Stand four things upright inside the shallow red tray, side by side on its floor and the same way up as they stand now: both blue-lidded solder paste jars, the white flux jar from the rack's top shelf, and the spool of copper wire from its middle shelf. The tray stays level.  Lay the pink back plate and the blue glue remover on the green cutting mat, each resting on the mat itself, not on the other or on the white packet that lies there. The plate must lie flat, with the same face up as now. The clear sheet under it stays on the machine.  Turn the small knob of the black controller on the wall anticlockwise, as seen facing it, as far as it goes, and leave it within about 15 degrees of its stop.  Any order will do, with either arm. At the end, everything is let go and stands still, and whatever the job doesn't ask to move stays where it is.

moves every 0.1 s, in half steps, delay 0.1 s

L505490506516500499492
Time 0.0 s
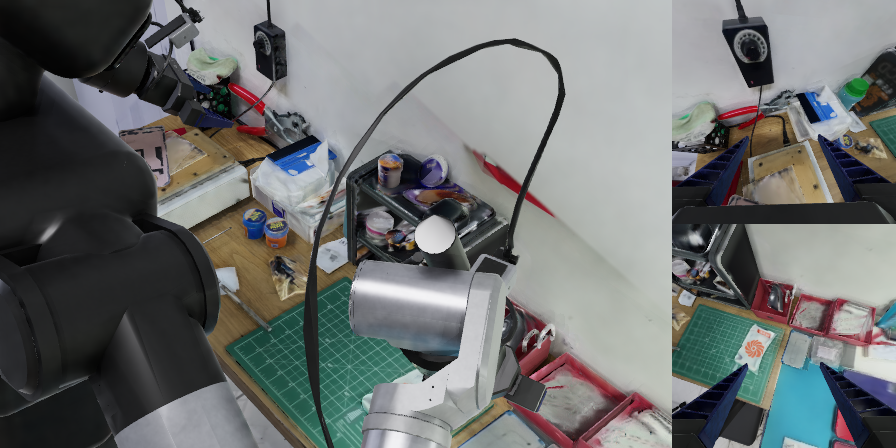C542 R544692399529583547585500447104e502650311 L458690532573559535544500410103e367677467

L510480513530500497492
L516468515548500496481
L519458522564498495484
L524454518568500493476
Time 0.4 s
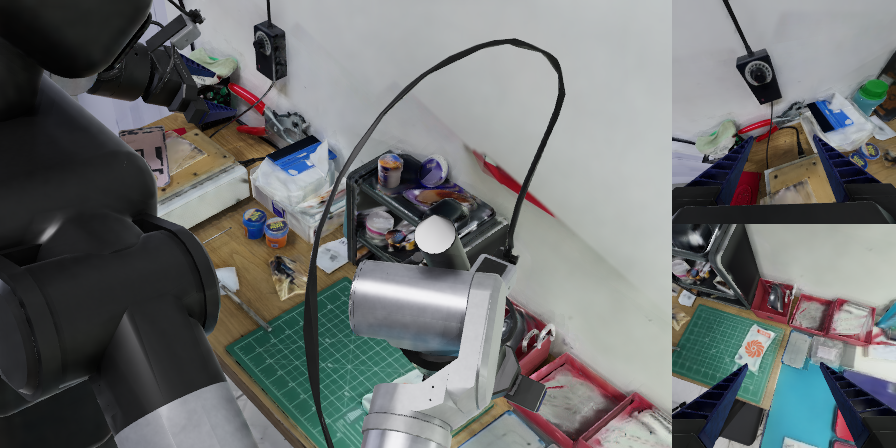C542 R544692399529583547585500447104e502650311 L460684537573545552545526414086e367679461

L523454520566500495483
L522460521566498495476
L523466522566498495483
L533484530540500497481e518504509
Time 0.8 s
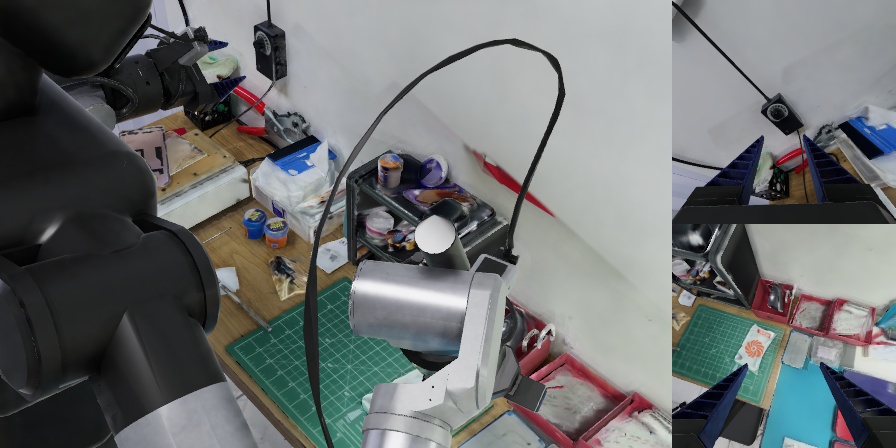C542 R544692399529583547585500447104e502650311 L466672542574505567548567443052e369683452

L541494539516500499489e530502540
L537490533507500500490
L529498524503500500494
L515500514500500500470
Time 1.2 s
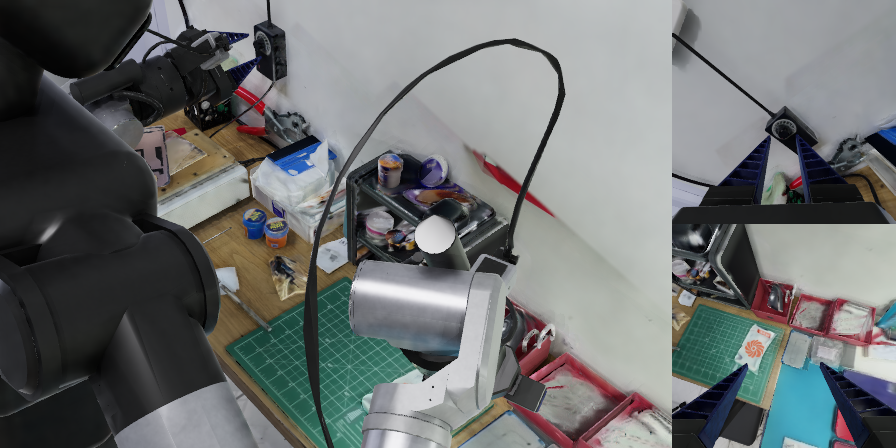C542 R544692399529583547585500447104e502650311 L473671549574500568548571448037e374683455

L506498505500500500472
L502498501500500500485
L502500501500502500488
L502500501500502500488
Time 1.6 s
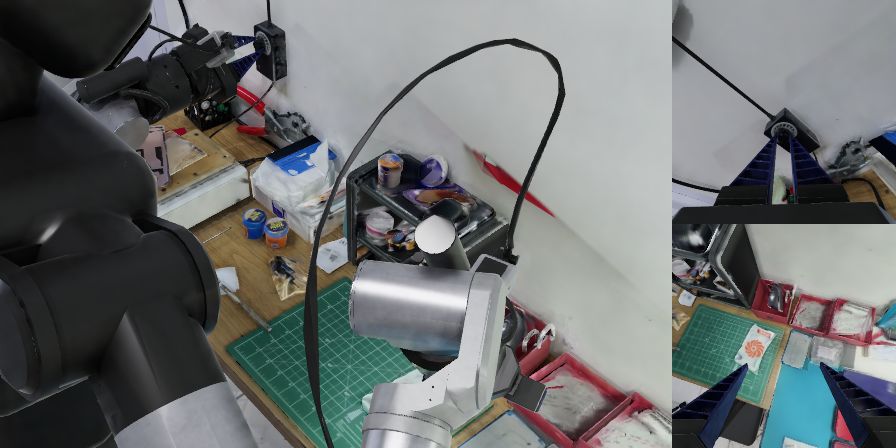C542 R544692399529583547585500447104e502650311 L473671549574500567548571448021e375683456

L502500501500500500488
L502500501
hold
L500500500474500475490
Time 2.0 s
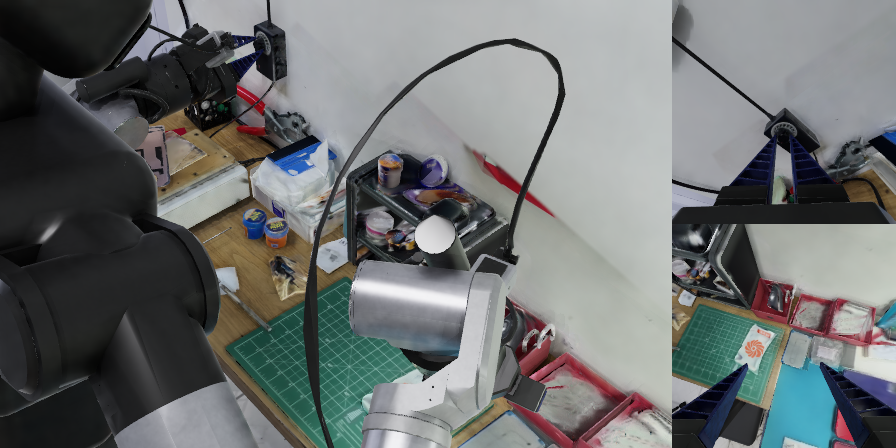C542 R544692399529583547585500447104e502650311 L473671549574500567548571448021e375683456

L500500500446500452490
L502498501437500445490
L502498501438500443490
L499498502439498444490
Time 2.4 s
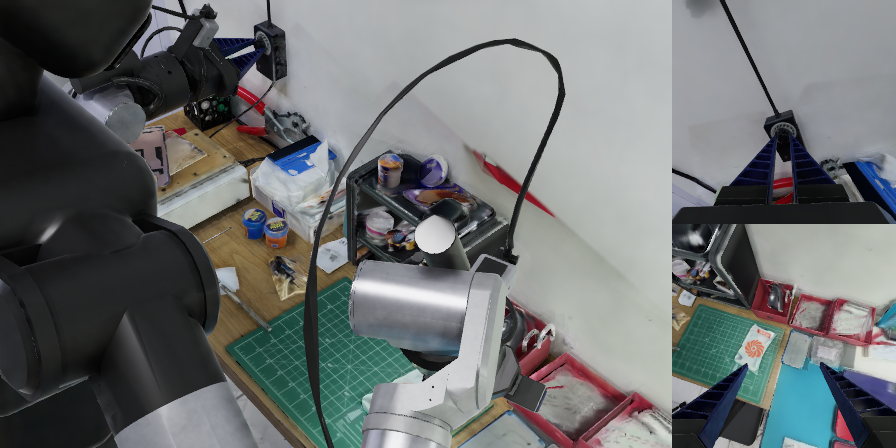C542 R544692399529583547585500447104e502650311 L473671549574500567566519427021e378685454

L499498502439498444490
L499498502438500443490e507502498
L499498502439500444490e500500503
L499498502441500445490
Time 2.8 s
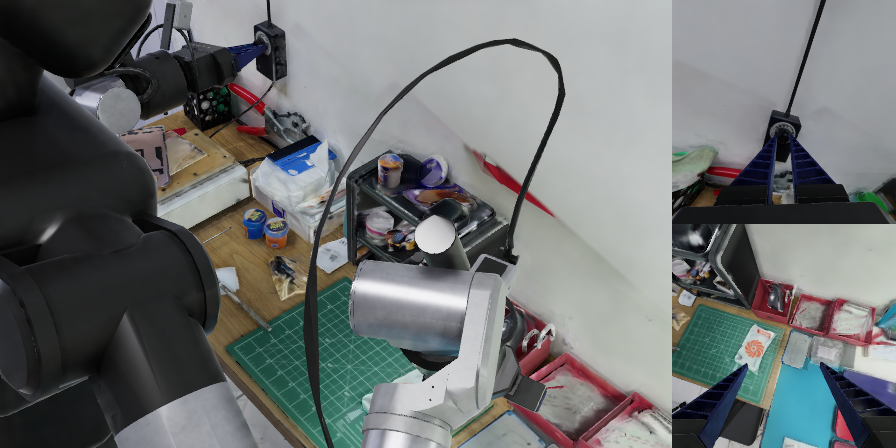C542 R544692399529583547585500447104e502650311 L474671549574500567561458433021e383686451

L498500503439498444490
L498500503439498444490
L498500503437500445490e510500497
L498500503437500445490e502500501
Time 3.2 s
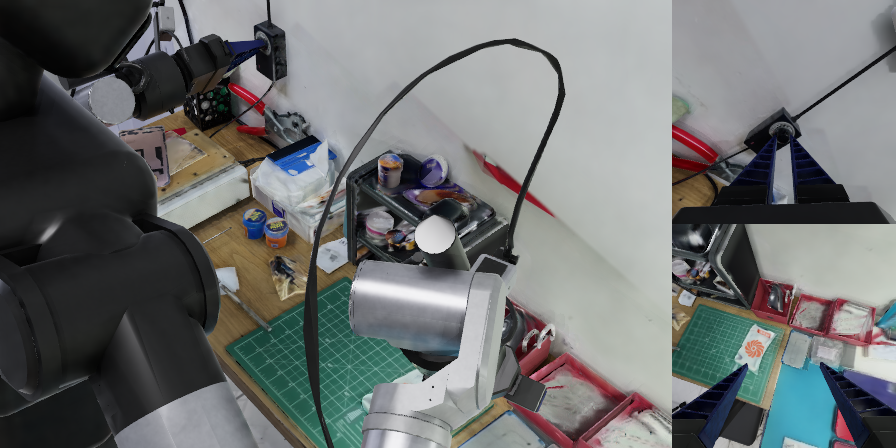C542 R544692399529583547585500447104e502650311 L474671549574500567532412465021e387686448

L498500503441500445490
L498502503451498455490
L496502505463498467490
L496502505474500478490e487498508
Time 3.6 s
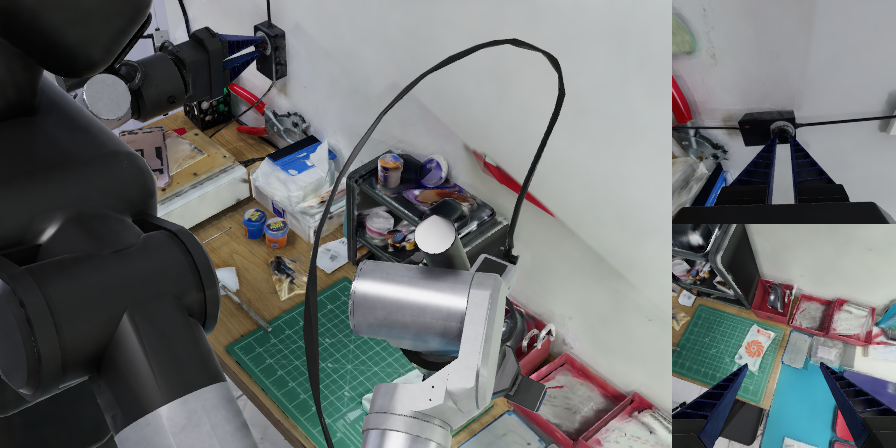C542 R544692399529583547585500447104e502650311 L474671549574500567499400501021e389687447

L498502503484500485490e472498514
L498502503494498495518
L498502503498498499518
L499500502500500500512e480498510
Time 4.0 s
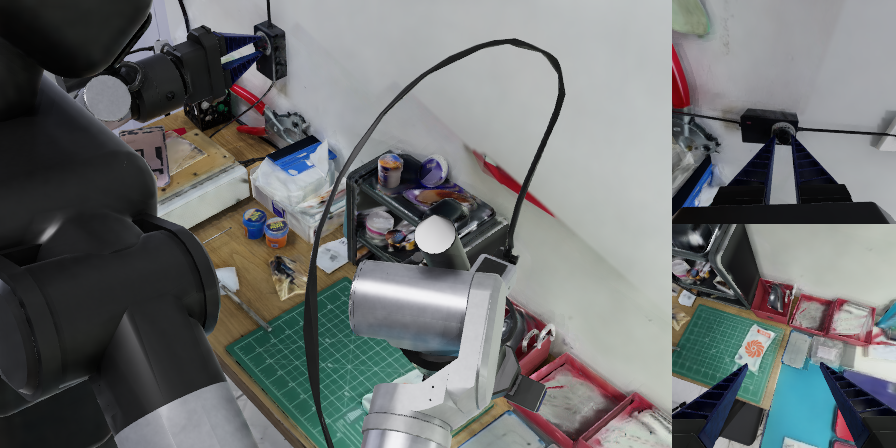C542 R544692399529583547585500447104e502650311 L474671549574500567493401508030e387686448

Le480498510
L498504499
hold
hold
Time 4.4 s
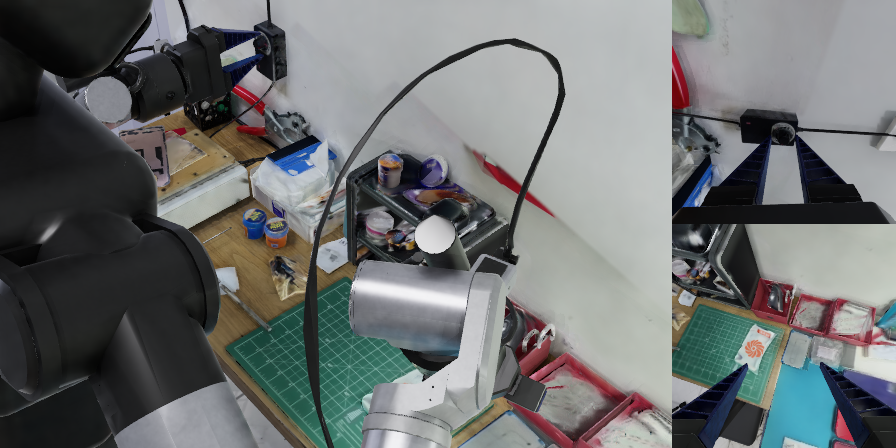C542 R544692399529583547585500447104e502650311 L474671549574500567493401508037e385686449

hold
R490506527507494498491 L477500480
R480510553515490494491 L456500459
R461518588526482492477 L449500454
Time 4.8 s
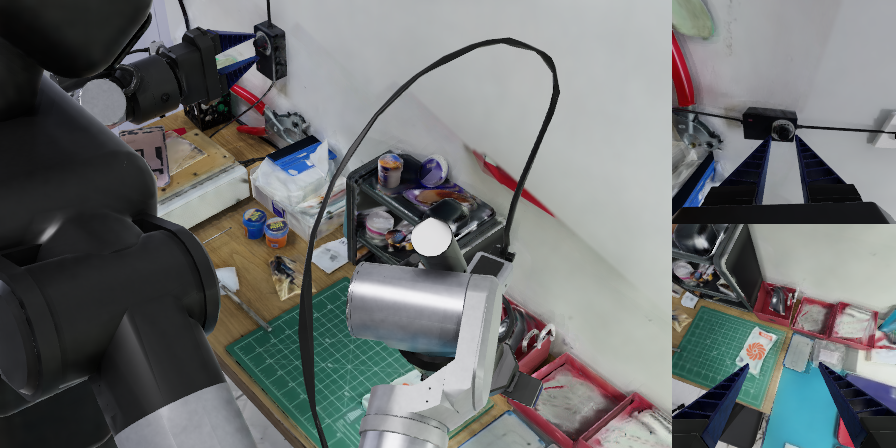C542 R543692403530581551586500449098e501652312 L470671547574500567493401508037e382686447

R450524613533476490481 L455500456e426486472
R443528622536474489471 L474500475e438486496
R442528624536474489480 L493502490
R446530625536474489470
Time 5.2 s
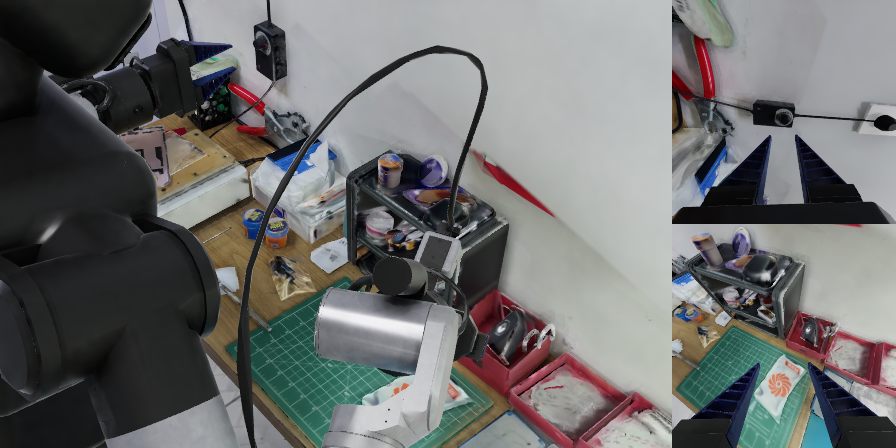C542 R534696426526563573594502465066e494663318 L463671540574501567493401508037e371684442

R449528627537474488479
R463526622527480490488 Le479494514
R475524619518486496500 Le475492516
R487512593512492497500
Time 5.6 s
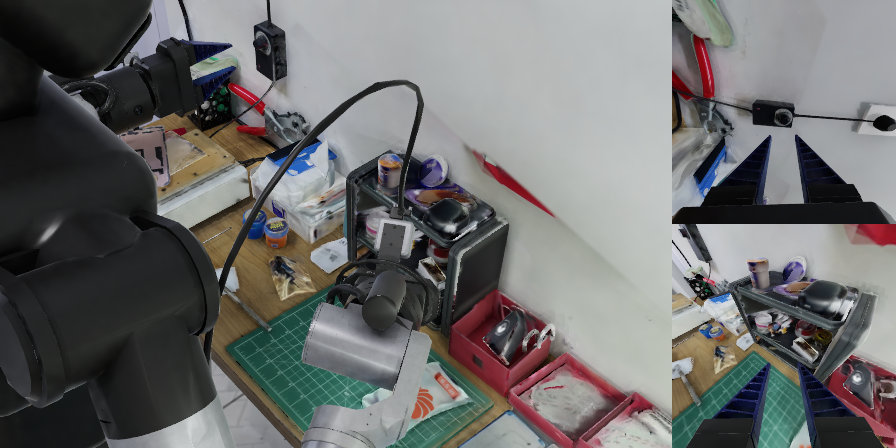C542 R525701455516541590598501483040e489674330 L463671540574501567493401508037e369684443

R493510565508494496500
R497504530
R498502509
hold
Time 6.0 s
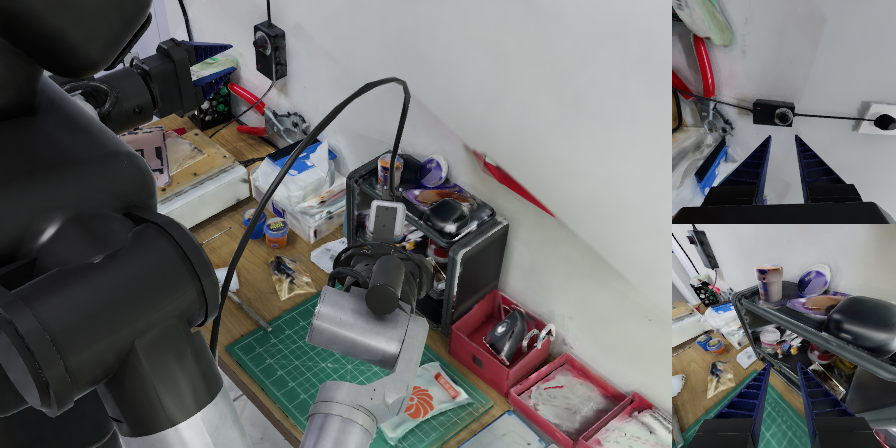C542 R524702463514537592599499485040e491677338 L463671540574501567493401508037e369684444

hold
hold
hold
hold
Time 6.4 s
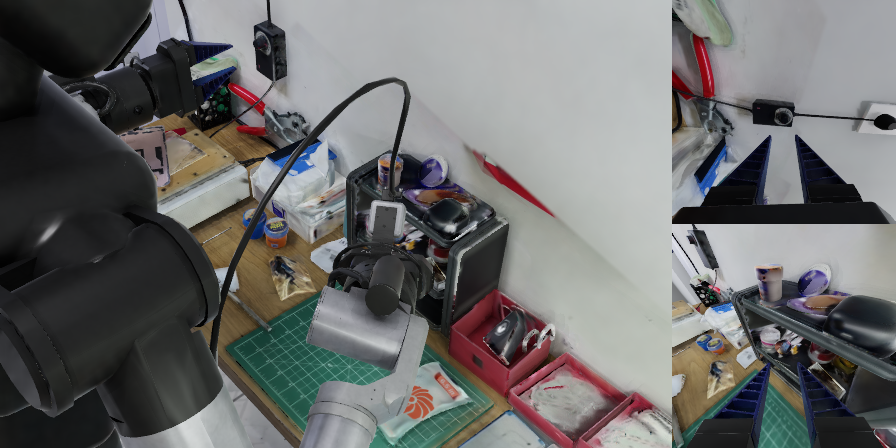C542 R524703463514537592599499485040e491677338 L463671540574500567493401508037e368683444

R501506518
R503512535
R503514540
R505516536
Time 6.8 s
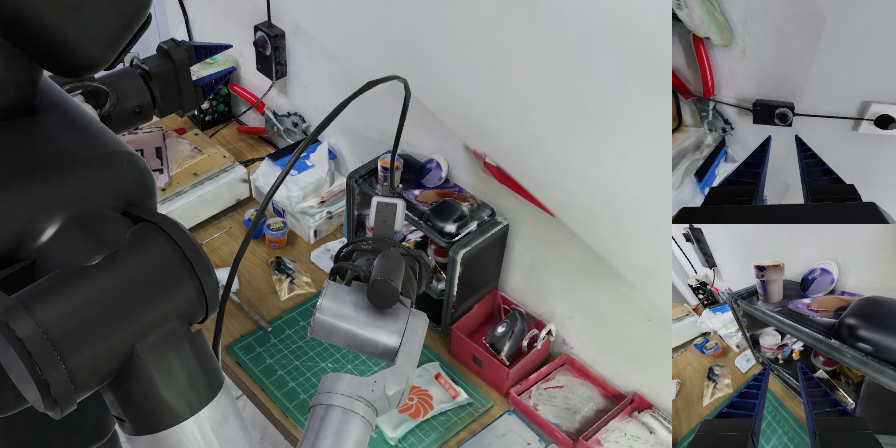C542 R524705469514537592599500485040e491678343 L463671540574500567493401508037e368683444

R504514531
R504510525
R502506514500500500475
R502502504500500500475
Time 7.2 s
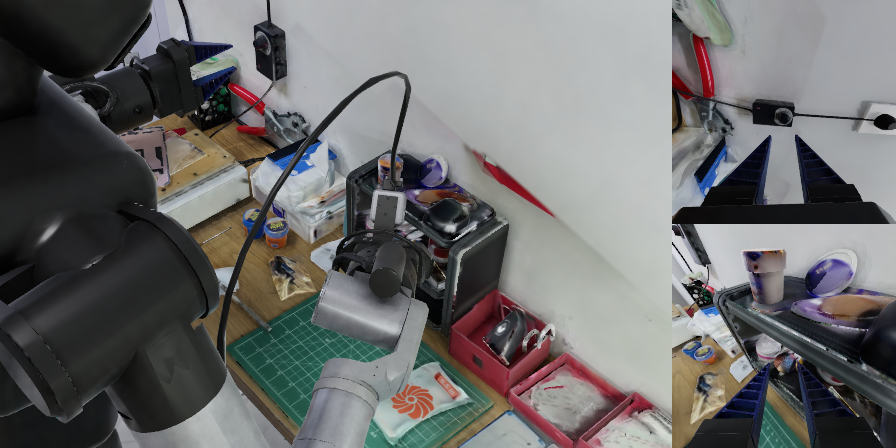C542 R525707474514537592599500485030e492679347 L463671540574500567493401508037e368683444

R502500501500500500485
R500500500500500500487
R500500500500500500487
R500500500500500500487
R500488497511500498490
R499476494524500498490
R497486460514502498490
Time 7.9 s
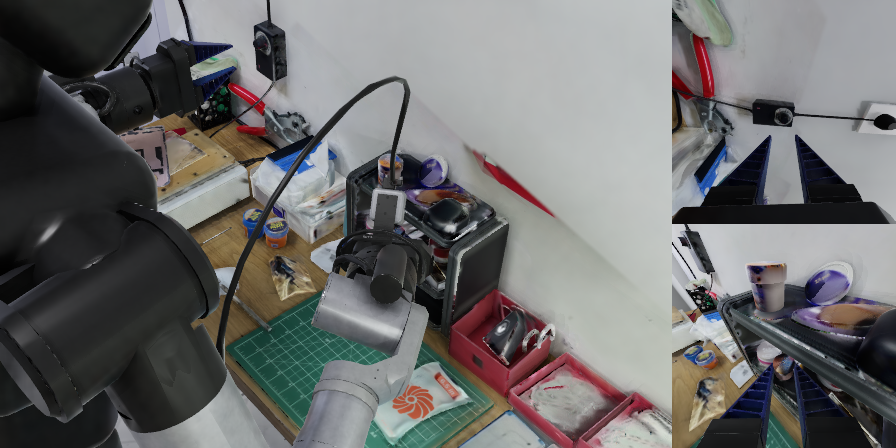C542 R525703474514528595599500485029e490679344 L463671540574500567493401508037e368683444

R492494434
R489492419493516502490
R487494410485532504490
R487492428488530506490
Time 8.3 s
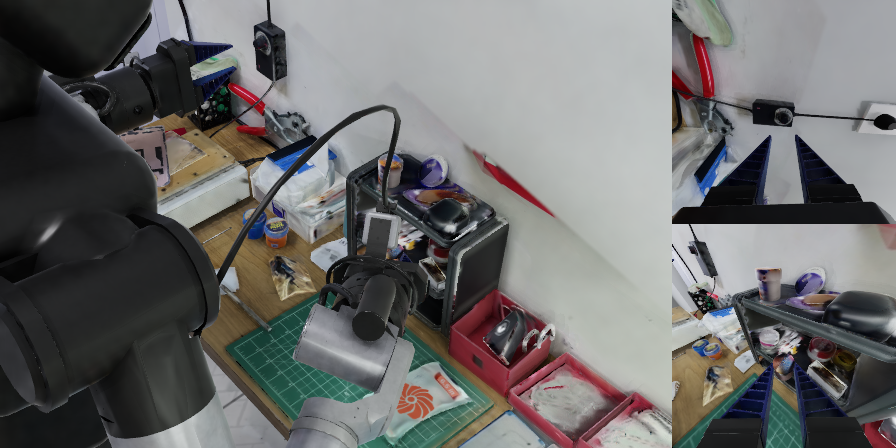C542 R522703458524534591597499474029e481679336 L463671540574500567493401508037e368683444

R494490448492524504490
R499496474496512502490
R498496493e495498496
R502498497
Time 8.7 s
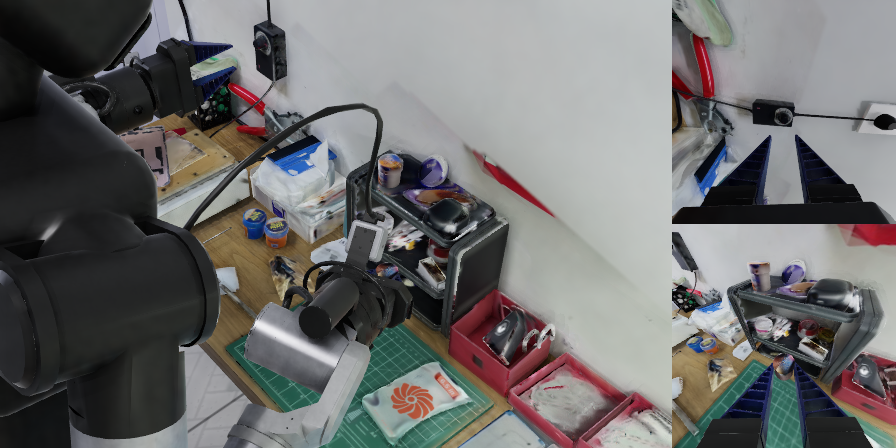C542 R522702452533537587594500465029e467681334 L463671540574500567493401508037e368683444

hold
hold
hold
R514500478500506500490
R527500455500512500490
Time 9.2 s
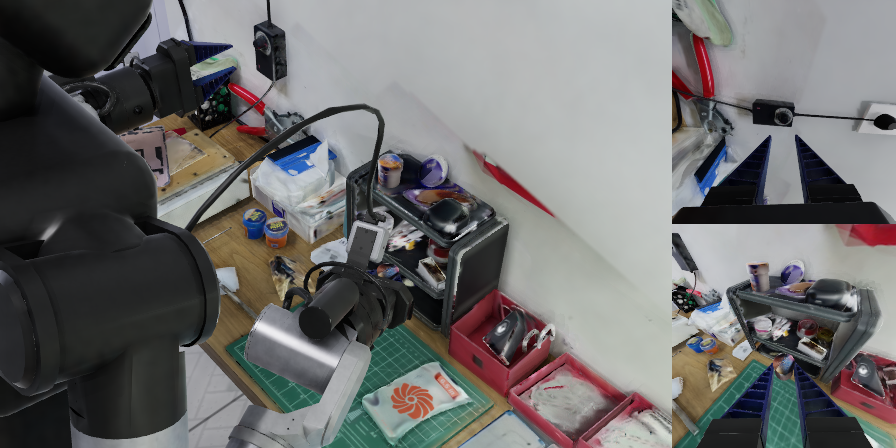C542 R522702451534537587593500464029e466680332 L463671540574500567493401508037e368683444

R547502421498522499490
R560500400498528499490
R579506399500530500490e483478457
R593508407500530500490e501482468
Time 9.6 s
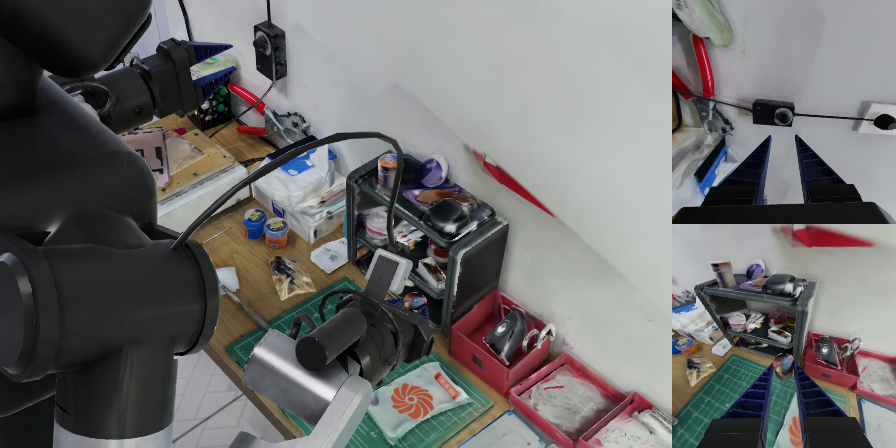C542 R534702433549537579585501448029e463677326 L463671540574500567493401508037e368683444

R608516426497522500490
R618518444497514500490
R629518459498512499490
R630520468498512499490
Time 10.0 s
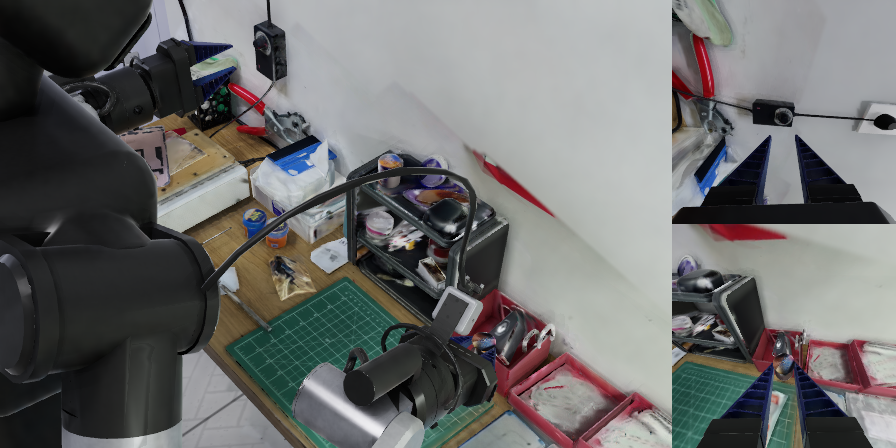C542 R558706421558538572578500438029e472675323 L463671540574500567493401508037e368683444

R626530490500510500490
R622538507500508500490
R587550528
R555556539
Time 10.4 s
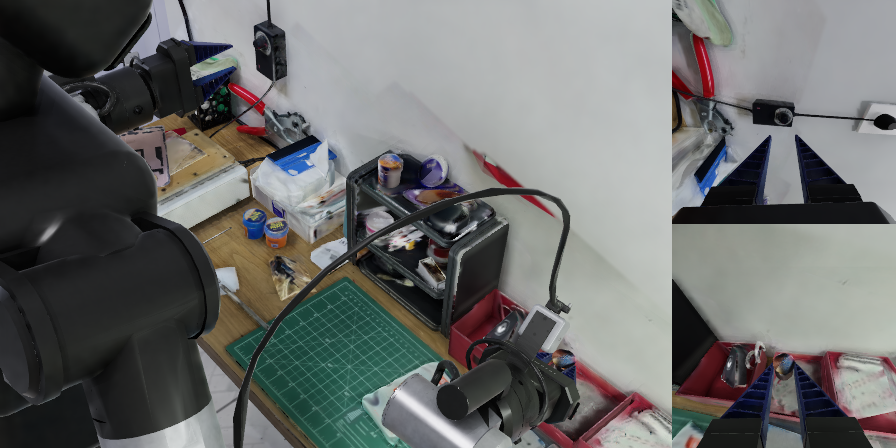C542 R581712422562537569575500433029e488674328 L463671540574500567493401508037e368683444

R522556527
R507546508
R498536499
R500524500
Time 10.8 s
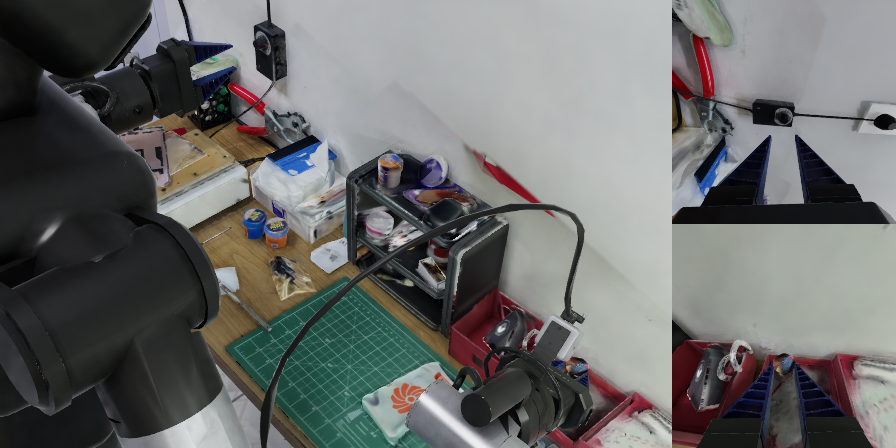C542 R584721425562537569575500433029e493674334 L463671540574500567493401508037e368683444

R500512500500500500514
R500506500500500500510
R500500500500500500506
hold
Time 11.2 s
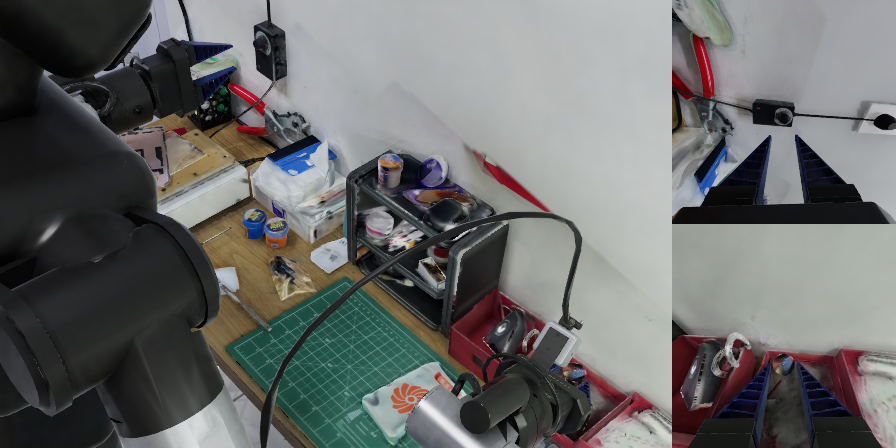C542 R584723425562537569575500433039e492674333 L463671540574500567493401508037e368683444

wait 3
R490482487
R479462474
R457440460
R439426449
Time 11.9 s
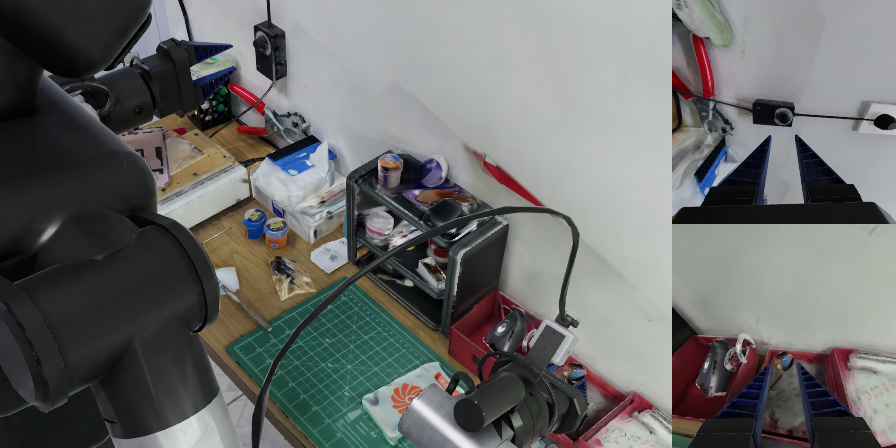C542 R579716421561538569575500434039e488674329 L463671540574500567493401508037e368683444

R422416481496498502500
R412412517494496505500
R410404543496496505508
R412410547494496505508
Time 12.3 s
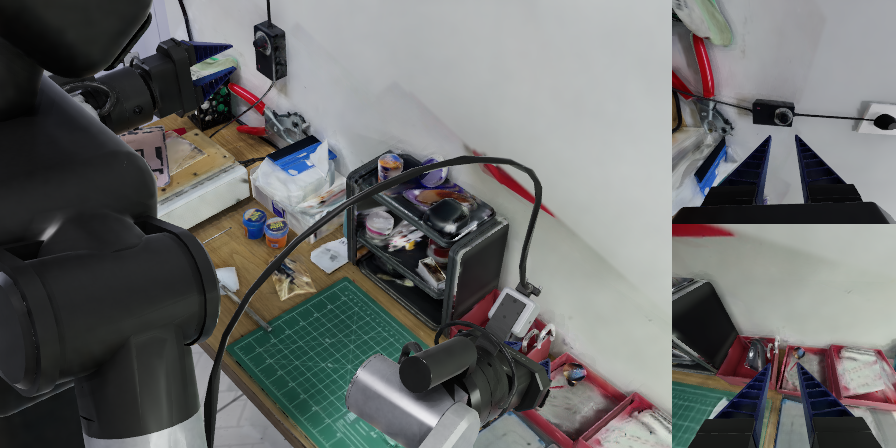C542 R562700421559544568576500435041e479676326 L463671540574500567493401508037e368683444

R413416562494496505507
R415422573496496505500
R413432585496494505500
R416438592498494503500
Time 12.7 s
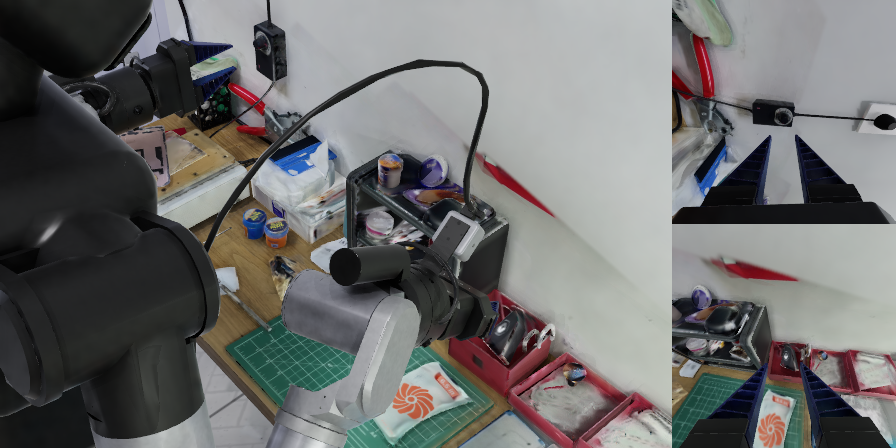C542 R545686433556551566577499436048e482680340 L463671540574500567493401508037e368683444

R416442597498494503500
R418446599496494505500e556490625
R422450604496494505500e561474629
R426454605495494504500
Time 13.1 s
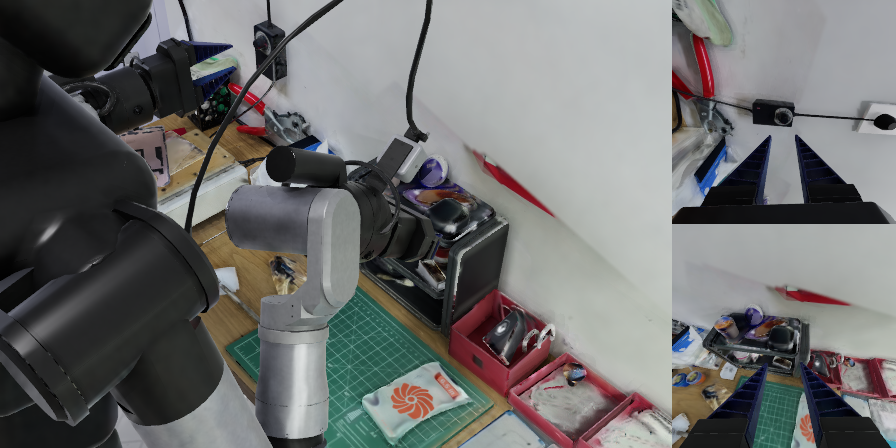C542 R529675453552555565578500438048e490680364 L463671540574500567493401508037e368683444

R442474607
R460490610e525460586
R477504583e536462552
R489504557
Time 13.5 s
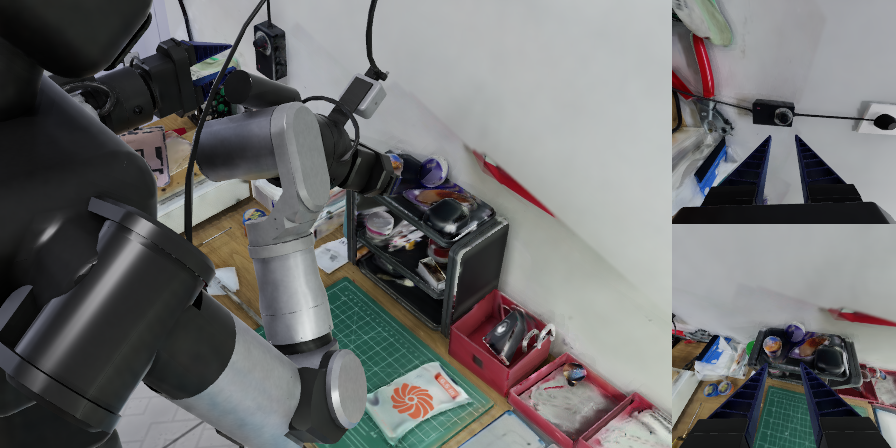C542 R520672473550556566579501439048e495674382 L463671540574500567493401508037e368683444

R495504526
R496500509e509492504
Re510494500
hold
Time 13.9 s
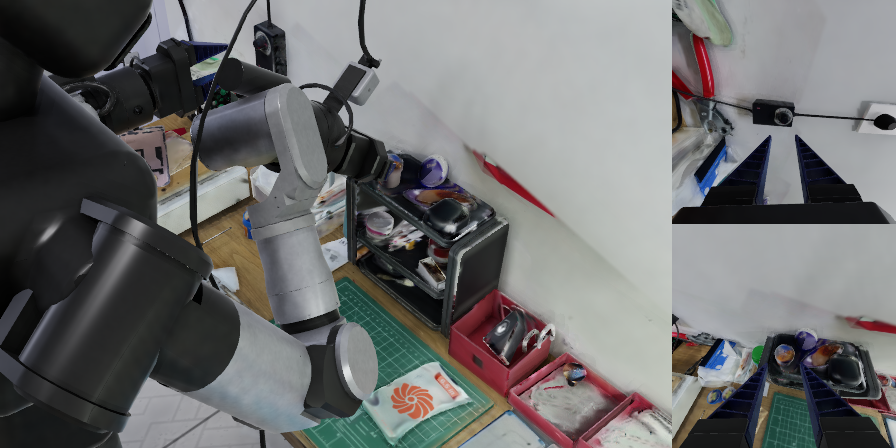C542 R519672477551556566579500439048e497671386 L463671540574500567493401508037e368683444

hold
hold
R507516508
R514528518
R517534518e526490489
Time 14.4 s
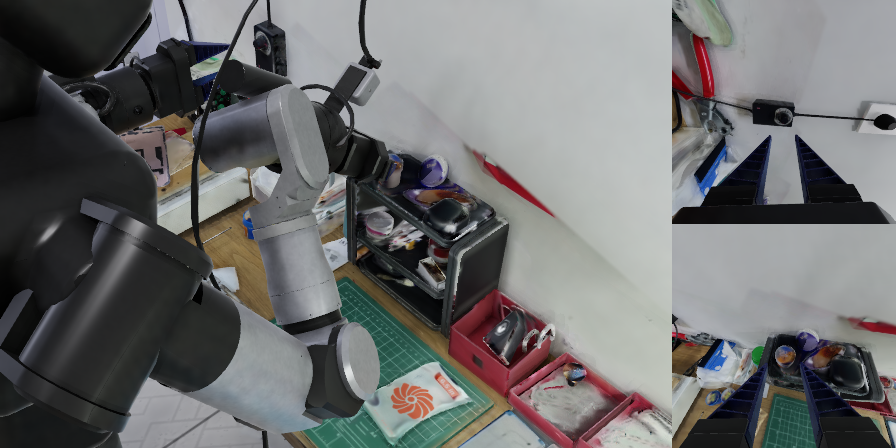C542 R520675478550556566579500439048e498670385 L463671540574500567493401508037e368683444

R517530518e533484490
R517520518
R512516517
R508508509500500500472
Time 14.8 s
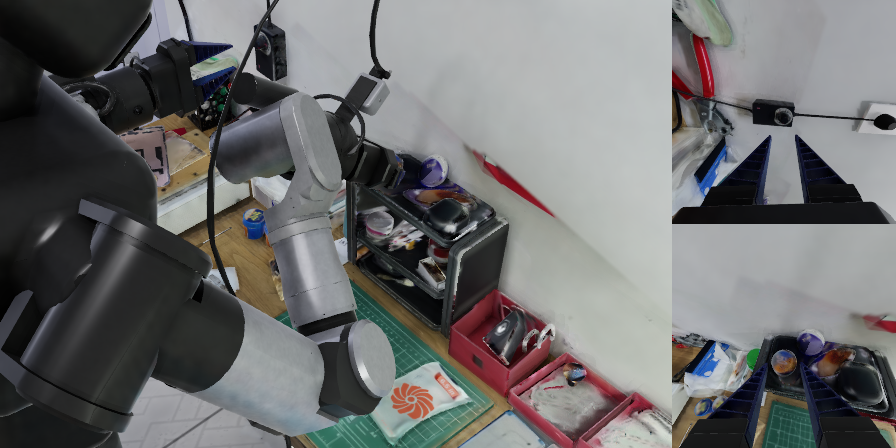C542 R523680482551556566579500439048e502669384 L463671540574500567493401508037e368683444

R502502504500500500472e521484498
R499498502500500500483e521484498
R502498501500500497487
R500500500500500500487
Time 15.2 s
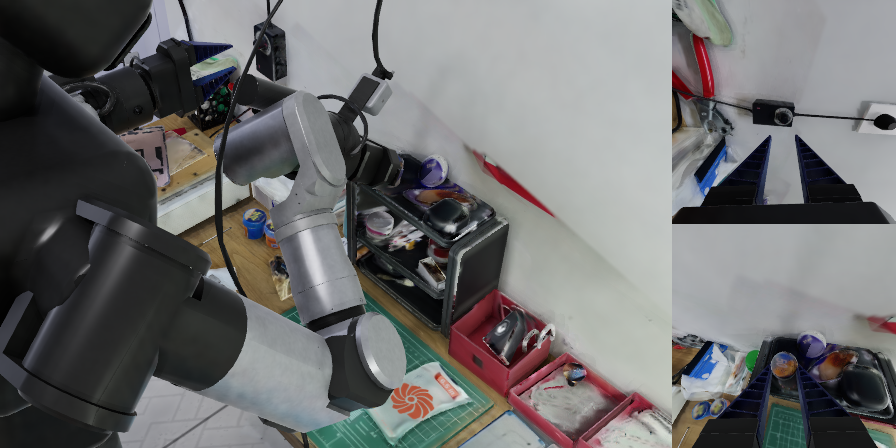C542 R523680482551556565579500439034e504667384 L463671540574500567493401508037e368683444

R500500500500500500487
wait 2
R498478493
R494454485
R480460450
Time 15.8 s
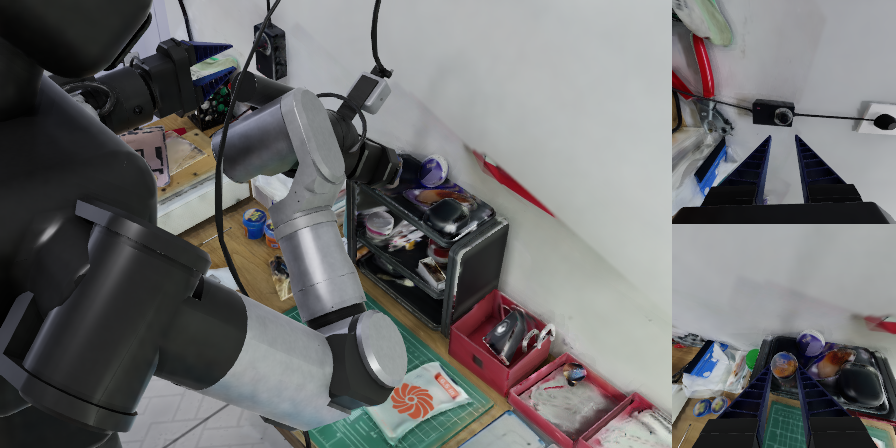C542 R523678481551557565579500439034e504667383 L463671540574500567493401508037e368683444

R463480417
R465496423e514508455
R473496447e514502468
R488498473
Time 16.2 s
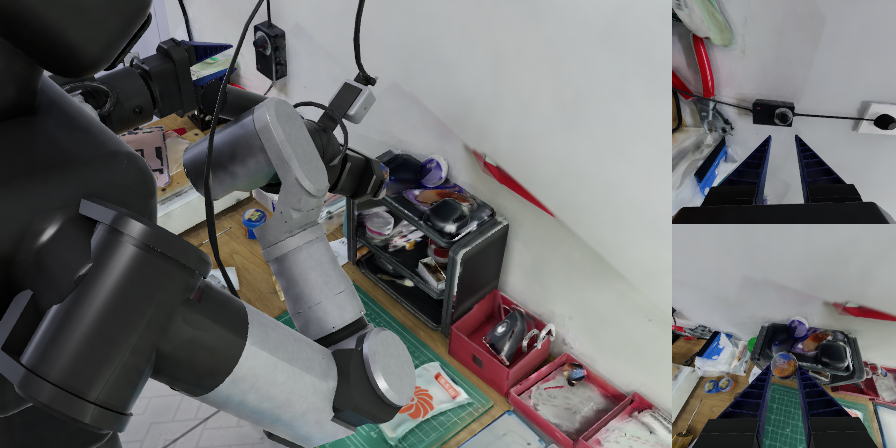C542 R517674466551556565579500439034e506668378 L463671540574500567493401508037e368683444

R496500492
hold
hold
R516508479
R530514457
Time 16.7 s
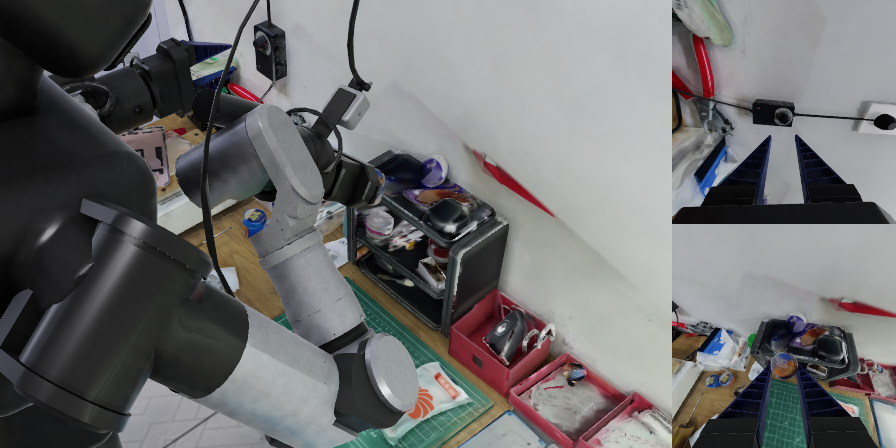C542 R517674464551556566579500439034e507668372 L463671540574500567493401508037e368683444

R550526430500502500490
R563532413500504500490
R572538399
R573538397500504500490
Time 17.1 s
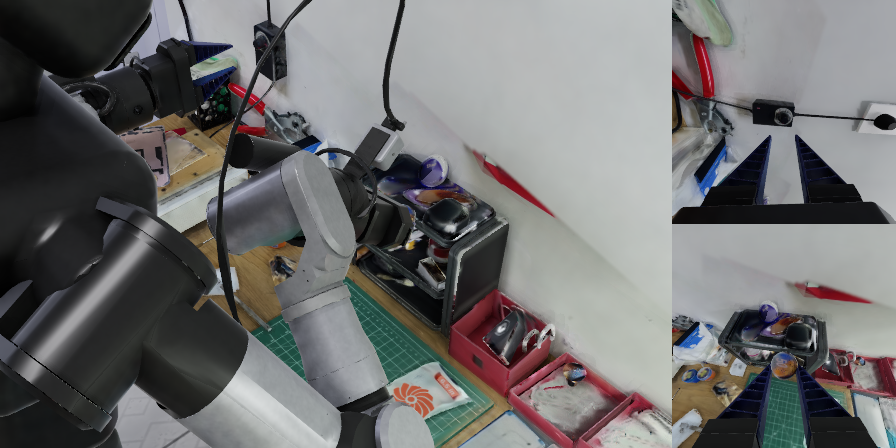C542 R529680448551556565578500438034e508667350 L463671540574500567493401508037e368683444

R580542400
R585544404500504500490
R594548408
R599552415
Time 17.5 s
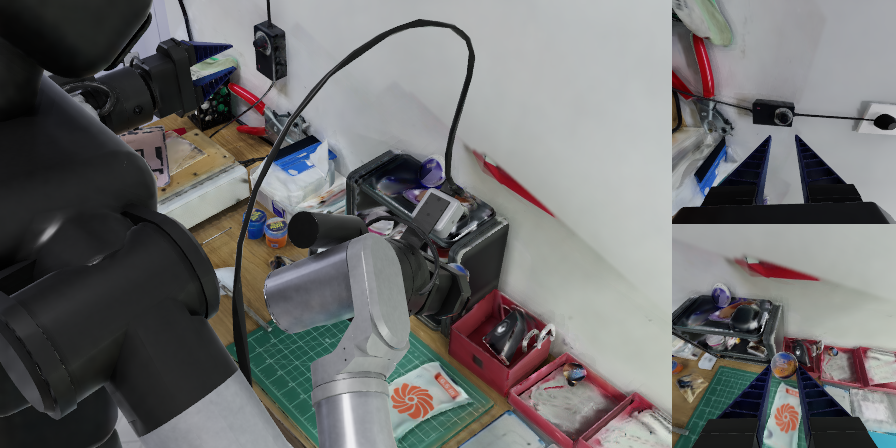C542 R546689429552555565578501437034e505659323 L463671540574500567493401508037e368683444

R605554424497506500490
R607556428497506500490
R608556434
R612556434
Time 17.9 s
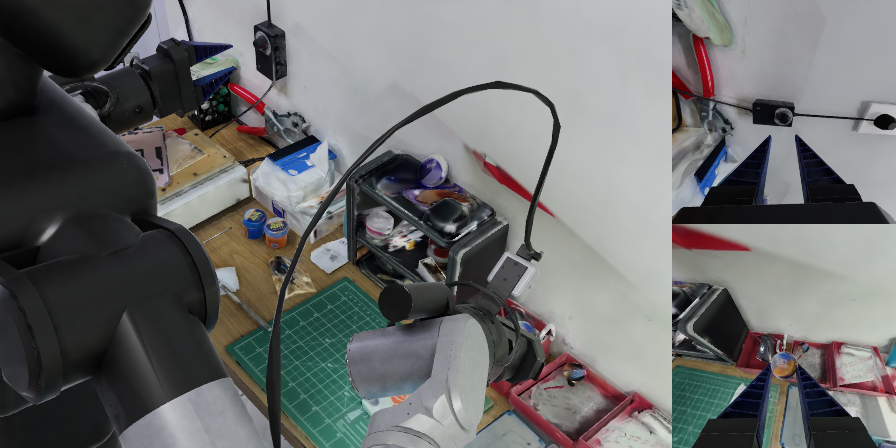C542 R567700416553556564577501436034e505650314 L463671540574500567493401508037e368683444

R604552478
R594548521
R556550535
R527560520
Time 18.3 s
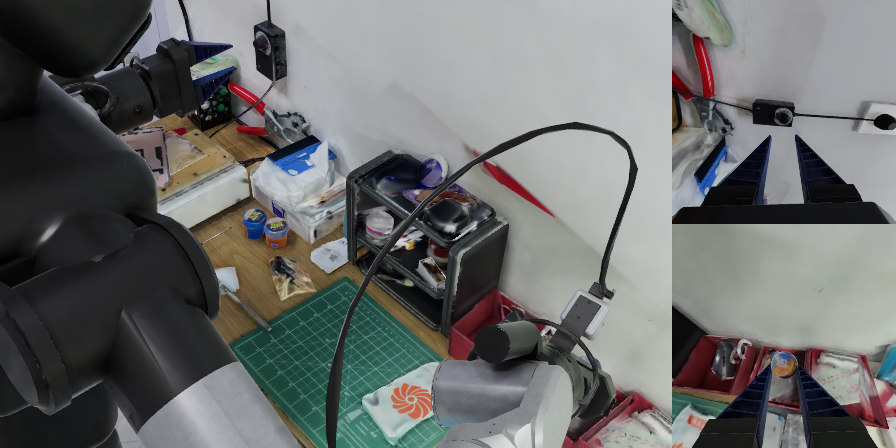C542 R585710416554555563576500435034e510649319 L463671540574500567493401508037e368683444

R505560506
R503546502
R500532500e490524513
R500522500
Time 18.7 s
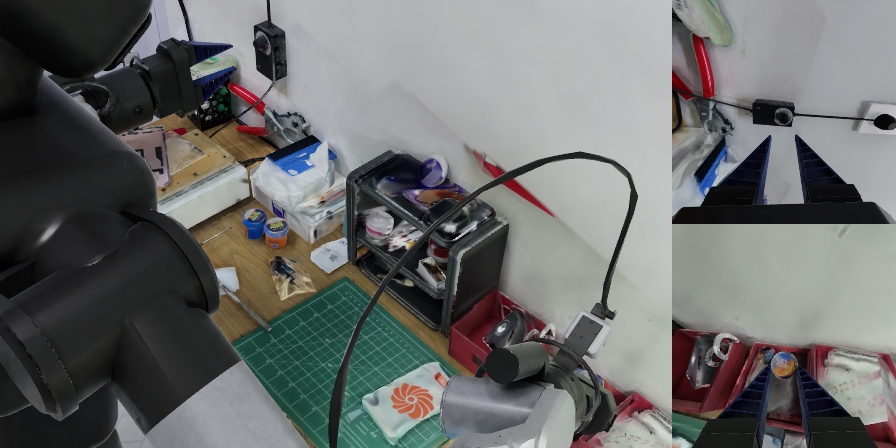C542 R585720417554556563576500436034e510654324 L463671540574500567493401508037e368683444

R503510500500502500514
R502504501500502500510
R499500502500500500506
hold
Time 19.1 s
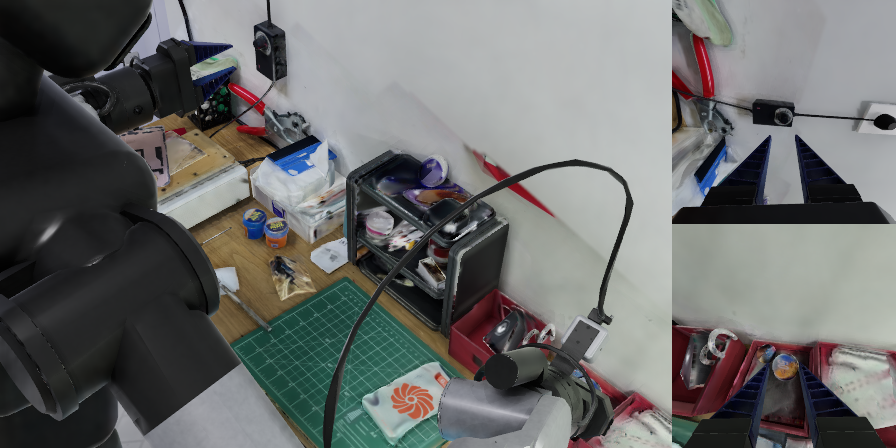C542 R585721417554556563576500435043e509656324 L463671540574500567493401508037e368683444

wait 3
R490478487
R479456474
R450438467501496498500
R419434459501492498500
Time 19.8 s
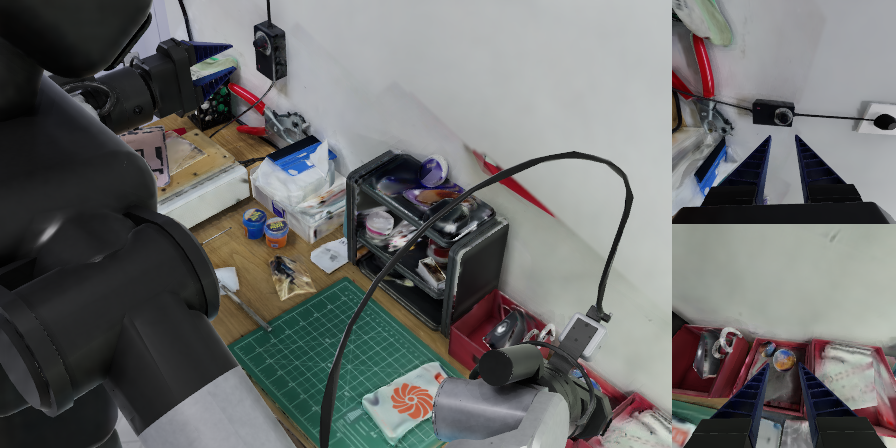C542 R580714412554556563576499436043e507651318 L463671540574500567493401508037e368683444

R392458504500474500500
R382480554500456500500
R378492576502452501500
R382494576500454500500
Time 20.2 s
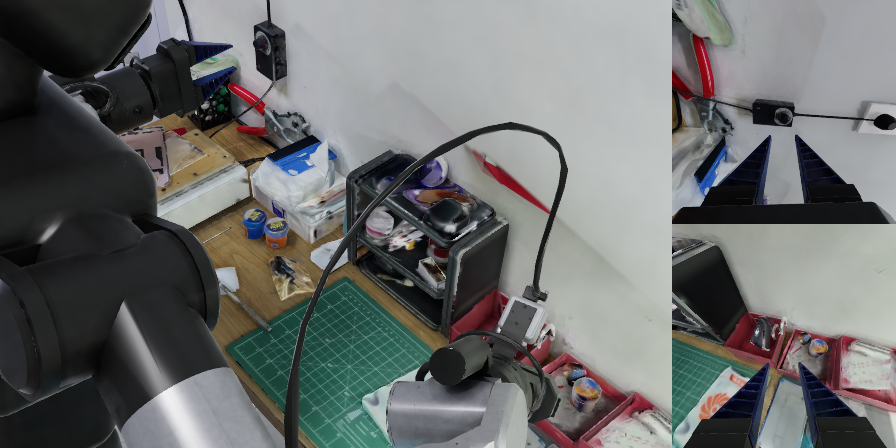C542 R557708418536557574590500457043e507643312 L463671540574500567493401508037e368683444

R383494582500458500505
R386494584500460500505
R387498590502464501500
R391498591502468501500
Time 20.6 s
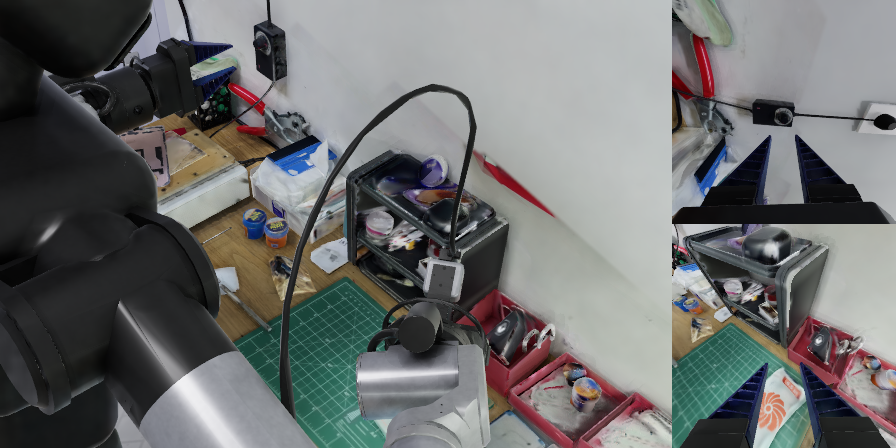C542 R534708435513557581599499484048e512644319 L463671540574500567493401508037e368683444

R392500594500468500500
R395498596500470500500e508564576
R396498597502470501500e503564585
R396500597502470501500
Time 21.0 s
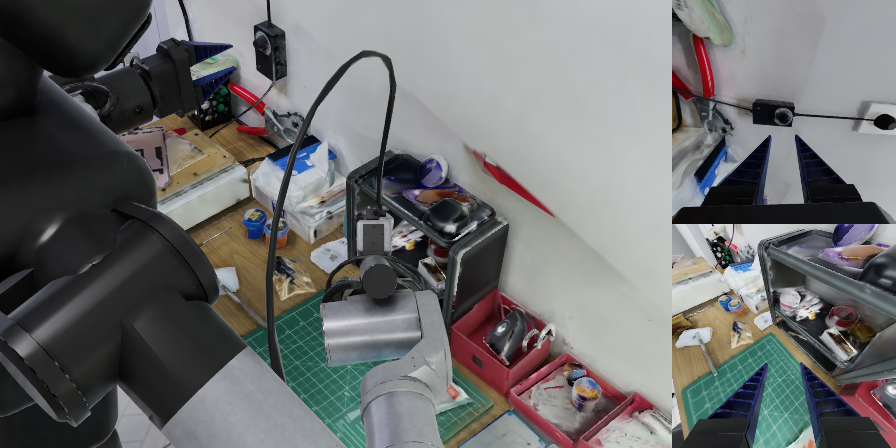C542 R511709454494557582600500507048e515654334 L463671540574500567493401508037e368683444

R399502594500472500500
R398502596500472500500
R399504597501470498500
R400504595500470500500
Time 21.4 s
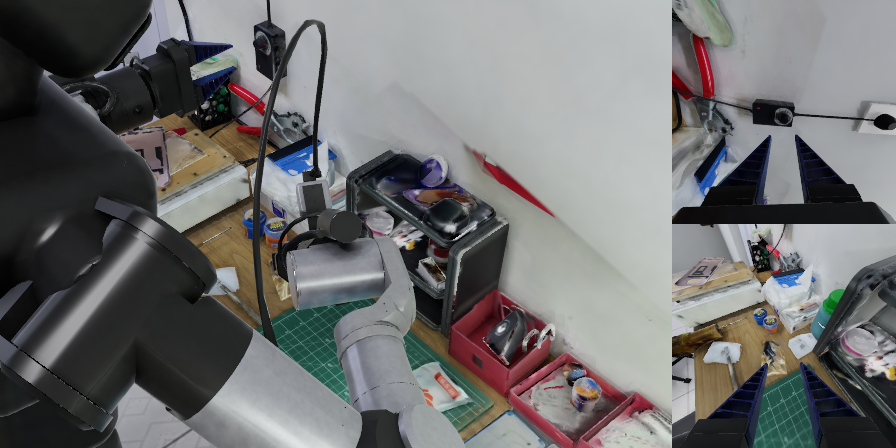C542 R489710474477557579596500528048e514662355 L463671540574500567493401508037e368683444

R416516597500480500500
R436526602500488500500
R458528579
R479522557e465512553
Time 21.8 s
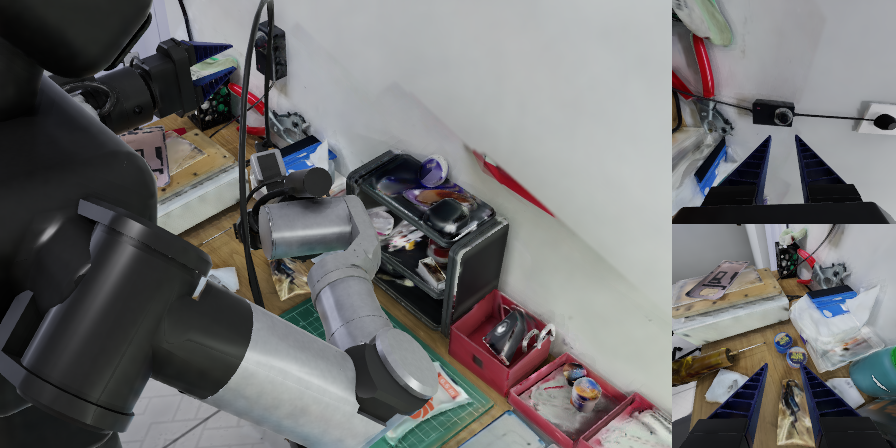C542 R476713491468557576592501538048e511665374 L463671540574500567493401508037e368683444

R492514527e478512523
R498502509
R503498502
R503498502
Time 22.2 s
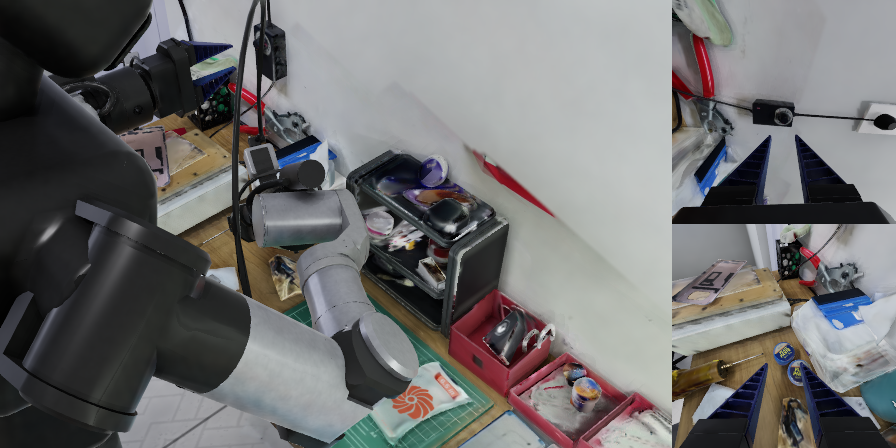C542 R474716496468558575592500538048e506667380 L463671540574500567493401508037e368683444

R503498502
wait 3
R496512512
R490526523
R485532524
R486530522
R490522520
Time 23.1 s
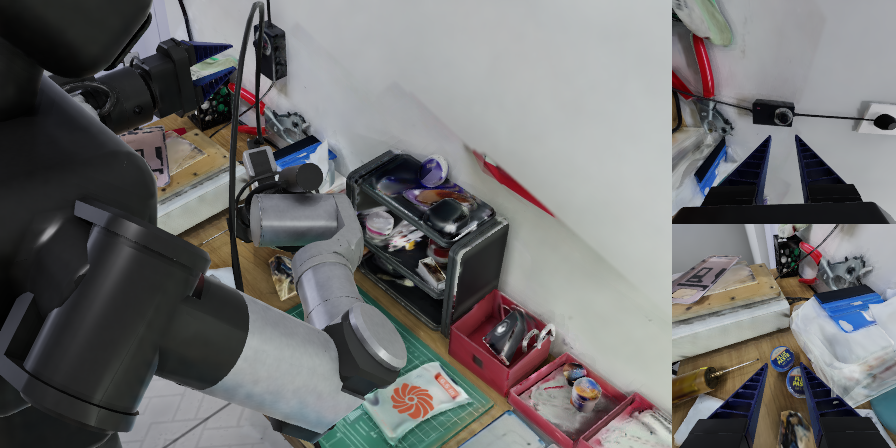C542 R472721501469557576592500538048e504667384 L463671540574500567493401508037e368683444

R491518518
R494510511500500500476
R496506502500500500476
R498504499500500500485
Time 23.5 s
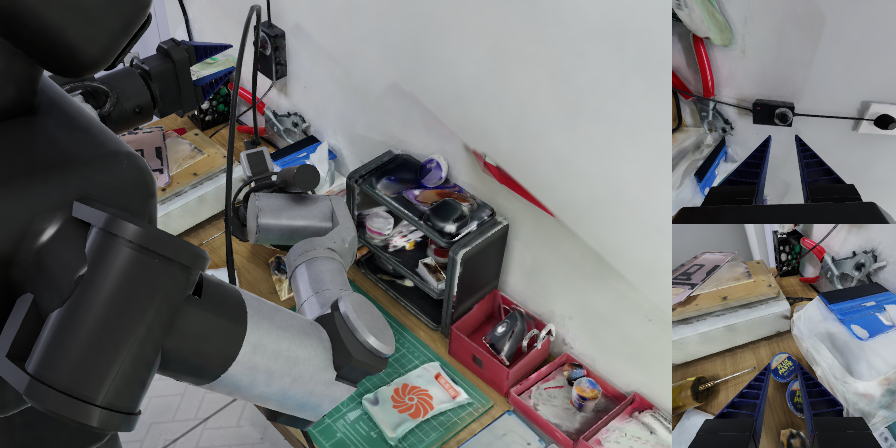C542 R471722504469557576593500538038e502667387 L463671540574500567493401508037e368683444

R497504498500500500486e509494502
R497504498498500499486e509492502
R500504497
R500504497
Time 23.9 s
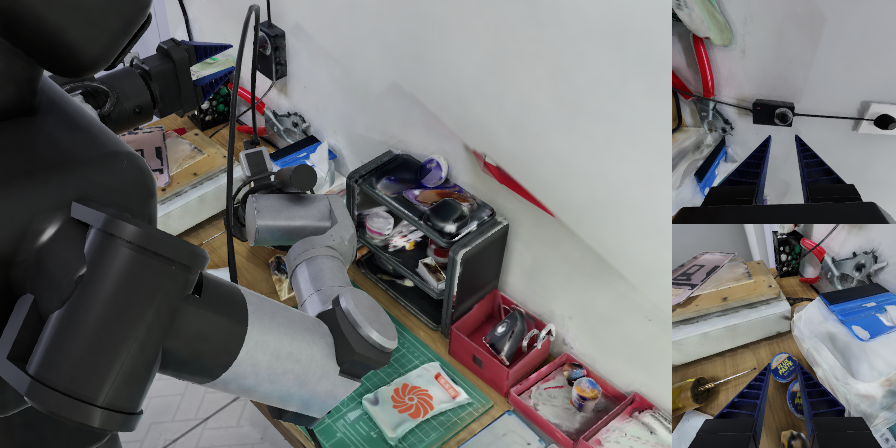C542 R471722504469557576593500538038e502666387 L463671540574500567493401508037e368683444

R500504497
R500504497
hold
hold
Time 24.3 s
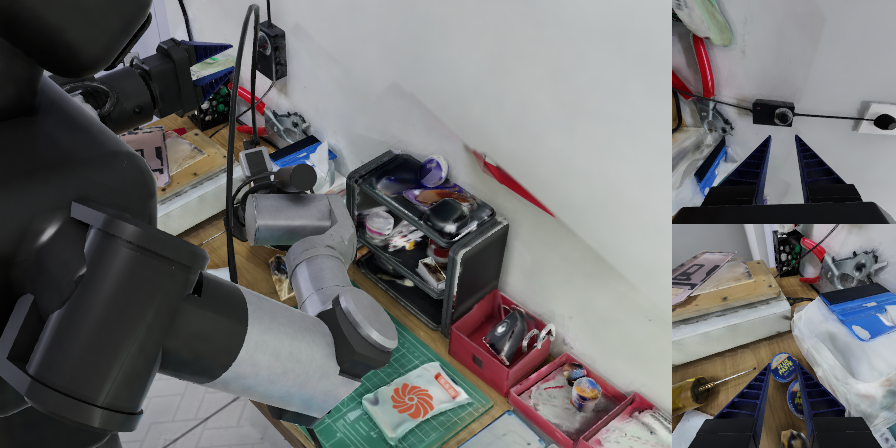C542 R471722504469557576593500538038e502666387 L463671540574500567493401508037e368683444

hold
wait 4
R501484496
R503464492
R509444482
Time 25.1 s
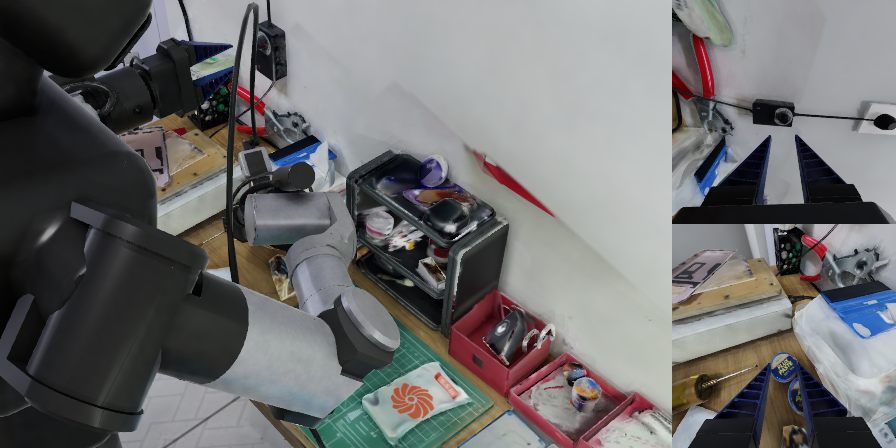C542 R471722502469559575593500538038e504666386 L463671540574500567493401508037e368683444

R515430474
R514444475
R509458482
R504474491
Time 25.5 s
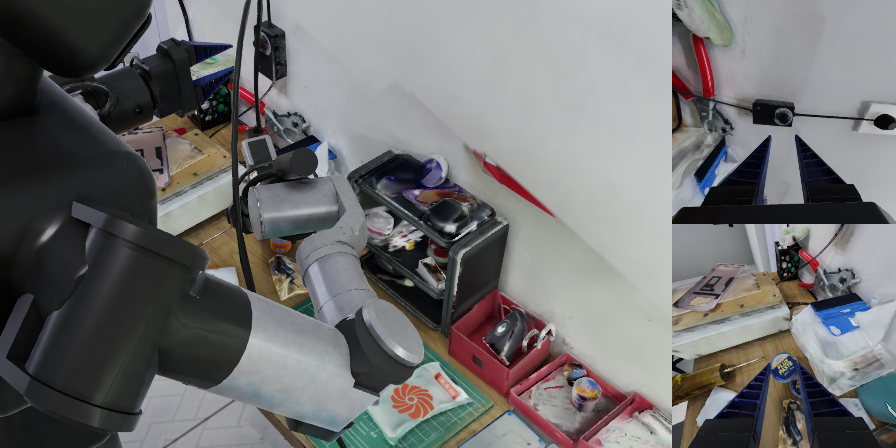C542 R473712496469559575592500538038e509664381 L463671540574500567493401508037e368683444

R503484502
R501488506
R501490506
R502490507
R502490507
R501492506
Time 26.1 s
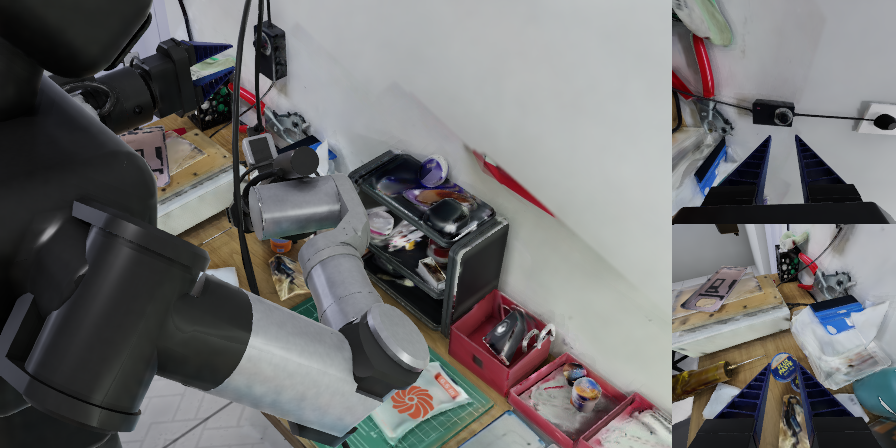C542 R474711495469558575593500538038e510664380 L463671540574500567493401508037e368683444

R499494504
R499496502
hold
hold
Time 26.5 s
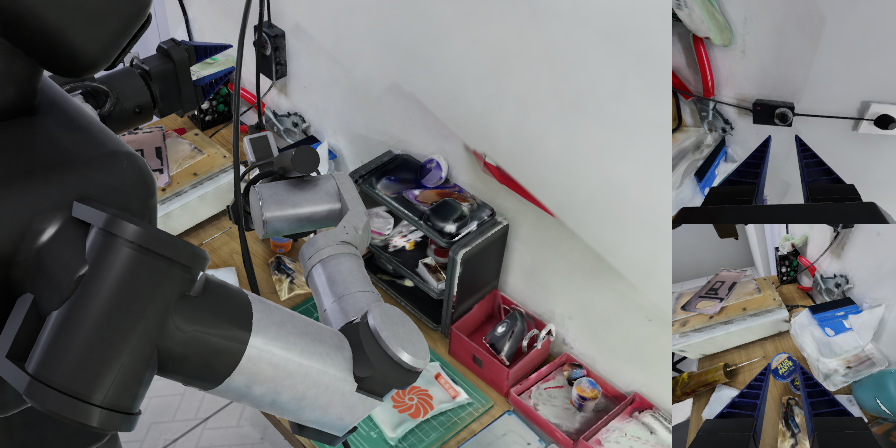C542 R474710496469558576593500538038e510664378 L463671540574500567493401508037e368683444

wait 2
R519498482502504501490
R539496462500510500490
R571496433498518499490
R584490415500520500490
R595492404500522500490
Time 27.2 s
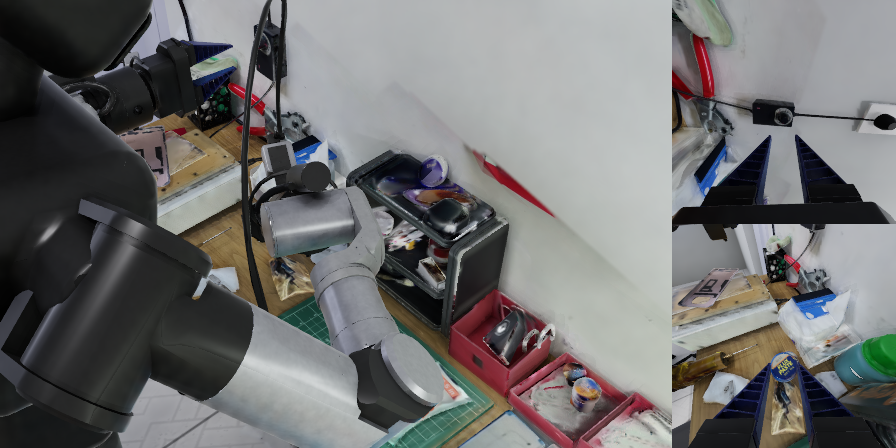C542 R487708484477557579596500527038e513663365 L463671540574500567493401508037e368683444

R592490404500524500490
R595488404500524500490
R595488404501524498490
R595490404498524499490e492468398
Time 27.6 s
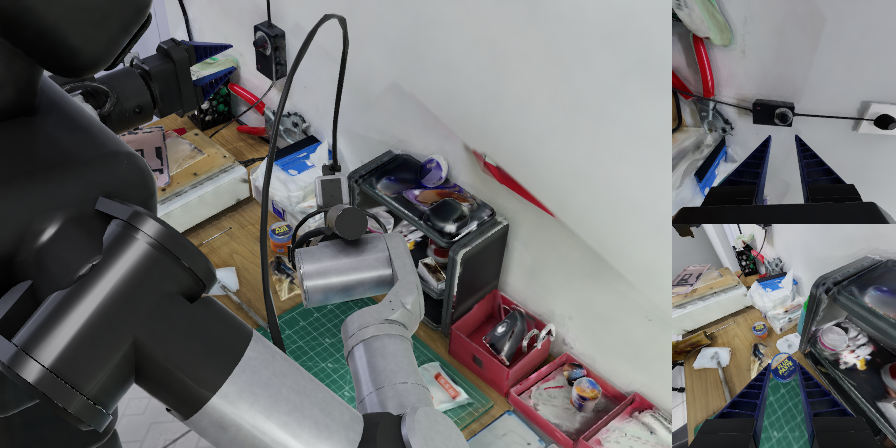C542 R507706464492557582600500510038e516658343 L463671540574500567493401508037e368683444

R594492403498522499490
R599490402500524500490
R598492401500524500490
R598494404498524499490
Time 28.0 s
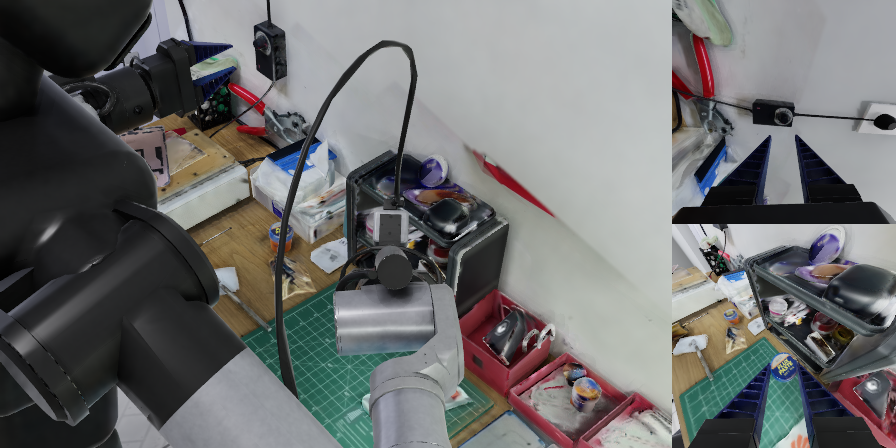C542 R527704444506557582600500493038e514648324 L463671540574500567493401508037e368683444

R601496403498526499490
R604500406498528499490
R606506407497528500490
R609510409497528500490
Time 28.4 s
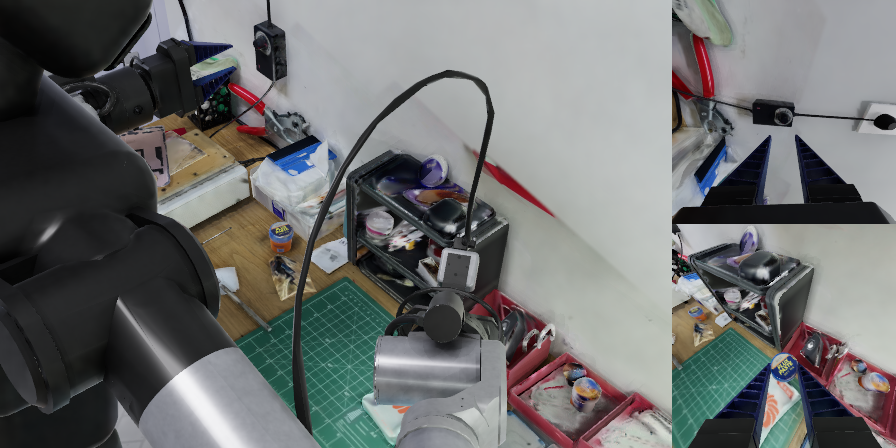C542 R545703428519557580597500476038e512637314 L463671540574500567493401508037e368683444

R613512410498530499490e488472479
R604522458498524499490e501520508
R597530508498518499490
R558544529500510500490
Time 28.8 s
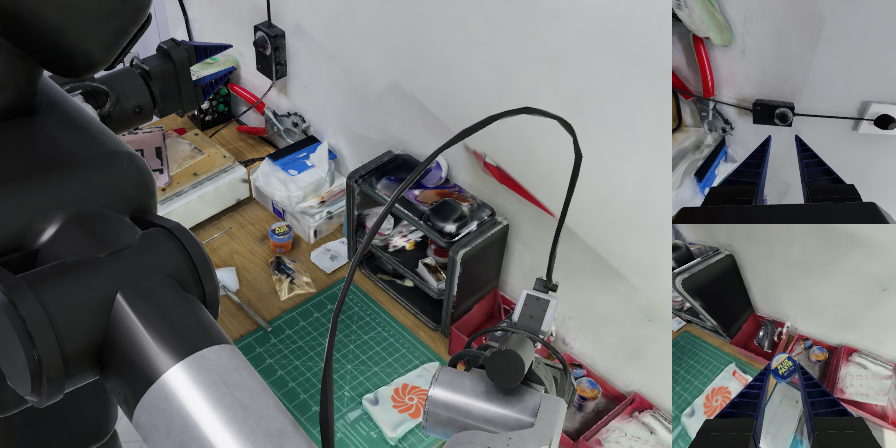C542 R567706416534557575591500459038e512634312 L463671540574500567493401508037e368683444

R526560522
R506564509
R503550502
R501536498
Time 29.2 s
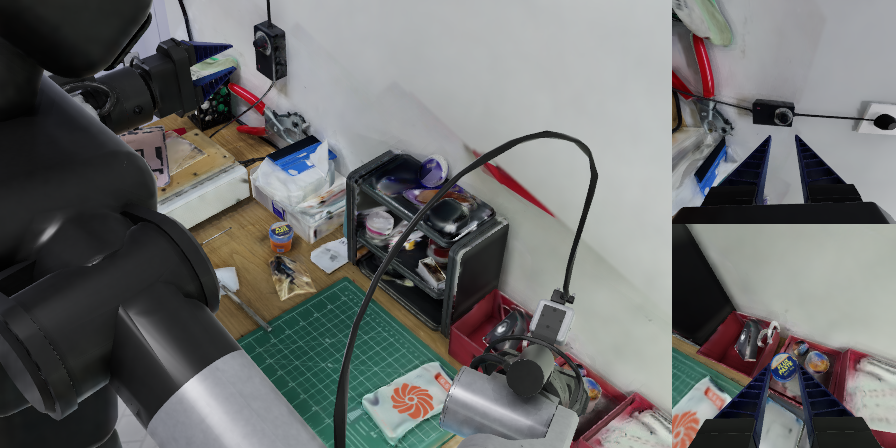C542 R572717420536557574590500456038e513645320 L463671540574500567493401508037e368683444

R500526497
R501512498500500500514
R500506500500498500509
R501502498498498499506
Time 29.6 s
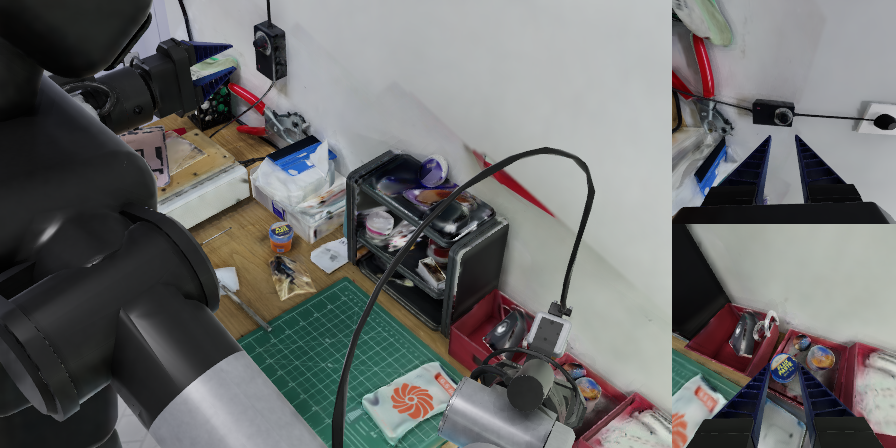C542 R572720421535557575590501457047e513646321 L463671540574500567493401508037e368683444

R501504496
R500504497
R498504499
hold
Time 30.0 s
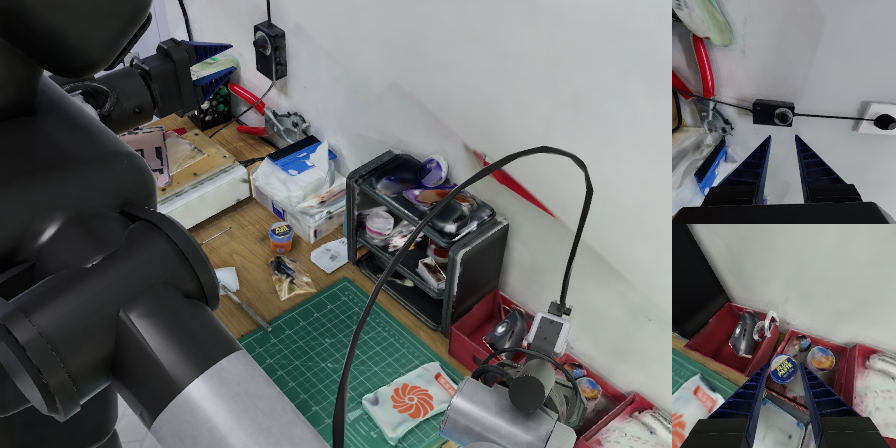C542 R572721420535557574590500457047e513645319 L463671540574500567493401508037e368683444

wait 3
R495478486
R489458474
R467440457
R445434446
R420452503500494500500
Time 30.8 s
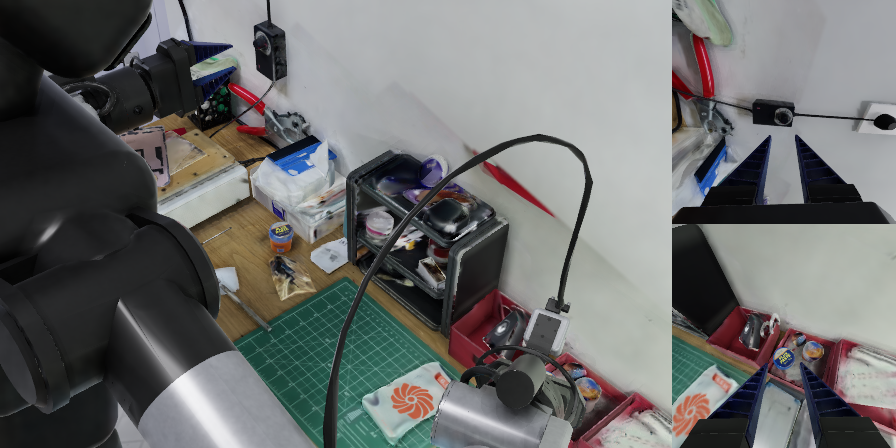C542 R566710412536557574590500456047e510641314 L463671540574500567493401508037e368683444

R409472564500488500500
R402478594503488502505
R408480596504488501505
R403486592504490501500
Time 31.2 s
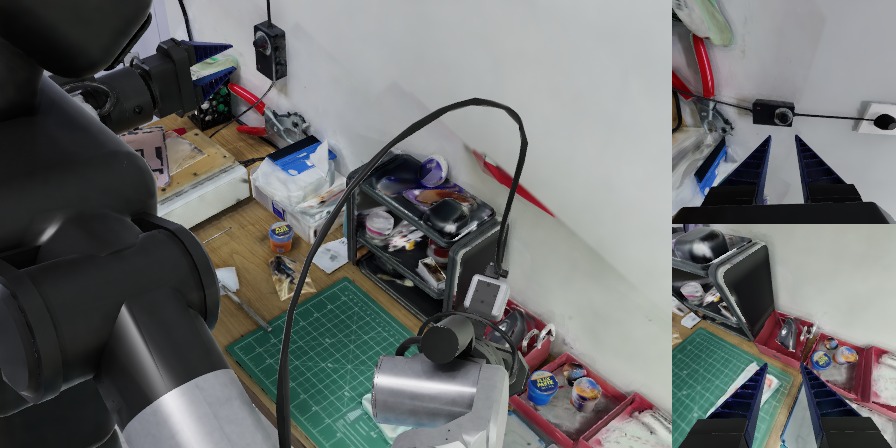C542 R550707424531558575593499463050e505648313 L463671540574500567493401508037e368683444

R398494586502492501500
R392496584502492501500
R391498581502492501500
R389502577503492502500
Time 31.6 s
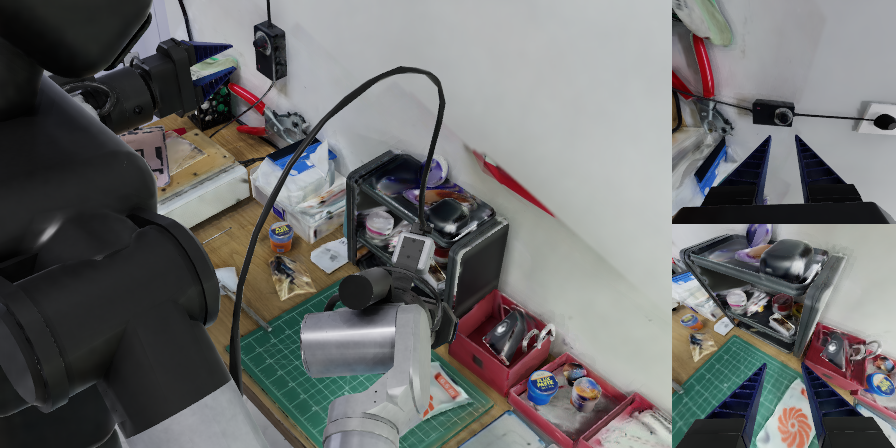C542 R527707443526558577595499468052e498666326 L463671540574500567493401508037e368683444

R388504576503492502500e447570573
R386506574502494501500e441564578
R389504574502494501500
R387504573500492503500
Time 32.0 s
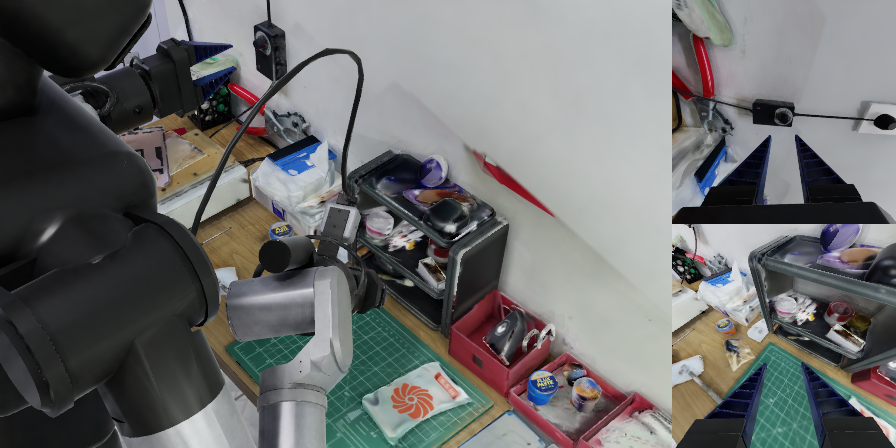C542 R507708456524557578596499472052e489677339 L463671540574500567493401508037e368683444

R390508572500494503500
R392510576502494501500
R394514578499492502500
R432522587
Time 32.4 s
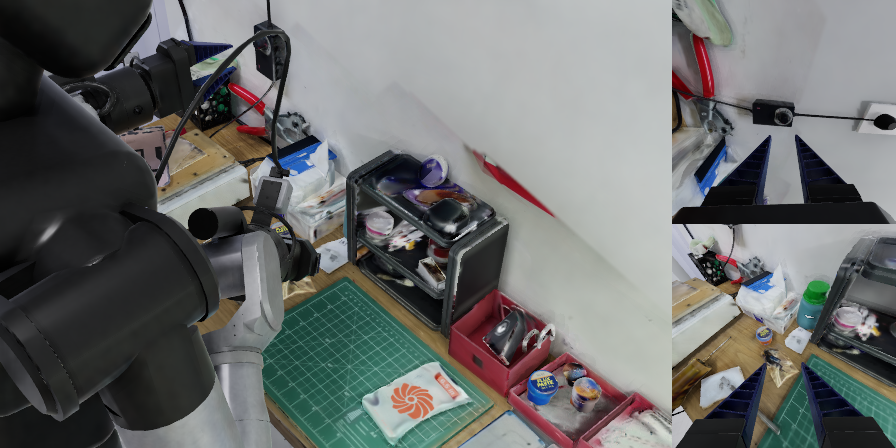C542 R482710474519557580597500477052e479684358 L463671540574500567493401508037e368683444

R468530596e517490590
R496530575e540484570
R507520553
R506510525
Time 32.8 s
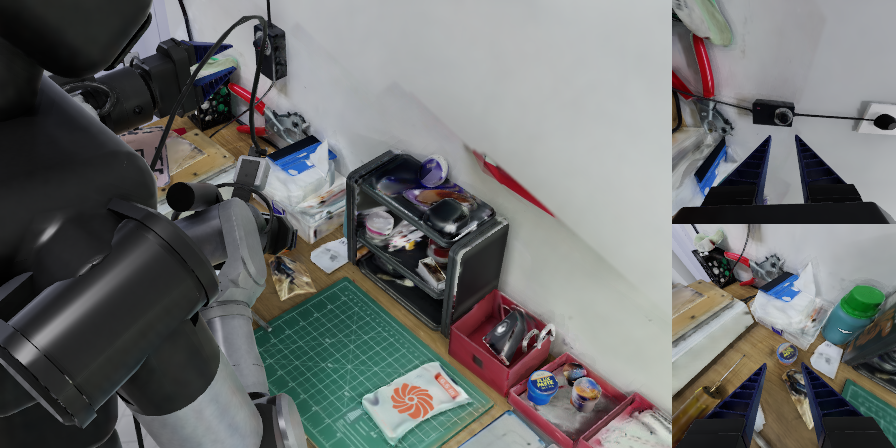C542 R479715489518558580598500478052e480683371 L463671540574500567493401508037e368683444

R501502508e511496506
Re510498500
hold
hold
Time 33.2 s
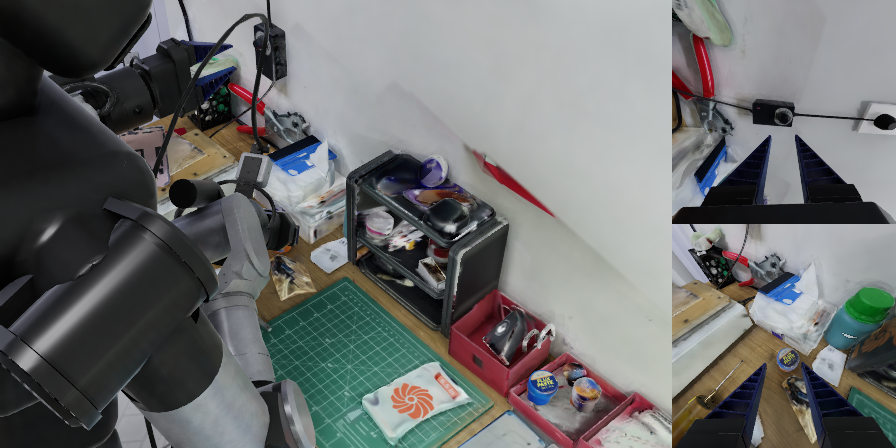C542 R479715491518558580597500478052e481682374 L463671540574500567493401508037e368683444

hold
R510522507
R519542514
R521542518e529488514
R515528524e534484525
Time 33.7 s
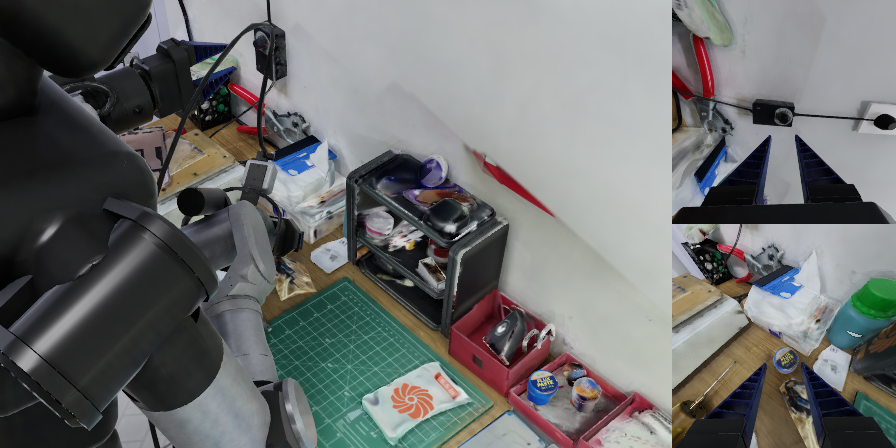C542 R481720493518558580597501478052e482681374 L463671540574500567493401508037e368683444

R505512516501498498472
R499504504501498498472
R499500502500500500483
R500500500500500500486e515494506
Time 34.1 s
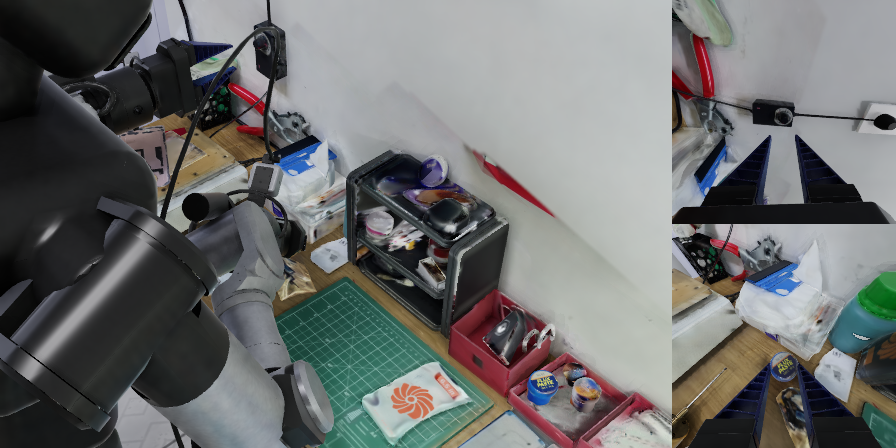C542 R483723495518557580598500478038e486680377 L463671540574500567493401508037e368683444

R500502500500500500486e514494505
R500500500498500499486
hold
hold
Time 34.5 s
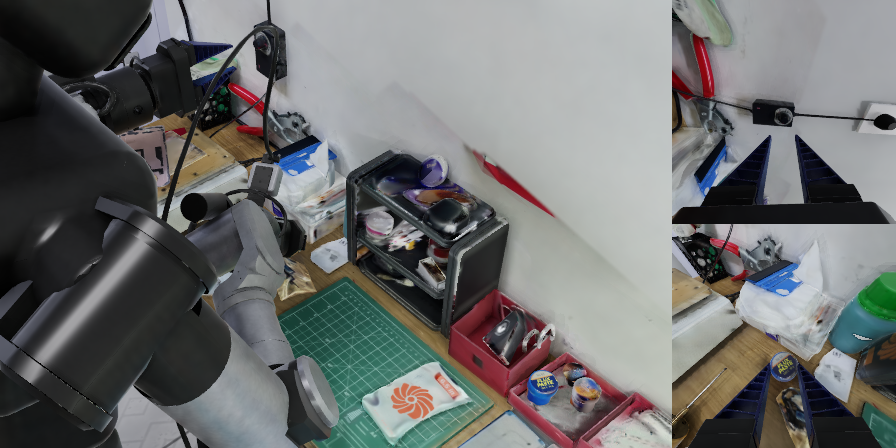C542 R482723495518557580598500478038e487679377 L463671540574500567493401508037e368683444

hold
R500482497
R499462494
R494444481
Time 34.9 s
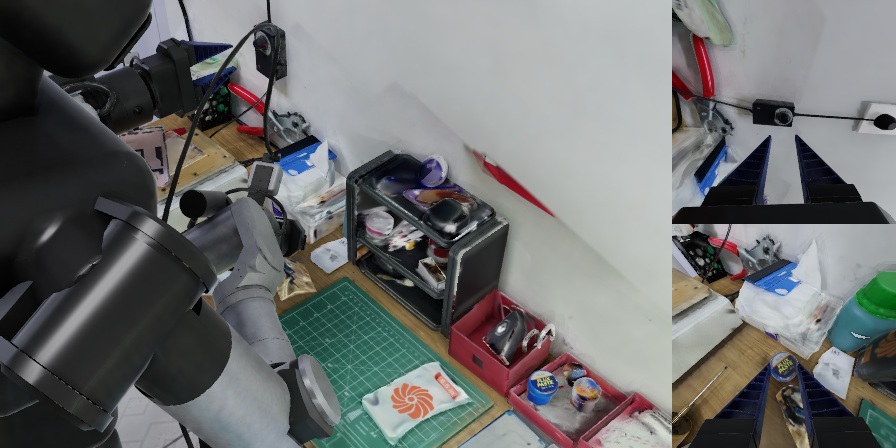C542 R482721494518558579597500478038e488679377 L463671540574500567493401508037e368683444

R493440467e536490482
R490454467e536488485
R490462477
R492480487
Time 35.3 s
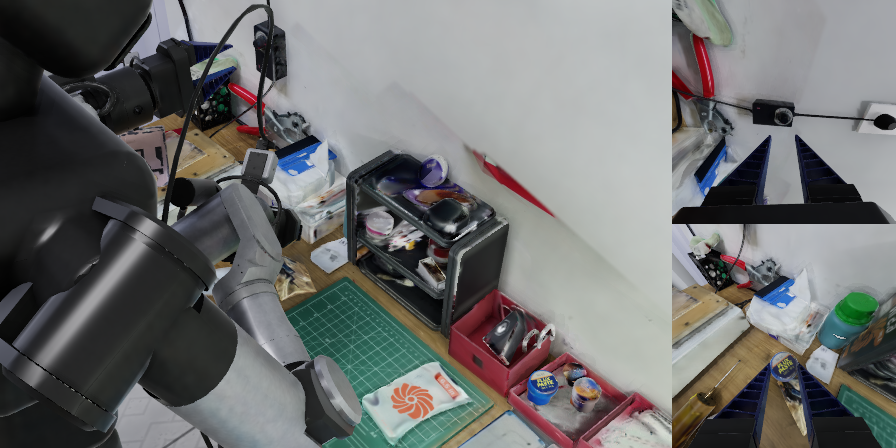C542 R481711488518558579597500478038e493677375 L463671540574500567493401508037e368683444

R498492496
hold
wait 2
R519496482
R539494462
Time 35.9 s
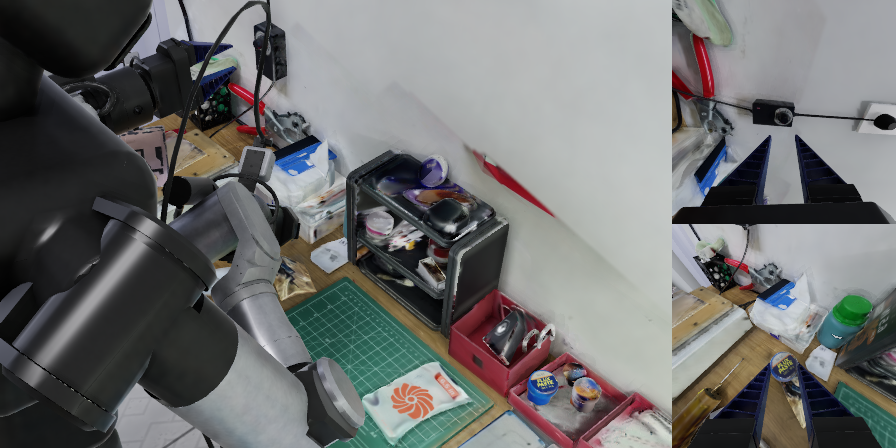C542 R482710486518558580598500478038e496676371 L463671540574500567493401508037e368683444

R571490436
R586484419503502500490
R599484412
R595482411502504501490
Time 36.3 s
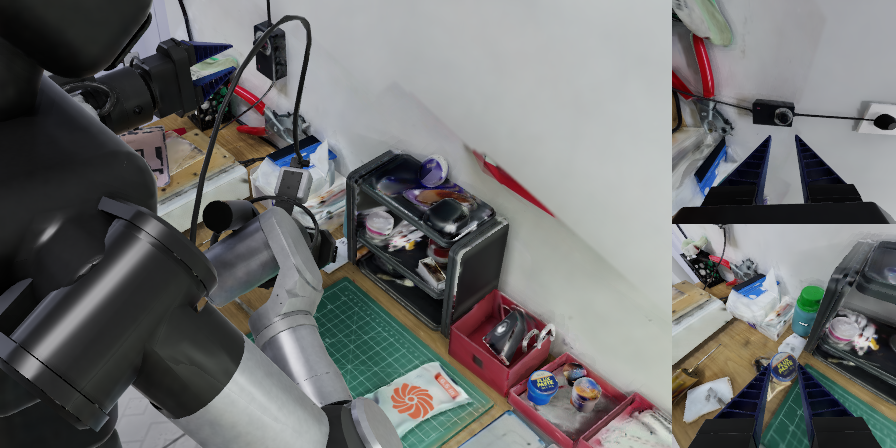C542 R498708470518558580597500477038e505671354 L463671540574500567493401508037e368683444

R599482409
R599482409501504498490
R600482408e521422396
R600484408
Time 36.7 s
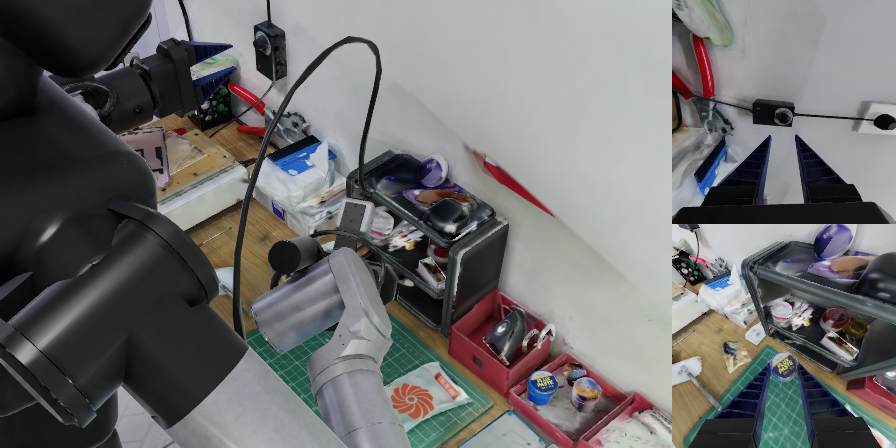C542 R519705451520558579597500475038e513656332 L463671540574500567493401508037e368683444

R603486407501504498490
R604490406500506497490
R602494404
R604496406498504499490
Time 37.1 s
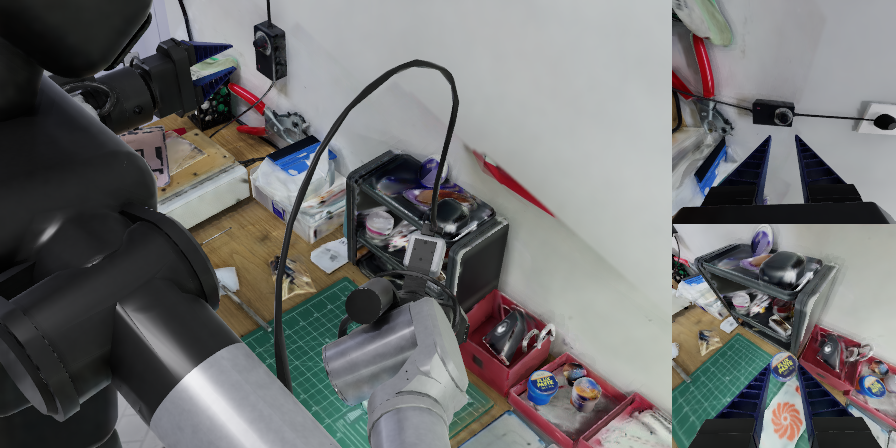C542 R539703432522557579596501473038e516635318 L463671540574500567493401508037e368683444

R605502404
R604508403
R597510411498504499490
R567504441
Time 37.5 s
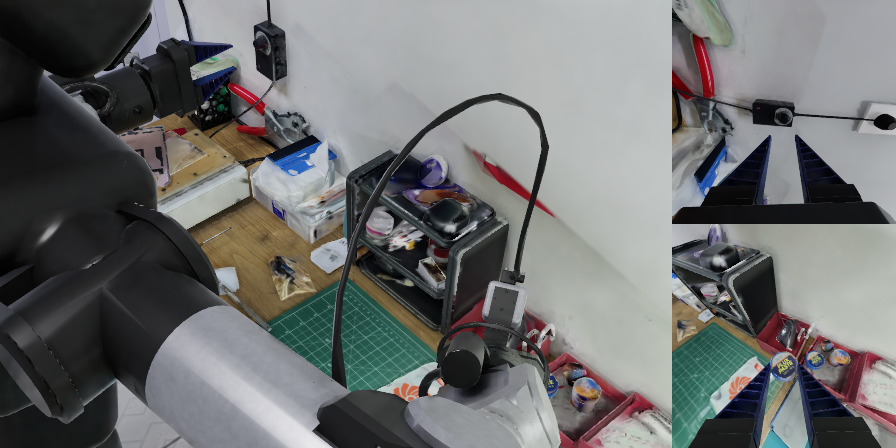C542 R559704413523557579596501471038e518616316 L463671540574500567493401508037e368683444

R565508437
R580516467
R595528494495504496490
R553540530
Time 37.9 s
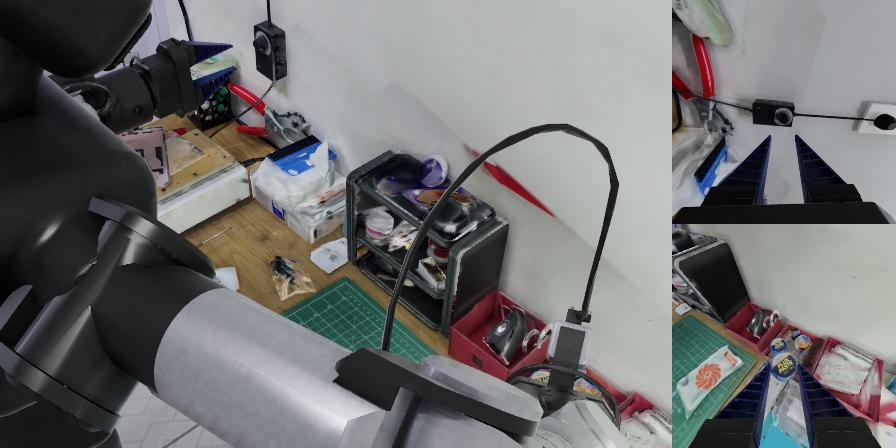C542 R574707407524558578595501470038e522615321 L463671540574500567493401508037e368683444

R525554526
R504558515
R502548504
R503532500
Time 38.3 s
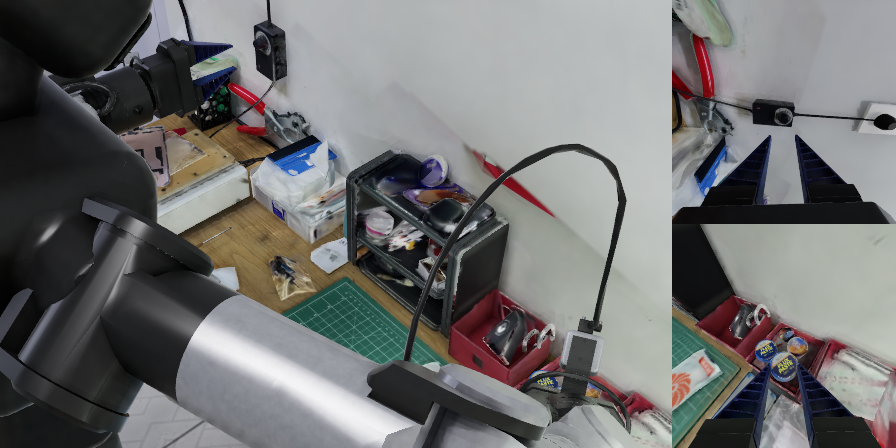C542 R577717410525558578595500470038e525623326 L463671540574500567493401508037e368683444

R502522501
R502508501503500500514
R500502503503500500509
R500502500500500500506
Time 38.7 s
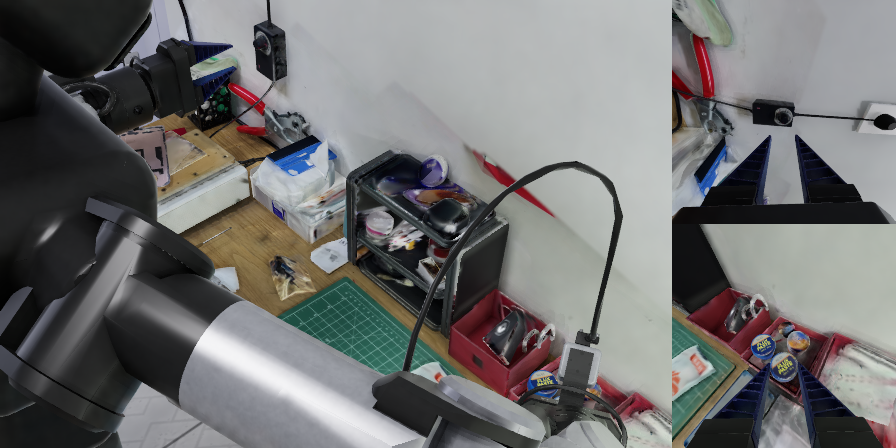C542 R577720410525557578595500470047e524627327 L463671540574500567493401508037e368683444

hold
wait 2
R497484488 L489506494495504514508
R492464477 L478510489487508528508
R487450458 L458510483481514546518
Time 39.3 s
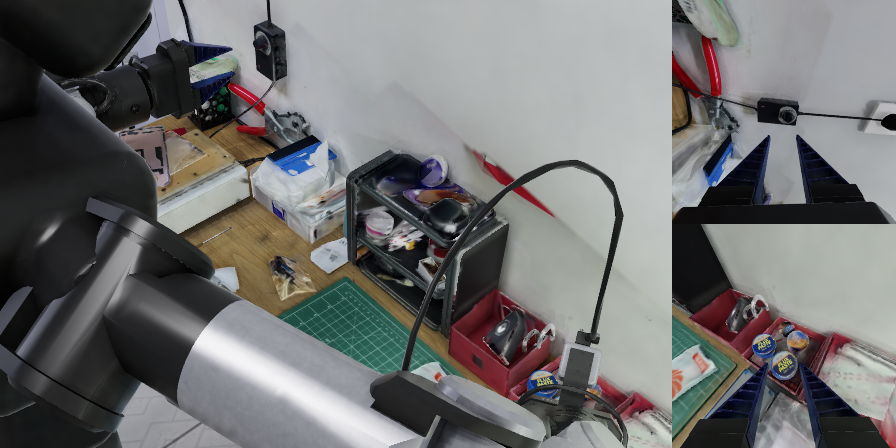C542 R576718407525558578595500469047e523624325 L461674538576512564504401514044e365681448

R478446446 L447512477477520558514e431454598
R482458451 L439512474476522565523e427430630
R484470468 L439522471474524568517
R490484487 L439530474474524568518
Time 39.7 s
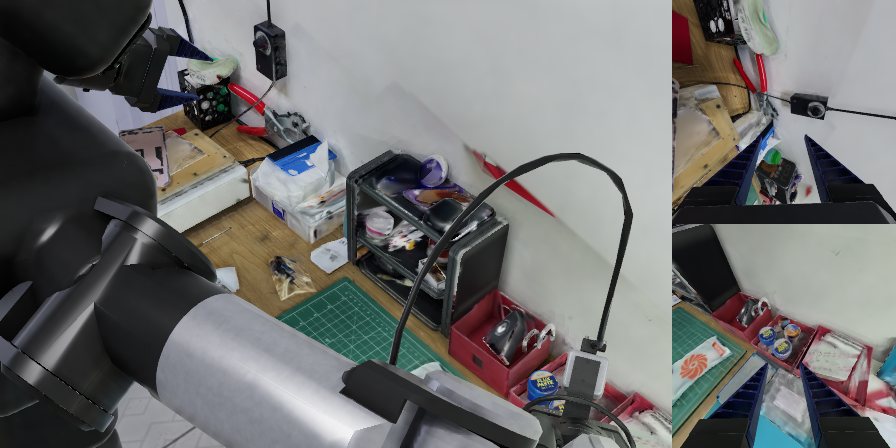C542 R574710398525558578595500469047e520615319 L451678533570553547545415528068e356672465

R496492499 L437538477471524568510
R498494506 L438548473470524570510
R499494504 L436554475471522568506
R499494504 L441558475472520564508
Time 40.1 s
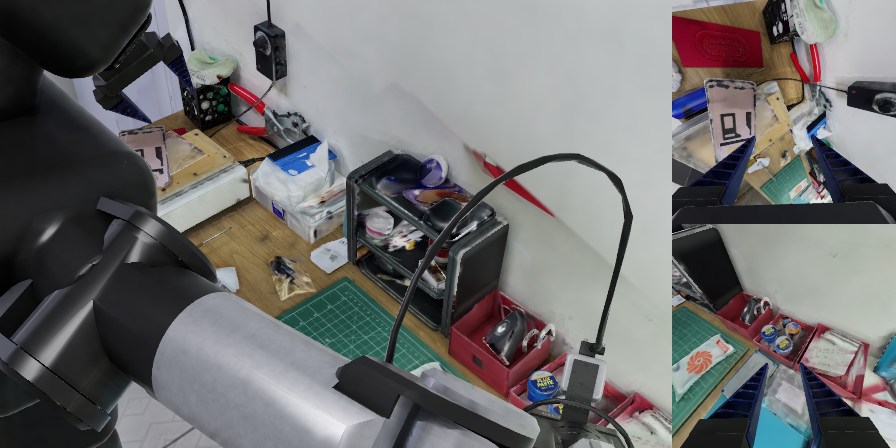C542 R573709396525558578595500469047e520614318 L437688526539590521585456530085e356652489

R499494504 L445556476473520560506e549422565
R500498503 L460540483479516544505e539434547
L470528493487510533500
L488514493494504515500
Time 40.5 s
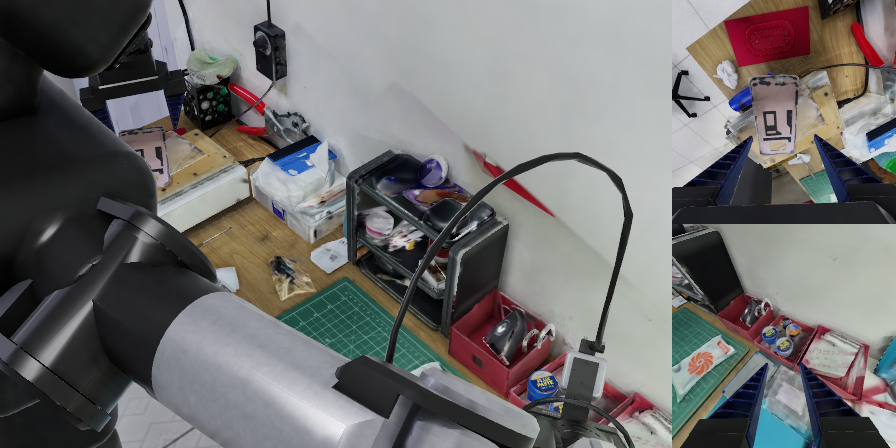C542 R573709397525558578595500470047e520614318 L426698522501600501598499522093e364639501

Le504492505
hold
hold
hold
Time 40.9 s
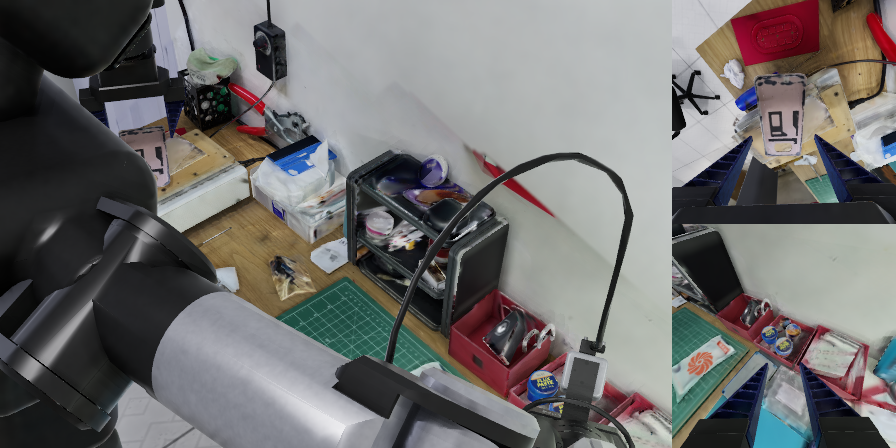C542 R573708397525557578595500470047e520614318 L426699521500600500598500522093e366638502

hold
L500516500
L497532500
L492536497e490486500
L495528496e489476504
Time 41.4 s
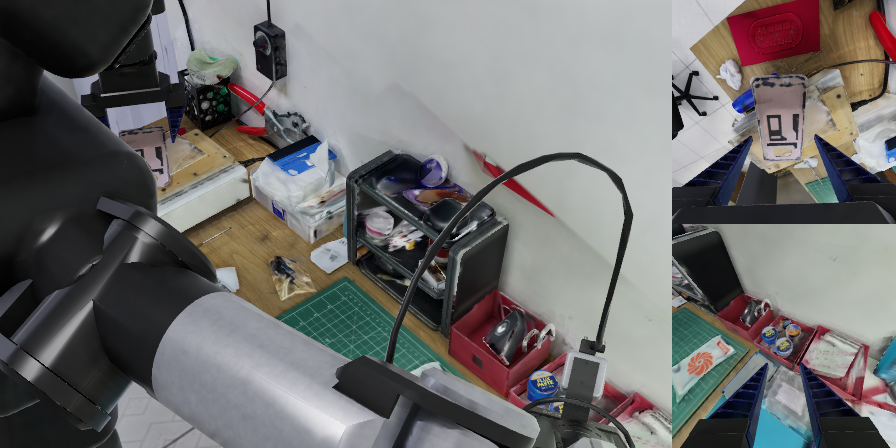C542 R573709397525557578595500470047e520614318 L426703521501600500598499521093e365638502

L493522500500498503494
L497518500499498502494
L499512502500500500471
L500506500500500500474e498480506
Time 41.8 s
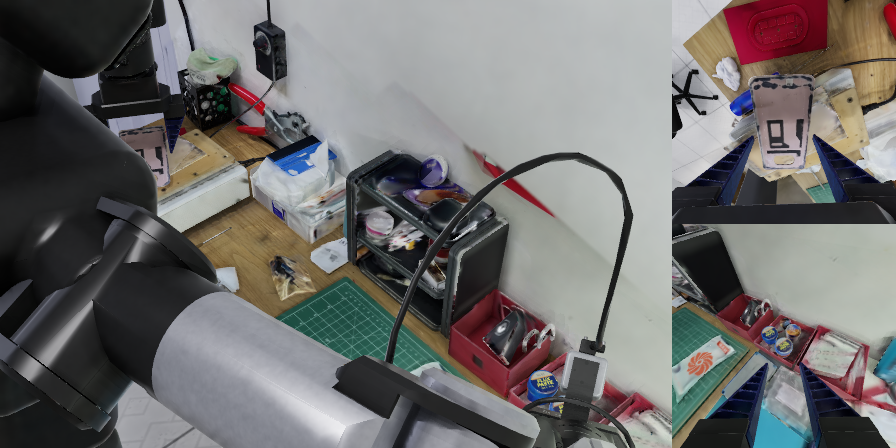C542 R573709397525557578595500470047e520614318 L425707521500600500597500522077e364636502

L498504499500500500485e498478506
L498502499500500500487
L498502499499500502487
L498502499499500502487
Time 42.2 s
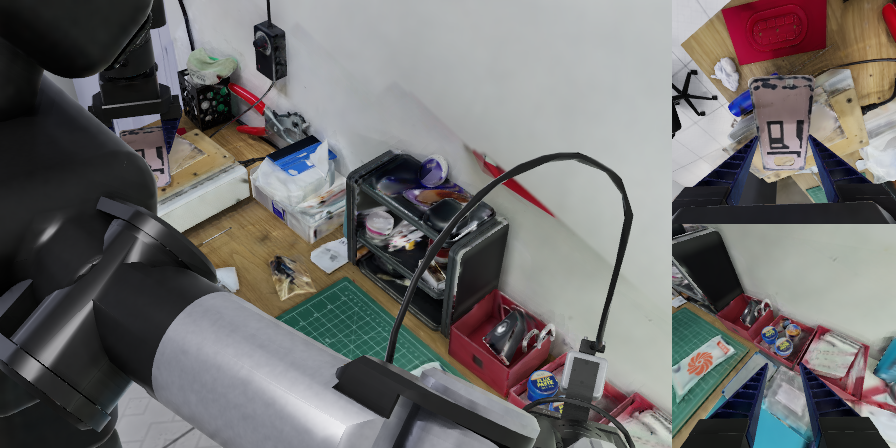C542 R573709397525557578595500470047e520614318 L425707521500600500597500522076e364634502

hold
hold
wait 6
L498486499
L498472499
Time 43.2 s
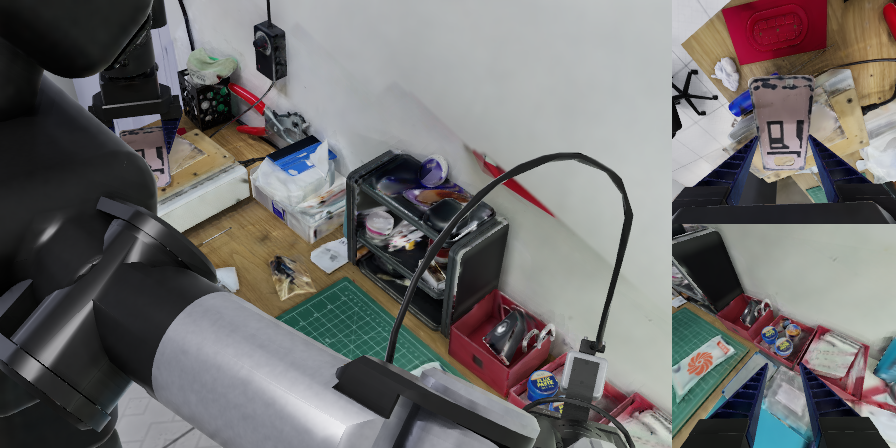C542 R573709397525557578595500470047e520614318 L425706521500600499597501522076e364633503

L500464503
L502464504e498464506
L502478504e498470506
L502492504
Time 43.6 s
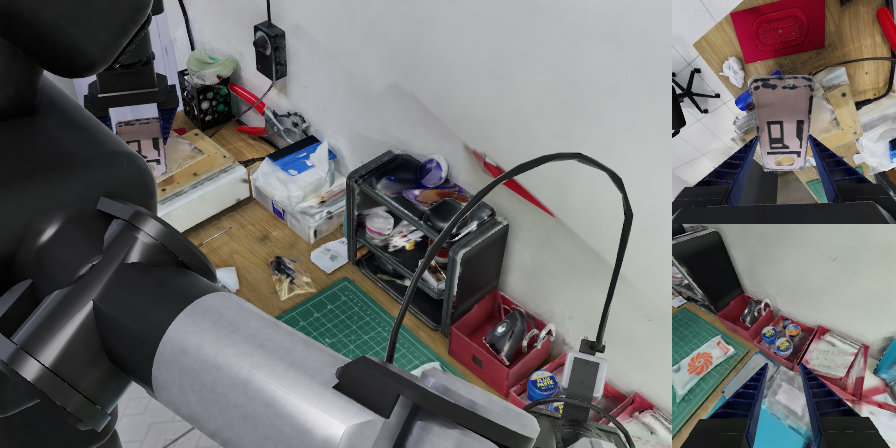C542 R573709397525557578595500470047e520614318 L425701521500600499597501522076e364630503

hold
L503496502
L503496502
L503496502
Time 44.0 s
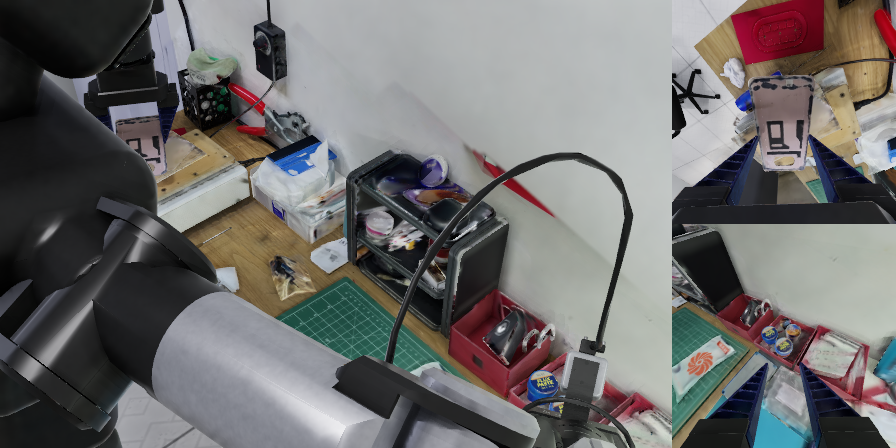C542 R573709397525557578595500470047e520614318 L425701521500600499598500522076e364629504

hold
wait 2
L514500481500510500490
L533500460500520500490
L560500430501534498490
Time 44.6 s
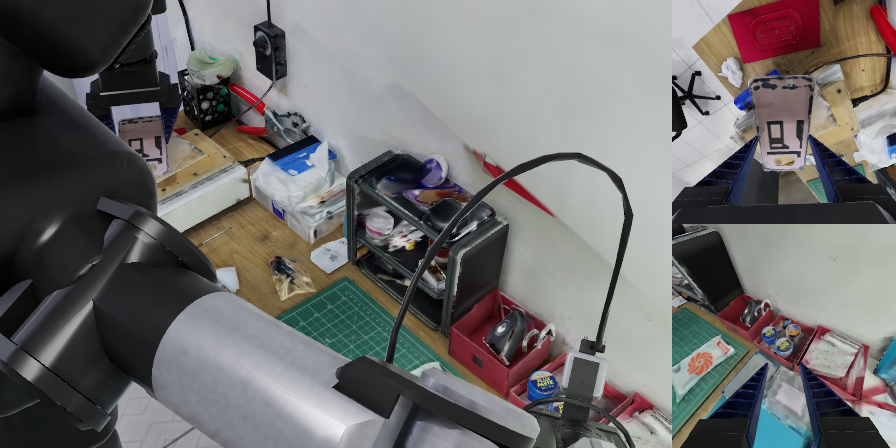C542 R573709397525557578595500470047e520614318 L427700519499600500598501518076e366629504

L575500414501542498490
L585498401500548500490e581516516
L586498399500548500490e595510514
L588500401501550498490
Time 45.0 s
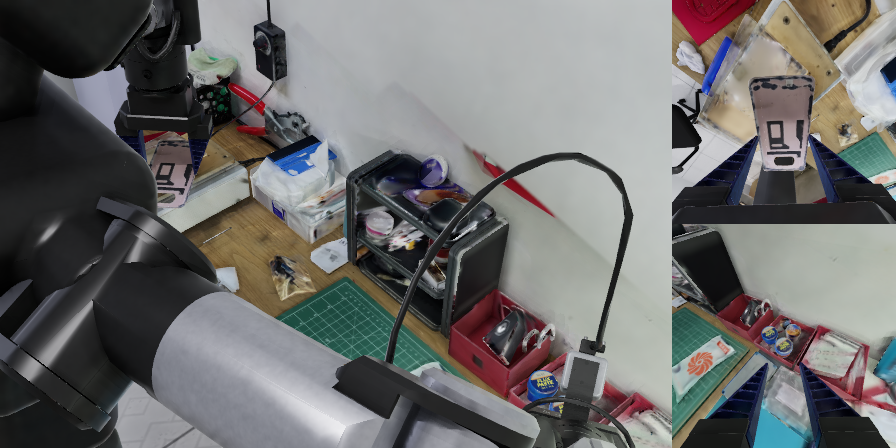C542 R573709397525557578595500470047e520614318 L444700498500600500599500484076e382635506

L586504399501550498490
L585510401500548500490
L585518404500544500490e616504480
L584528405500534500490e610498473
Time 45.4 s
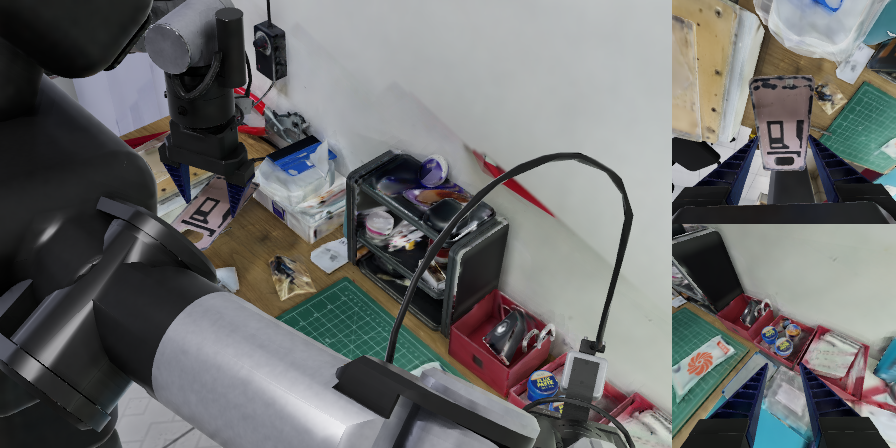C542 R573709397525557578595500470047e520614318 L460702480500600500589500455076e402640504

L581534406500528500490
L580542407500524500490
L580548410500522500490
L577550411500522500490e593504433
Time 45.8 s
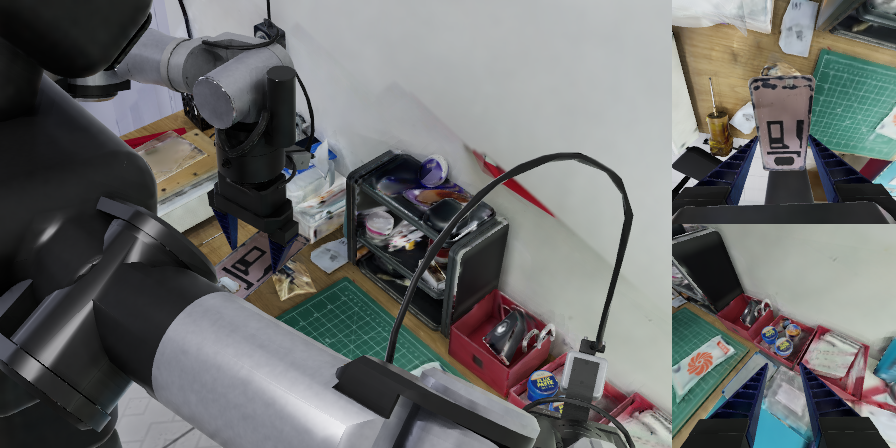C542 R573709397525557578595500470047e520614318 L479711458500600500577500436076e425642493

L577550411500522500490e588498423
L565548431503518500490
L551548446503514500490
L525546474502506501490
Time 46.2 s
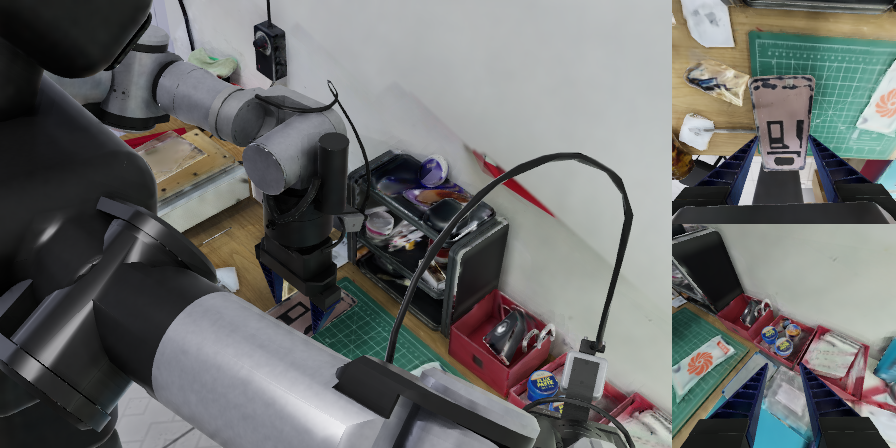C542 R573709397525557578595500470047e520614318 L492722443500600500568500426076e439644480

L509542492
L500532500
L498524496
L500512497498502499514
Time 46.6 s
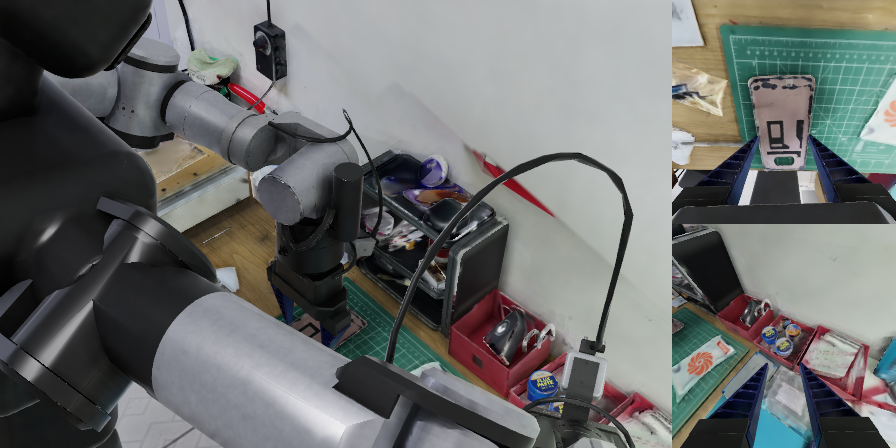C542 R573709397525557578595500470047e520614318 L494728442500600501568501426076e441647476

L500506497498502499514
L500502497500500500510e503490502
Le503490502
hold
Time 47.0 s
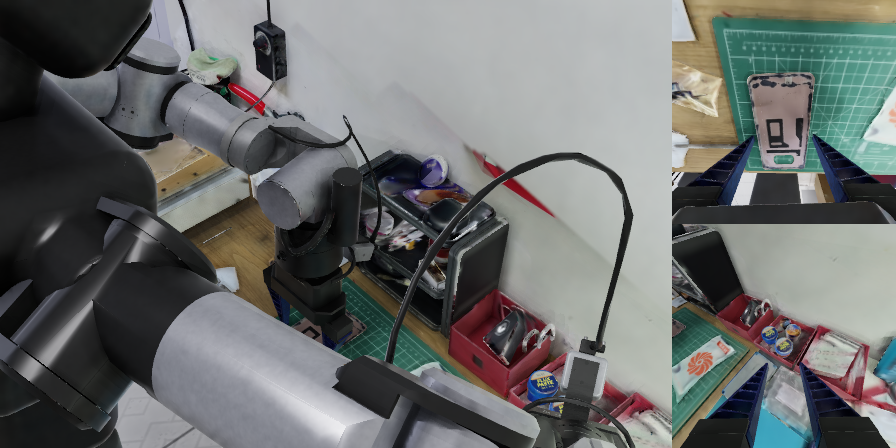C542 R573709397525557578595500470047e520614318 L493729442499600500567501426088e441647476

hold
hold
hold
hold
hold
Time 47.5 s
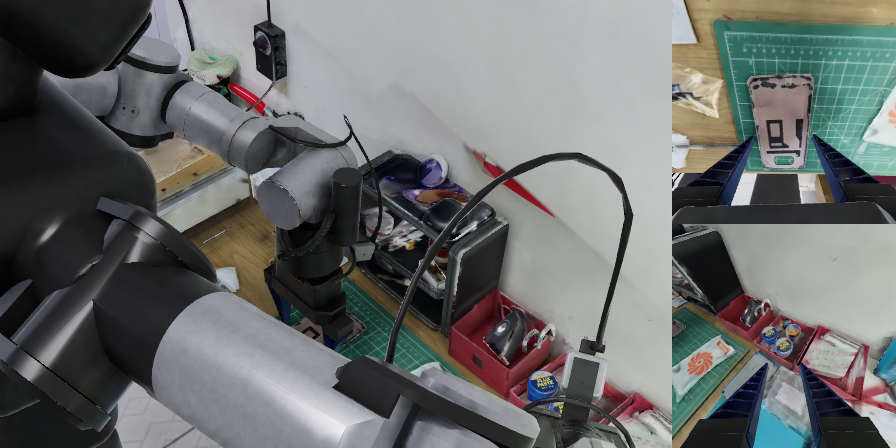C542 R573709397525557578595500470047e520614318 L493729442499600500567501426088e442646476

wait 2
L502472501
L500446500
L472432527498502496496
L442430554498502493500
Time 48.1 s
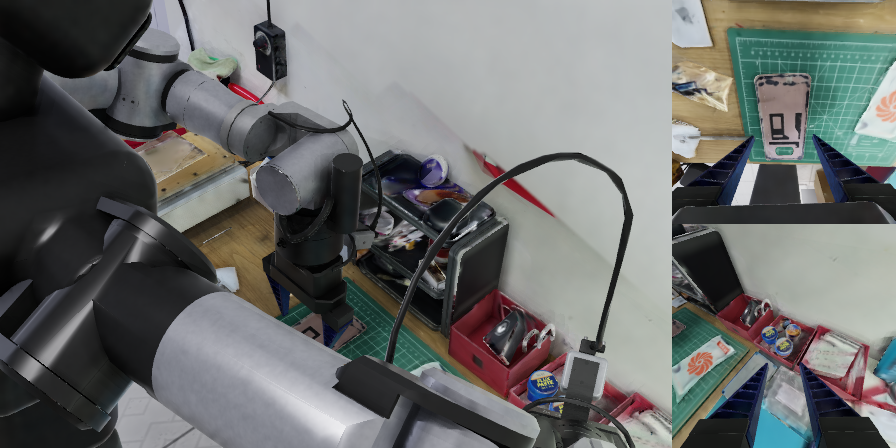C542 R573709397525557578595500470047e520614318 L491720444501600500568499426087e438642482

L418446576498502493490
L408462576496504492492
L401468581496502492489
L404466578496502492492
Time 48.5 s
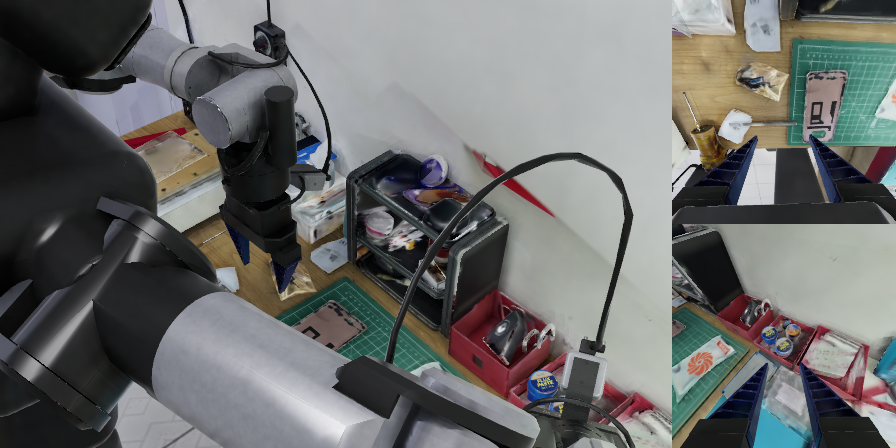C542 R573709397525557578595500470047e520614318 L473710462506600498567495426075e417636499

L404470580496502492489
L405472583496500492492
L403476585496500492491
L404480588496500492494
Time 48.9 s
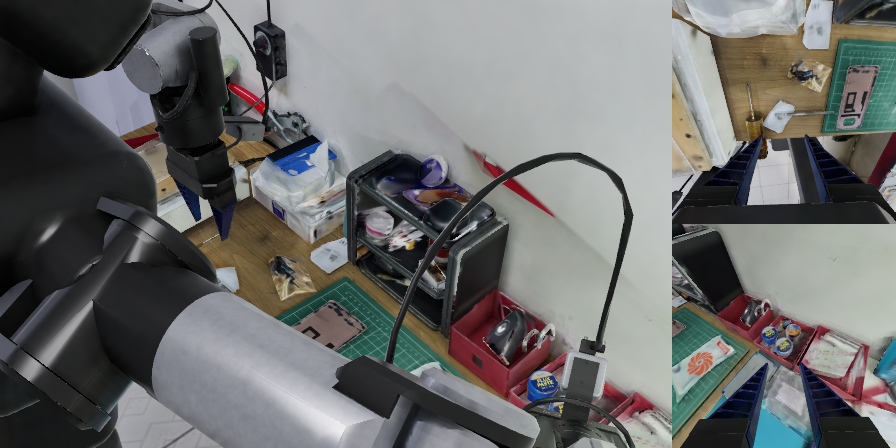C542 R573709397525557578595500470047e520614318 L454704480512599495566488426062e388627507

L405486589496498489495e354436480
L406490592494498488500e368424466
L403494592494498488500
L402496599496498489500
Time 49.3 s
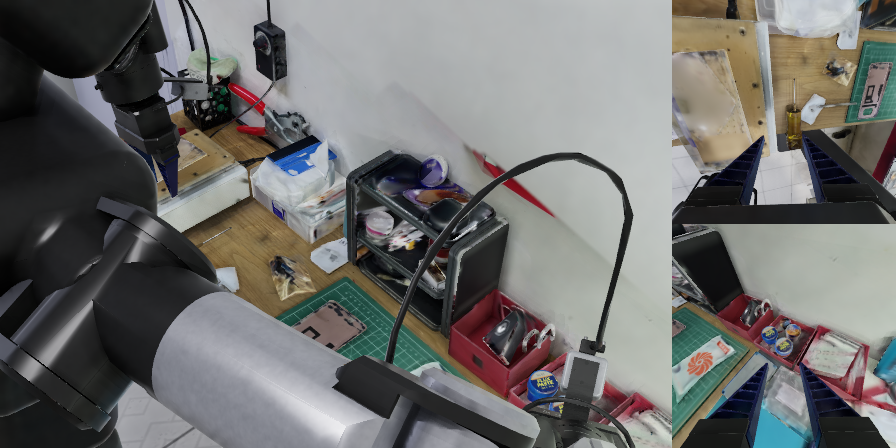C542 R573709397525557578595500470047e520614318 L435701499522597491564479426057e363611503

L401500598497498490495
L401500601497494490495
L400502600496494492495
L400502602497496490500
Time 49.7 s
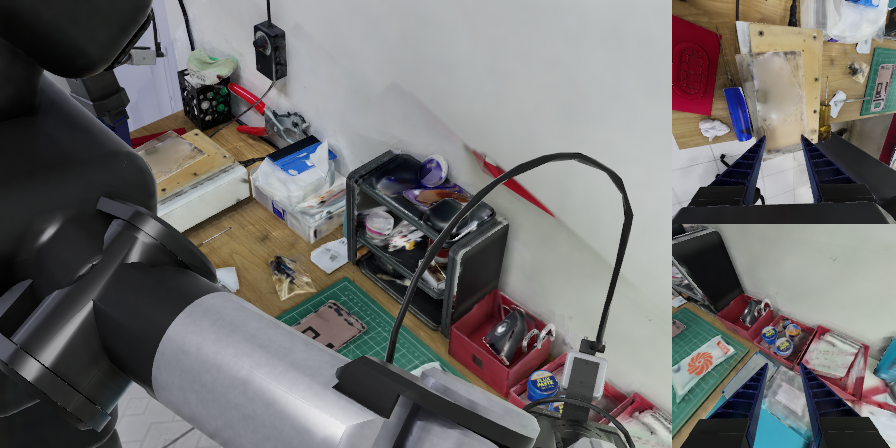C542 R573709397525557578595500470047e520614318 L416700518530594487561470427052e354599497

L416534585496496492500
L431566565498496496500
L464570528
L486558509
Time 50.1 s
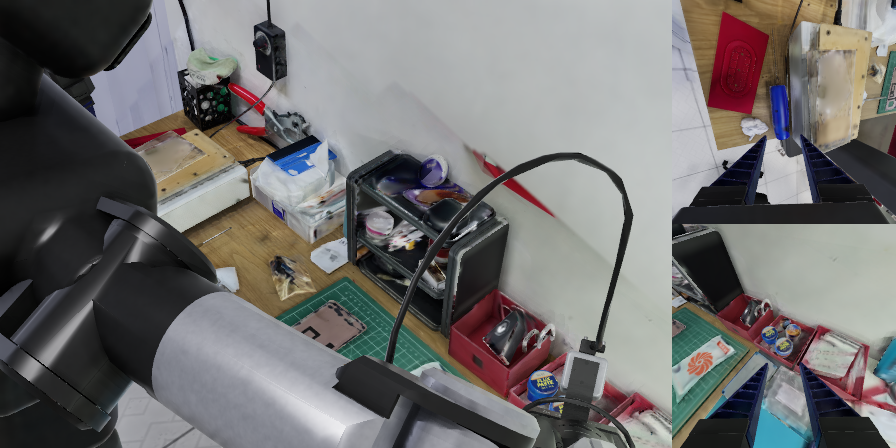C542 R573709397525557578595500470047e520614318 L403708531535593486560466428051e353602497

L500532497
L498512496
hold
hold
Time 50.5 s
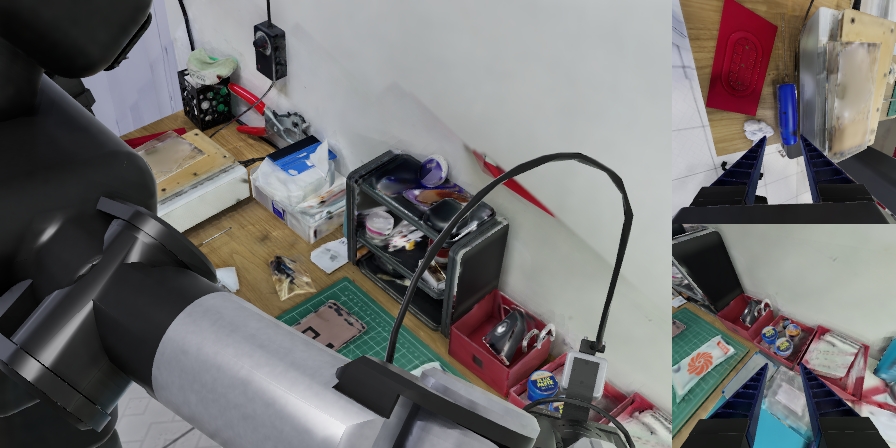C542 R573709397525557578595500470047e520614318 L403713532535593486561466428051e354608499

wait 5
L518512499500498500500
L537524501500494500500
L553538500498494499494
L553548503498496499494
L536542502
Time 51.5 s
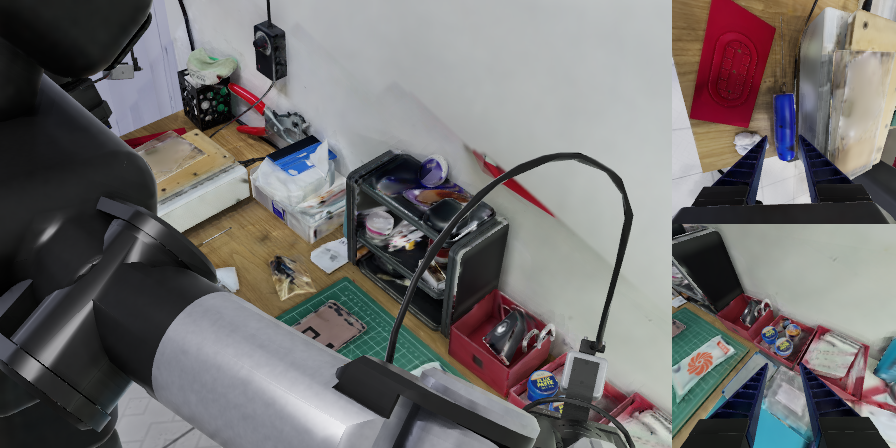C542 R573709397525557578595500470047e520614318 L411722531535593487563466431046e356615501

L516530502
L506524505
L508522503
L506510502500498500474
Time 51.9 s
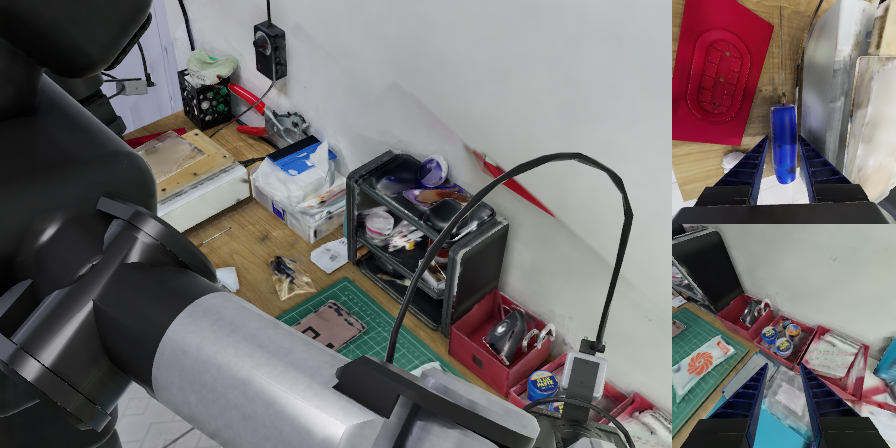C542 R573709397525557578595500470047e520614318 L413727532535593487564466431045e358621502

L503502500500498500474
L502498501501500498486
L502498501501500498486
L499500502500500500486
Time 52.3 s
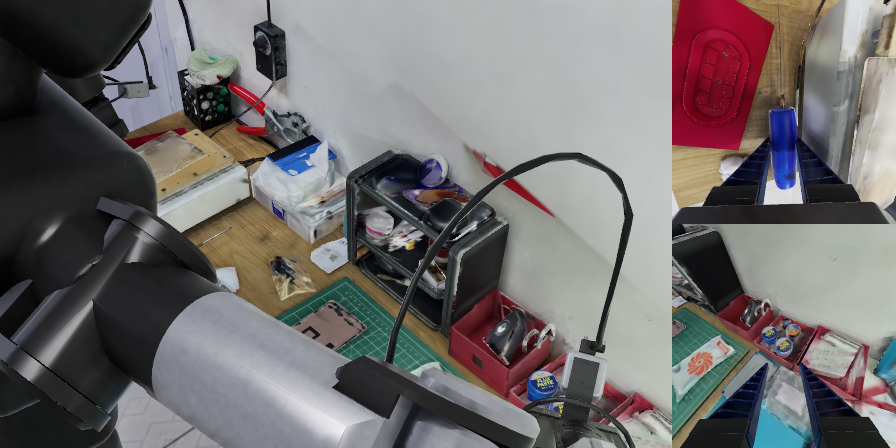C542 R573709397525557578595500470047e520614318 L414728531536593487564466431035e358622502

hold
hold
hold
L495480504
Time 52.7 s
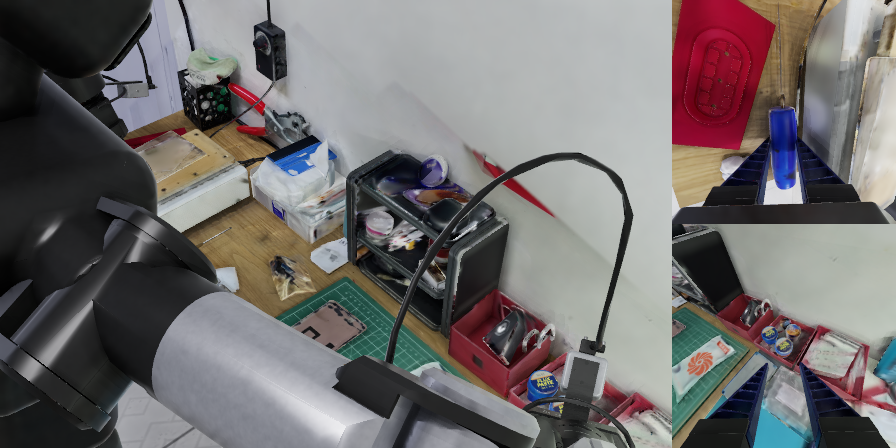C542 R573709397525557578595500470047e520614318 L413728532535593487564466431035e358621502

L488460506
L487436510
L487424508
L494412511
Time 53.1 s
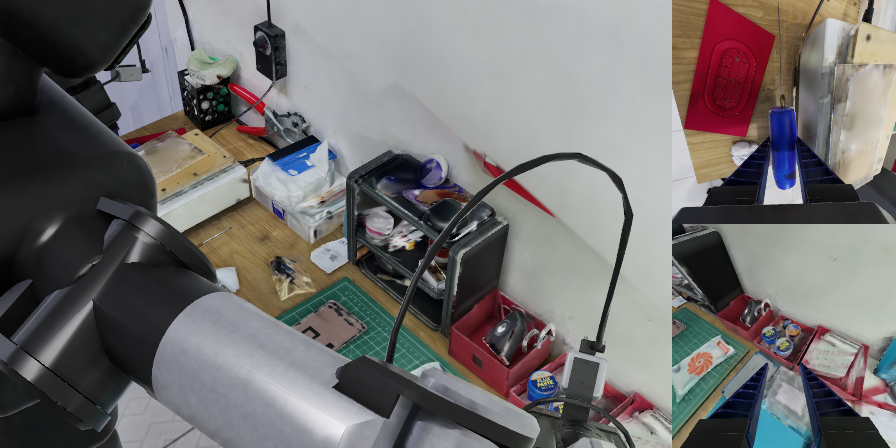C542 R573709397525557578595500470047e520614318 L411718533535593487564466431035e357615501

L497410510
L503430510
L502450507
L502476501
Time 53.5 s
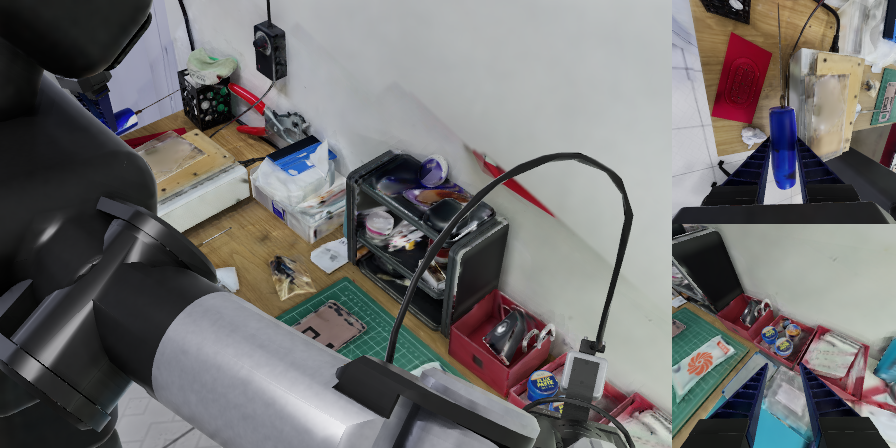C542 R573709397525557578595500470047e520614318 L410702535535593487564466431035e355605499

L502490501
hold
hold
hold
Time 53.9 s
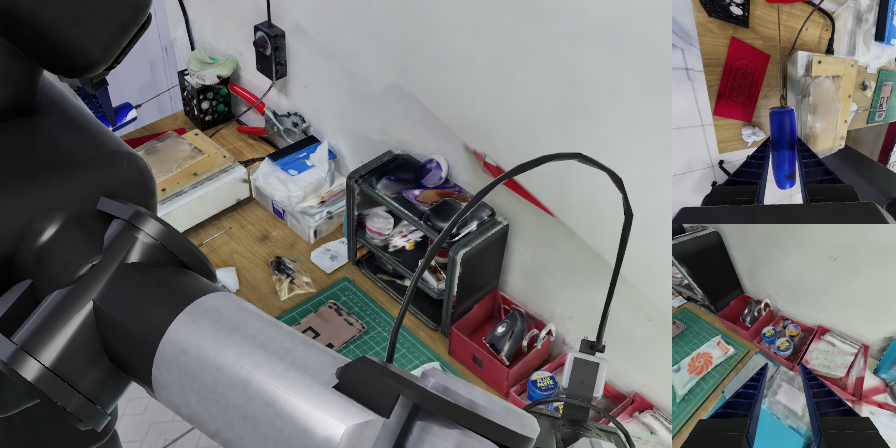C542 R573709397525557578595500470047e520614318 L410701535535593487564466431035e355603498

hold
L514498478
L527498455
L545498421
L556498399
L574498388
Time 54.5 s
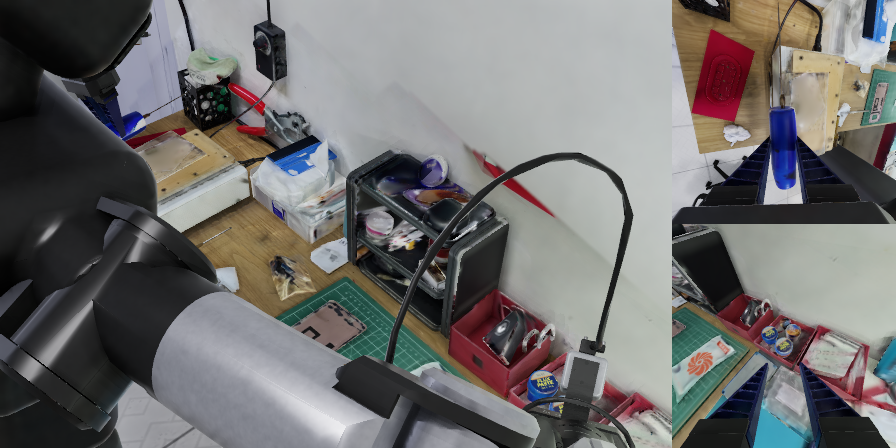C542 R573709397525557578595500470047e520614318 L419700521535593488565467432035e354600497

L586496392
L594496393500506497490
L595496394500508497490
L594496396500506497490
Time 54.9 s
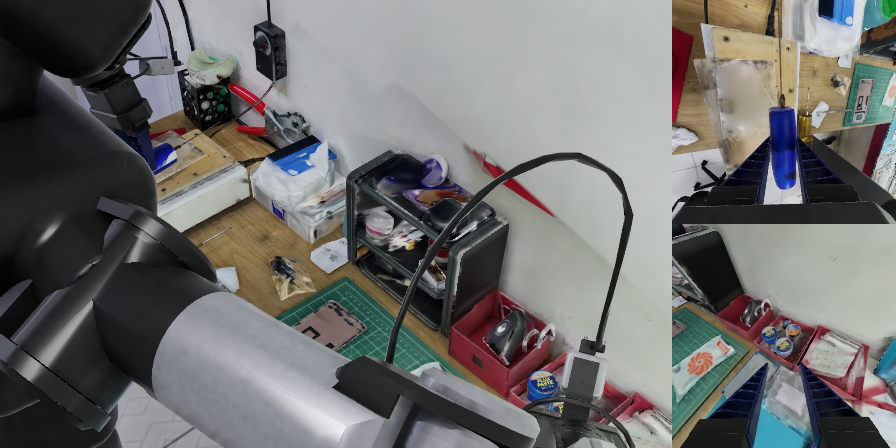C542 R573709397525557578595500470047e520614318 L434700503534593488565467431035e357603499

L594498398500506497490
L593502397500506497490
L592506399e585608527
L589512399e602612514
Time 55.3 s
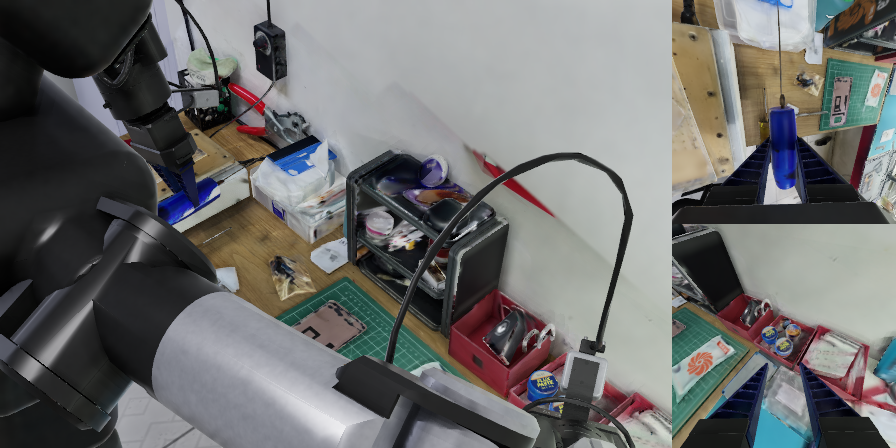C542 R573709397525557578595500470047e520614318 L455702480534593487564467430035e372622506

L593514400
L589518402498504499490
L588524403
L587528405
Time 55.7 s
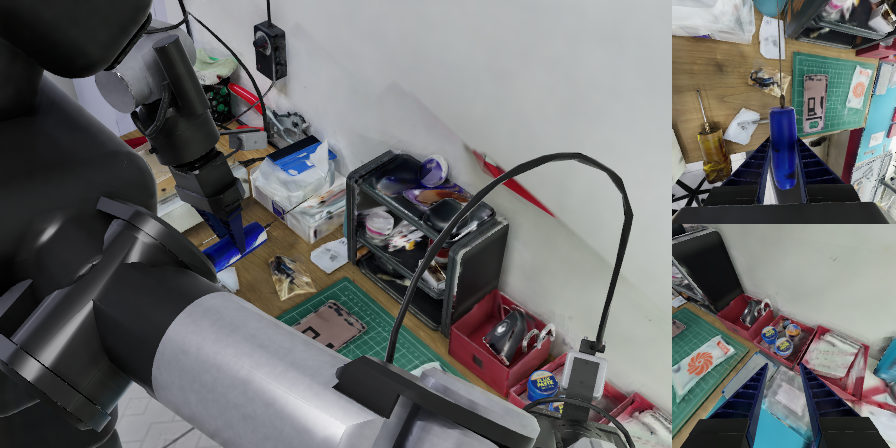C542 R573709397525557578595500470047e520614318 L473706459535593486563466430035e395641504

L587528405500504500490
L586530407e611558433
L586530407e603552423
L583530407
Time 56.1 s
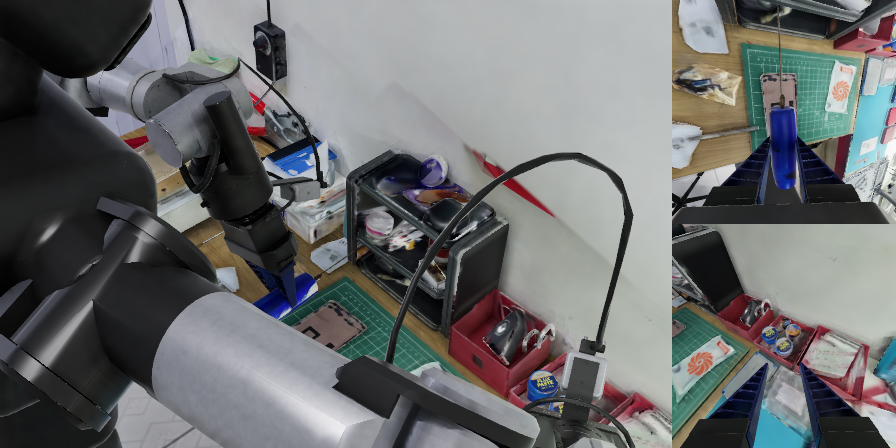C542 R573709397525557578595500470047e520614318 L491712439535592485561465429035e418652492

L582530414
L564538435
L544546455
L520546483
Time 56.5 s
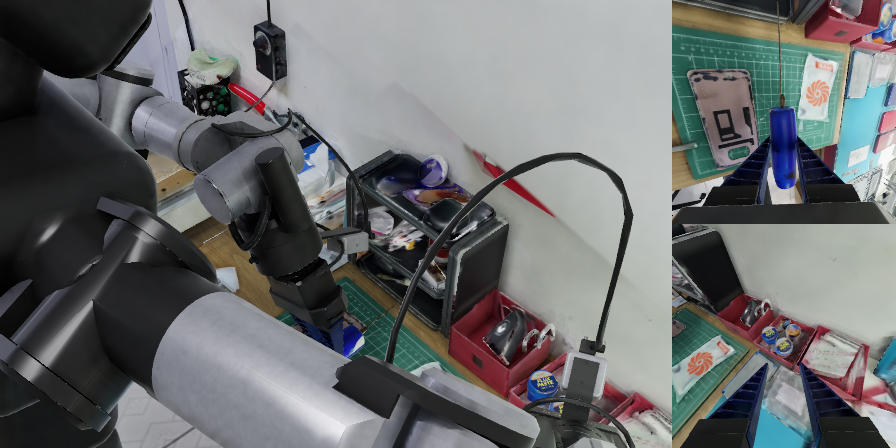C542 R573709397525557578595500470047e520614318 L504719426535592485561465429035e431656480

L506538495
L499530502
L498522496
L501510496500502500514
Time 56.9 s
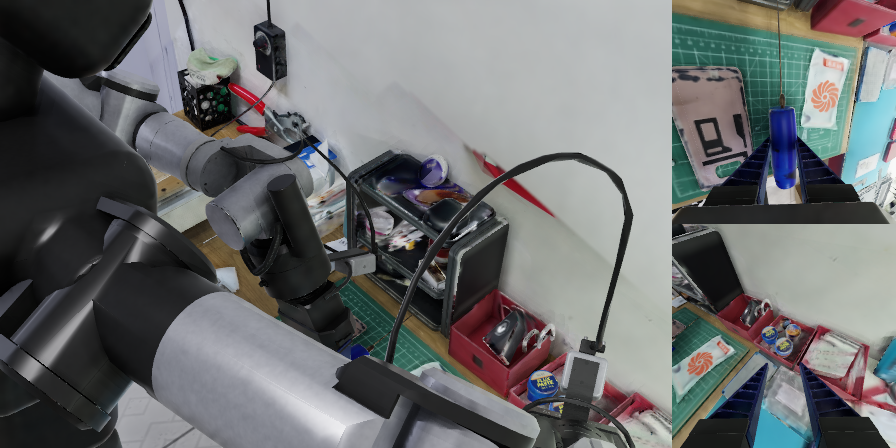C542 R573709397525557578595500470047e520614318 L505726425535593486561466429035e432658477

L501504496500502500512
L502500497500500500508
hold
hold
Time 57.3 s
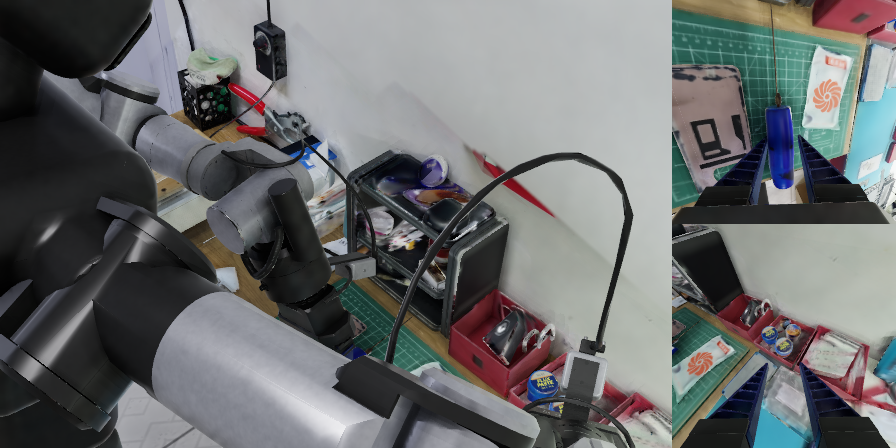C542 R573709397525557578595500470047e520614318 L505727424535593486561466428045e432659477

hold
hold
L493480502
L485460506
L484434508
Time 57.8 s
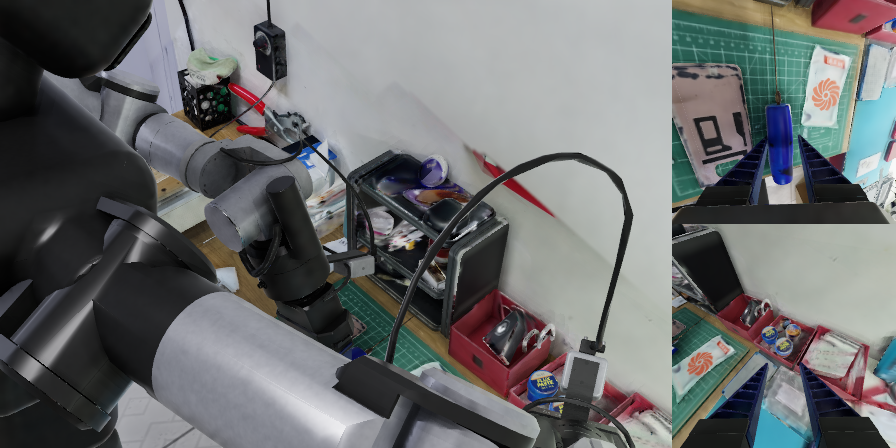C542 R573709397525557578595500470047e520614318 L504723425534593486561466429045e432657478

L482420507
L489432504
L495452504
L498476503
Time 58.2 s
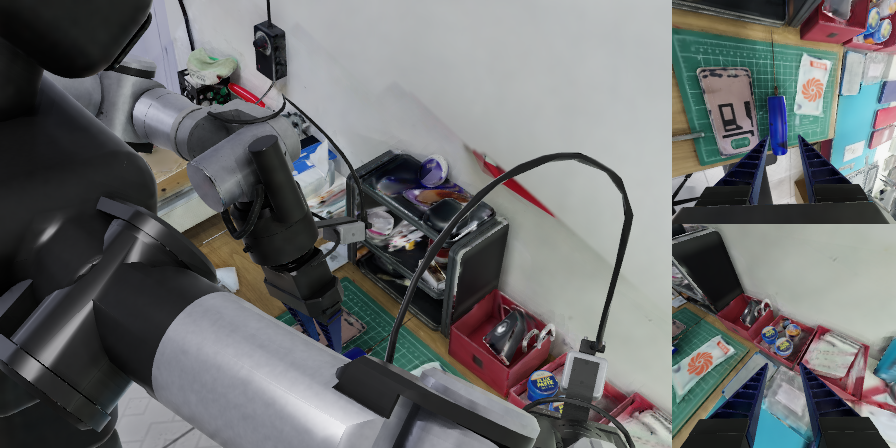C542 R573709397525557578595500470047e520614318 L501710425534593486561466429045e432653481

L500492503
hold
hold
hold
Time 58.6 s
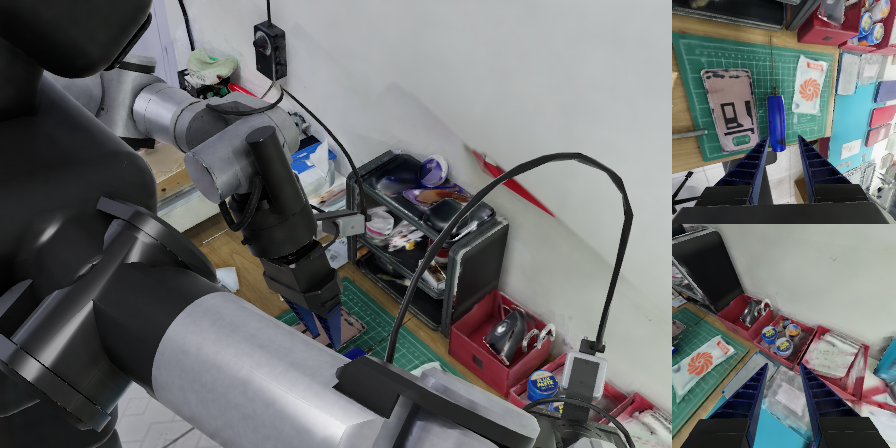C542 R573709397525557578595500470047e520614318 L501709426535593486561466428045e433652482

hold
hold
hold
hold
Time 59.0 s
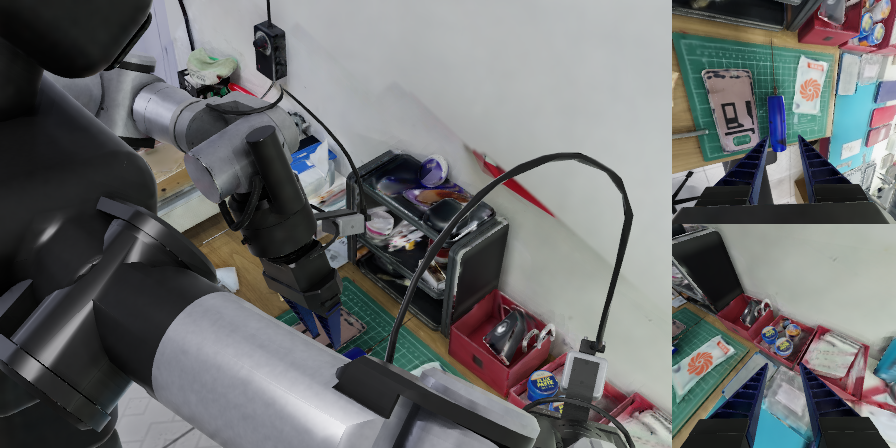C542 R573709397525557578595500470047e520614318 L501709426535593486561466428045e432652482

hold
hold
hold
hold
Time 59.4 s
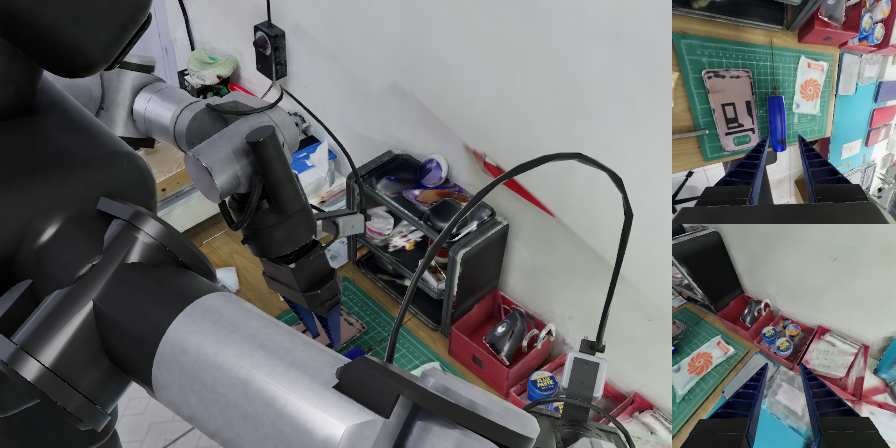C542 R573709397525557578595500470047e520614318 L501709426535593486561466428045e432652482

hold
hold
hold
hold
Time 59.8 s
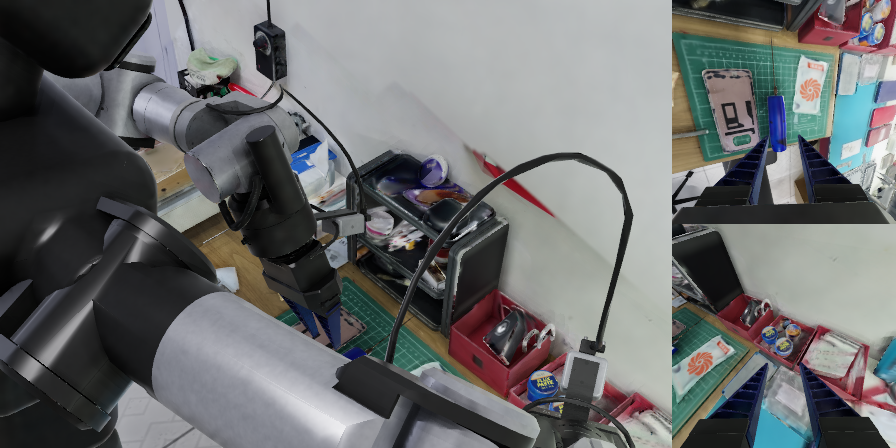C542 R573709397525557578595500470047e520614318 L501709426535593486561466428045e432652482

done
